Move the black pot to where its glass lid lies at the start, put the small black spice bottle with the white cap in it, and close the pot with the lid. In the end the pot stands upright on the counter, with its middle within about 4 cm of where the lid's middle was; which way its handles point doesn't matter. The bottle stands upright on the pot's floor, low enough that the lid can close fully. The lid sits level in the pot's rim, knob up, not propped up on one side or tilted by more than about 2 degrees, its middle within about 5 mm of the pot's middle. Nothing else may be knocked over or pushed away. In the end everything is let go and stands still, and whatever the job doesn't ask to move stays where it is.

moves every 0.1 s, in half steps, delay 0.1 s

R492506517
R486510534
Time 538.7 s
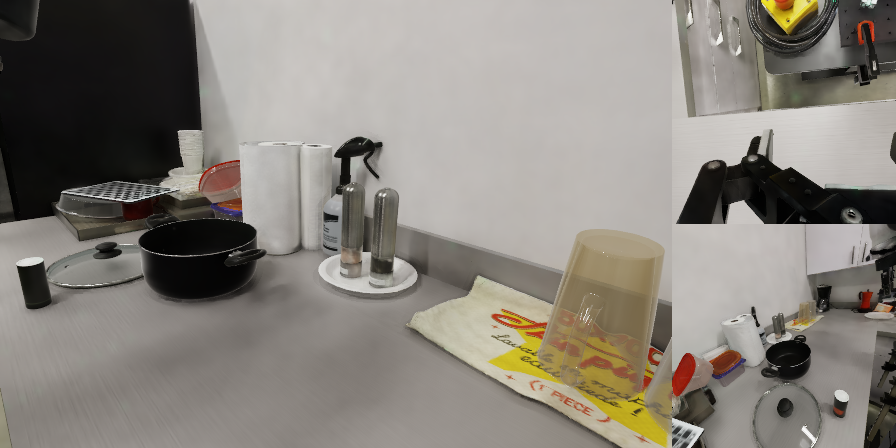C518 R431521320487595473439514578083e334415299

R471522572502502498500
R456532604504506498500
R446542634507508495500
R440550648509508495500
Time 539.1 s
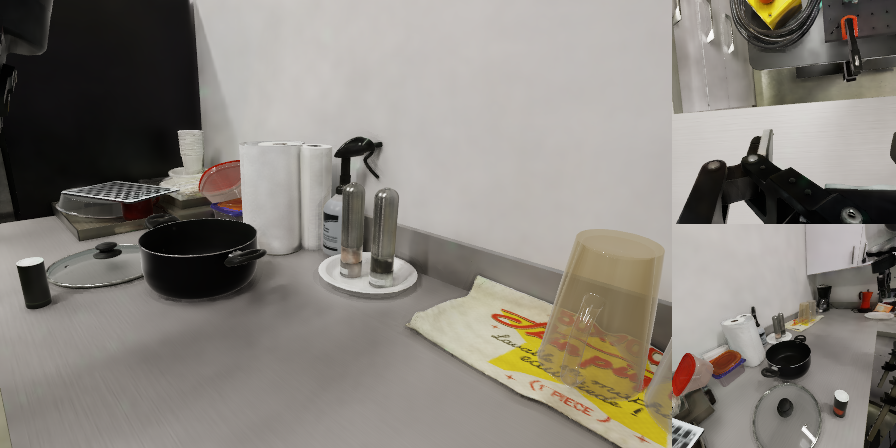C518 R426523330487596473440514578083e335415299

R436554653509510493500
R434554655509510493500
R434554655509512495500
R436556655509512495500
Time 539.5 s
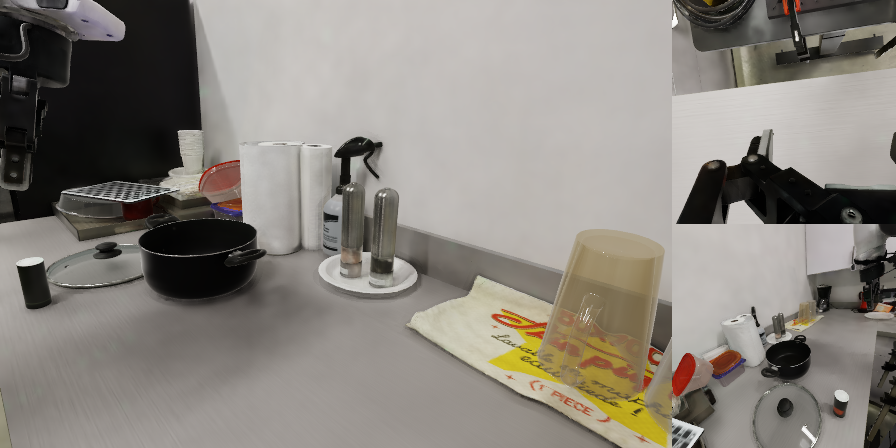C518 R417531353490597478442512581083e337414302

R438556655509512495500
R438558655509512495500
R439556659510512497500
R439556663510512497500
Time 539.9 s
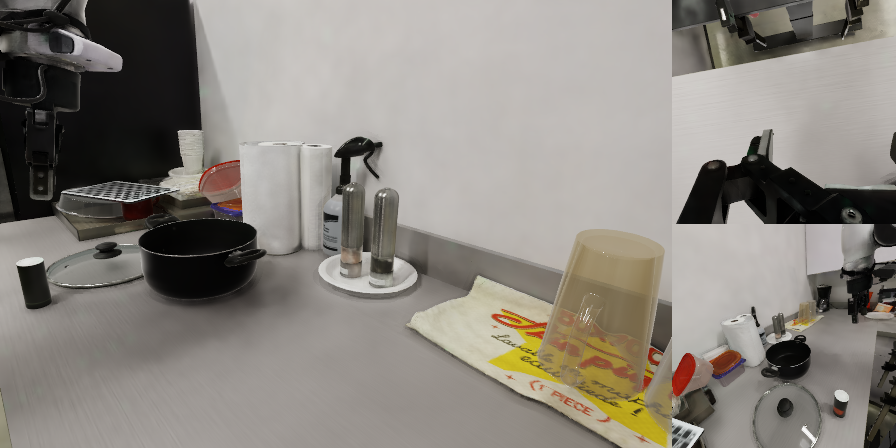C518 R406539375493598483446510583083e343414310

R442556664508512499500
R440558667508512499500
R440560669508512499500
R440564669510512499500
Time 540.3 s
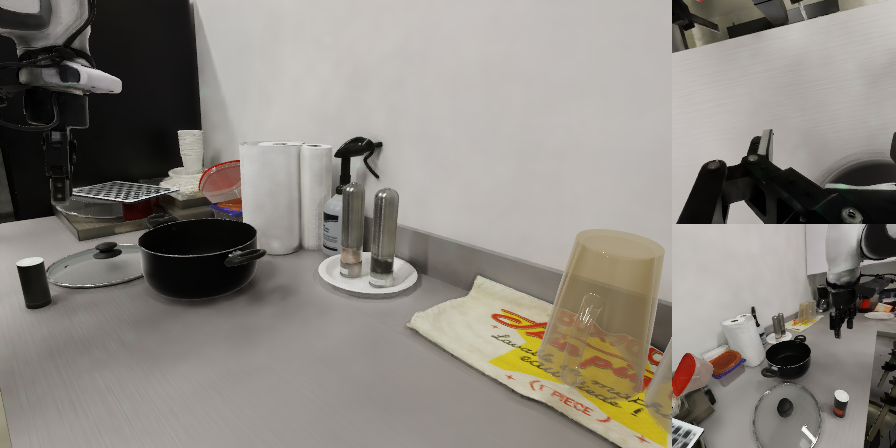C518 R396546398495599488449508586083e351415321

R440566669508512499500
R442566666508512497500
R446568668507510495500
R446572668507510495500
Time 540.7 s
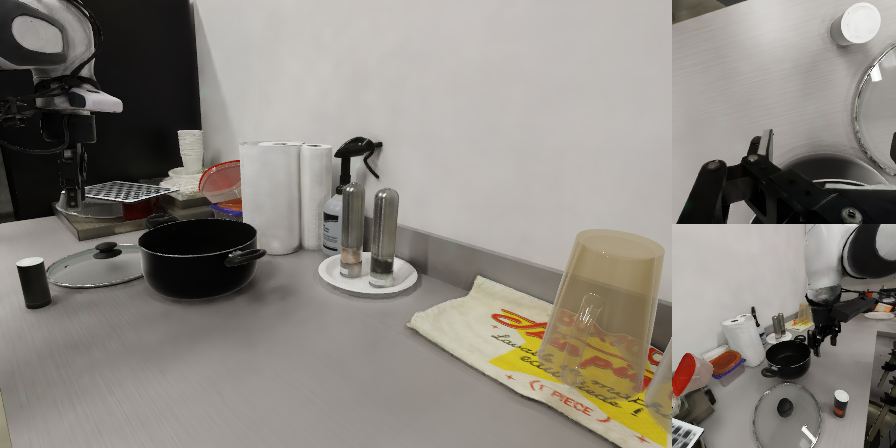C518 R386555421496600493454504589083e359419336

R446576668507510495500
R446578668507510495500
R449582661507510495500
R454584655505510495500
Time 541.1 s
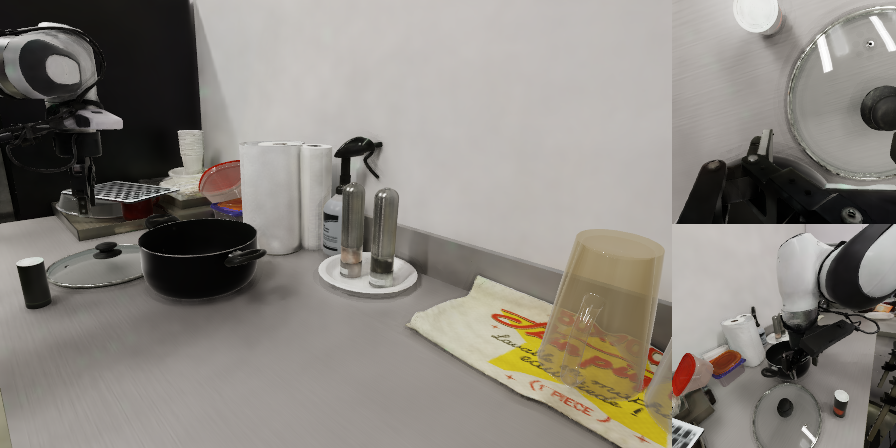C518 R376564444499600498457502590083e364428353

R471582626503508496500
R482580601503506496500
R498558567
R509534541
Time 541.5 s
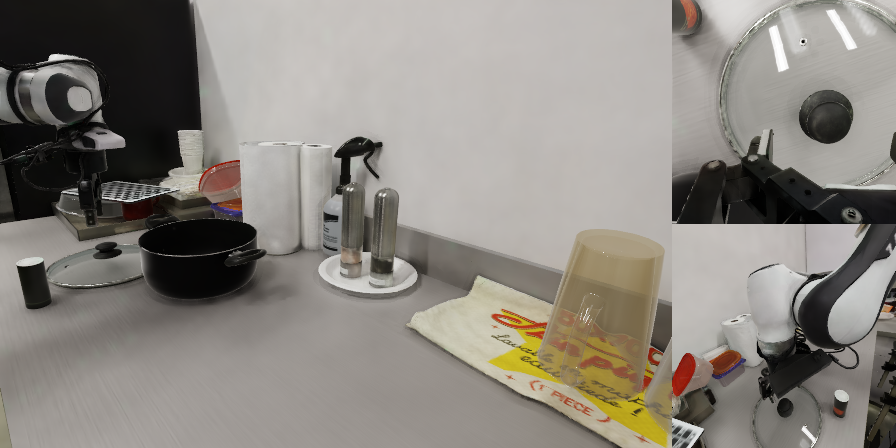C518 R368575460499600500460500592083e365439366

R513514525
R514502516
R512498513
R509500509
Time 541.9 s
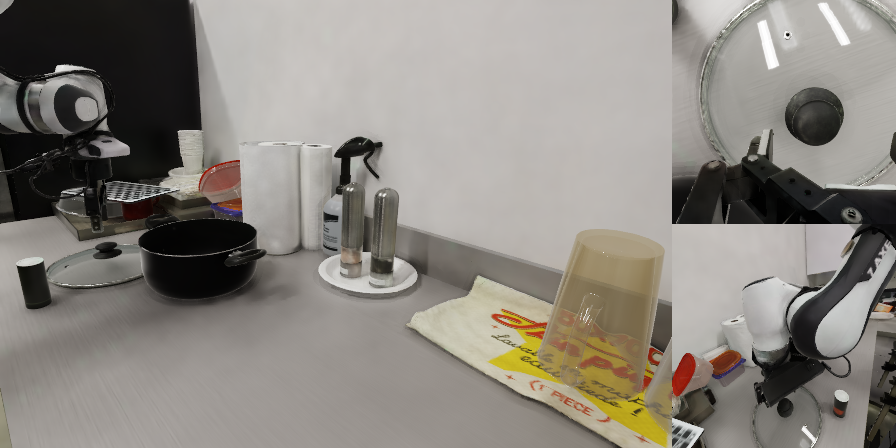C518 R369578463499600500461499592083e366443370

R505502505
R502504502
hold
hold
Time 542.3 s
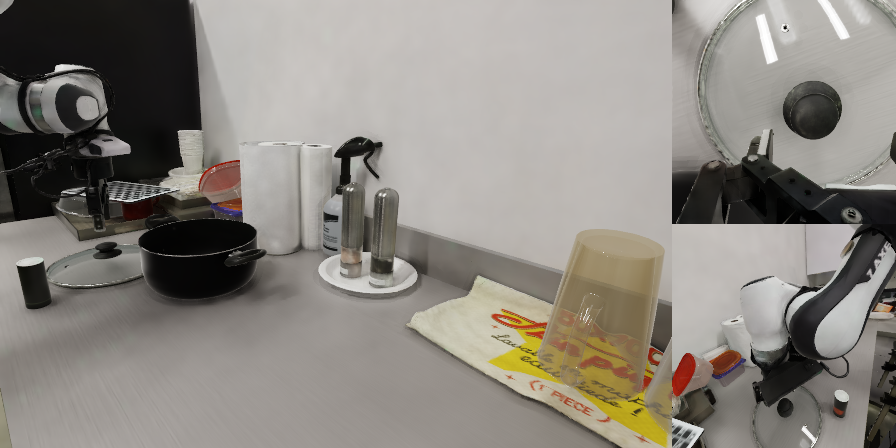C518 R370578464501600501461500592083e366443370

hold
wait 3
R501510494
R503524490
R503544488
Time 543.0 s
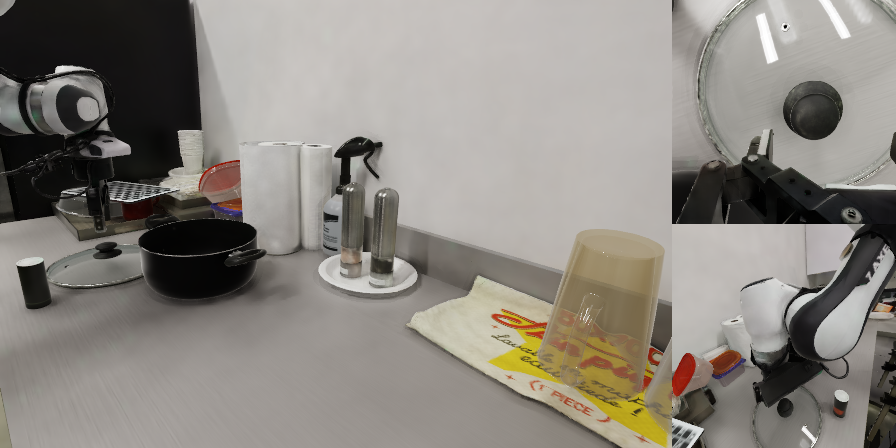C518 R370579464501600500461500592083e366444370

R503562490
R499564492
R497558494
R496536499
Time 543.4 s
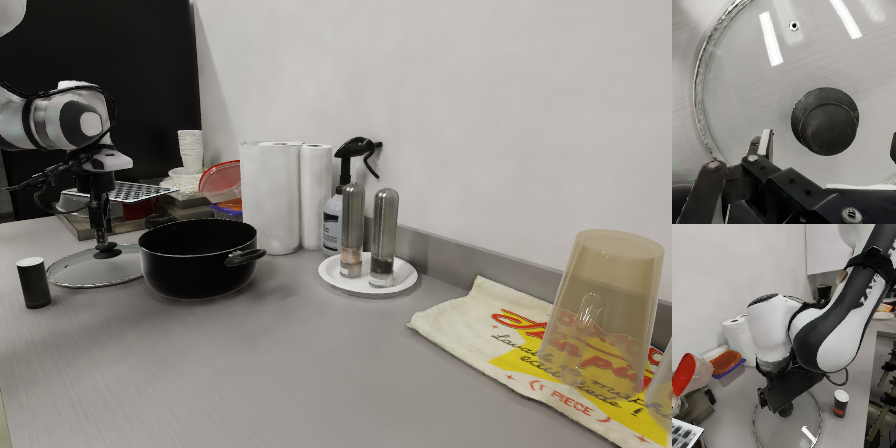C518 R371587462501600500461501592083e366447373

R499516504
R499502506
R501498506
R500498504500500500460
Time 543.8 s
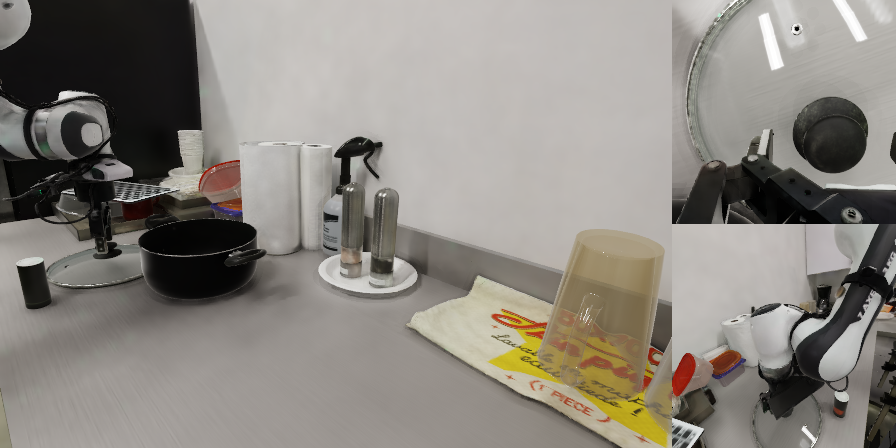C518 R370590462501600500461501592083e367449374

R500498502500500500460
R500500500500500500460
R500500500500500500460
R500500498500500500460
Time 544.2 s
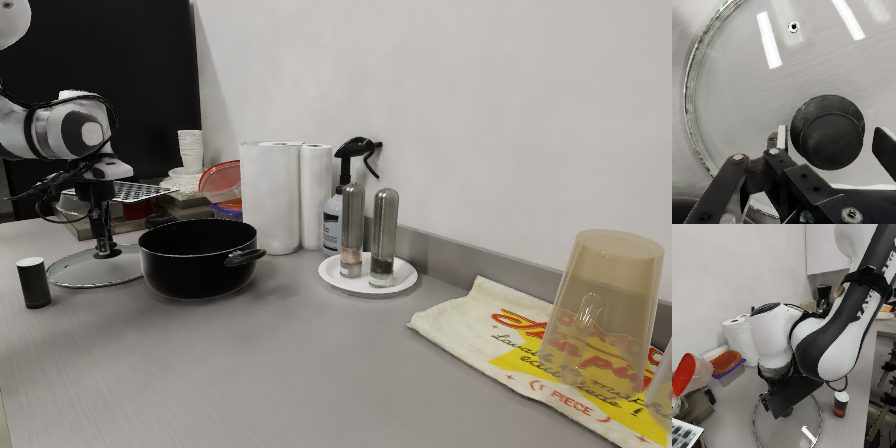C518 R370590463501600500461500592058e367449374

R500500500500500500460
R500500500500500500460
R500500498500500502460
R500500498500500502460
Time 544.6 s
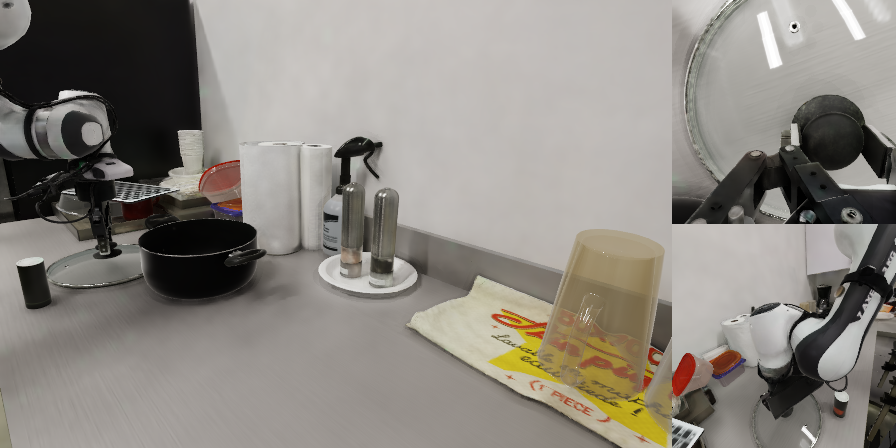C518 R370590463501600500461500592045e366449374

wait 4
R500482498
R498464498
R474444499
R450424500
R431424498
R425430493
R444444487
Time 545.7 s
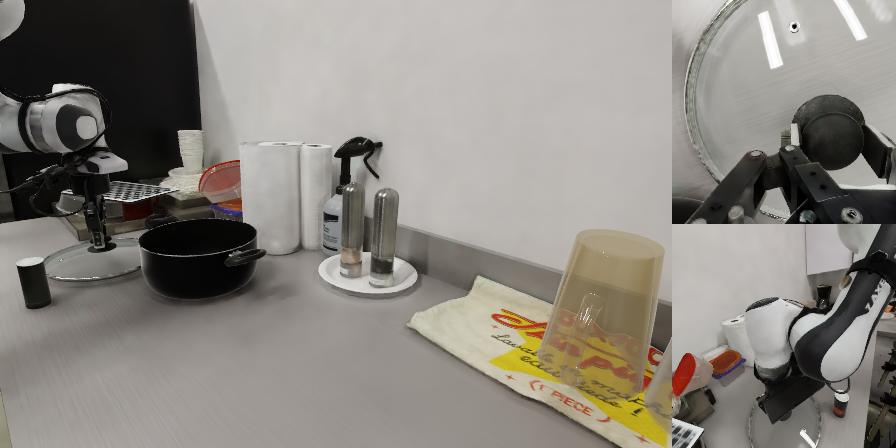C518 R367587464500600501460499592045e366448374

R466458482
R486464482
R496466484
R496466486
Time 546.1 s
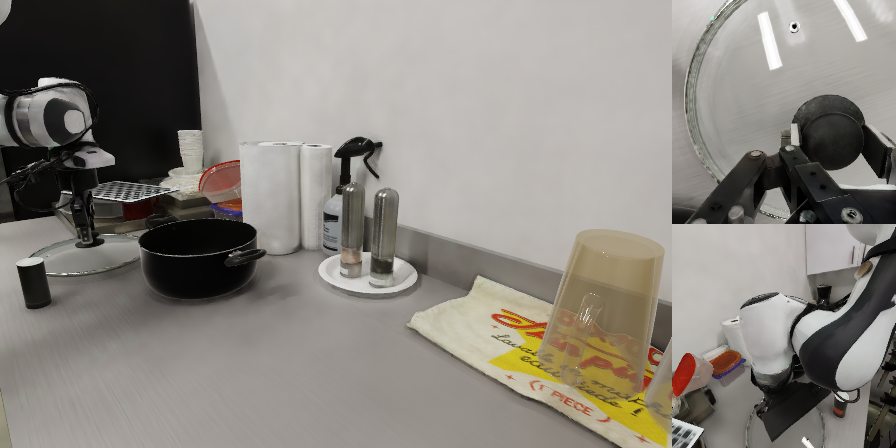C518 R360584464500600501460499591045e363446373

R498464486
R497466488
R497474490
R495486493
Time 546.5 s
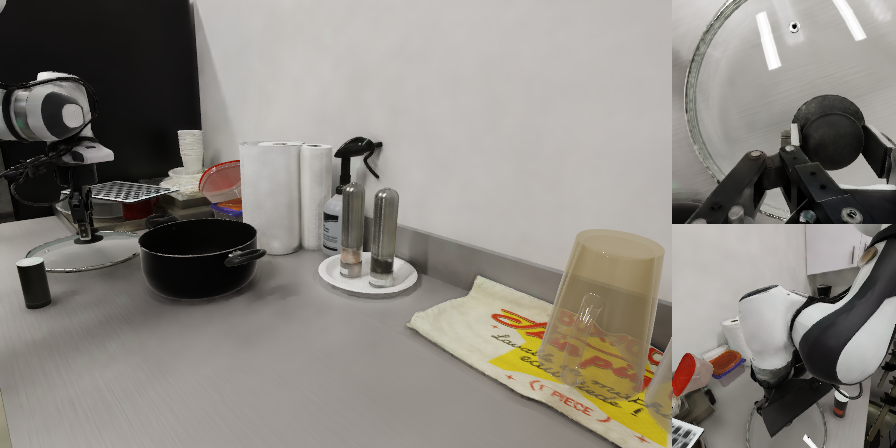C518 R360582464500600500461500592045e362444372

R496498497
R496506500
R496508502
R499506506
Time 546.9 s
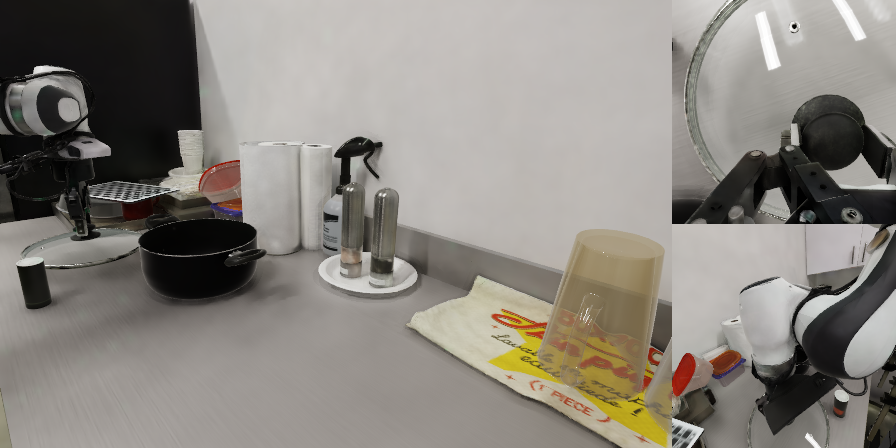C518 R360579462500600500461500592045e362442370

R499506508
R499506508
R488488503
R478472499
R464432486
R458392473500502498490
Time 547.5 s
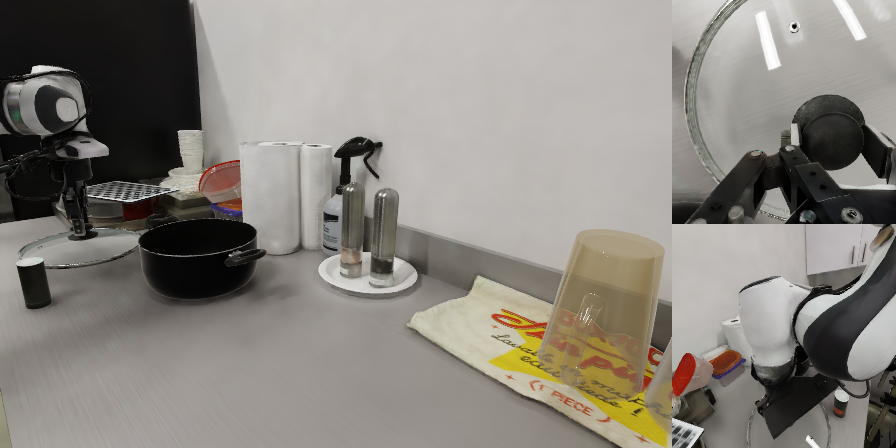C518 R358578462500600500461500592045e361441369

R481366442
R506354415500504496490
R549382377500506496490
R582414347
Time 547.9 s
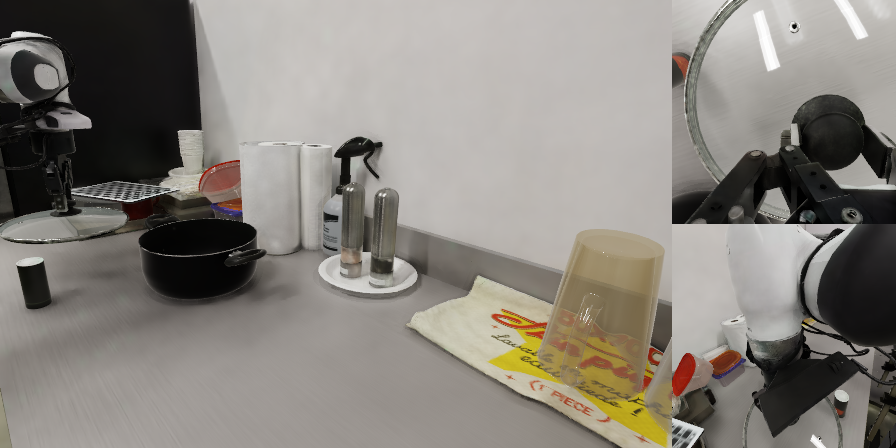C518 R353562458499600500463500593045e358432360

R608452330500502498490
R618476326500502498490
R621488336
R620494346506502497490
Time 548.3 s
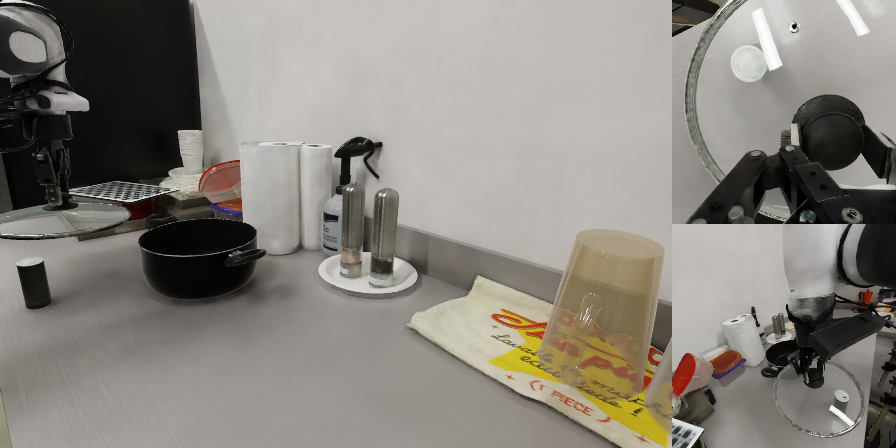C518 R368555435499600497467503594045e357421343

R621496354508500497490
R624496360508500497490
R627498366508500497490
R627498370508500497490
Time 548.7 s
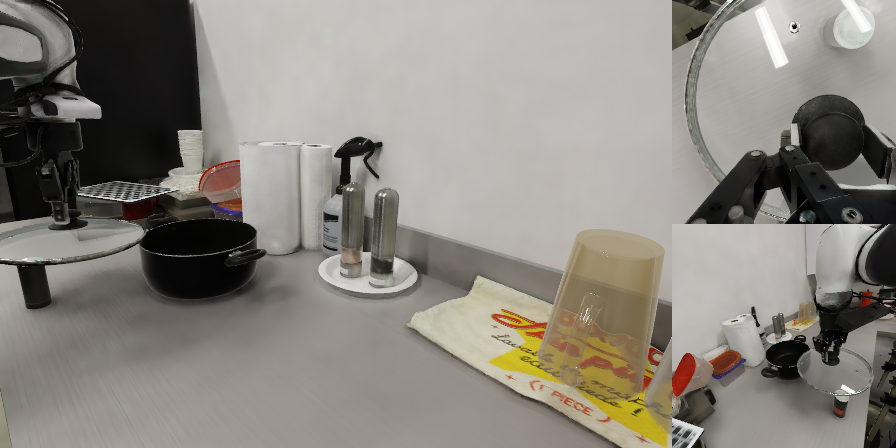C518 R386557413499600496469503595045e356417332

R630506375507500495490
R630512379507500495490
R633526387507500495490
R636538393507500495490
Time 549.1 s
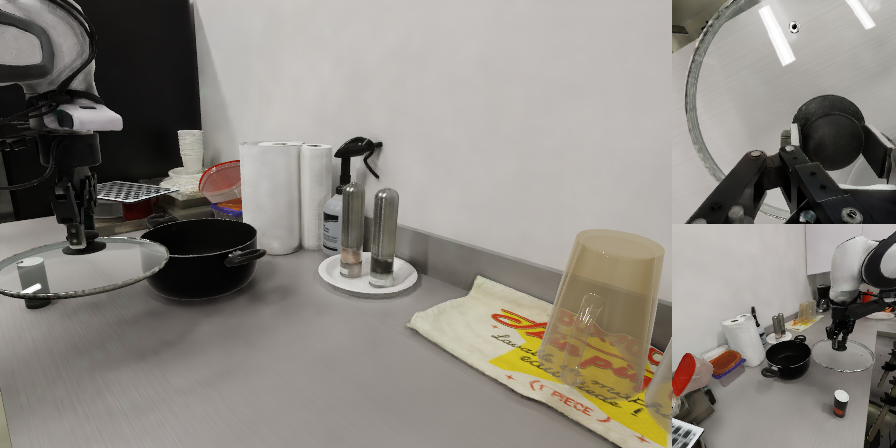C518 R405560393498600497472502596045e358416326

R626568410505498495490
R616596427503498496490
R585614455
R562620478
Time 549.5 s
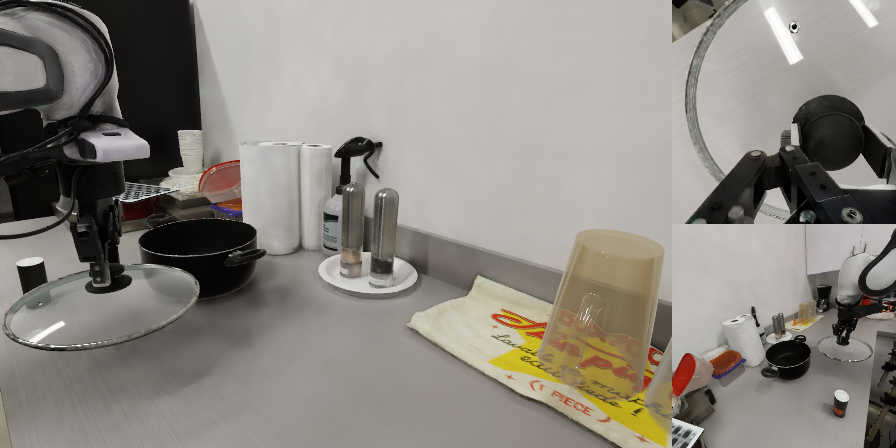C518 R422569378499600499475500597045e366418327

R544604499
R535588508502496498490
R531566510
R529550510503496496490
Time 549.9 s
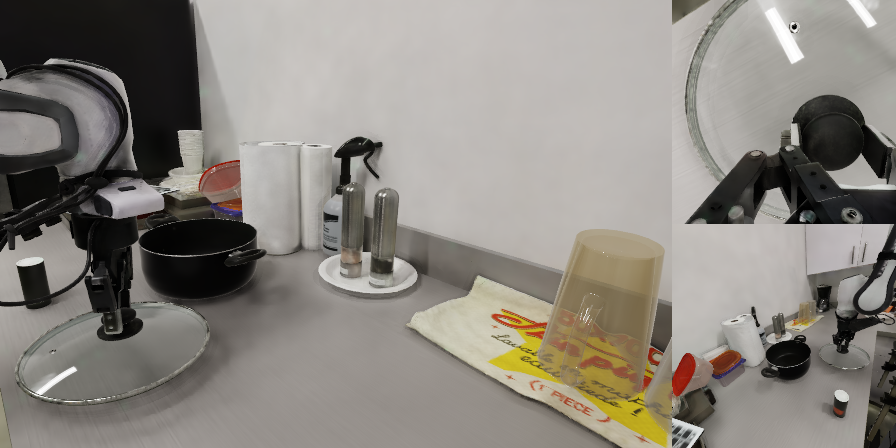C518 R425584375498600499475501597045e377425336

R527538509503496496490
R525530509503496496490
R523518507503496496490
R521510507503496496490
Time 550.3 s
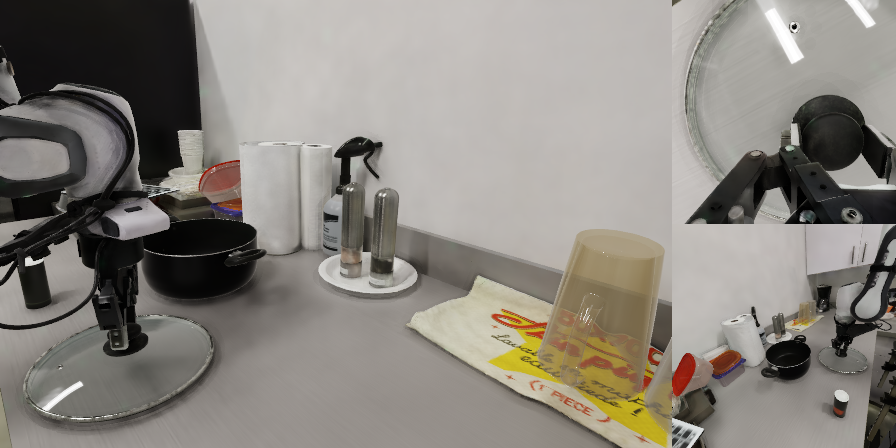C518 R426589375499600499476501597045e382428340

R519506506503496496490
R519504504504496498490
R517504504504496498490
R517504504504494498490
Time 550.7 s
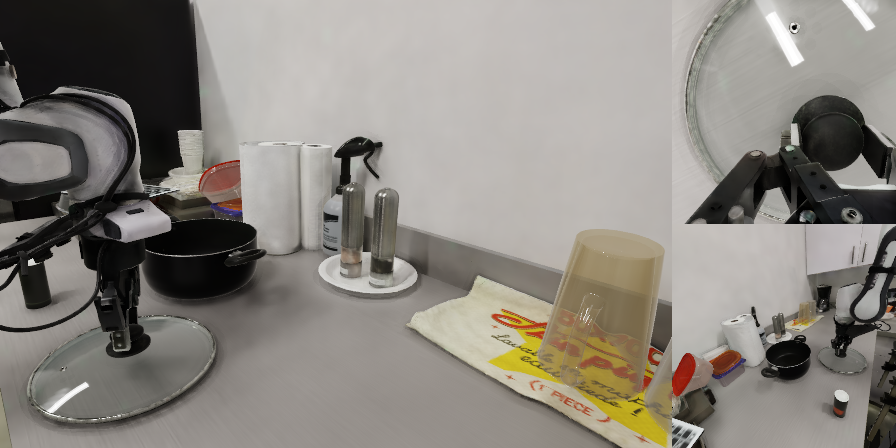C518 R426590375499600499476501597045e383429341

R515504504502496498490
R511504505
R504502503
hold
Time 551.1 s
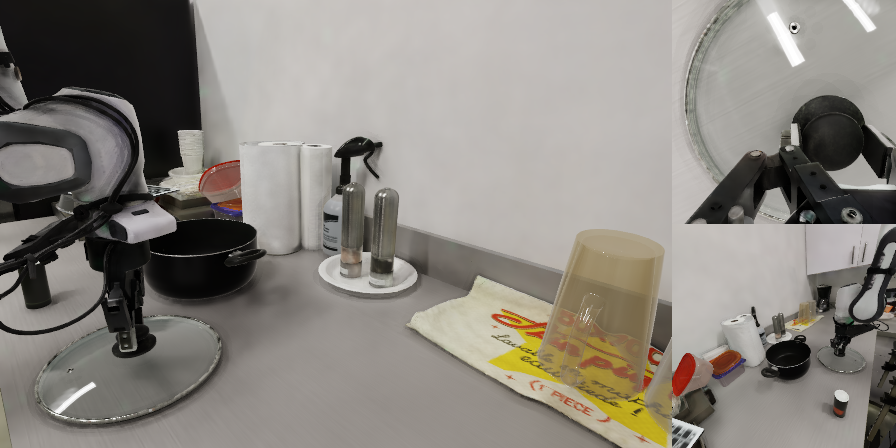C518 R428590376500600500474500597045e383429341

hold
hold
hold
R498502500500500500538
R498500500500500500538
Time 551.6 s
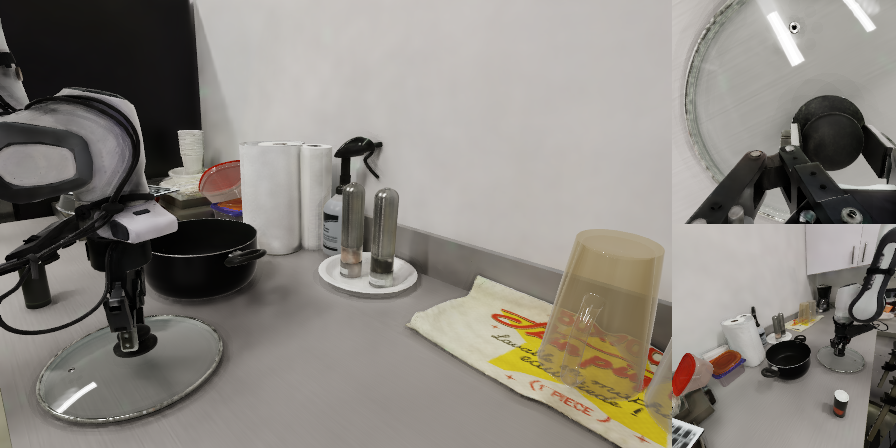C518 R429590376500600500474500597045e384430341

R498500500500500500538
R496500499500500500531
R496478499500500500523
R496458499500500500514
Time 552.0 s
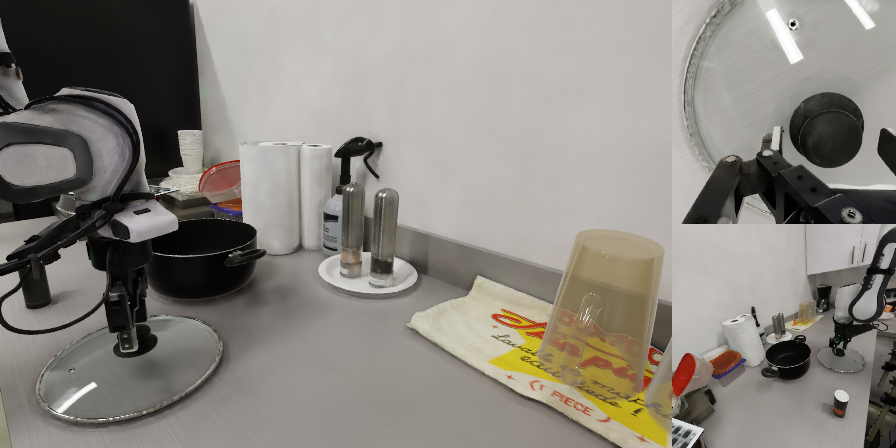C518 R429590376501600501474500597073e383429340

R497422527500504500505
R494390551500508502500
R493372590500518504467
R491366620502526504467
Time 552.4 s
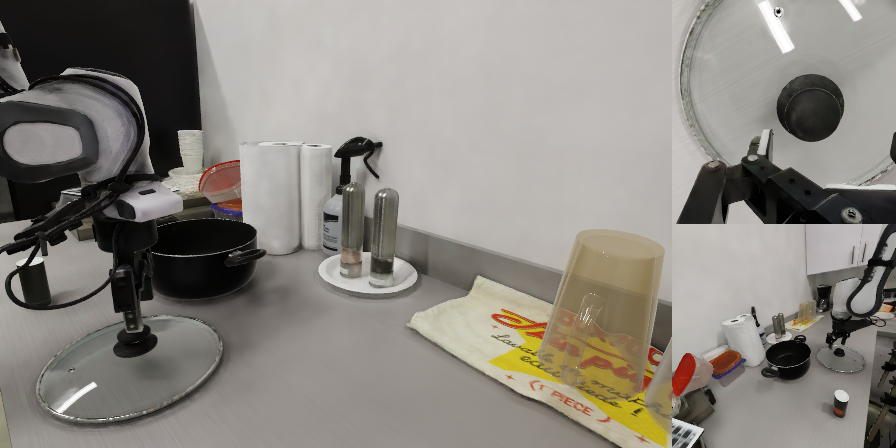C518 R431582381502600502475499597083e379426338

R491380642502530504467
R492400650503532506475
R496440646503530506484
R501474639501530506494
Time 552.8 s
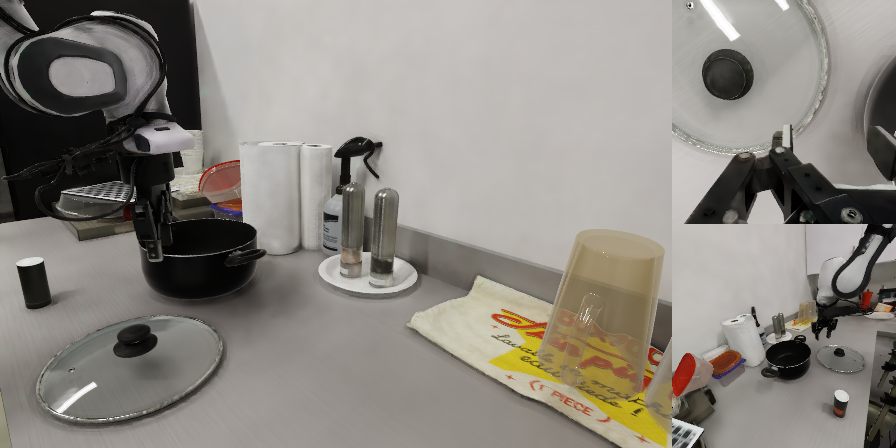C518 R431564404502600506486494599053e372423337

R502522602499522506500
R505562570495516507500
R504564536495512505500
R506546515495510505500
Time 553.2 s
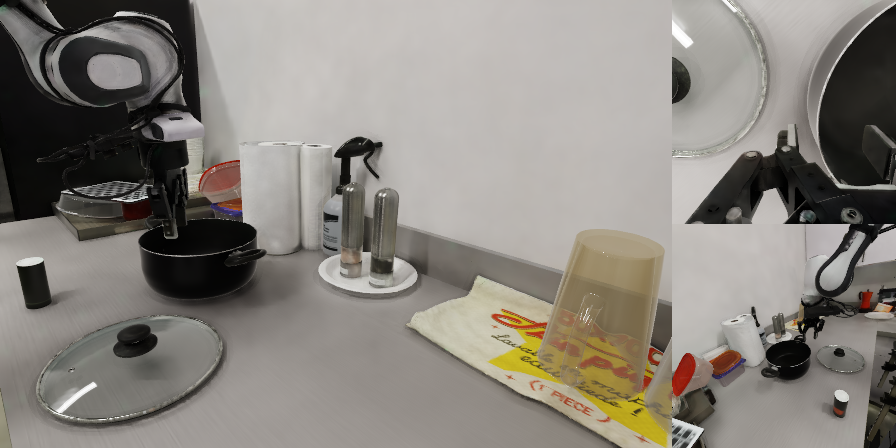C518 R430564419501600508495492600050e373426343

R505524509496508502500
R505506505498506500500
R502500504498506500500
R500500500498506500500
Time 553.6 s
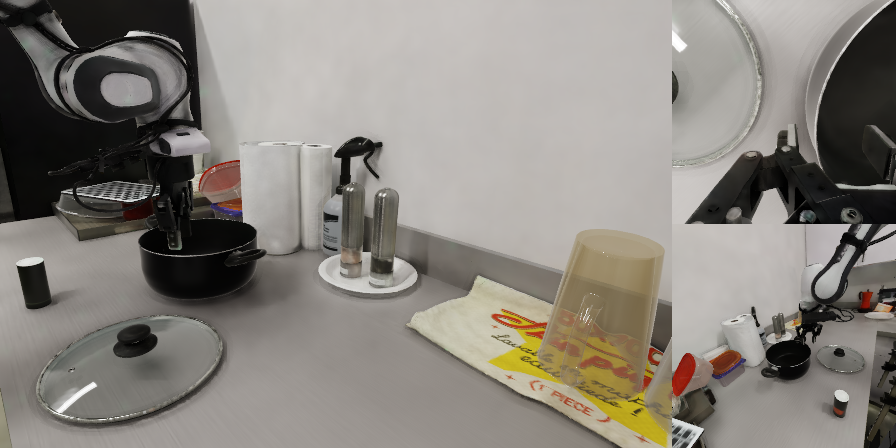C518 R431568421500600507496493600050e376429347

hold
hold
hold
R500502496
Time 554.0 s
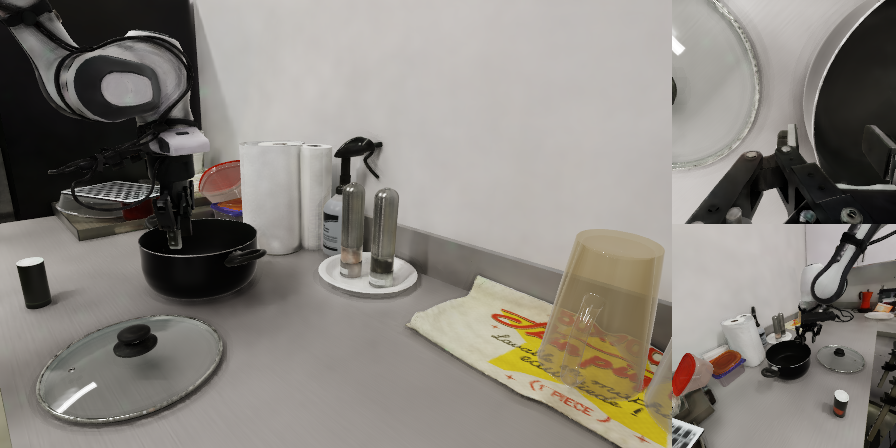C518 R431568421500600507498493600050e376429347

R501500496
R501500496
hold
hold
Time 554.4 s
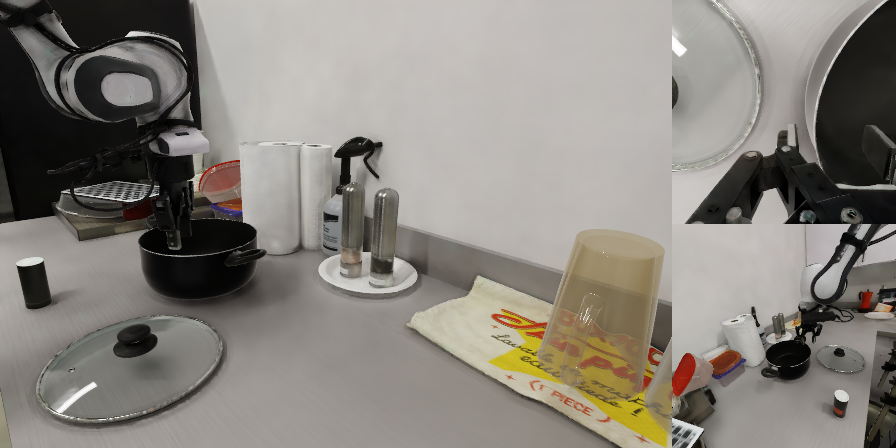C518 R431568421500600506499494600050e376429347

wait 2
R500516496
R499532492
R499558490
R501578494
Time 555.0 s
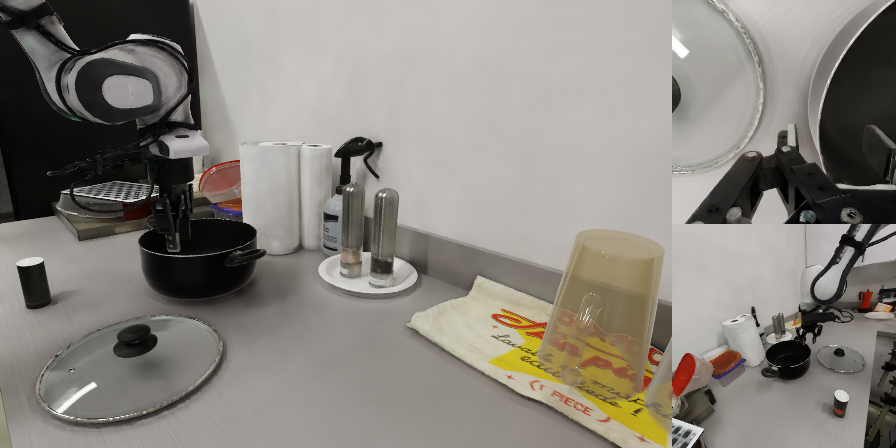C518 R430570420499600505499495600050e377430348

R504578498
R504572501
R507546505
R509524507
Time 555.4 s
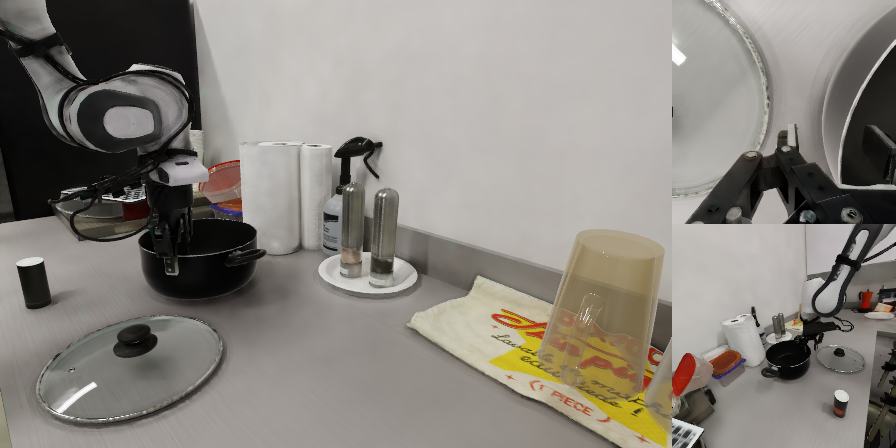C518 R429581418499600504499496600050e380434352

R509506509505498495500
R509498507505498495500
R507498505504498498460
R507498505504498498460
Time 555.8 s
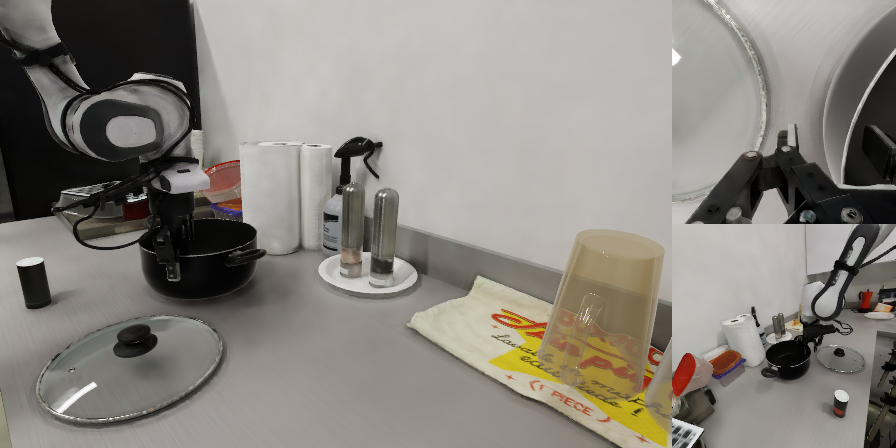C518 R430583419499600504499496600049e381436354

R504500503504498498460
R502500502502498498462
R500502498502498500471
R500502496500498500480
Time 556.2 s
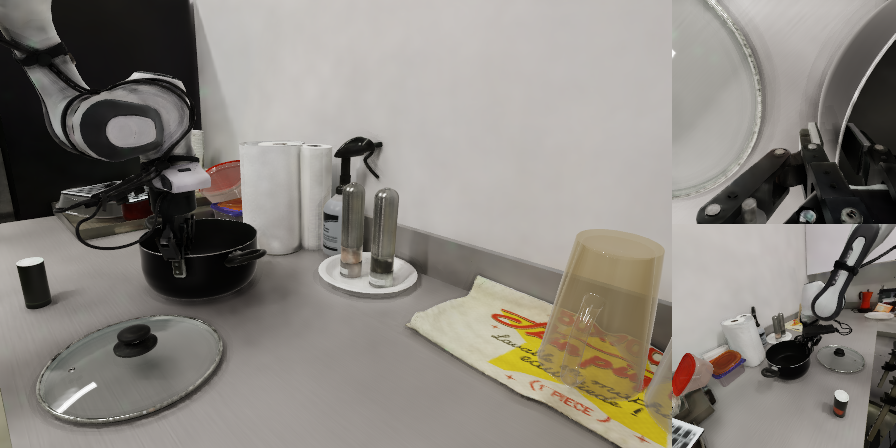C518 R431583420500600505499495600015e381436354

R498502496500500500490
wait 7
R498486496
R498472496
R498456496
R498442496
R498442498
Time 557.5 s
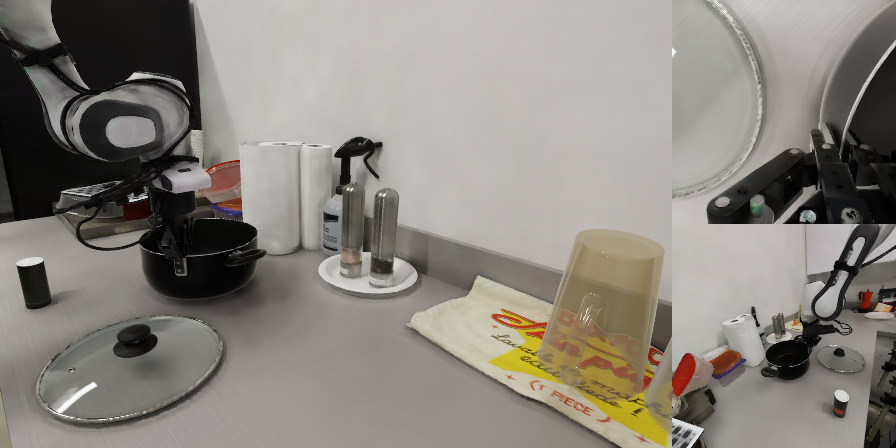C518 R431583420500600505498495600004e381436354

R500442500
R502444502
R502448504
R504448503
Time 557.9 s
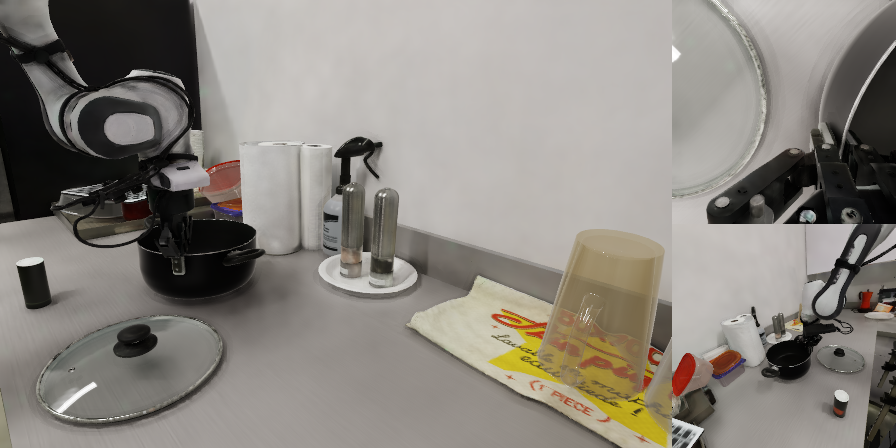C518 R430582419500600505498495600004e380435353

R504452503
R504462503
R502476502
R500492500
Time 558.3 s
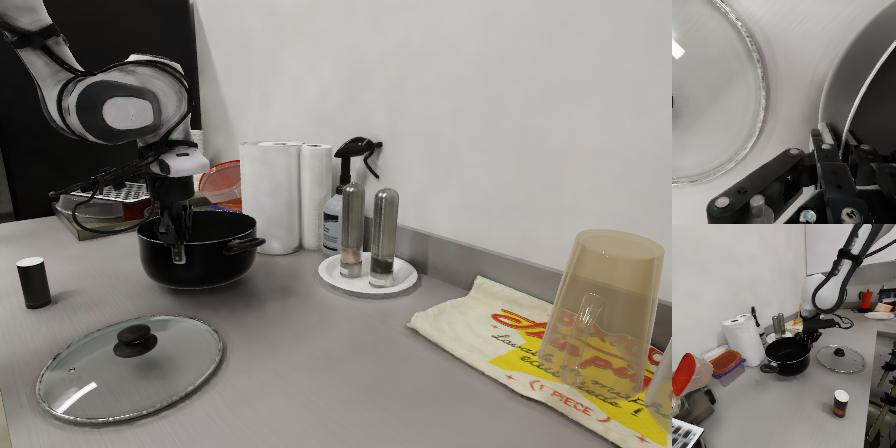C518 R431576419500600505498495600004e378432350

R500504500
R500510502
R502510504
R503508506
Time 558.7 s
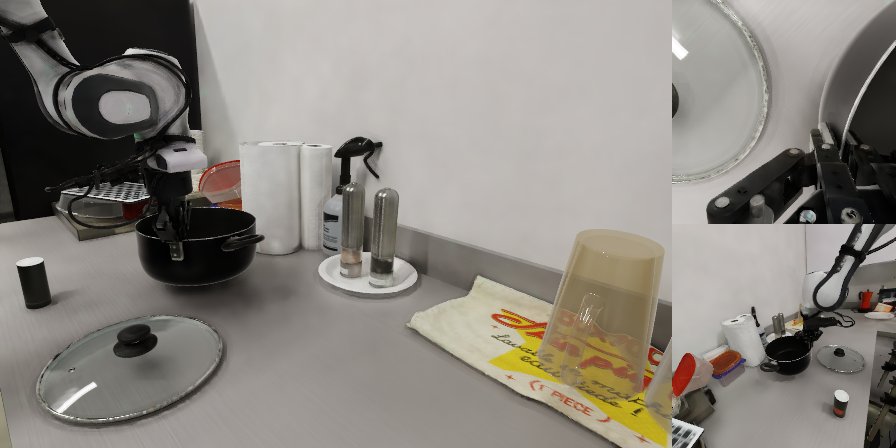C518 R430574419500600505499495600004e378431349

R505506507
R505506507
R488504514500498500496
R470502522502496500496
R434500536502484500496
R401496548502474500496
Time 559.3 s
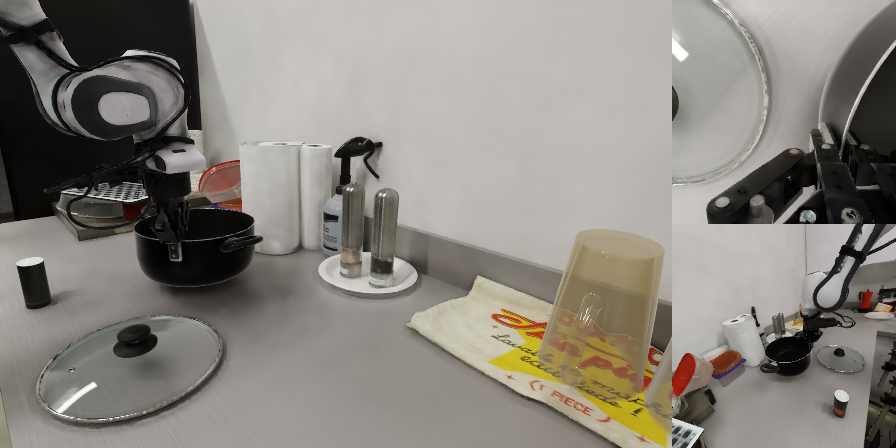C518 R429575419500600505498495600004e377431350

R374496556502460500496
R360494557502450500496
R355494554504444500496
R359494550504442500496
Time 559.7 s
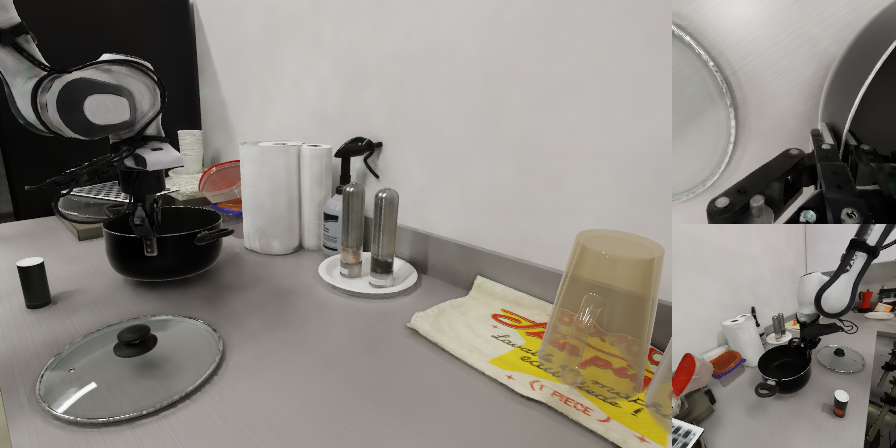C518 R411576428498600504479496598004e373431352

R376498541504448498496
R392504535504454498496
R417512528504466500496
R436520522504476500496
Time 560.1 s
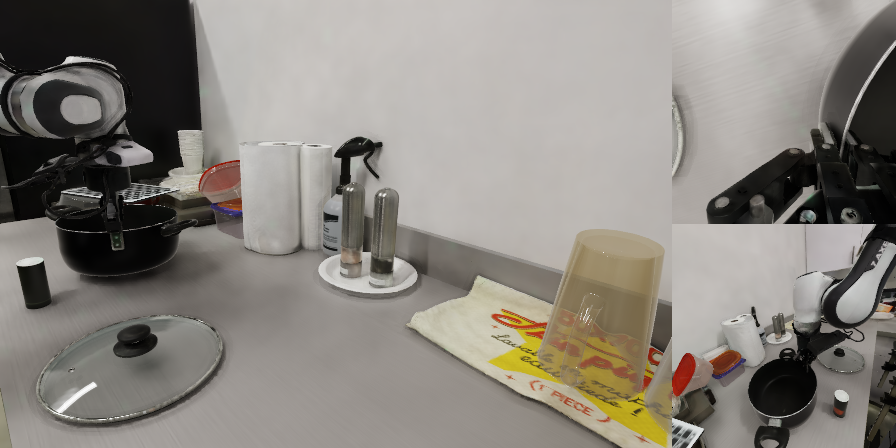C518 R392577435498600503456496590004e369431355

R462528515504486500496
R479536511504490500496
R489536507504494500496
R495532507504496500496
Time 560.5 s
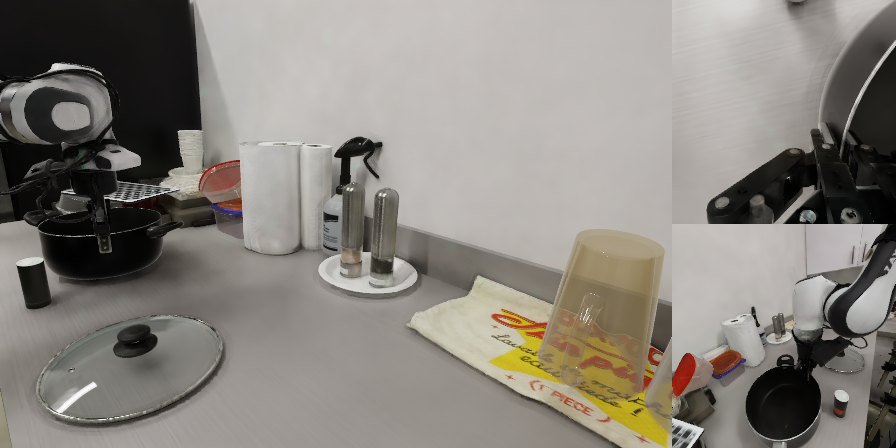C518 R386580437498600503450496587004e368432357

R497522508
R499512508
R499510506
R499510504
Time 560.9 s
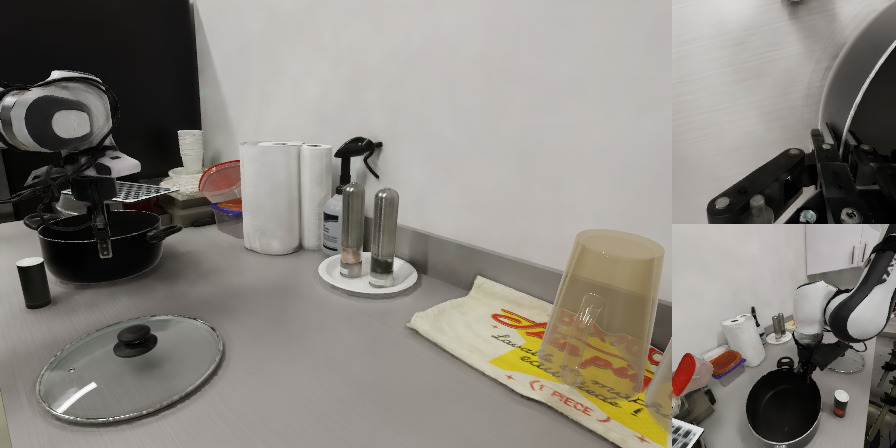C518 R385582437498600504450495586004e368434359

R499510504
R499510504
R499510504
R498508502
R498506500
R498506500
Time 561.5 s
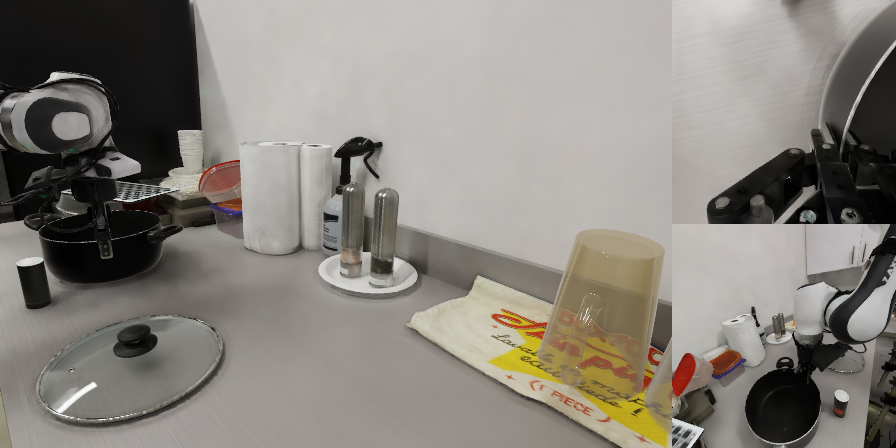C518 R386583438498600505449495586004e368434359

R498506500
R498506500
R498506498
R498506498
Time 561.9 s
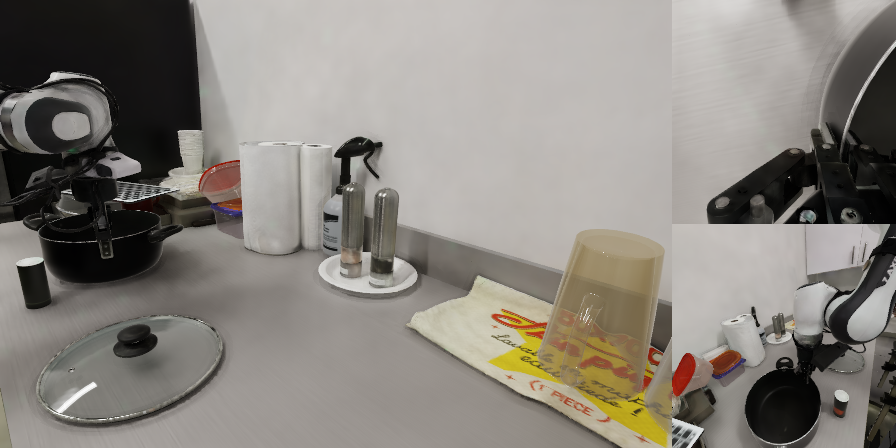C518 R386583438498600505449495586004e368434359

R498506498
R498504498500500502540
R498504498500500502540
R498502496500500502540
R497500494498500502536
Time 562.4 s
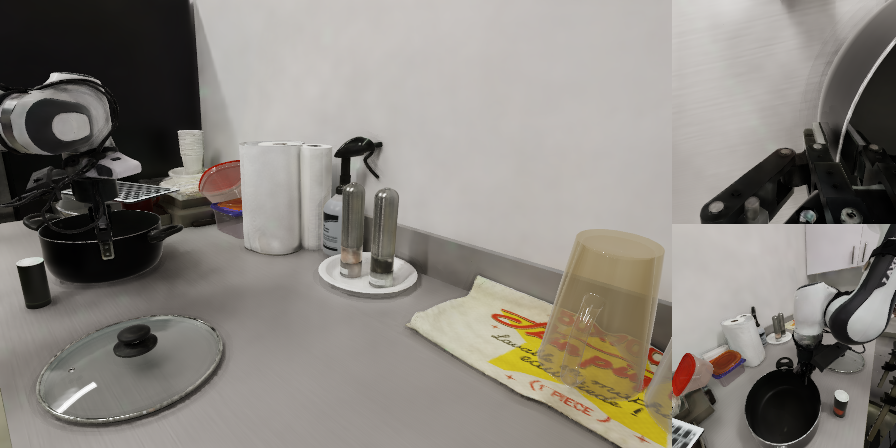C518 R386583438498600506448494585018e368434360

R497480494498502502527
R497462494498502502518
R495430491498500502510
R490402483
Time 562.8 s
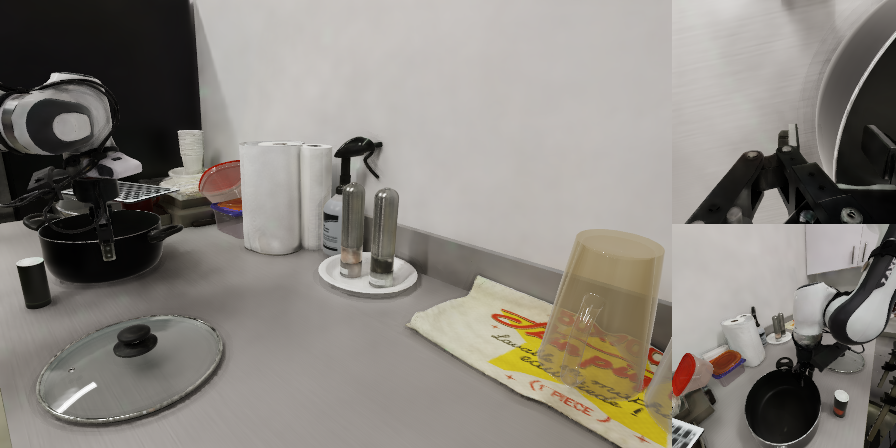C518 R386582439499600507448493585049e368434359

R462398454494484501533
R438404425492470499533
R417430397490452499531
R409452382490438497522
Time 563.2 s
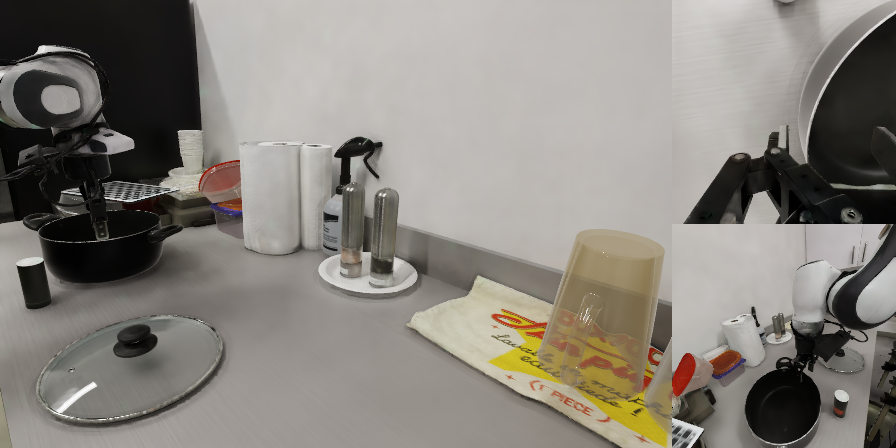C518 R381571439499600507439494579065e364428353

R410478376489434495513
R416494375489434493505
R437516395491450493500
R458530417495466495500
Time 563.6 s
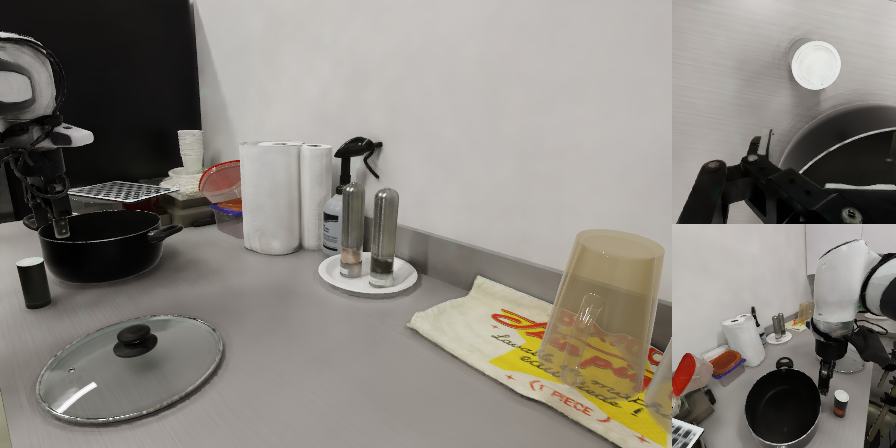C518 R367570426498600502417497556083e358423345

R479522442497482494500
R493510463498492496500
R501500476
R504496483
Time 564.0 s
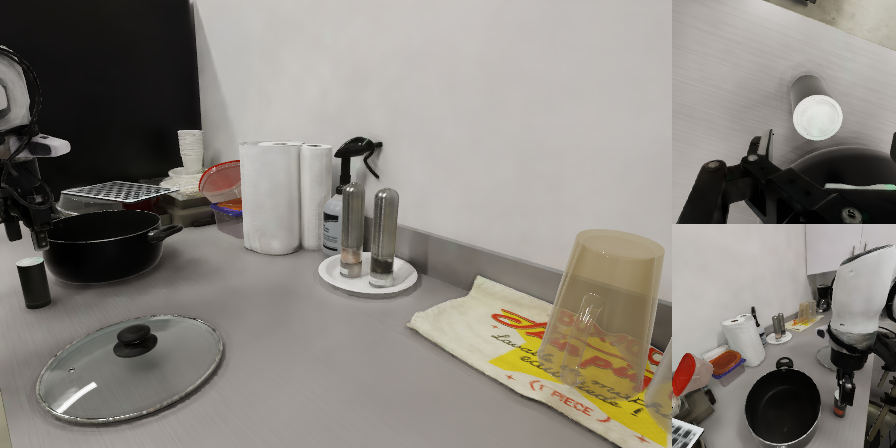C518 R362573419499600501412499547083e357422344

R504496483
R504496483
R504496485
R506494487
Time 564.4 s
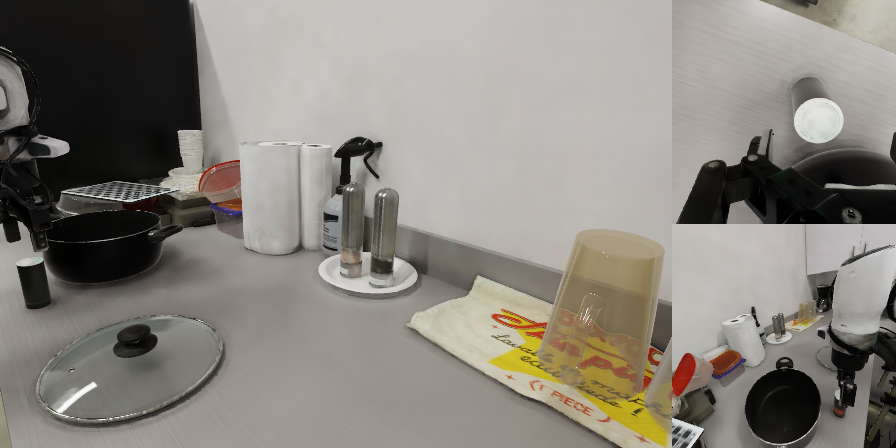C518 R362574419499600500411499546083e357422344

R507492491
R505492493
R503494496
R500496498
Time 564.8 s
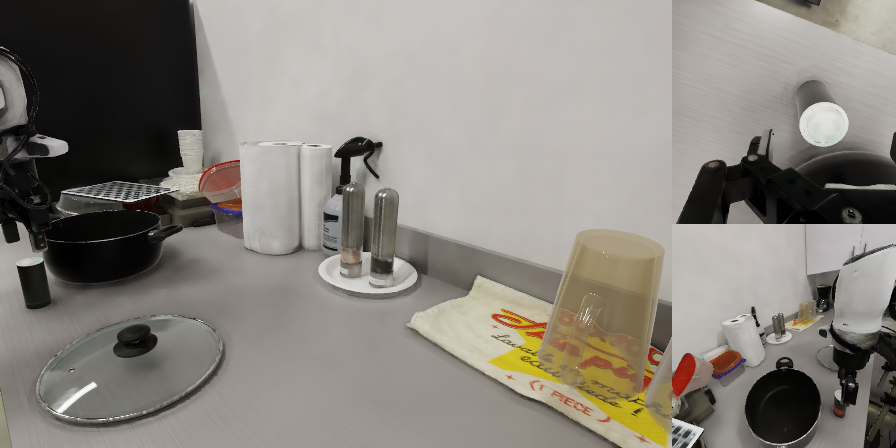C518 R363573417500600500411500546083e357421343

hold
hold
hold
hold
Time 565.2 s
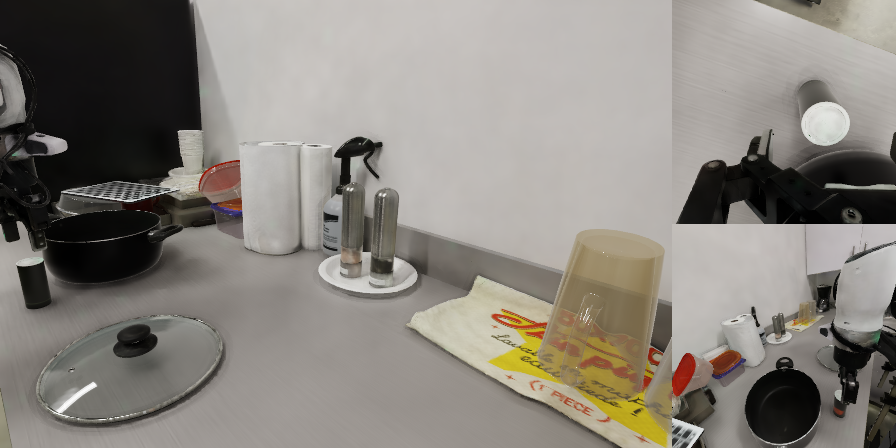C518 R363573417500600500412500547083e357421343

R500526500
R500550498
R500570500
R500584502
R501570506
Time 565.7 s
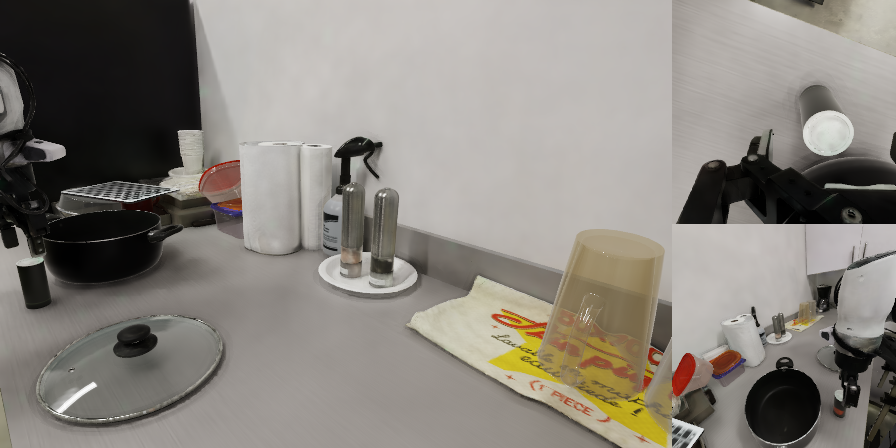C518 R363577416501600500411501546083e358422345

R499550510
R500530516
R502518518
R502514518502498500460
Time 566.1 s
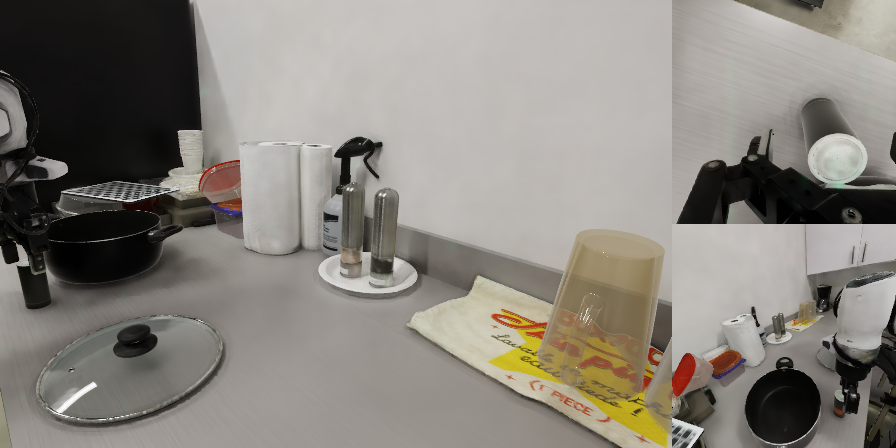C518 R362583415500600500412500547083e360426350

R502514514502498500460
R501512508500500500460
R500508504500500500460
R502504500500500500460
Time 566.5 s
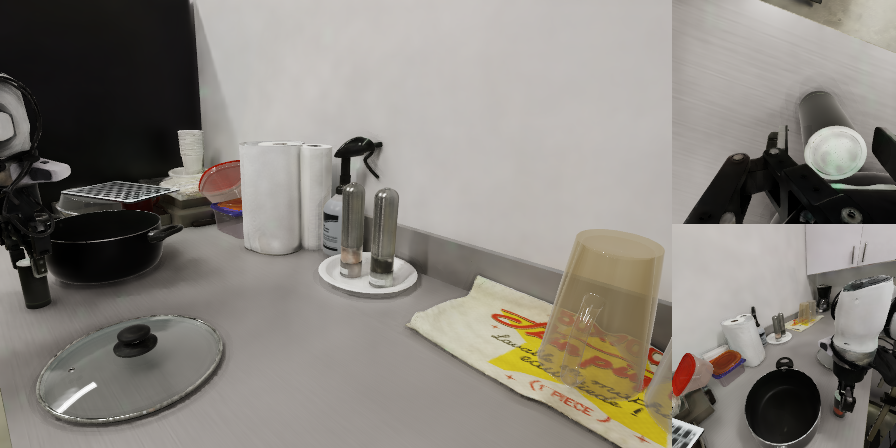C518 R362584417500600500411500546058e360427352

R500500500500500500460
R500498498500500500460
R500498498500500500460
R500478498500500500460
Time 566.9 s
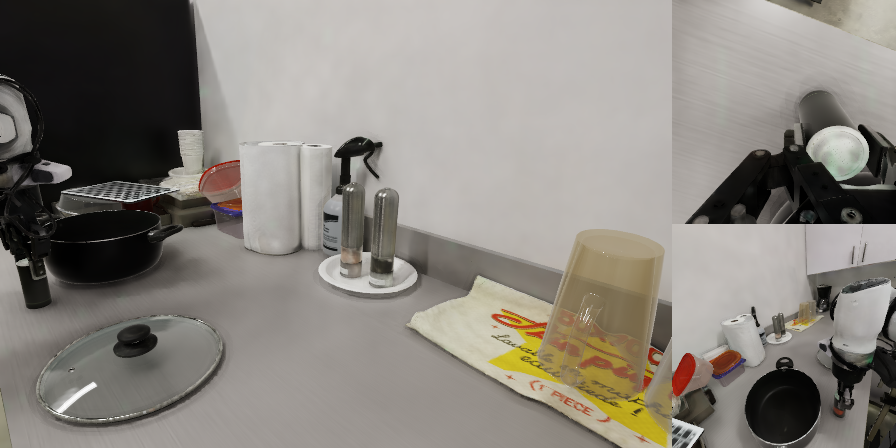C518 R363585417500600500411500546041e360427353

R500458498500500500460
R500438496
R499420494
R501430488
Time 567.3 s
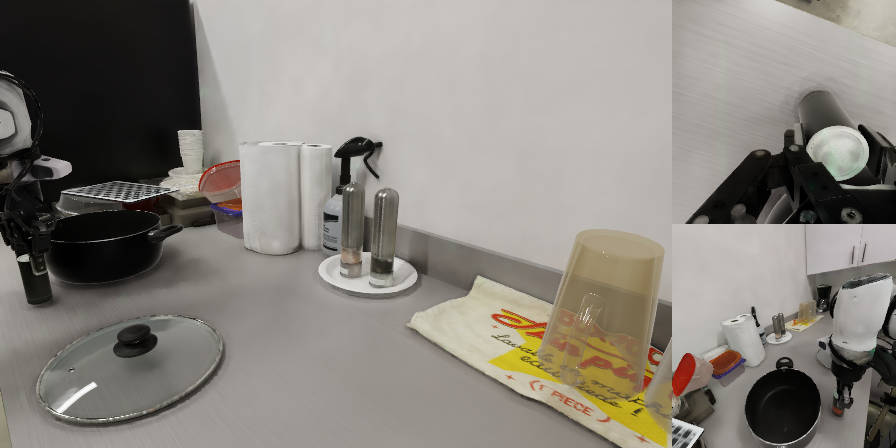C518 R362582418500600502412500547041e360426351

R502448482
R501468478
R499480474
R497486476
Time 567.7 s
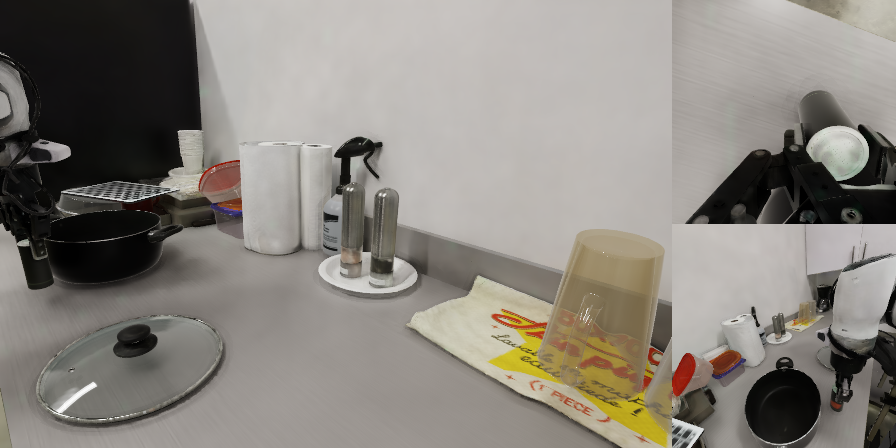C518 R363576419501600502412500547041e358423346

R497486478
R498484484
R501486490
R499490494
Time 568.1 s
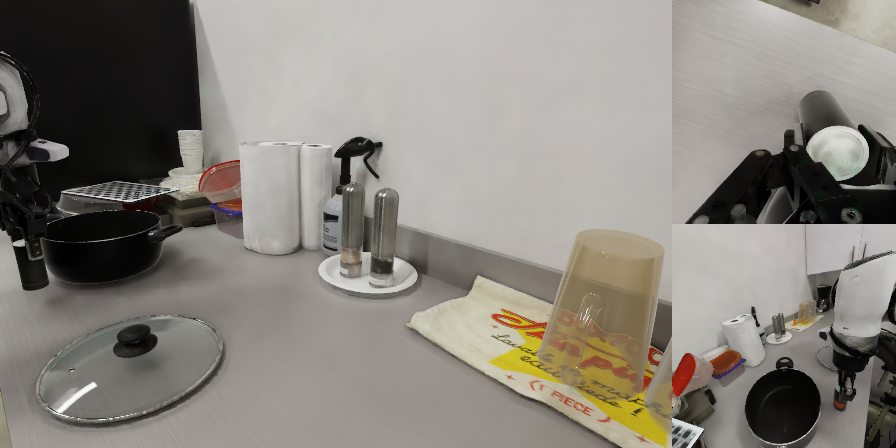C518 R363575417500600501411500546041e358422345

R500496498
hold
R500504502
R500504502
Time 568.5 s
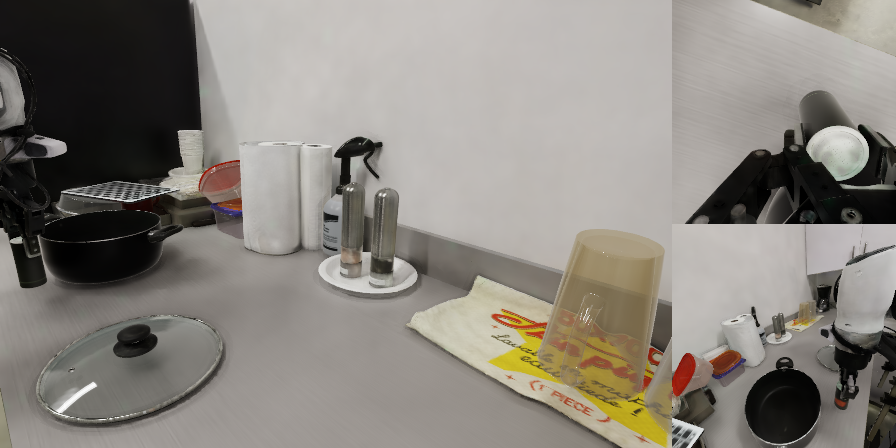C518 R363574416500600500411500546041e357421343

R500504502
R500504502
R500504502
R500504502
R500504502
R500504502
R500504502
R498504502
R499504504
R500504504
R500502504
R501500506
R501500506
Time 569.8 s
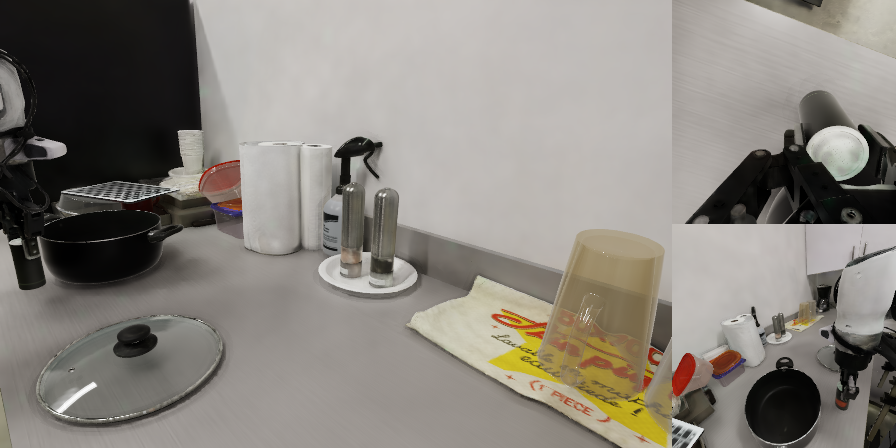C518 R362574416500600500411500546041e357422343

R501500506
R500500504
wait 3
R500480500
R500460500
R500418500
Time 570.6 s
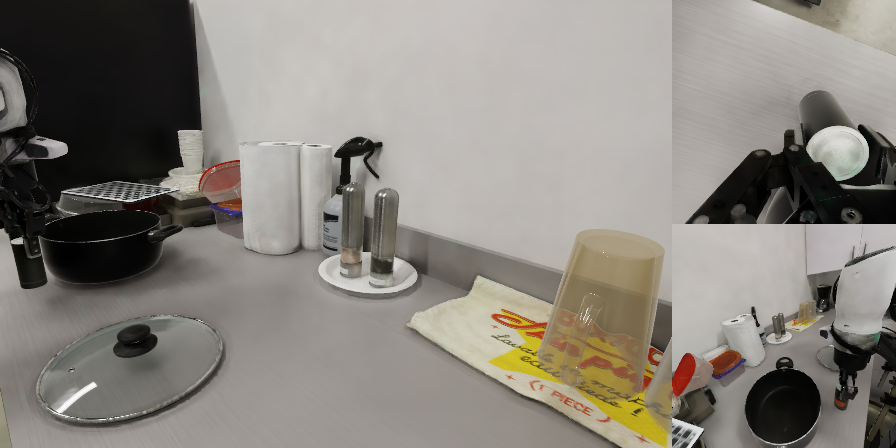C518 R363574417500600501411500547041e357421343

R499378494
R504350514
R510338531
R517364572
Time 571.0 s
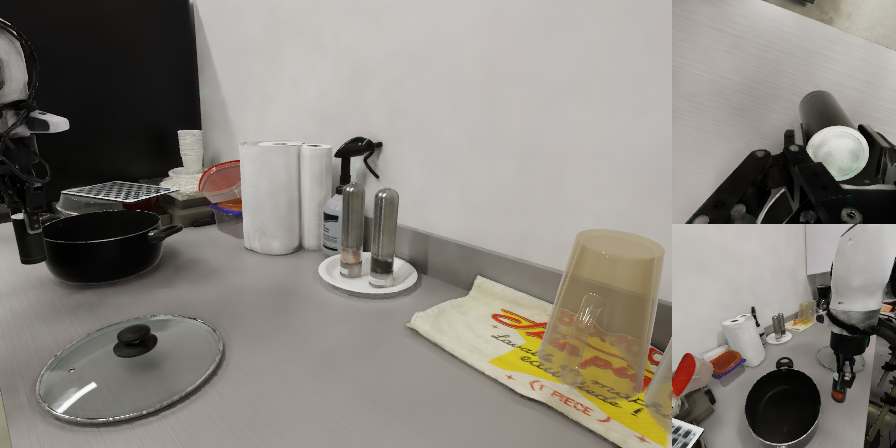C518 R363560421499600501412499547041e353418336

R521398608
R523458636
R527508654494498501490
R529570652492500501490
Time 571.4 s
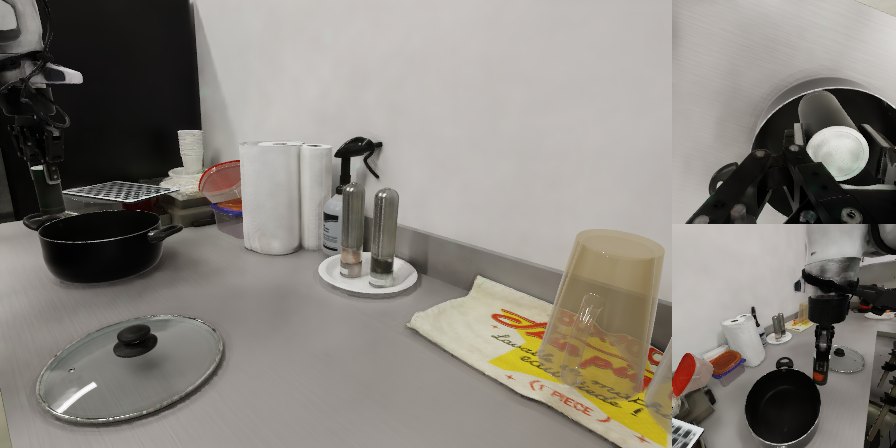C518 R366543436501600504411499546041e352418334

R528614646492502501490
R525644620492502501490
R520658598494502499490
R513644573
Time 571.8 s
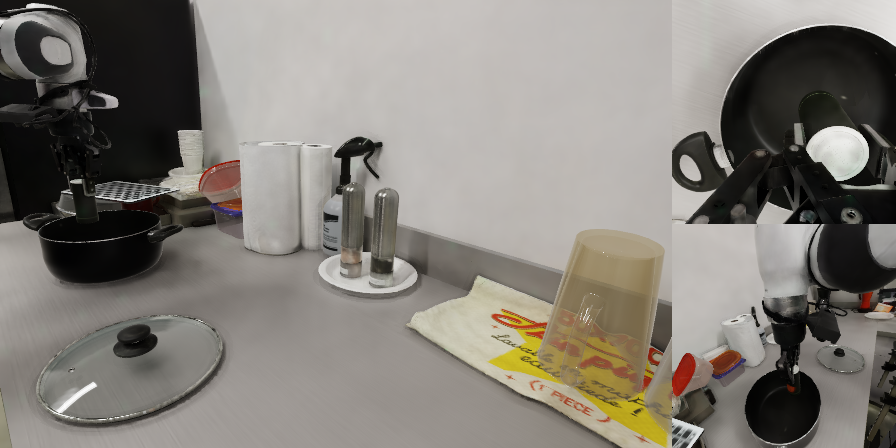C518 R369557454499600502411498545041e362428354

R507624554
R504592536
R503568526499502494490
R504548518501502494490
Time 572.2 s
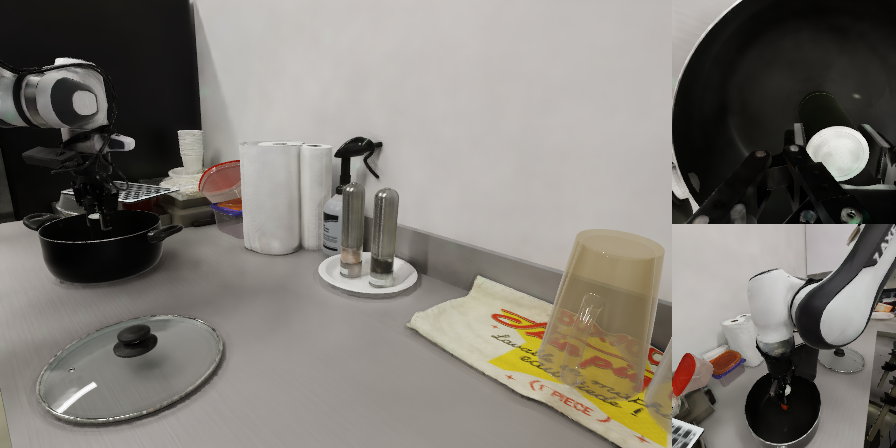C518 R370575460497600500411498546041e367440367

R504536514501502494490
R503528510501502494490
R503522508501500494490
R503514508501500494490
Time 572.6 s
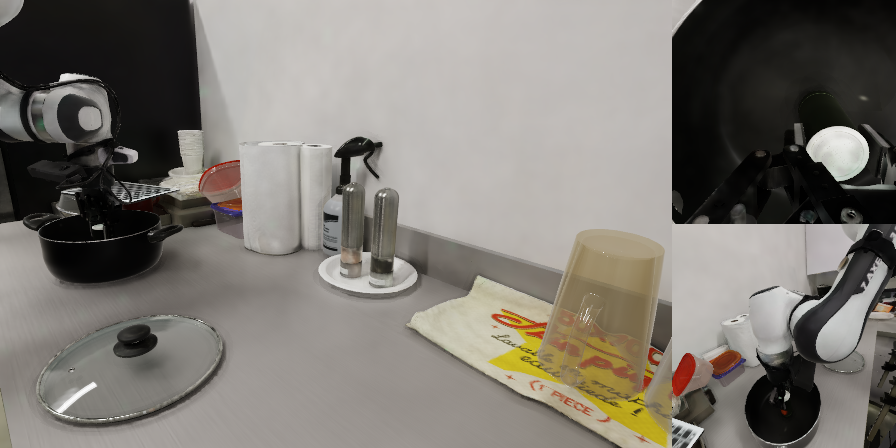C518 R370583462497600500411497546041e368445370

R503508506501500494490
R503504506499500494490
R502504504499500494490
R502504504499500494490
R502504504499500494490
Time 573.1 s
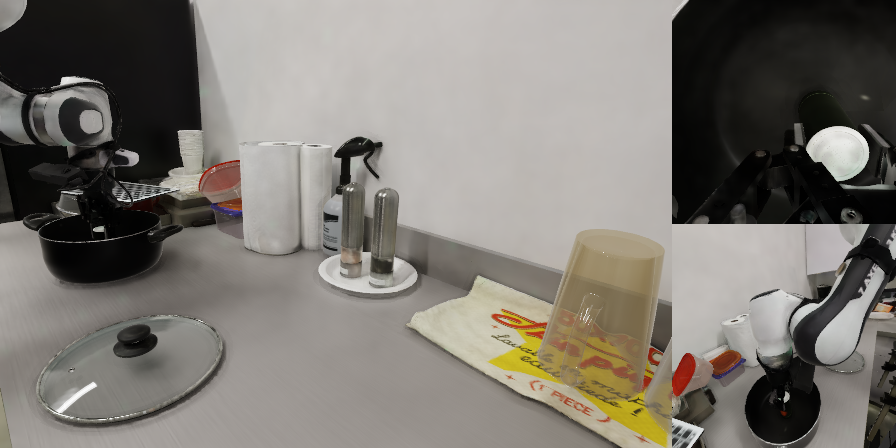C518 R370584462497600501411497546041e368445371

R502504502499502494490
hold
hold
hold
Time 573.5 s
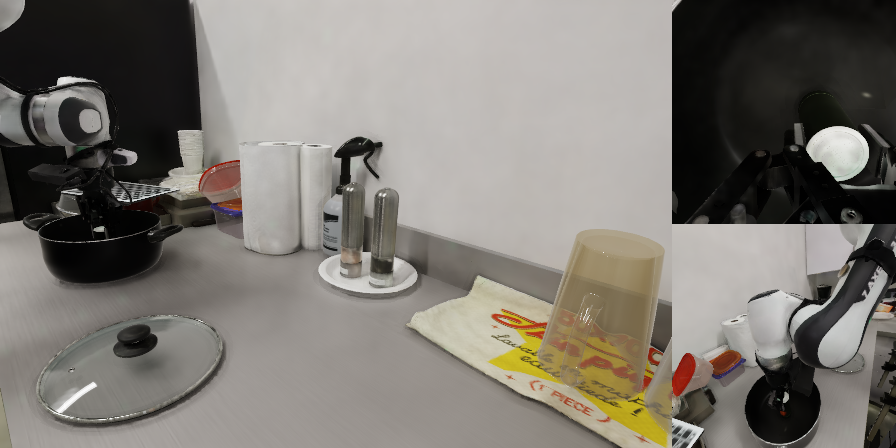C518 R370584463500600501411500546041e367446372

R502502498
R502502498
R502502498500500500540
R502500498500500500540
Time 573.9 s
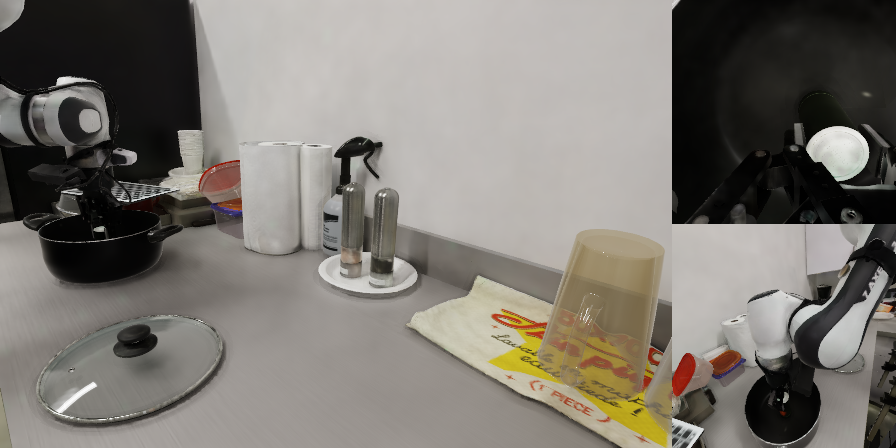C518 R370584463500600501411500547041e367446372

R502500498500500500540
R500496498500500500536
R498470502500498500527
R496448502500498500519
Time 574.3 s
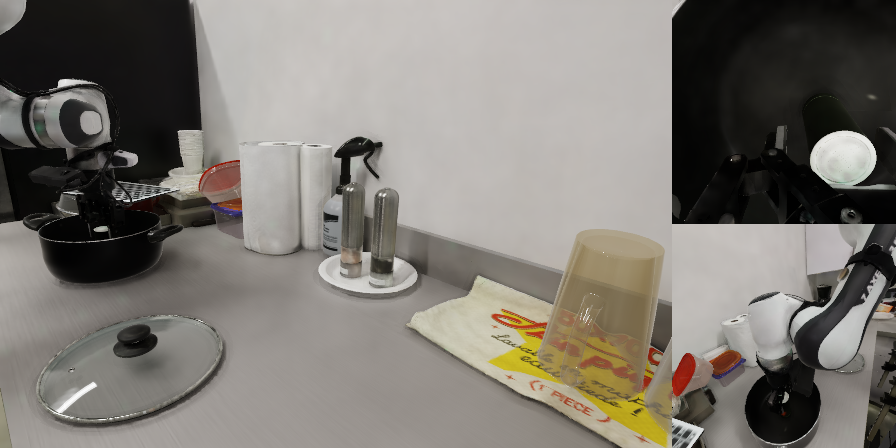C518 R371585462500600500412500547069e367446372

R496410500500498500510
R493378495
R491370489
R488378485
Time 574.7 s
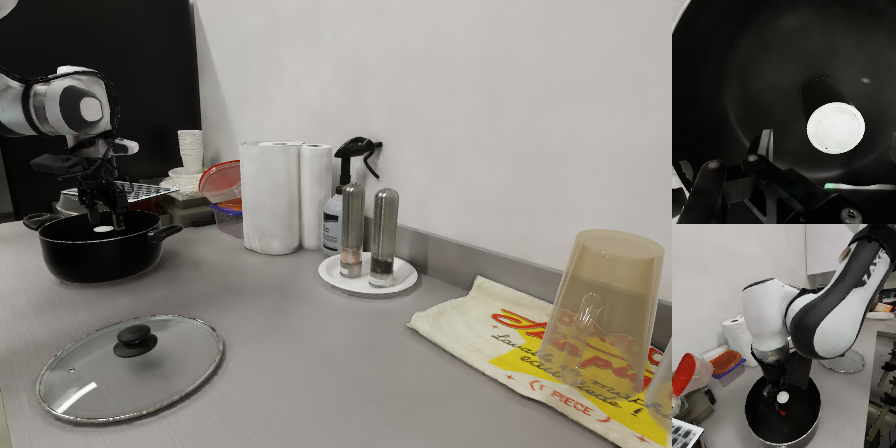C518 R372576465502600501411502546083e366443369

R487414479499500506500
R487450475497498508500
R485476474497498508500
R485486474497498508500
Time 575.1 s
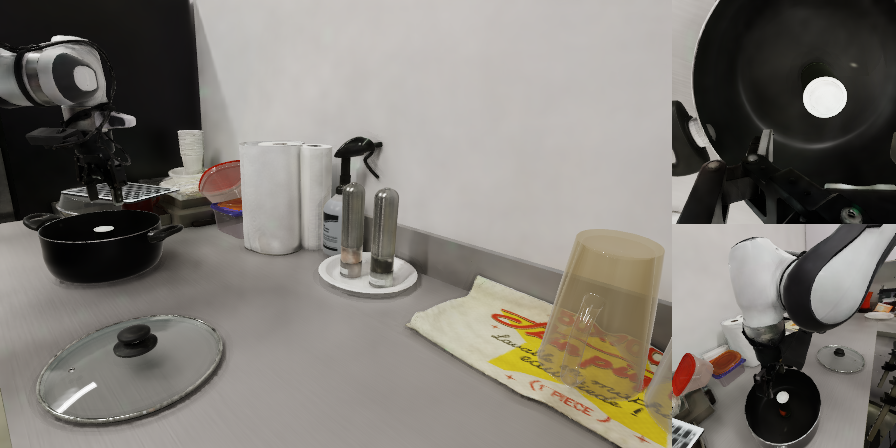C518 R373565466504600502412502547083e364437365

R483486476497498508500
R483484480497498508500
R488484481499496506500
R492484485
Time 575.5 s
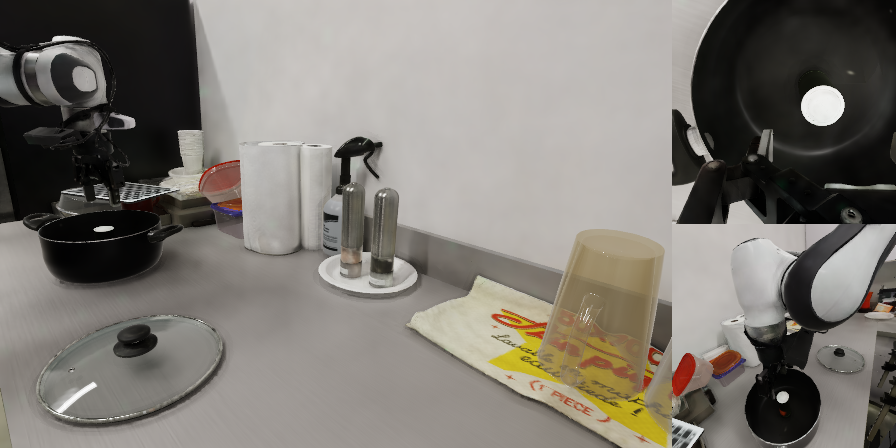C518 R371565464501600501412501547083e364437364

R497490490
R497494494
hold
hold
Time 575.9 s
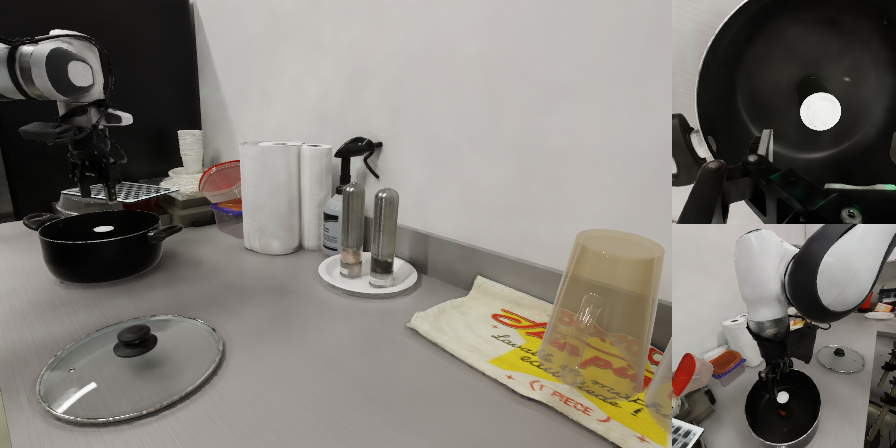C518 R371563462500600501411500546083e364435362

R500504504
R502504504
R502504504
R502504504
R500504504
R500504504
R500504504
R500504504
R500504504
R500504504
R500502504
R501502506
R503500506
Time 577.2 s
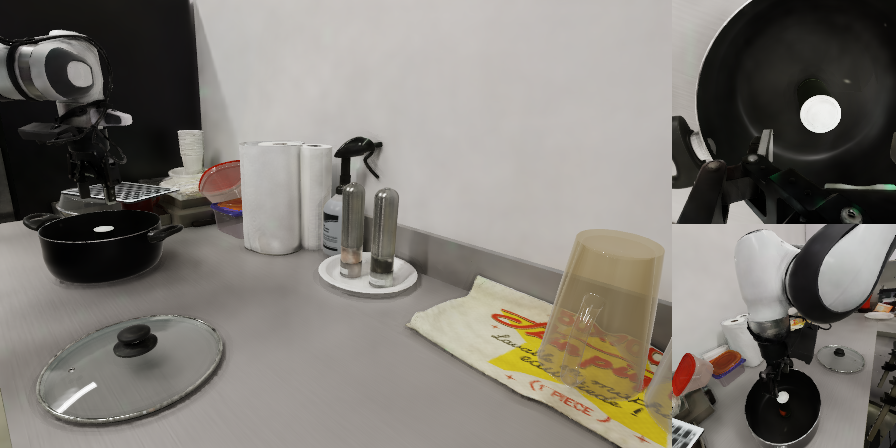C518 R370563462500600500411500546083e365435362

R503500506
R515498488
R524496469
R550496429
R569494393
R587492358
R597488335
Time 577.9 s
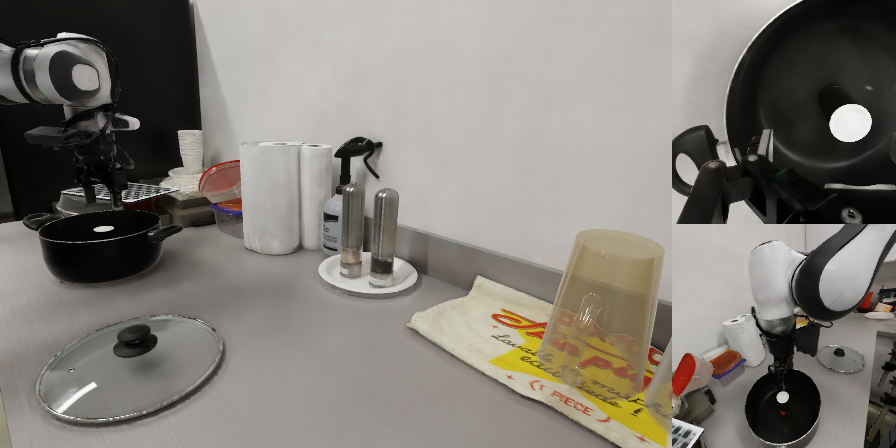C518 R378565455499600499411500546083e367433359

R597490323
R594492317
R591496318
R589500320
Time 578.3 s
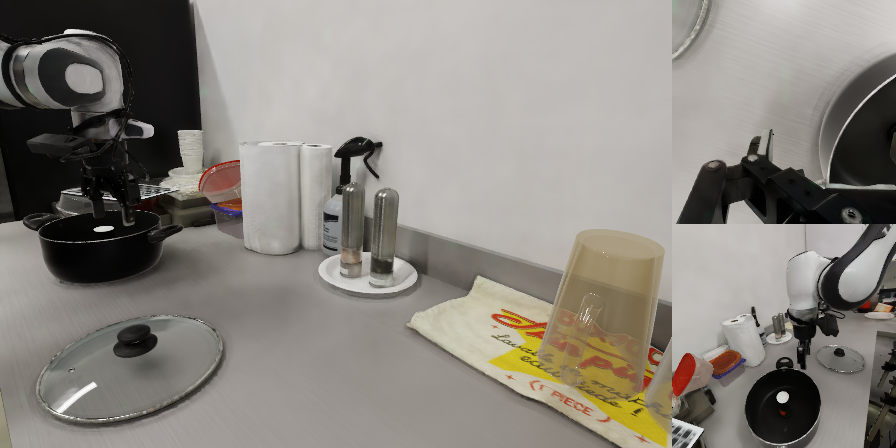C518 R395566433499600499411499546083e369427348

R587506324
R588510326
R586516330
R587520334
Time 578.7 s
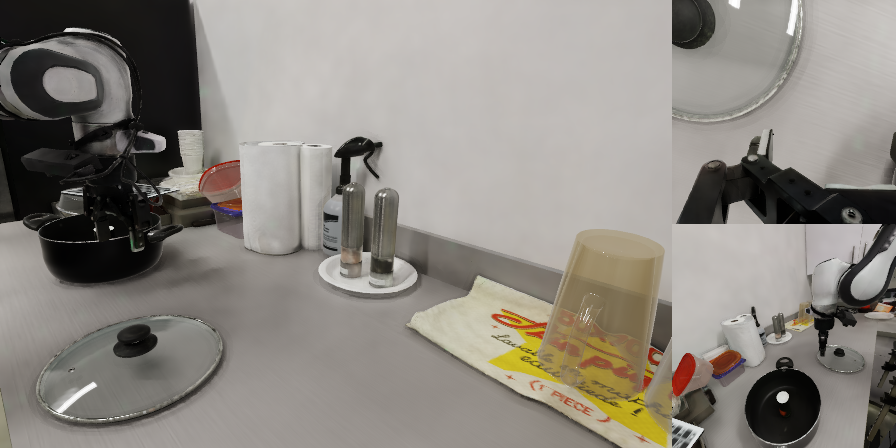C518 R411570408499600499411499546083e370423339

R582528343
R579534351
R558540382
R542548412
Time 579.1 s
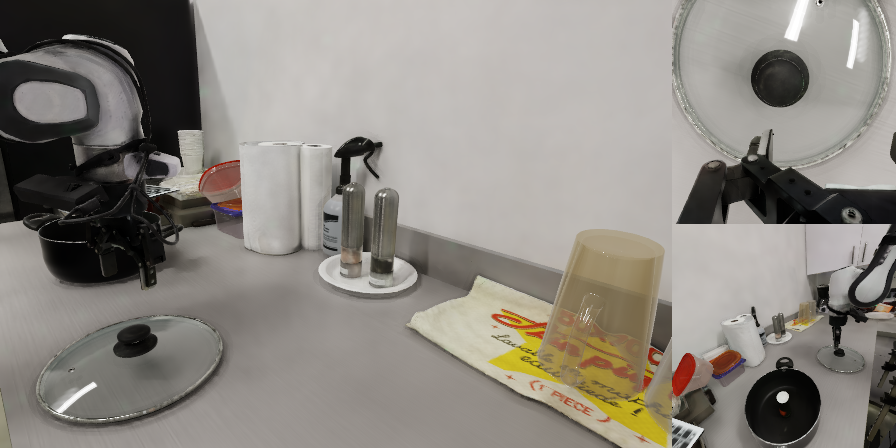C518 R425575385499600499411499547083e375422333

R518538453
R504524481
R497510494
hold
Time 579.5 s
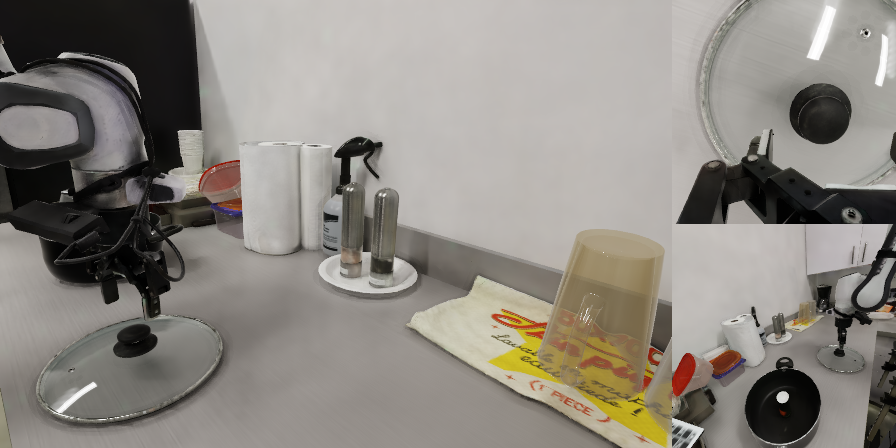C518 R429581376499600500412499547083e379424333

hold
hold
R498496498
R498498496
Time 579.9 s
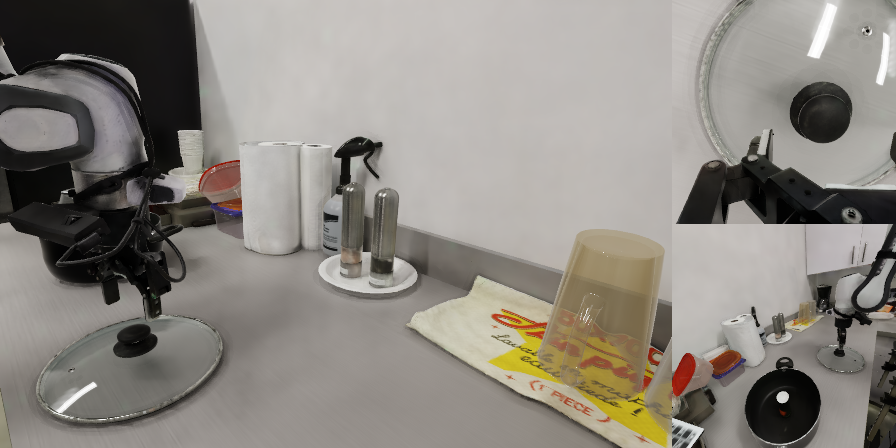C518 R429581377499600501411499546083e379424333

R496498497
R498498496
R500496496
R500496498
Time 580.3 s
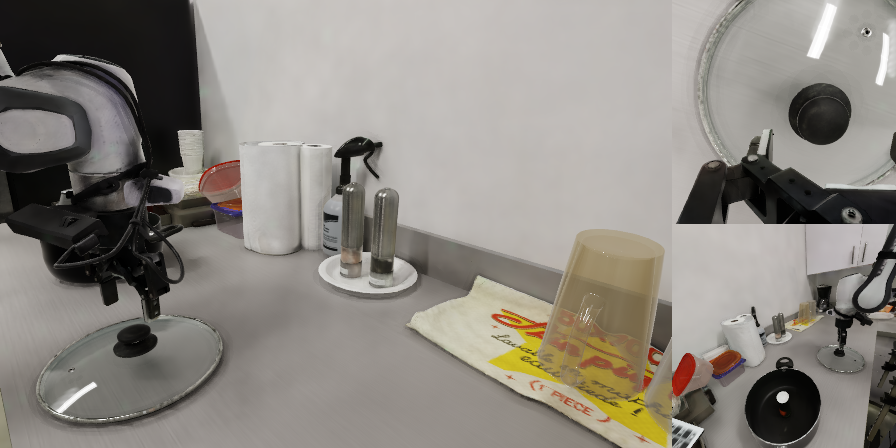C518 R429581376500600501411499546083e379424333

R500494498
R500496498
R500496498
hold
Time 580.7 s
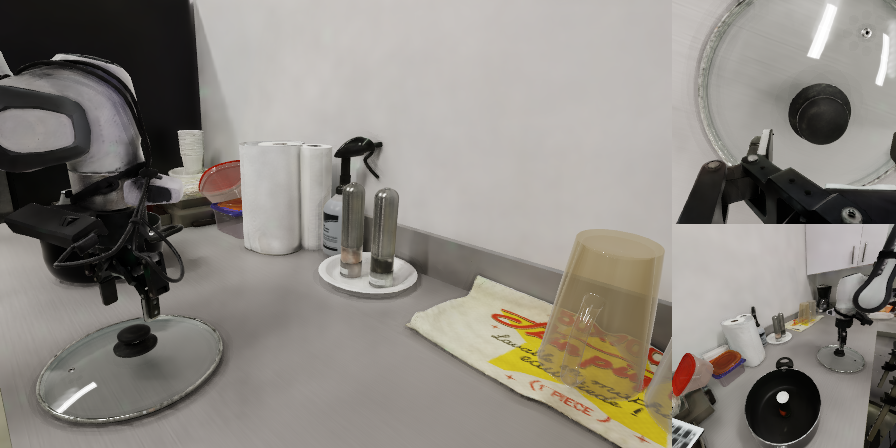C518 R429581376500600501411499546083e379424333

hold
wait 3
R502520500
R502540500
R500558500
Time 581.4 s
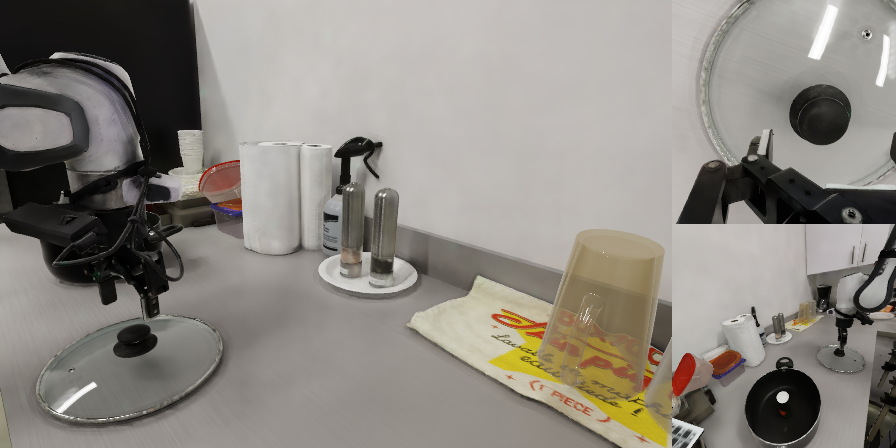C518 R429581376500600501411500545083e379424333

R500574504
R499564508
R501548512
R506530515
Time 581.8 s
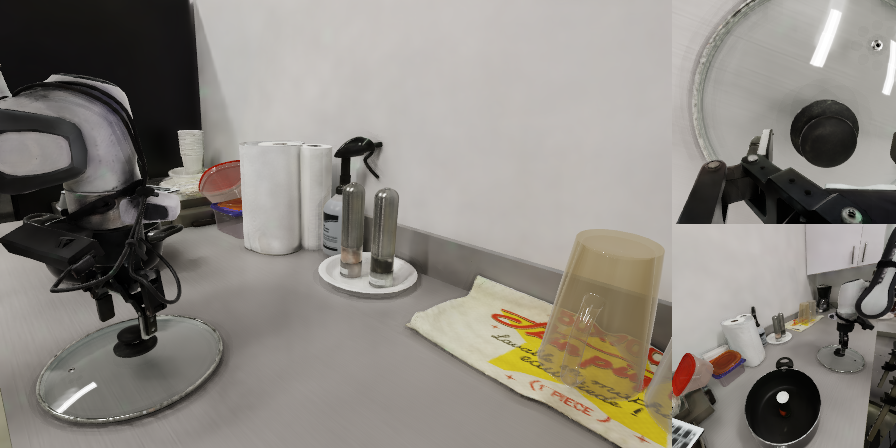C518 R428587374500600501411500545083e383427335

R510518515
R510514515500502500460
R507514511500502500460
R505512507500502500460
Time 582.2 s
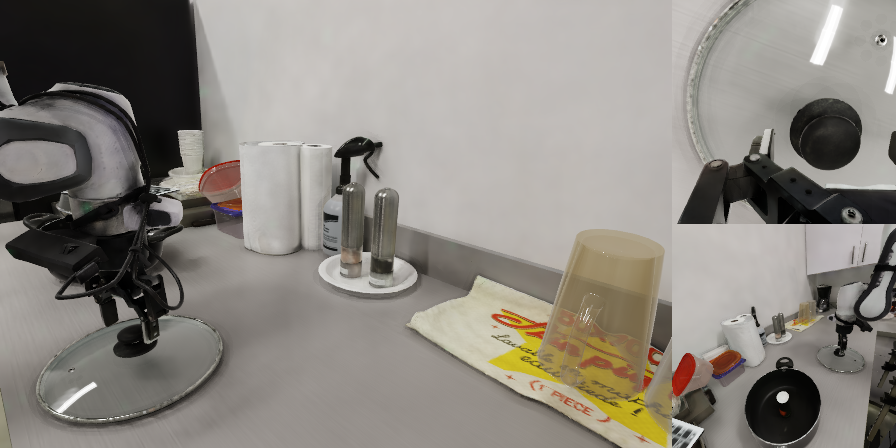C518 R429589375500600501411500546076e385429337

R502508504500502500460
R500504500500500500460
R500500498500500500460
R498494498500500500460
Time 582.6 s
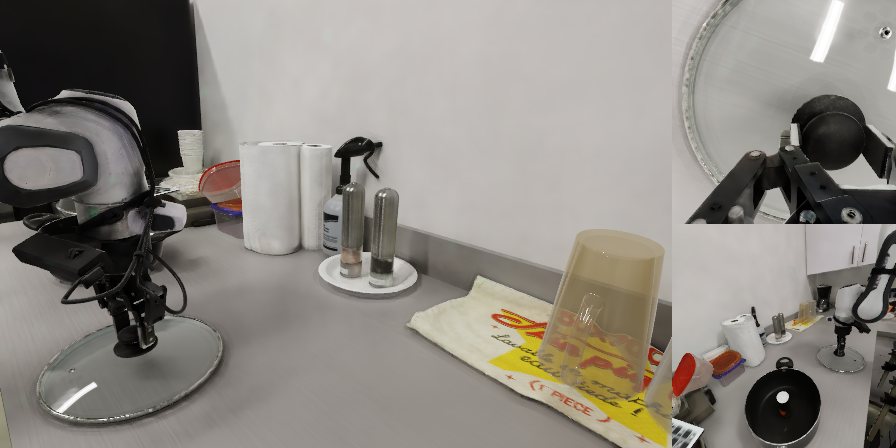C518 R429590376500600501411500546046e386430338

R498492498500500500460
R498492498500500500460
R498492498
R498492498
R498492498
R498492498
R498478498
R498462498
R498448498
R496434497
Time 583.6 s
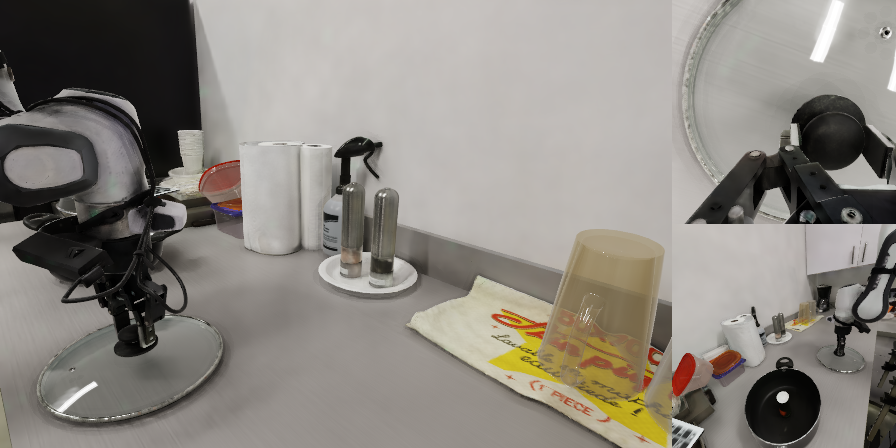C518 R429590376500600501411500546046e386429338

R494442497
R491454495
R491468493
R491478493
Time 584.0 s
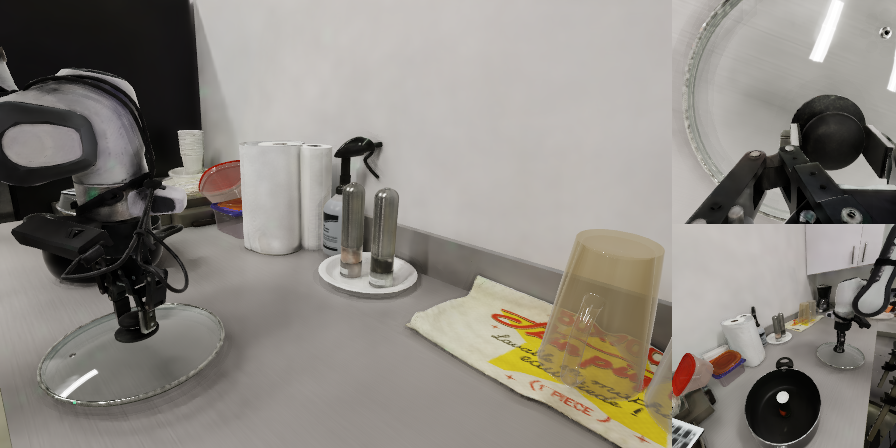C518 R430584377501600500411501546046e382426335

R491482495
R494484497
R498488498
R500492500
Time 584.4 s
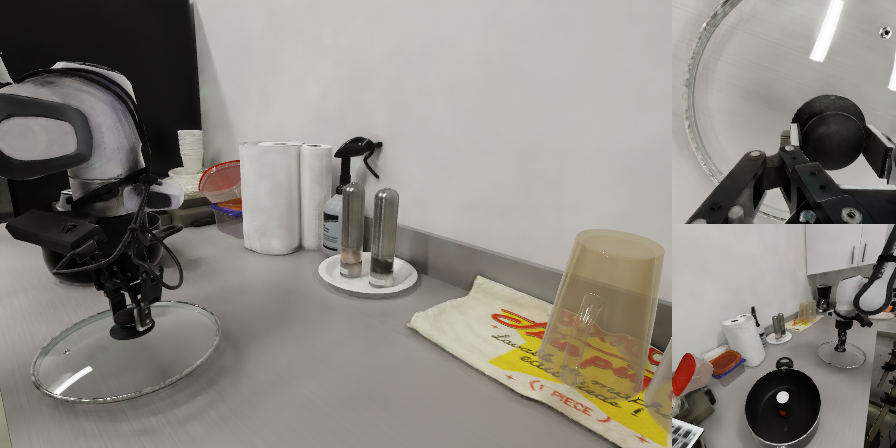C518 R429583376500600500412500547046e381425334

hold
hold
hold
hold
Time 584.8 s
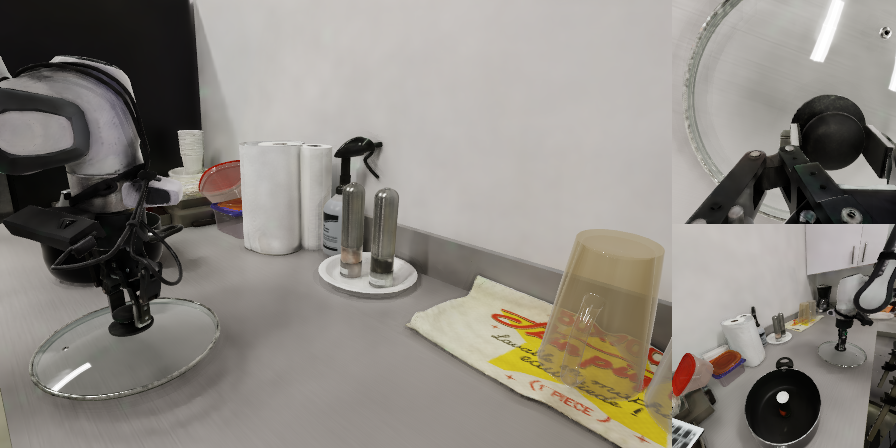C518 R429582376500600501411500546046e380424333

R495486509
R490470517
R477436539
R465408557
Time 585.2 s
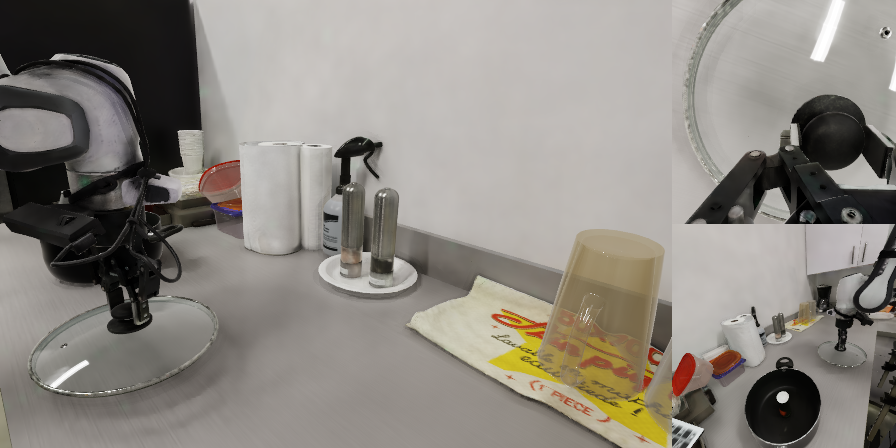C518 R428580377499600501411499546046e378423332

R449386581
R435376599
R426380616
R421390625
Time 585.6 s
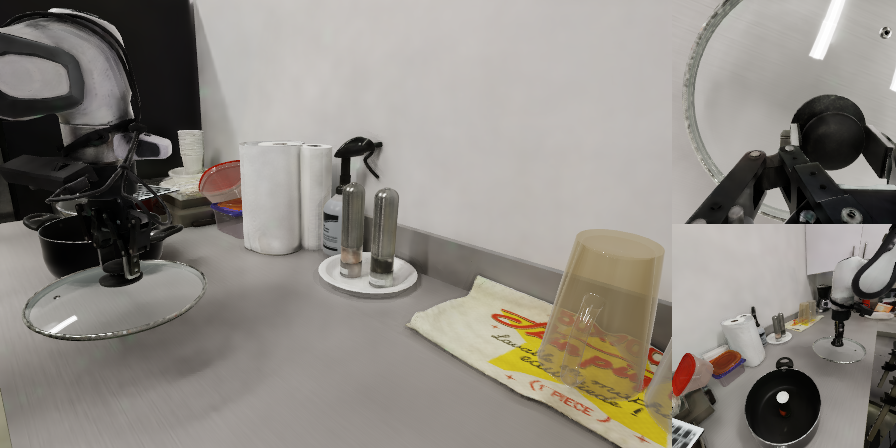C518 R420566388499600501410499544046e366418328

R417408631
R418422637500506498490
R417440643500506500490
R416452651500506500490
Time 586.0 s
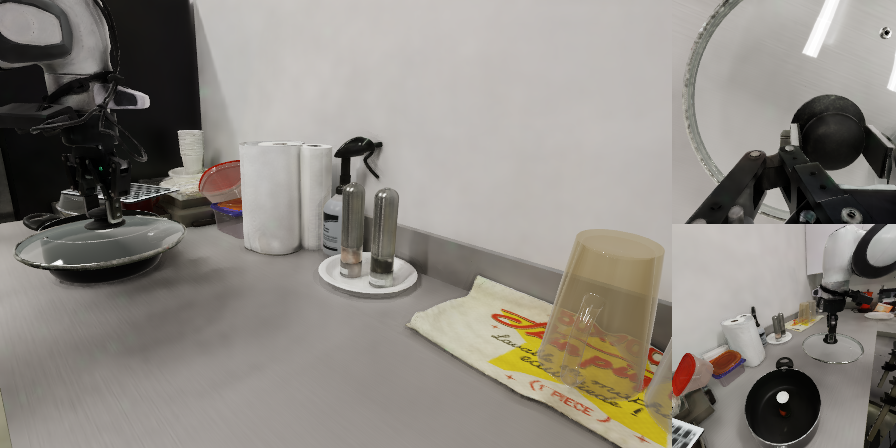C518 R406551406500600501410500544046e356416326

R416466655500506500490
R417480661500506502490
R419498665498506500490
R422514669498506500490
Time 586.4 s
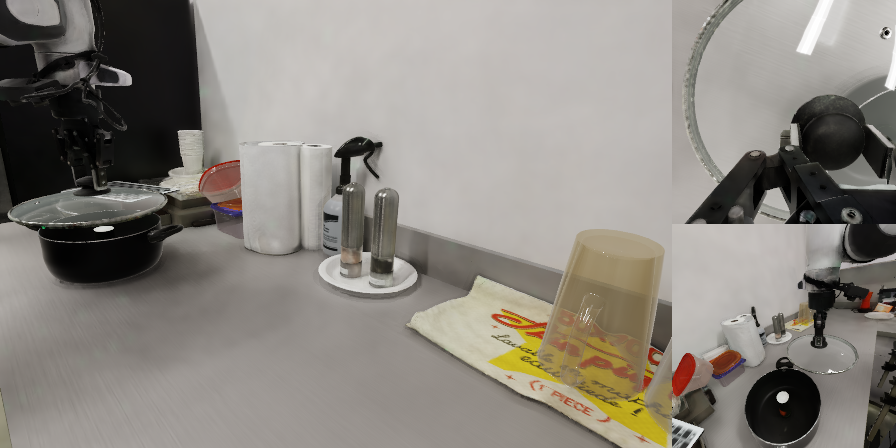C518 R390543426500600502410499544046e355417331

R424532672498506500490
R424546672498506500490
R435566659496506500490
R443582644496506500490
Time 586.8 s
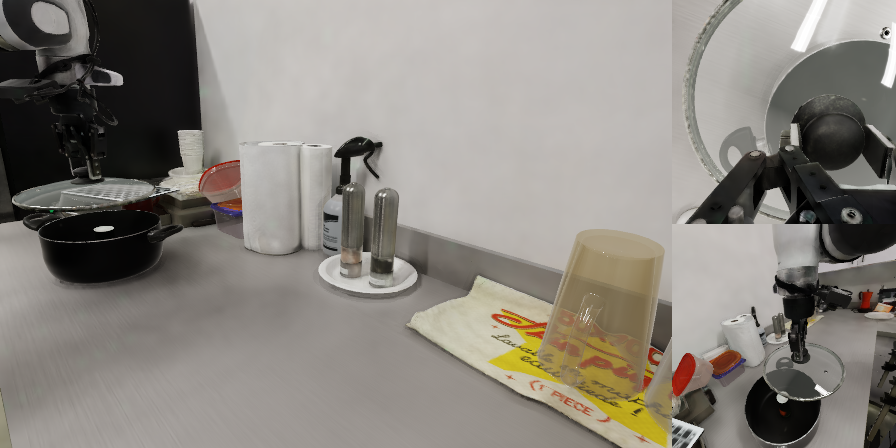C518 R376544447500600502410499544046e360422343

R469592607498506498490
R489596576498506498490
R508586549498506496490
R515572538500506496490
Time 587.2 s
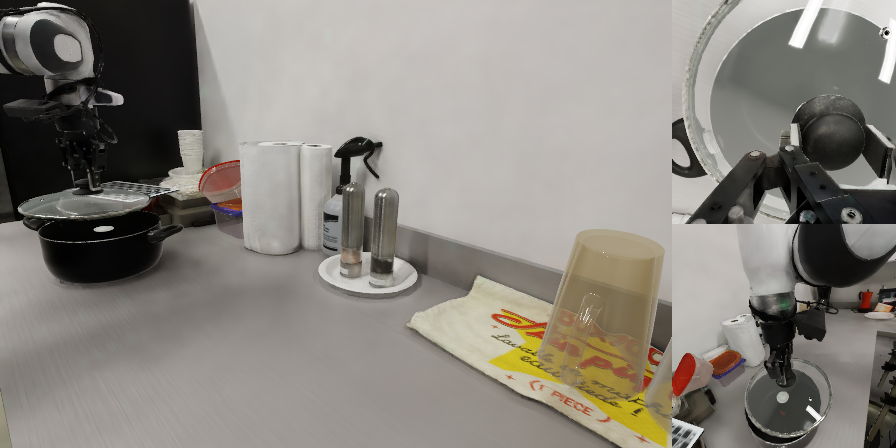C518 R368554458498600500410498544046e364430355

R516554534503506494490
R512542533503504494490
R510532529503504494490
R507528527503504494490
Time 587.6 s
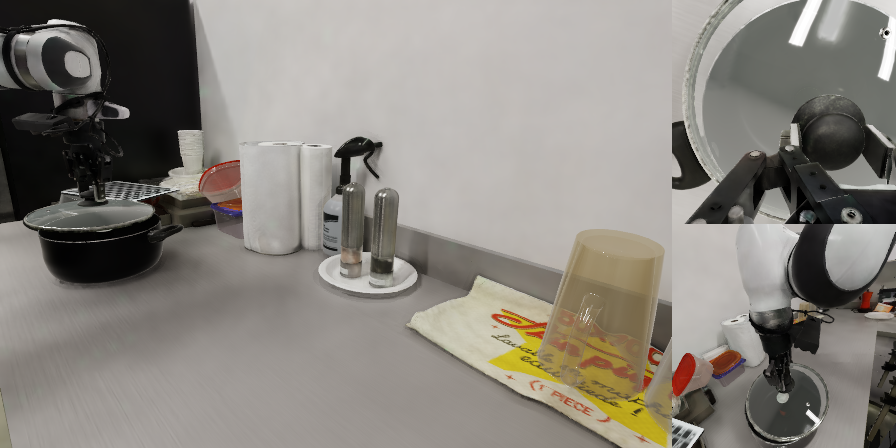C518 R369559460497600499410498544046e366433359

R509528527503504494490
R509528527503504494490
R511530527503504494490
R509530525503504494490
R509530525503504494490
R509530525503504494490
R509528525503506494490
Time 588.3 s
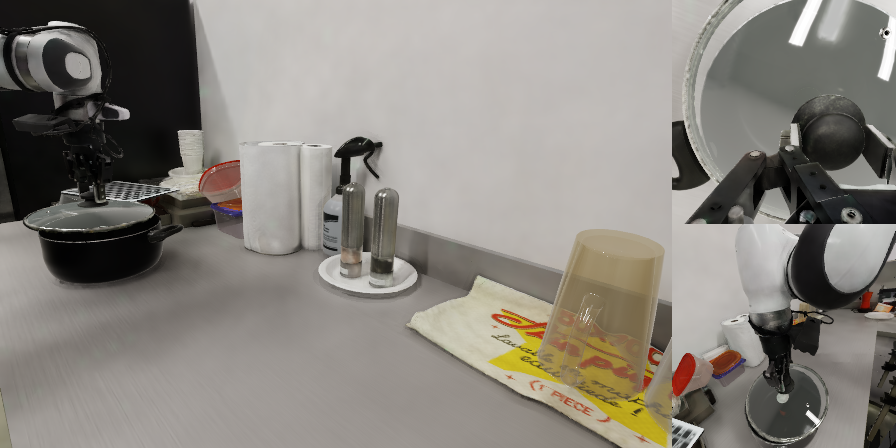C518 R369560460498600499410498544046e367434360

R507526523503504496490
R504520516
R503512510
R502504504
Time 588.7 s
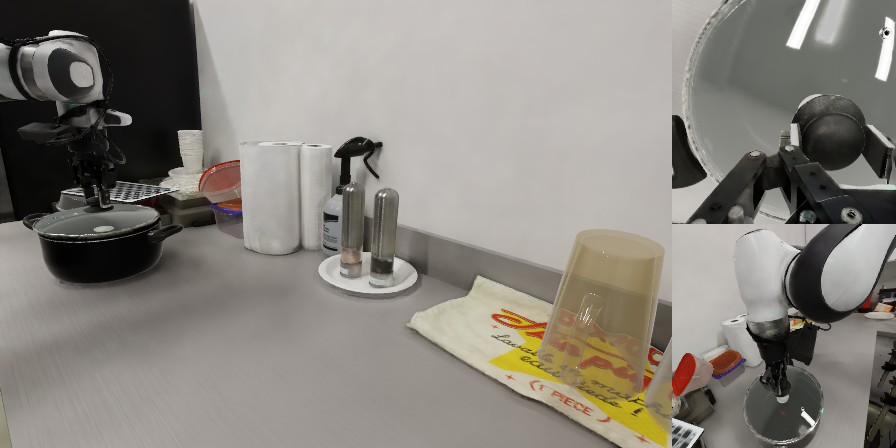C518 R370564463500600500411500546046e367436362

hold
R502496498
R500498496
R500500496
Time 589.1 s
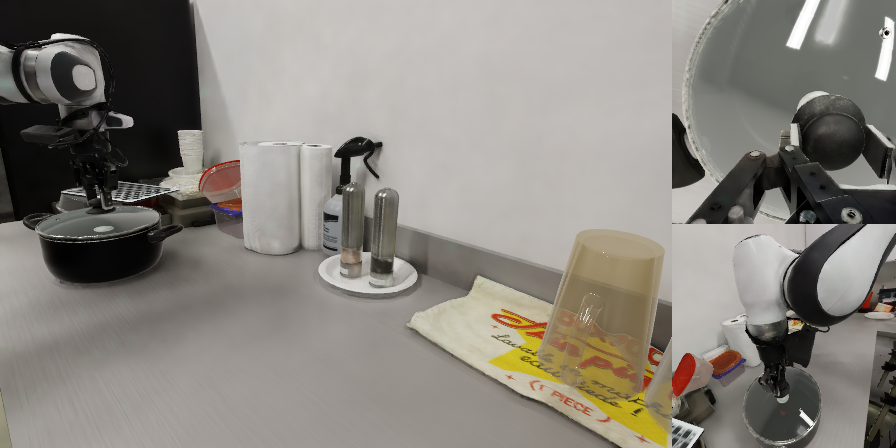C518 R370564464500600501411500546046e367437363

R499502494
R499504494
R499508494
R499506494
R499506494
R499504494
R499502494
R499500494
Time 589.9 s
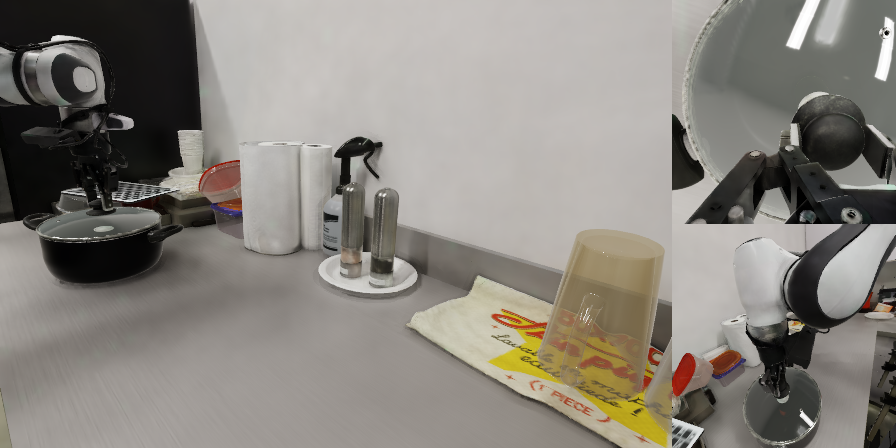C518 R370565464500600501411500546046e367437363

R499500494
R499500494
R499500494
R499500494500500500537
R500498496500500500537
R500496496500500500537
R499496494498500500531
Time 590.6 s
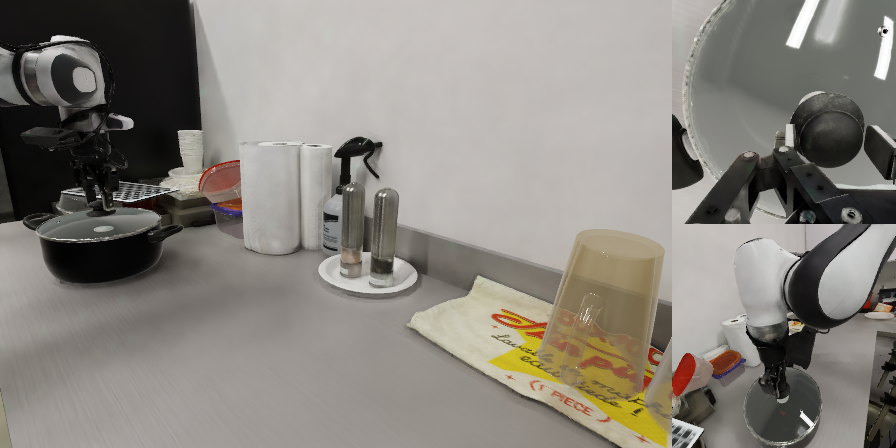C518 R370565464500600501411499546056e367437363

R499482492498500500522
R497468490498500500513
R497440488496500500505
R494418485
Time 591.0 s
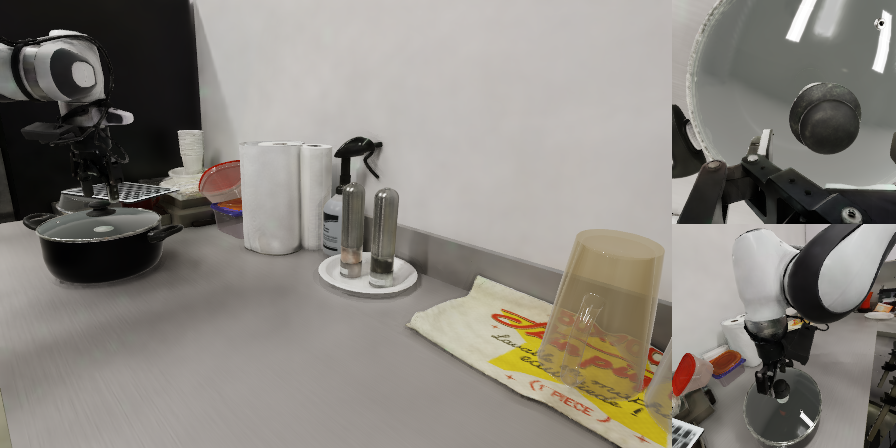C518 R371562465501600503411500546083e366435362

R492416483494500503500
R488420483495500505500
R488450483493500507500
R490478483493498509500
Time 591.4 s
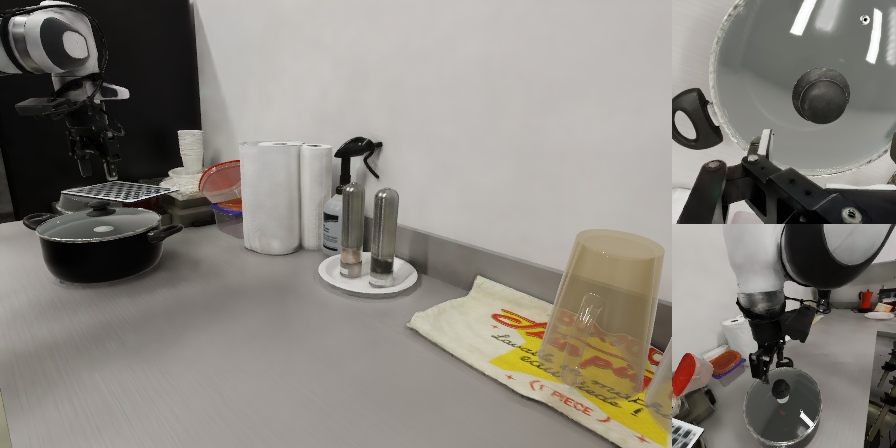C518 R372549465504600504412502547083e364431357

R490500485493498509500
R490510487493498509500
R490510487493498509500
R488510487493498509500
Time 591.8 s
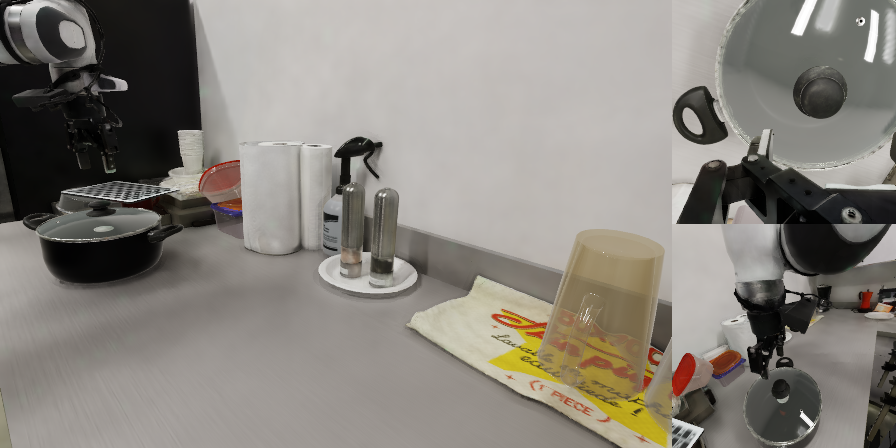C518 R371546464504600503412502547083e363430356

R491510491495498509500
R494508497497498506500
R496506500
R498504502
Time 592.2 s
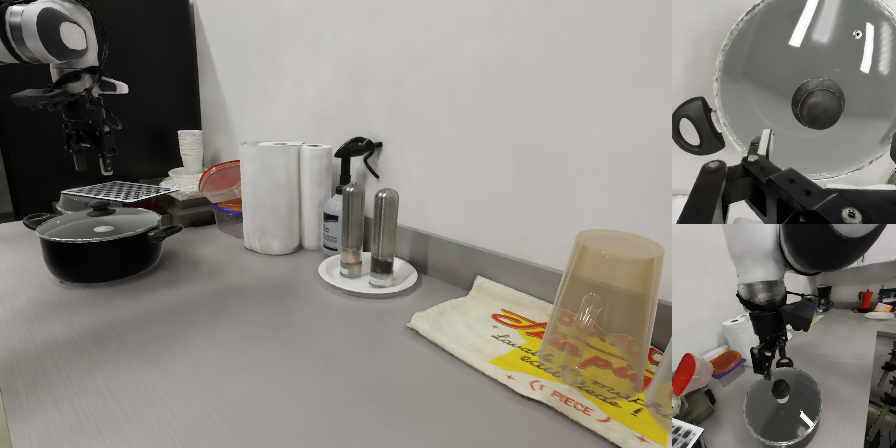C518 R370547463500600501411500547083e364430356

R499502504
R499500504
R500498504
R501498506
R500498504
hold
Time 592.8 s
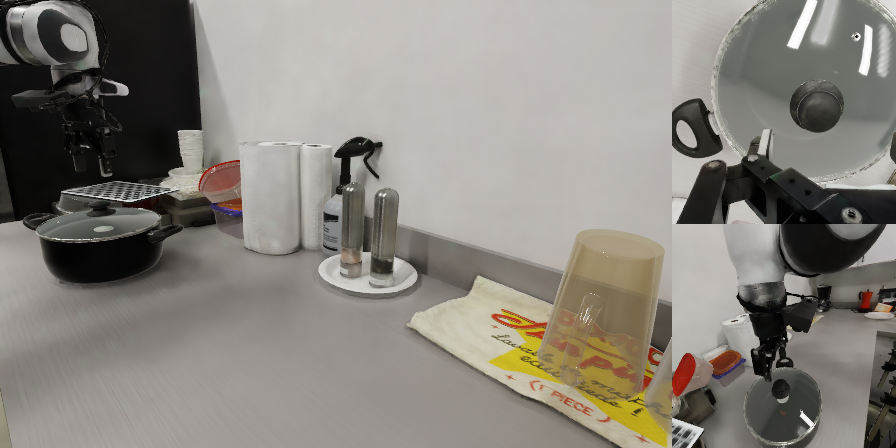C518 R370548463500600501411500546083e364430356

hold
hold
hold
hold
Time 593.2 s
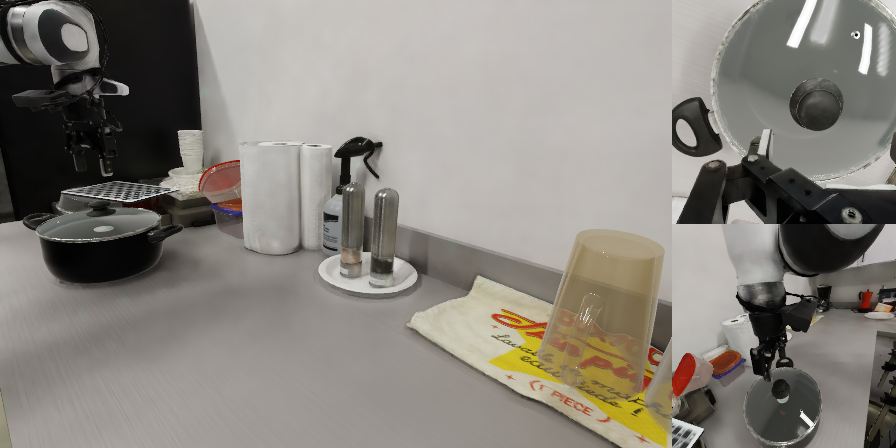C518 R370548463500600501411499546083e364430356

hold
hold
hold
hold
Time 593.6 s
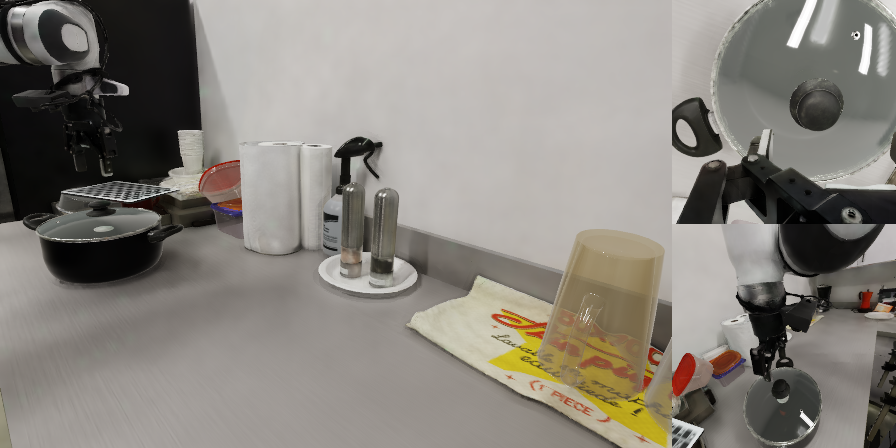C518 R370548463500600501411499546083e364430356

hold
hold
hold
hold
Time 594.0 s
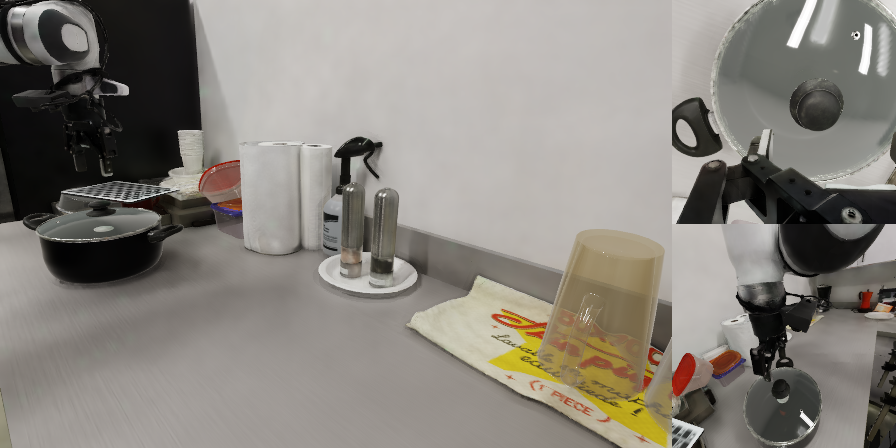C518 R370548463500600501411499546083e364430356

done
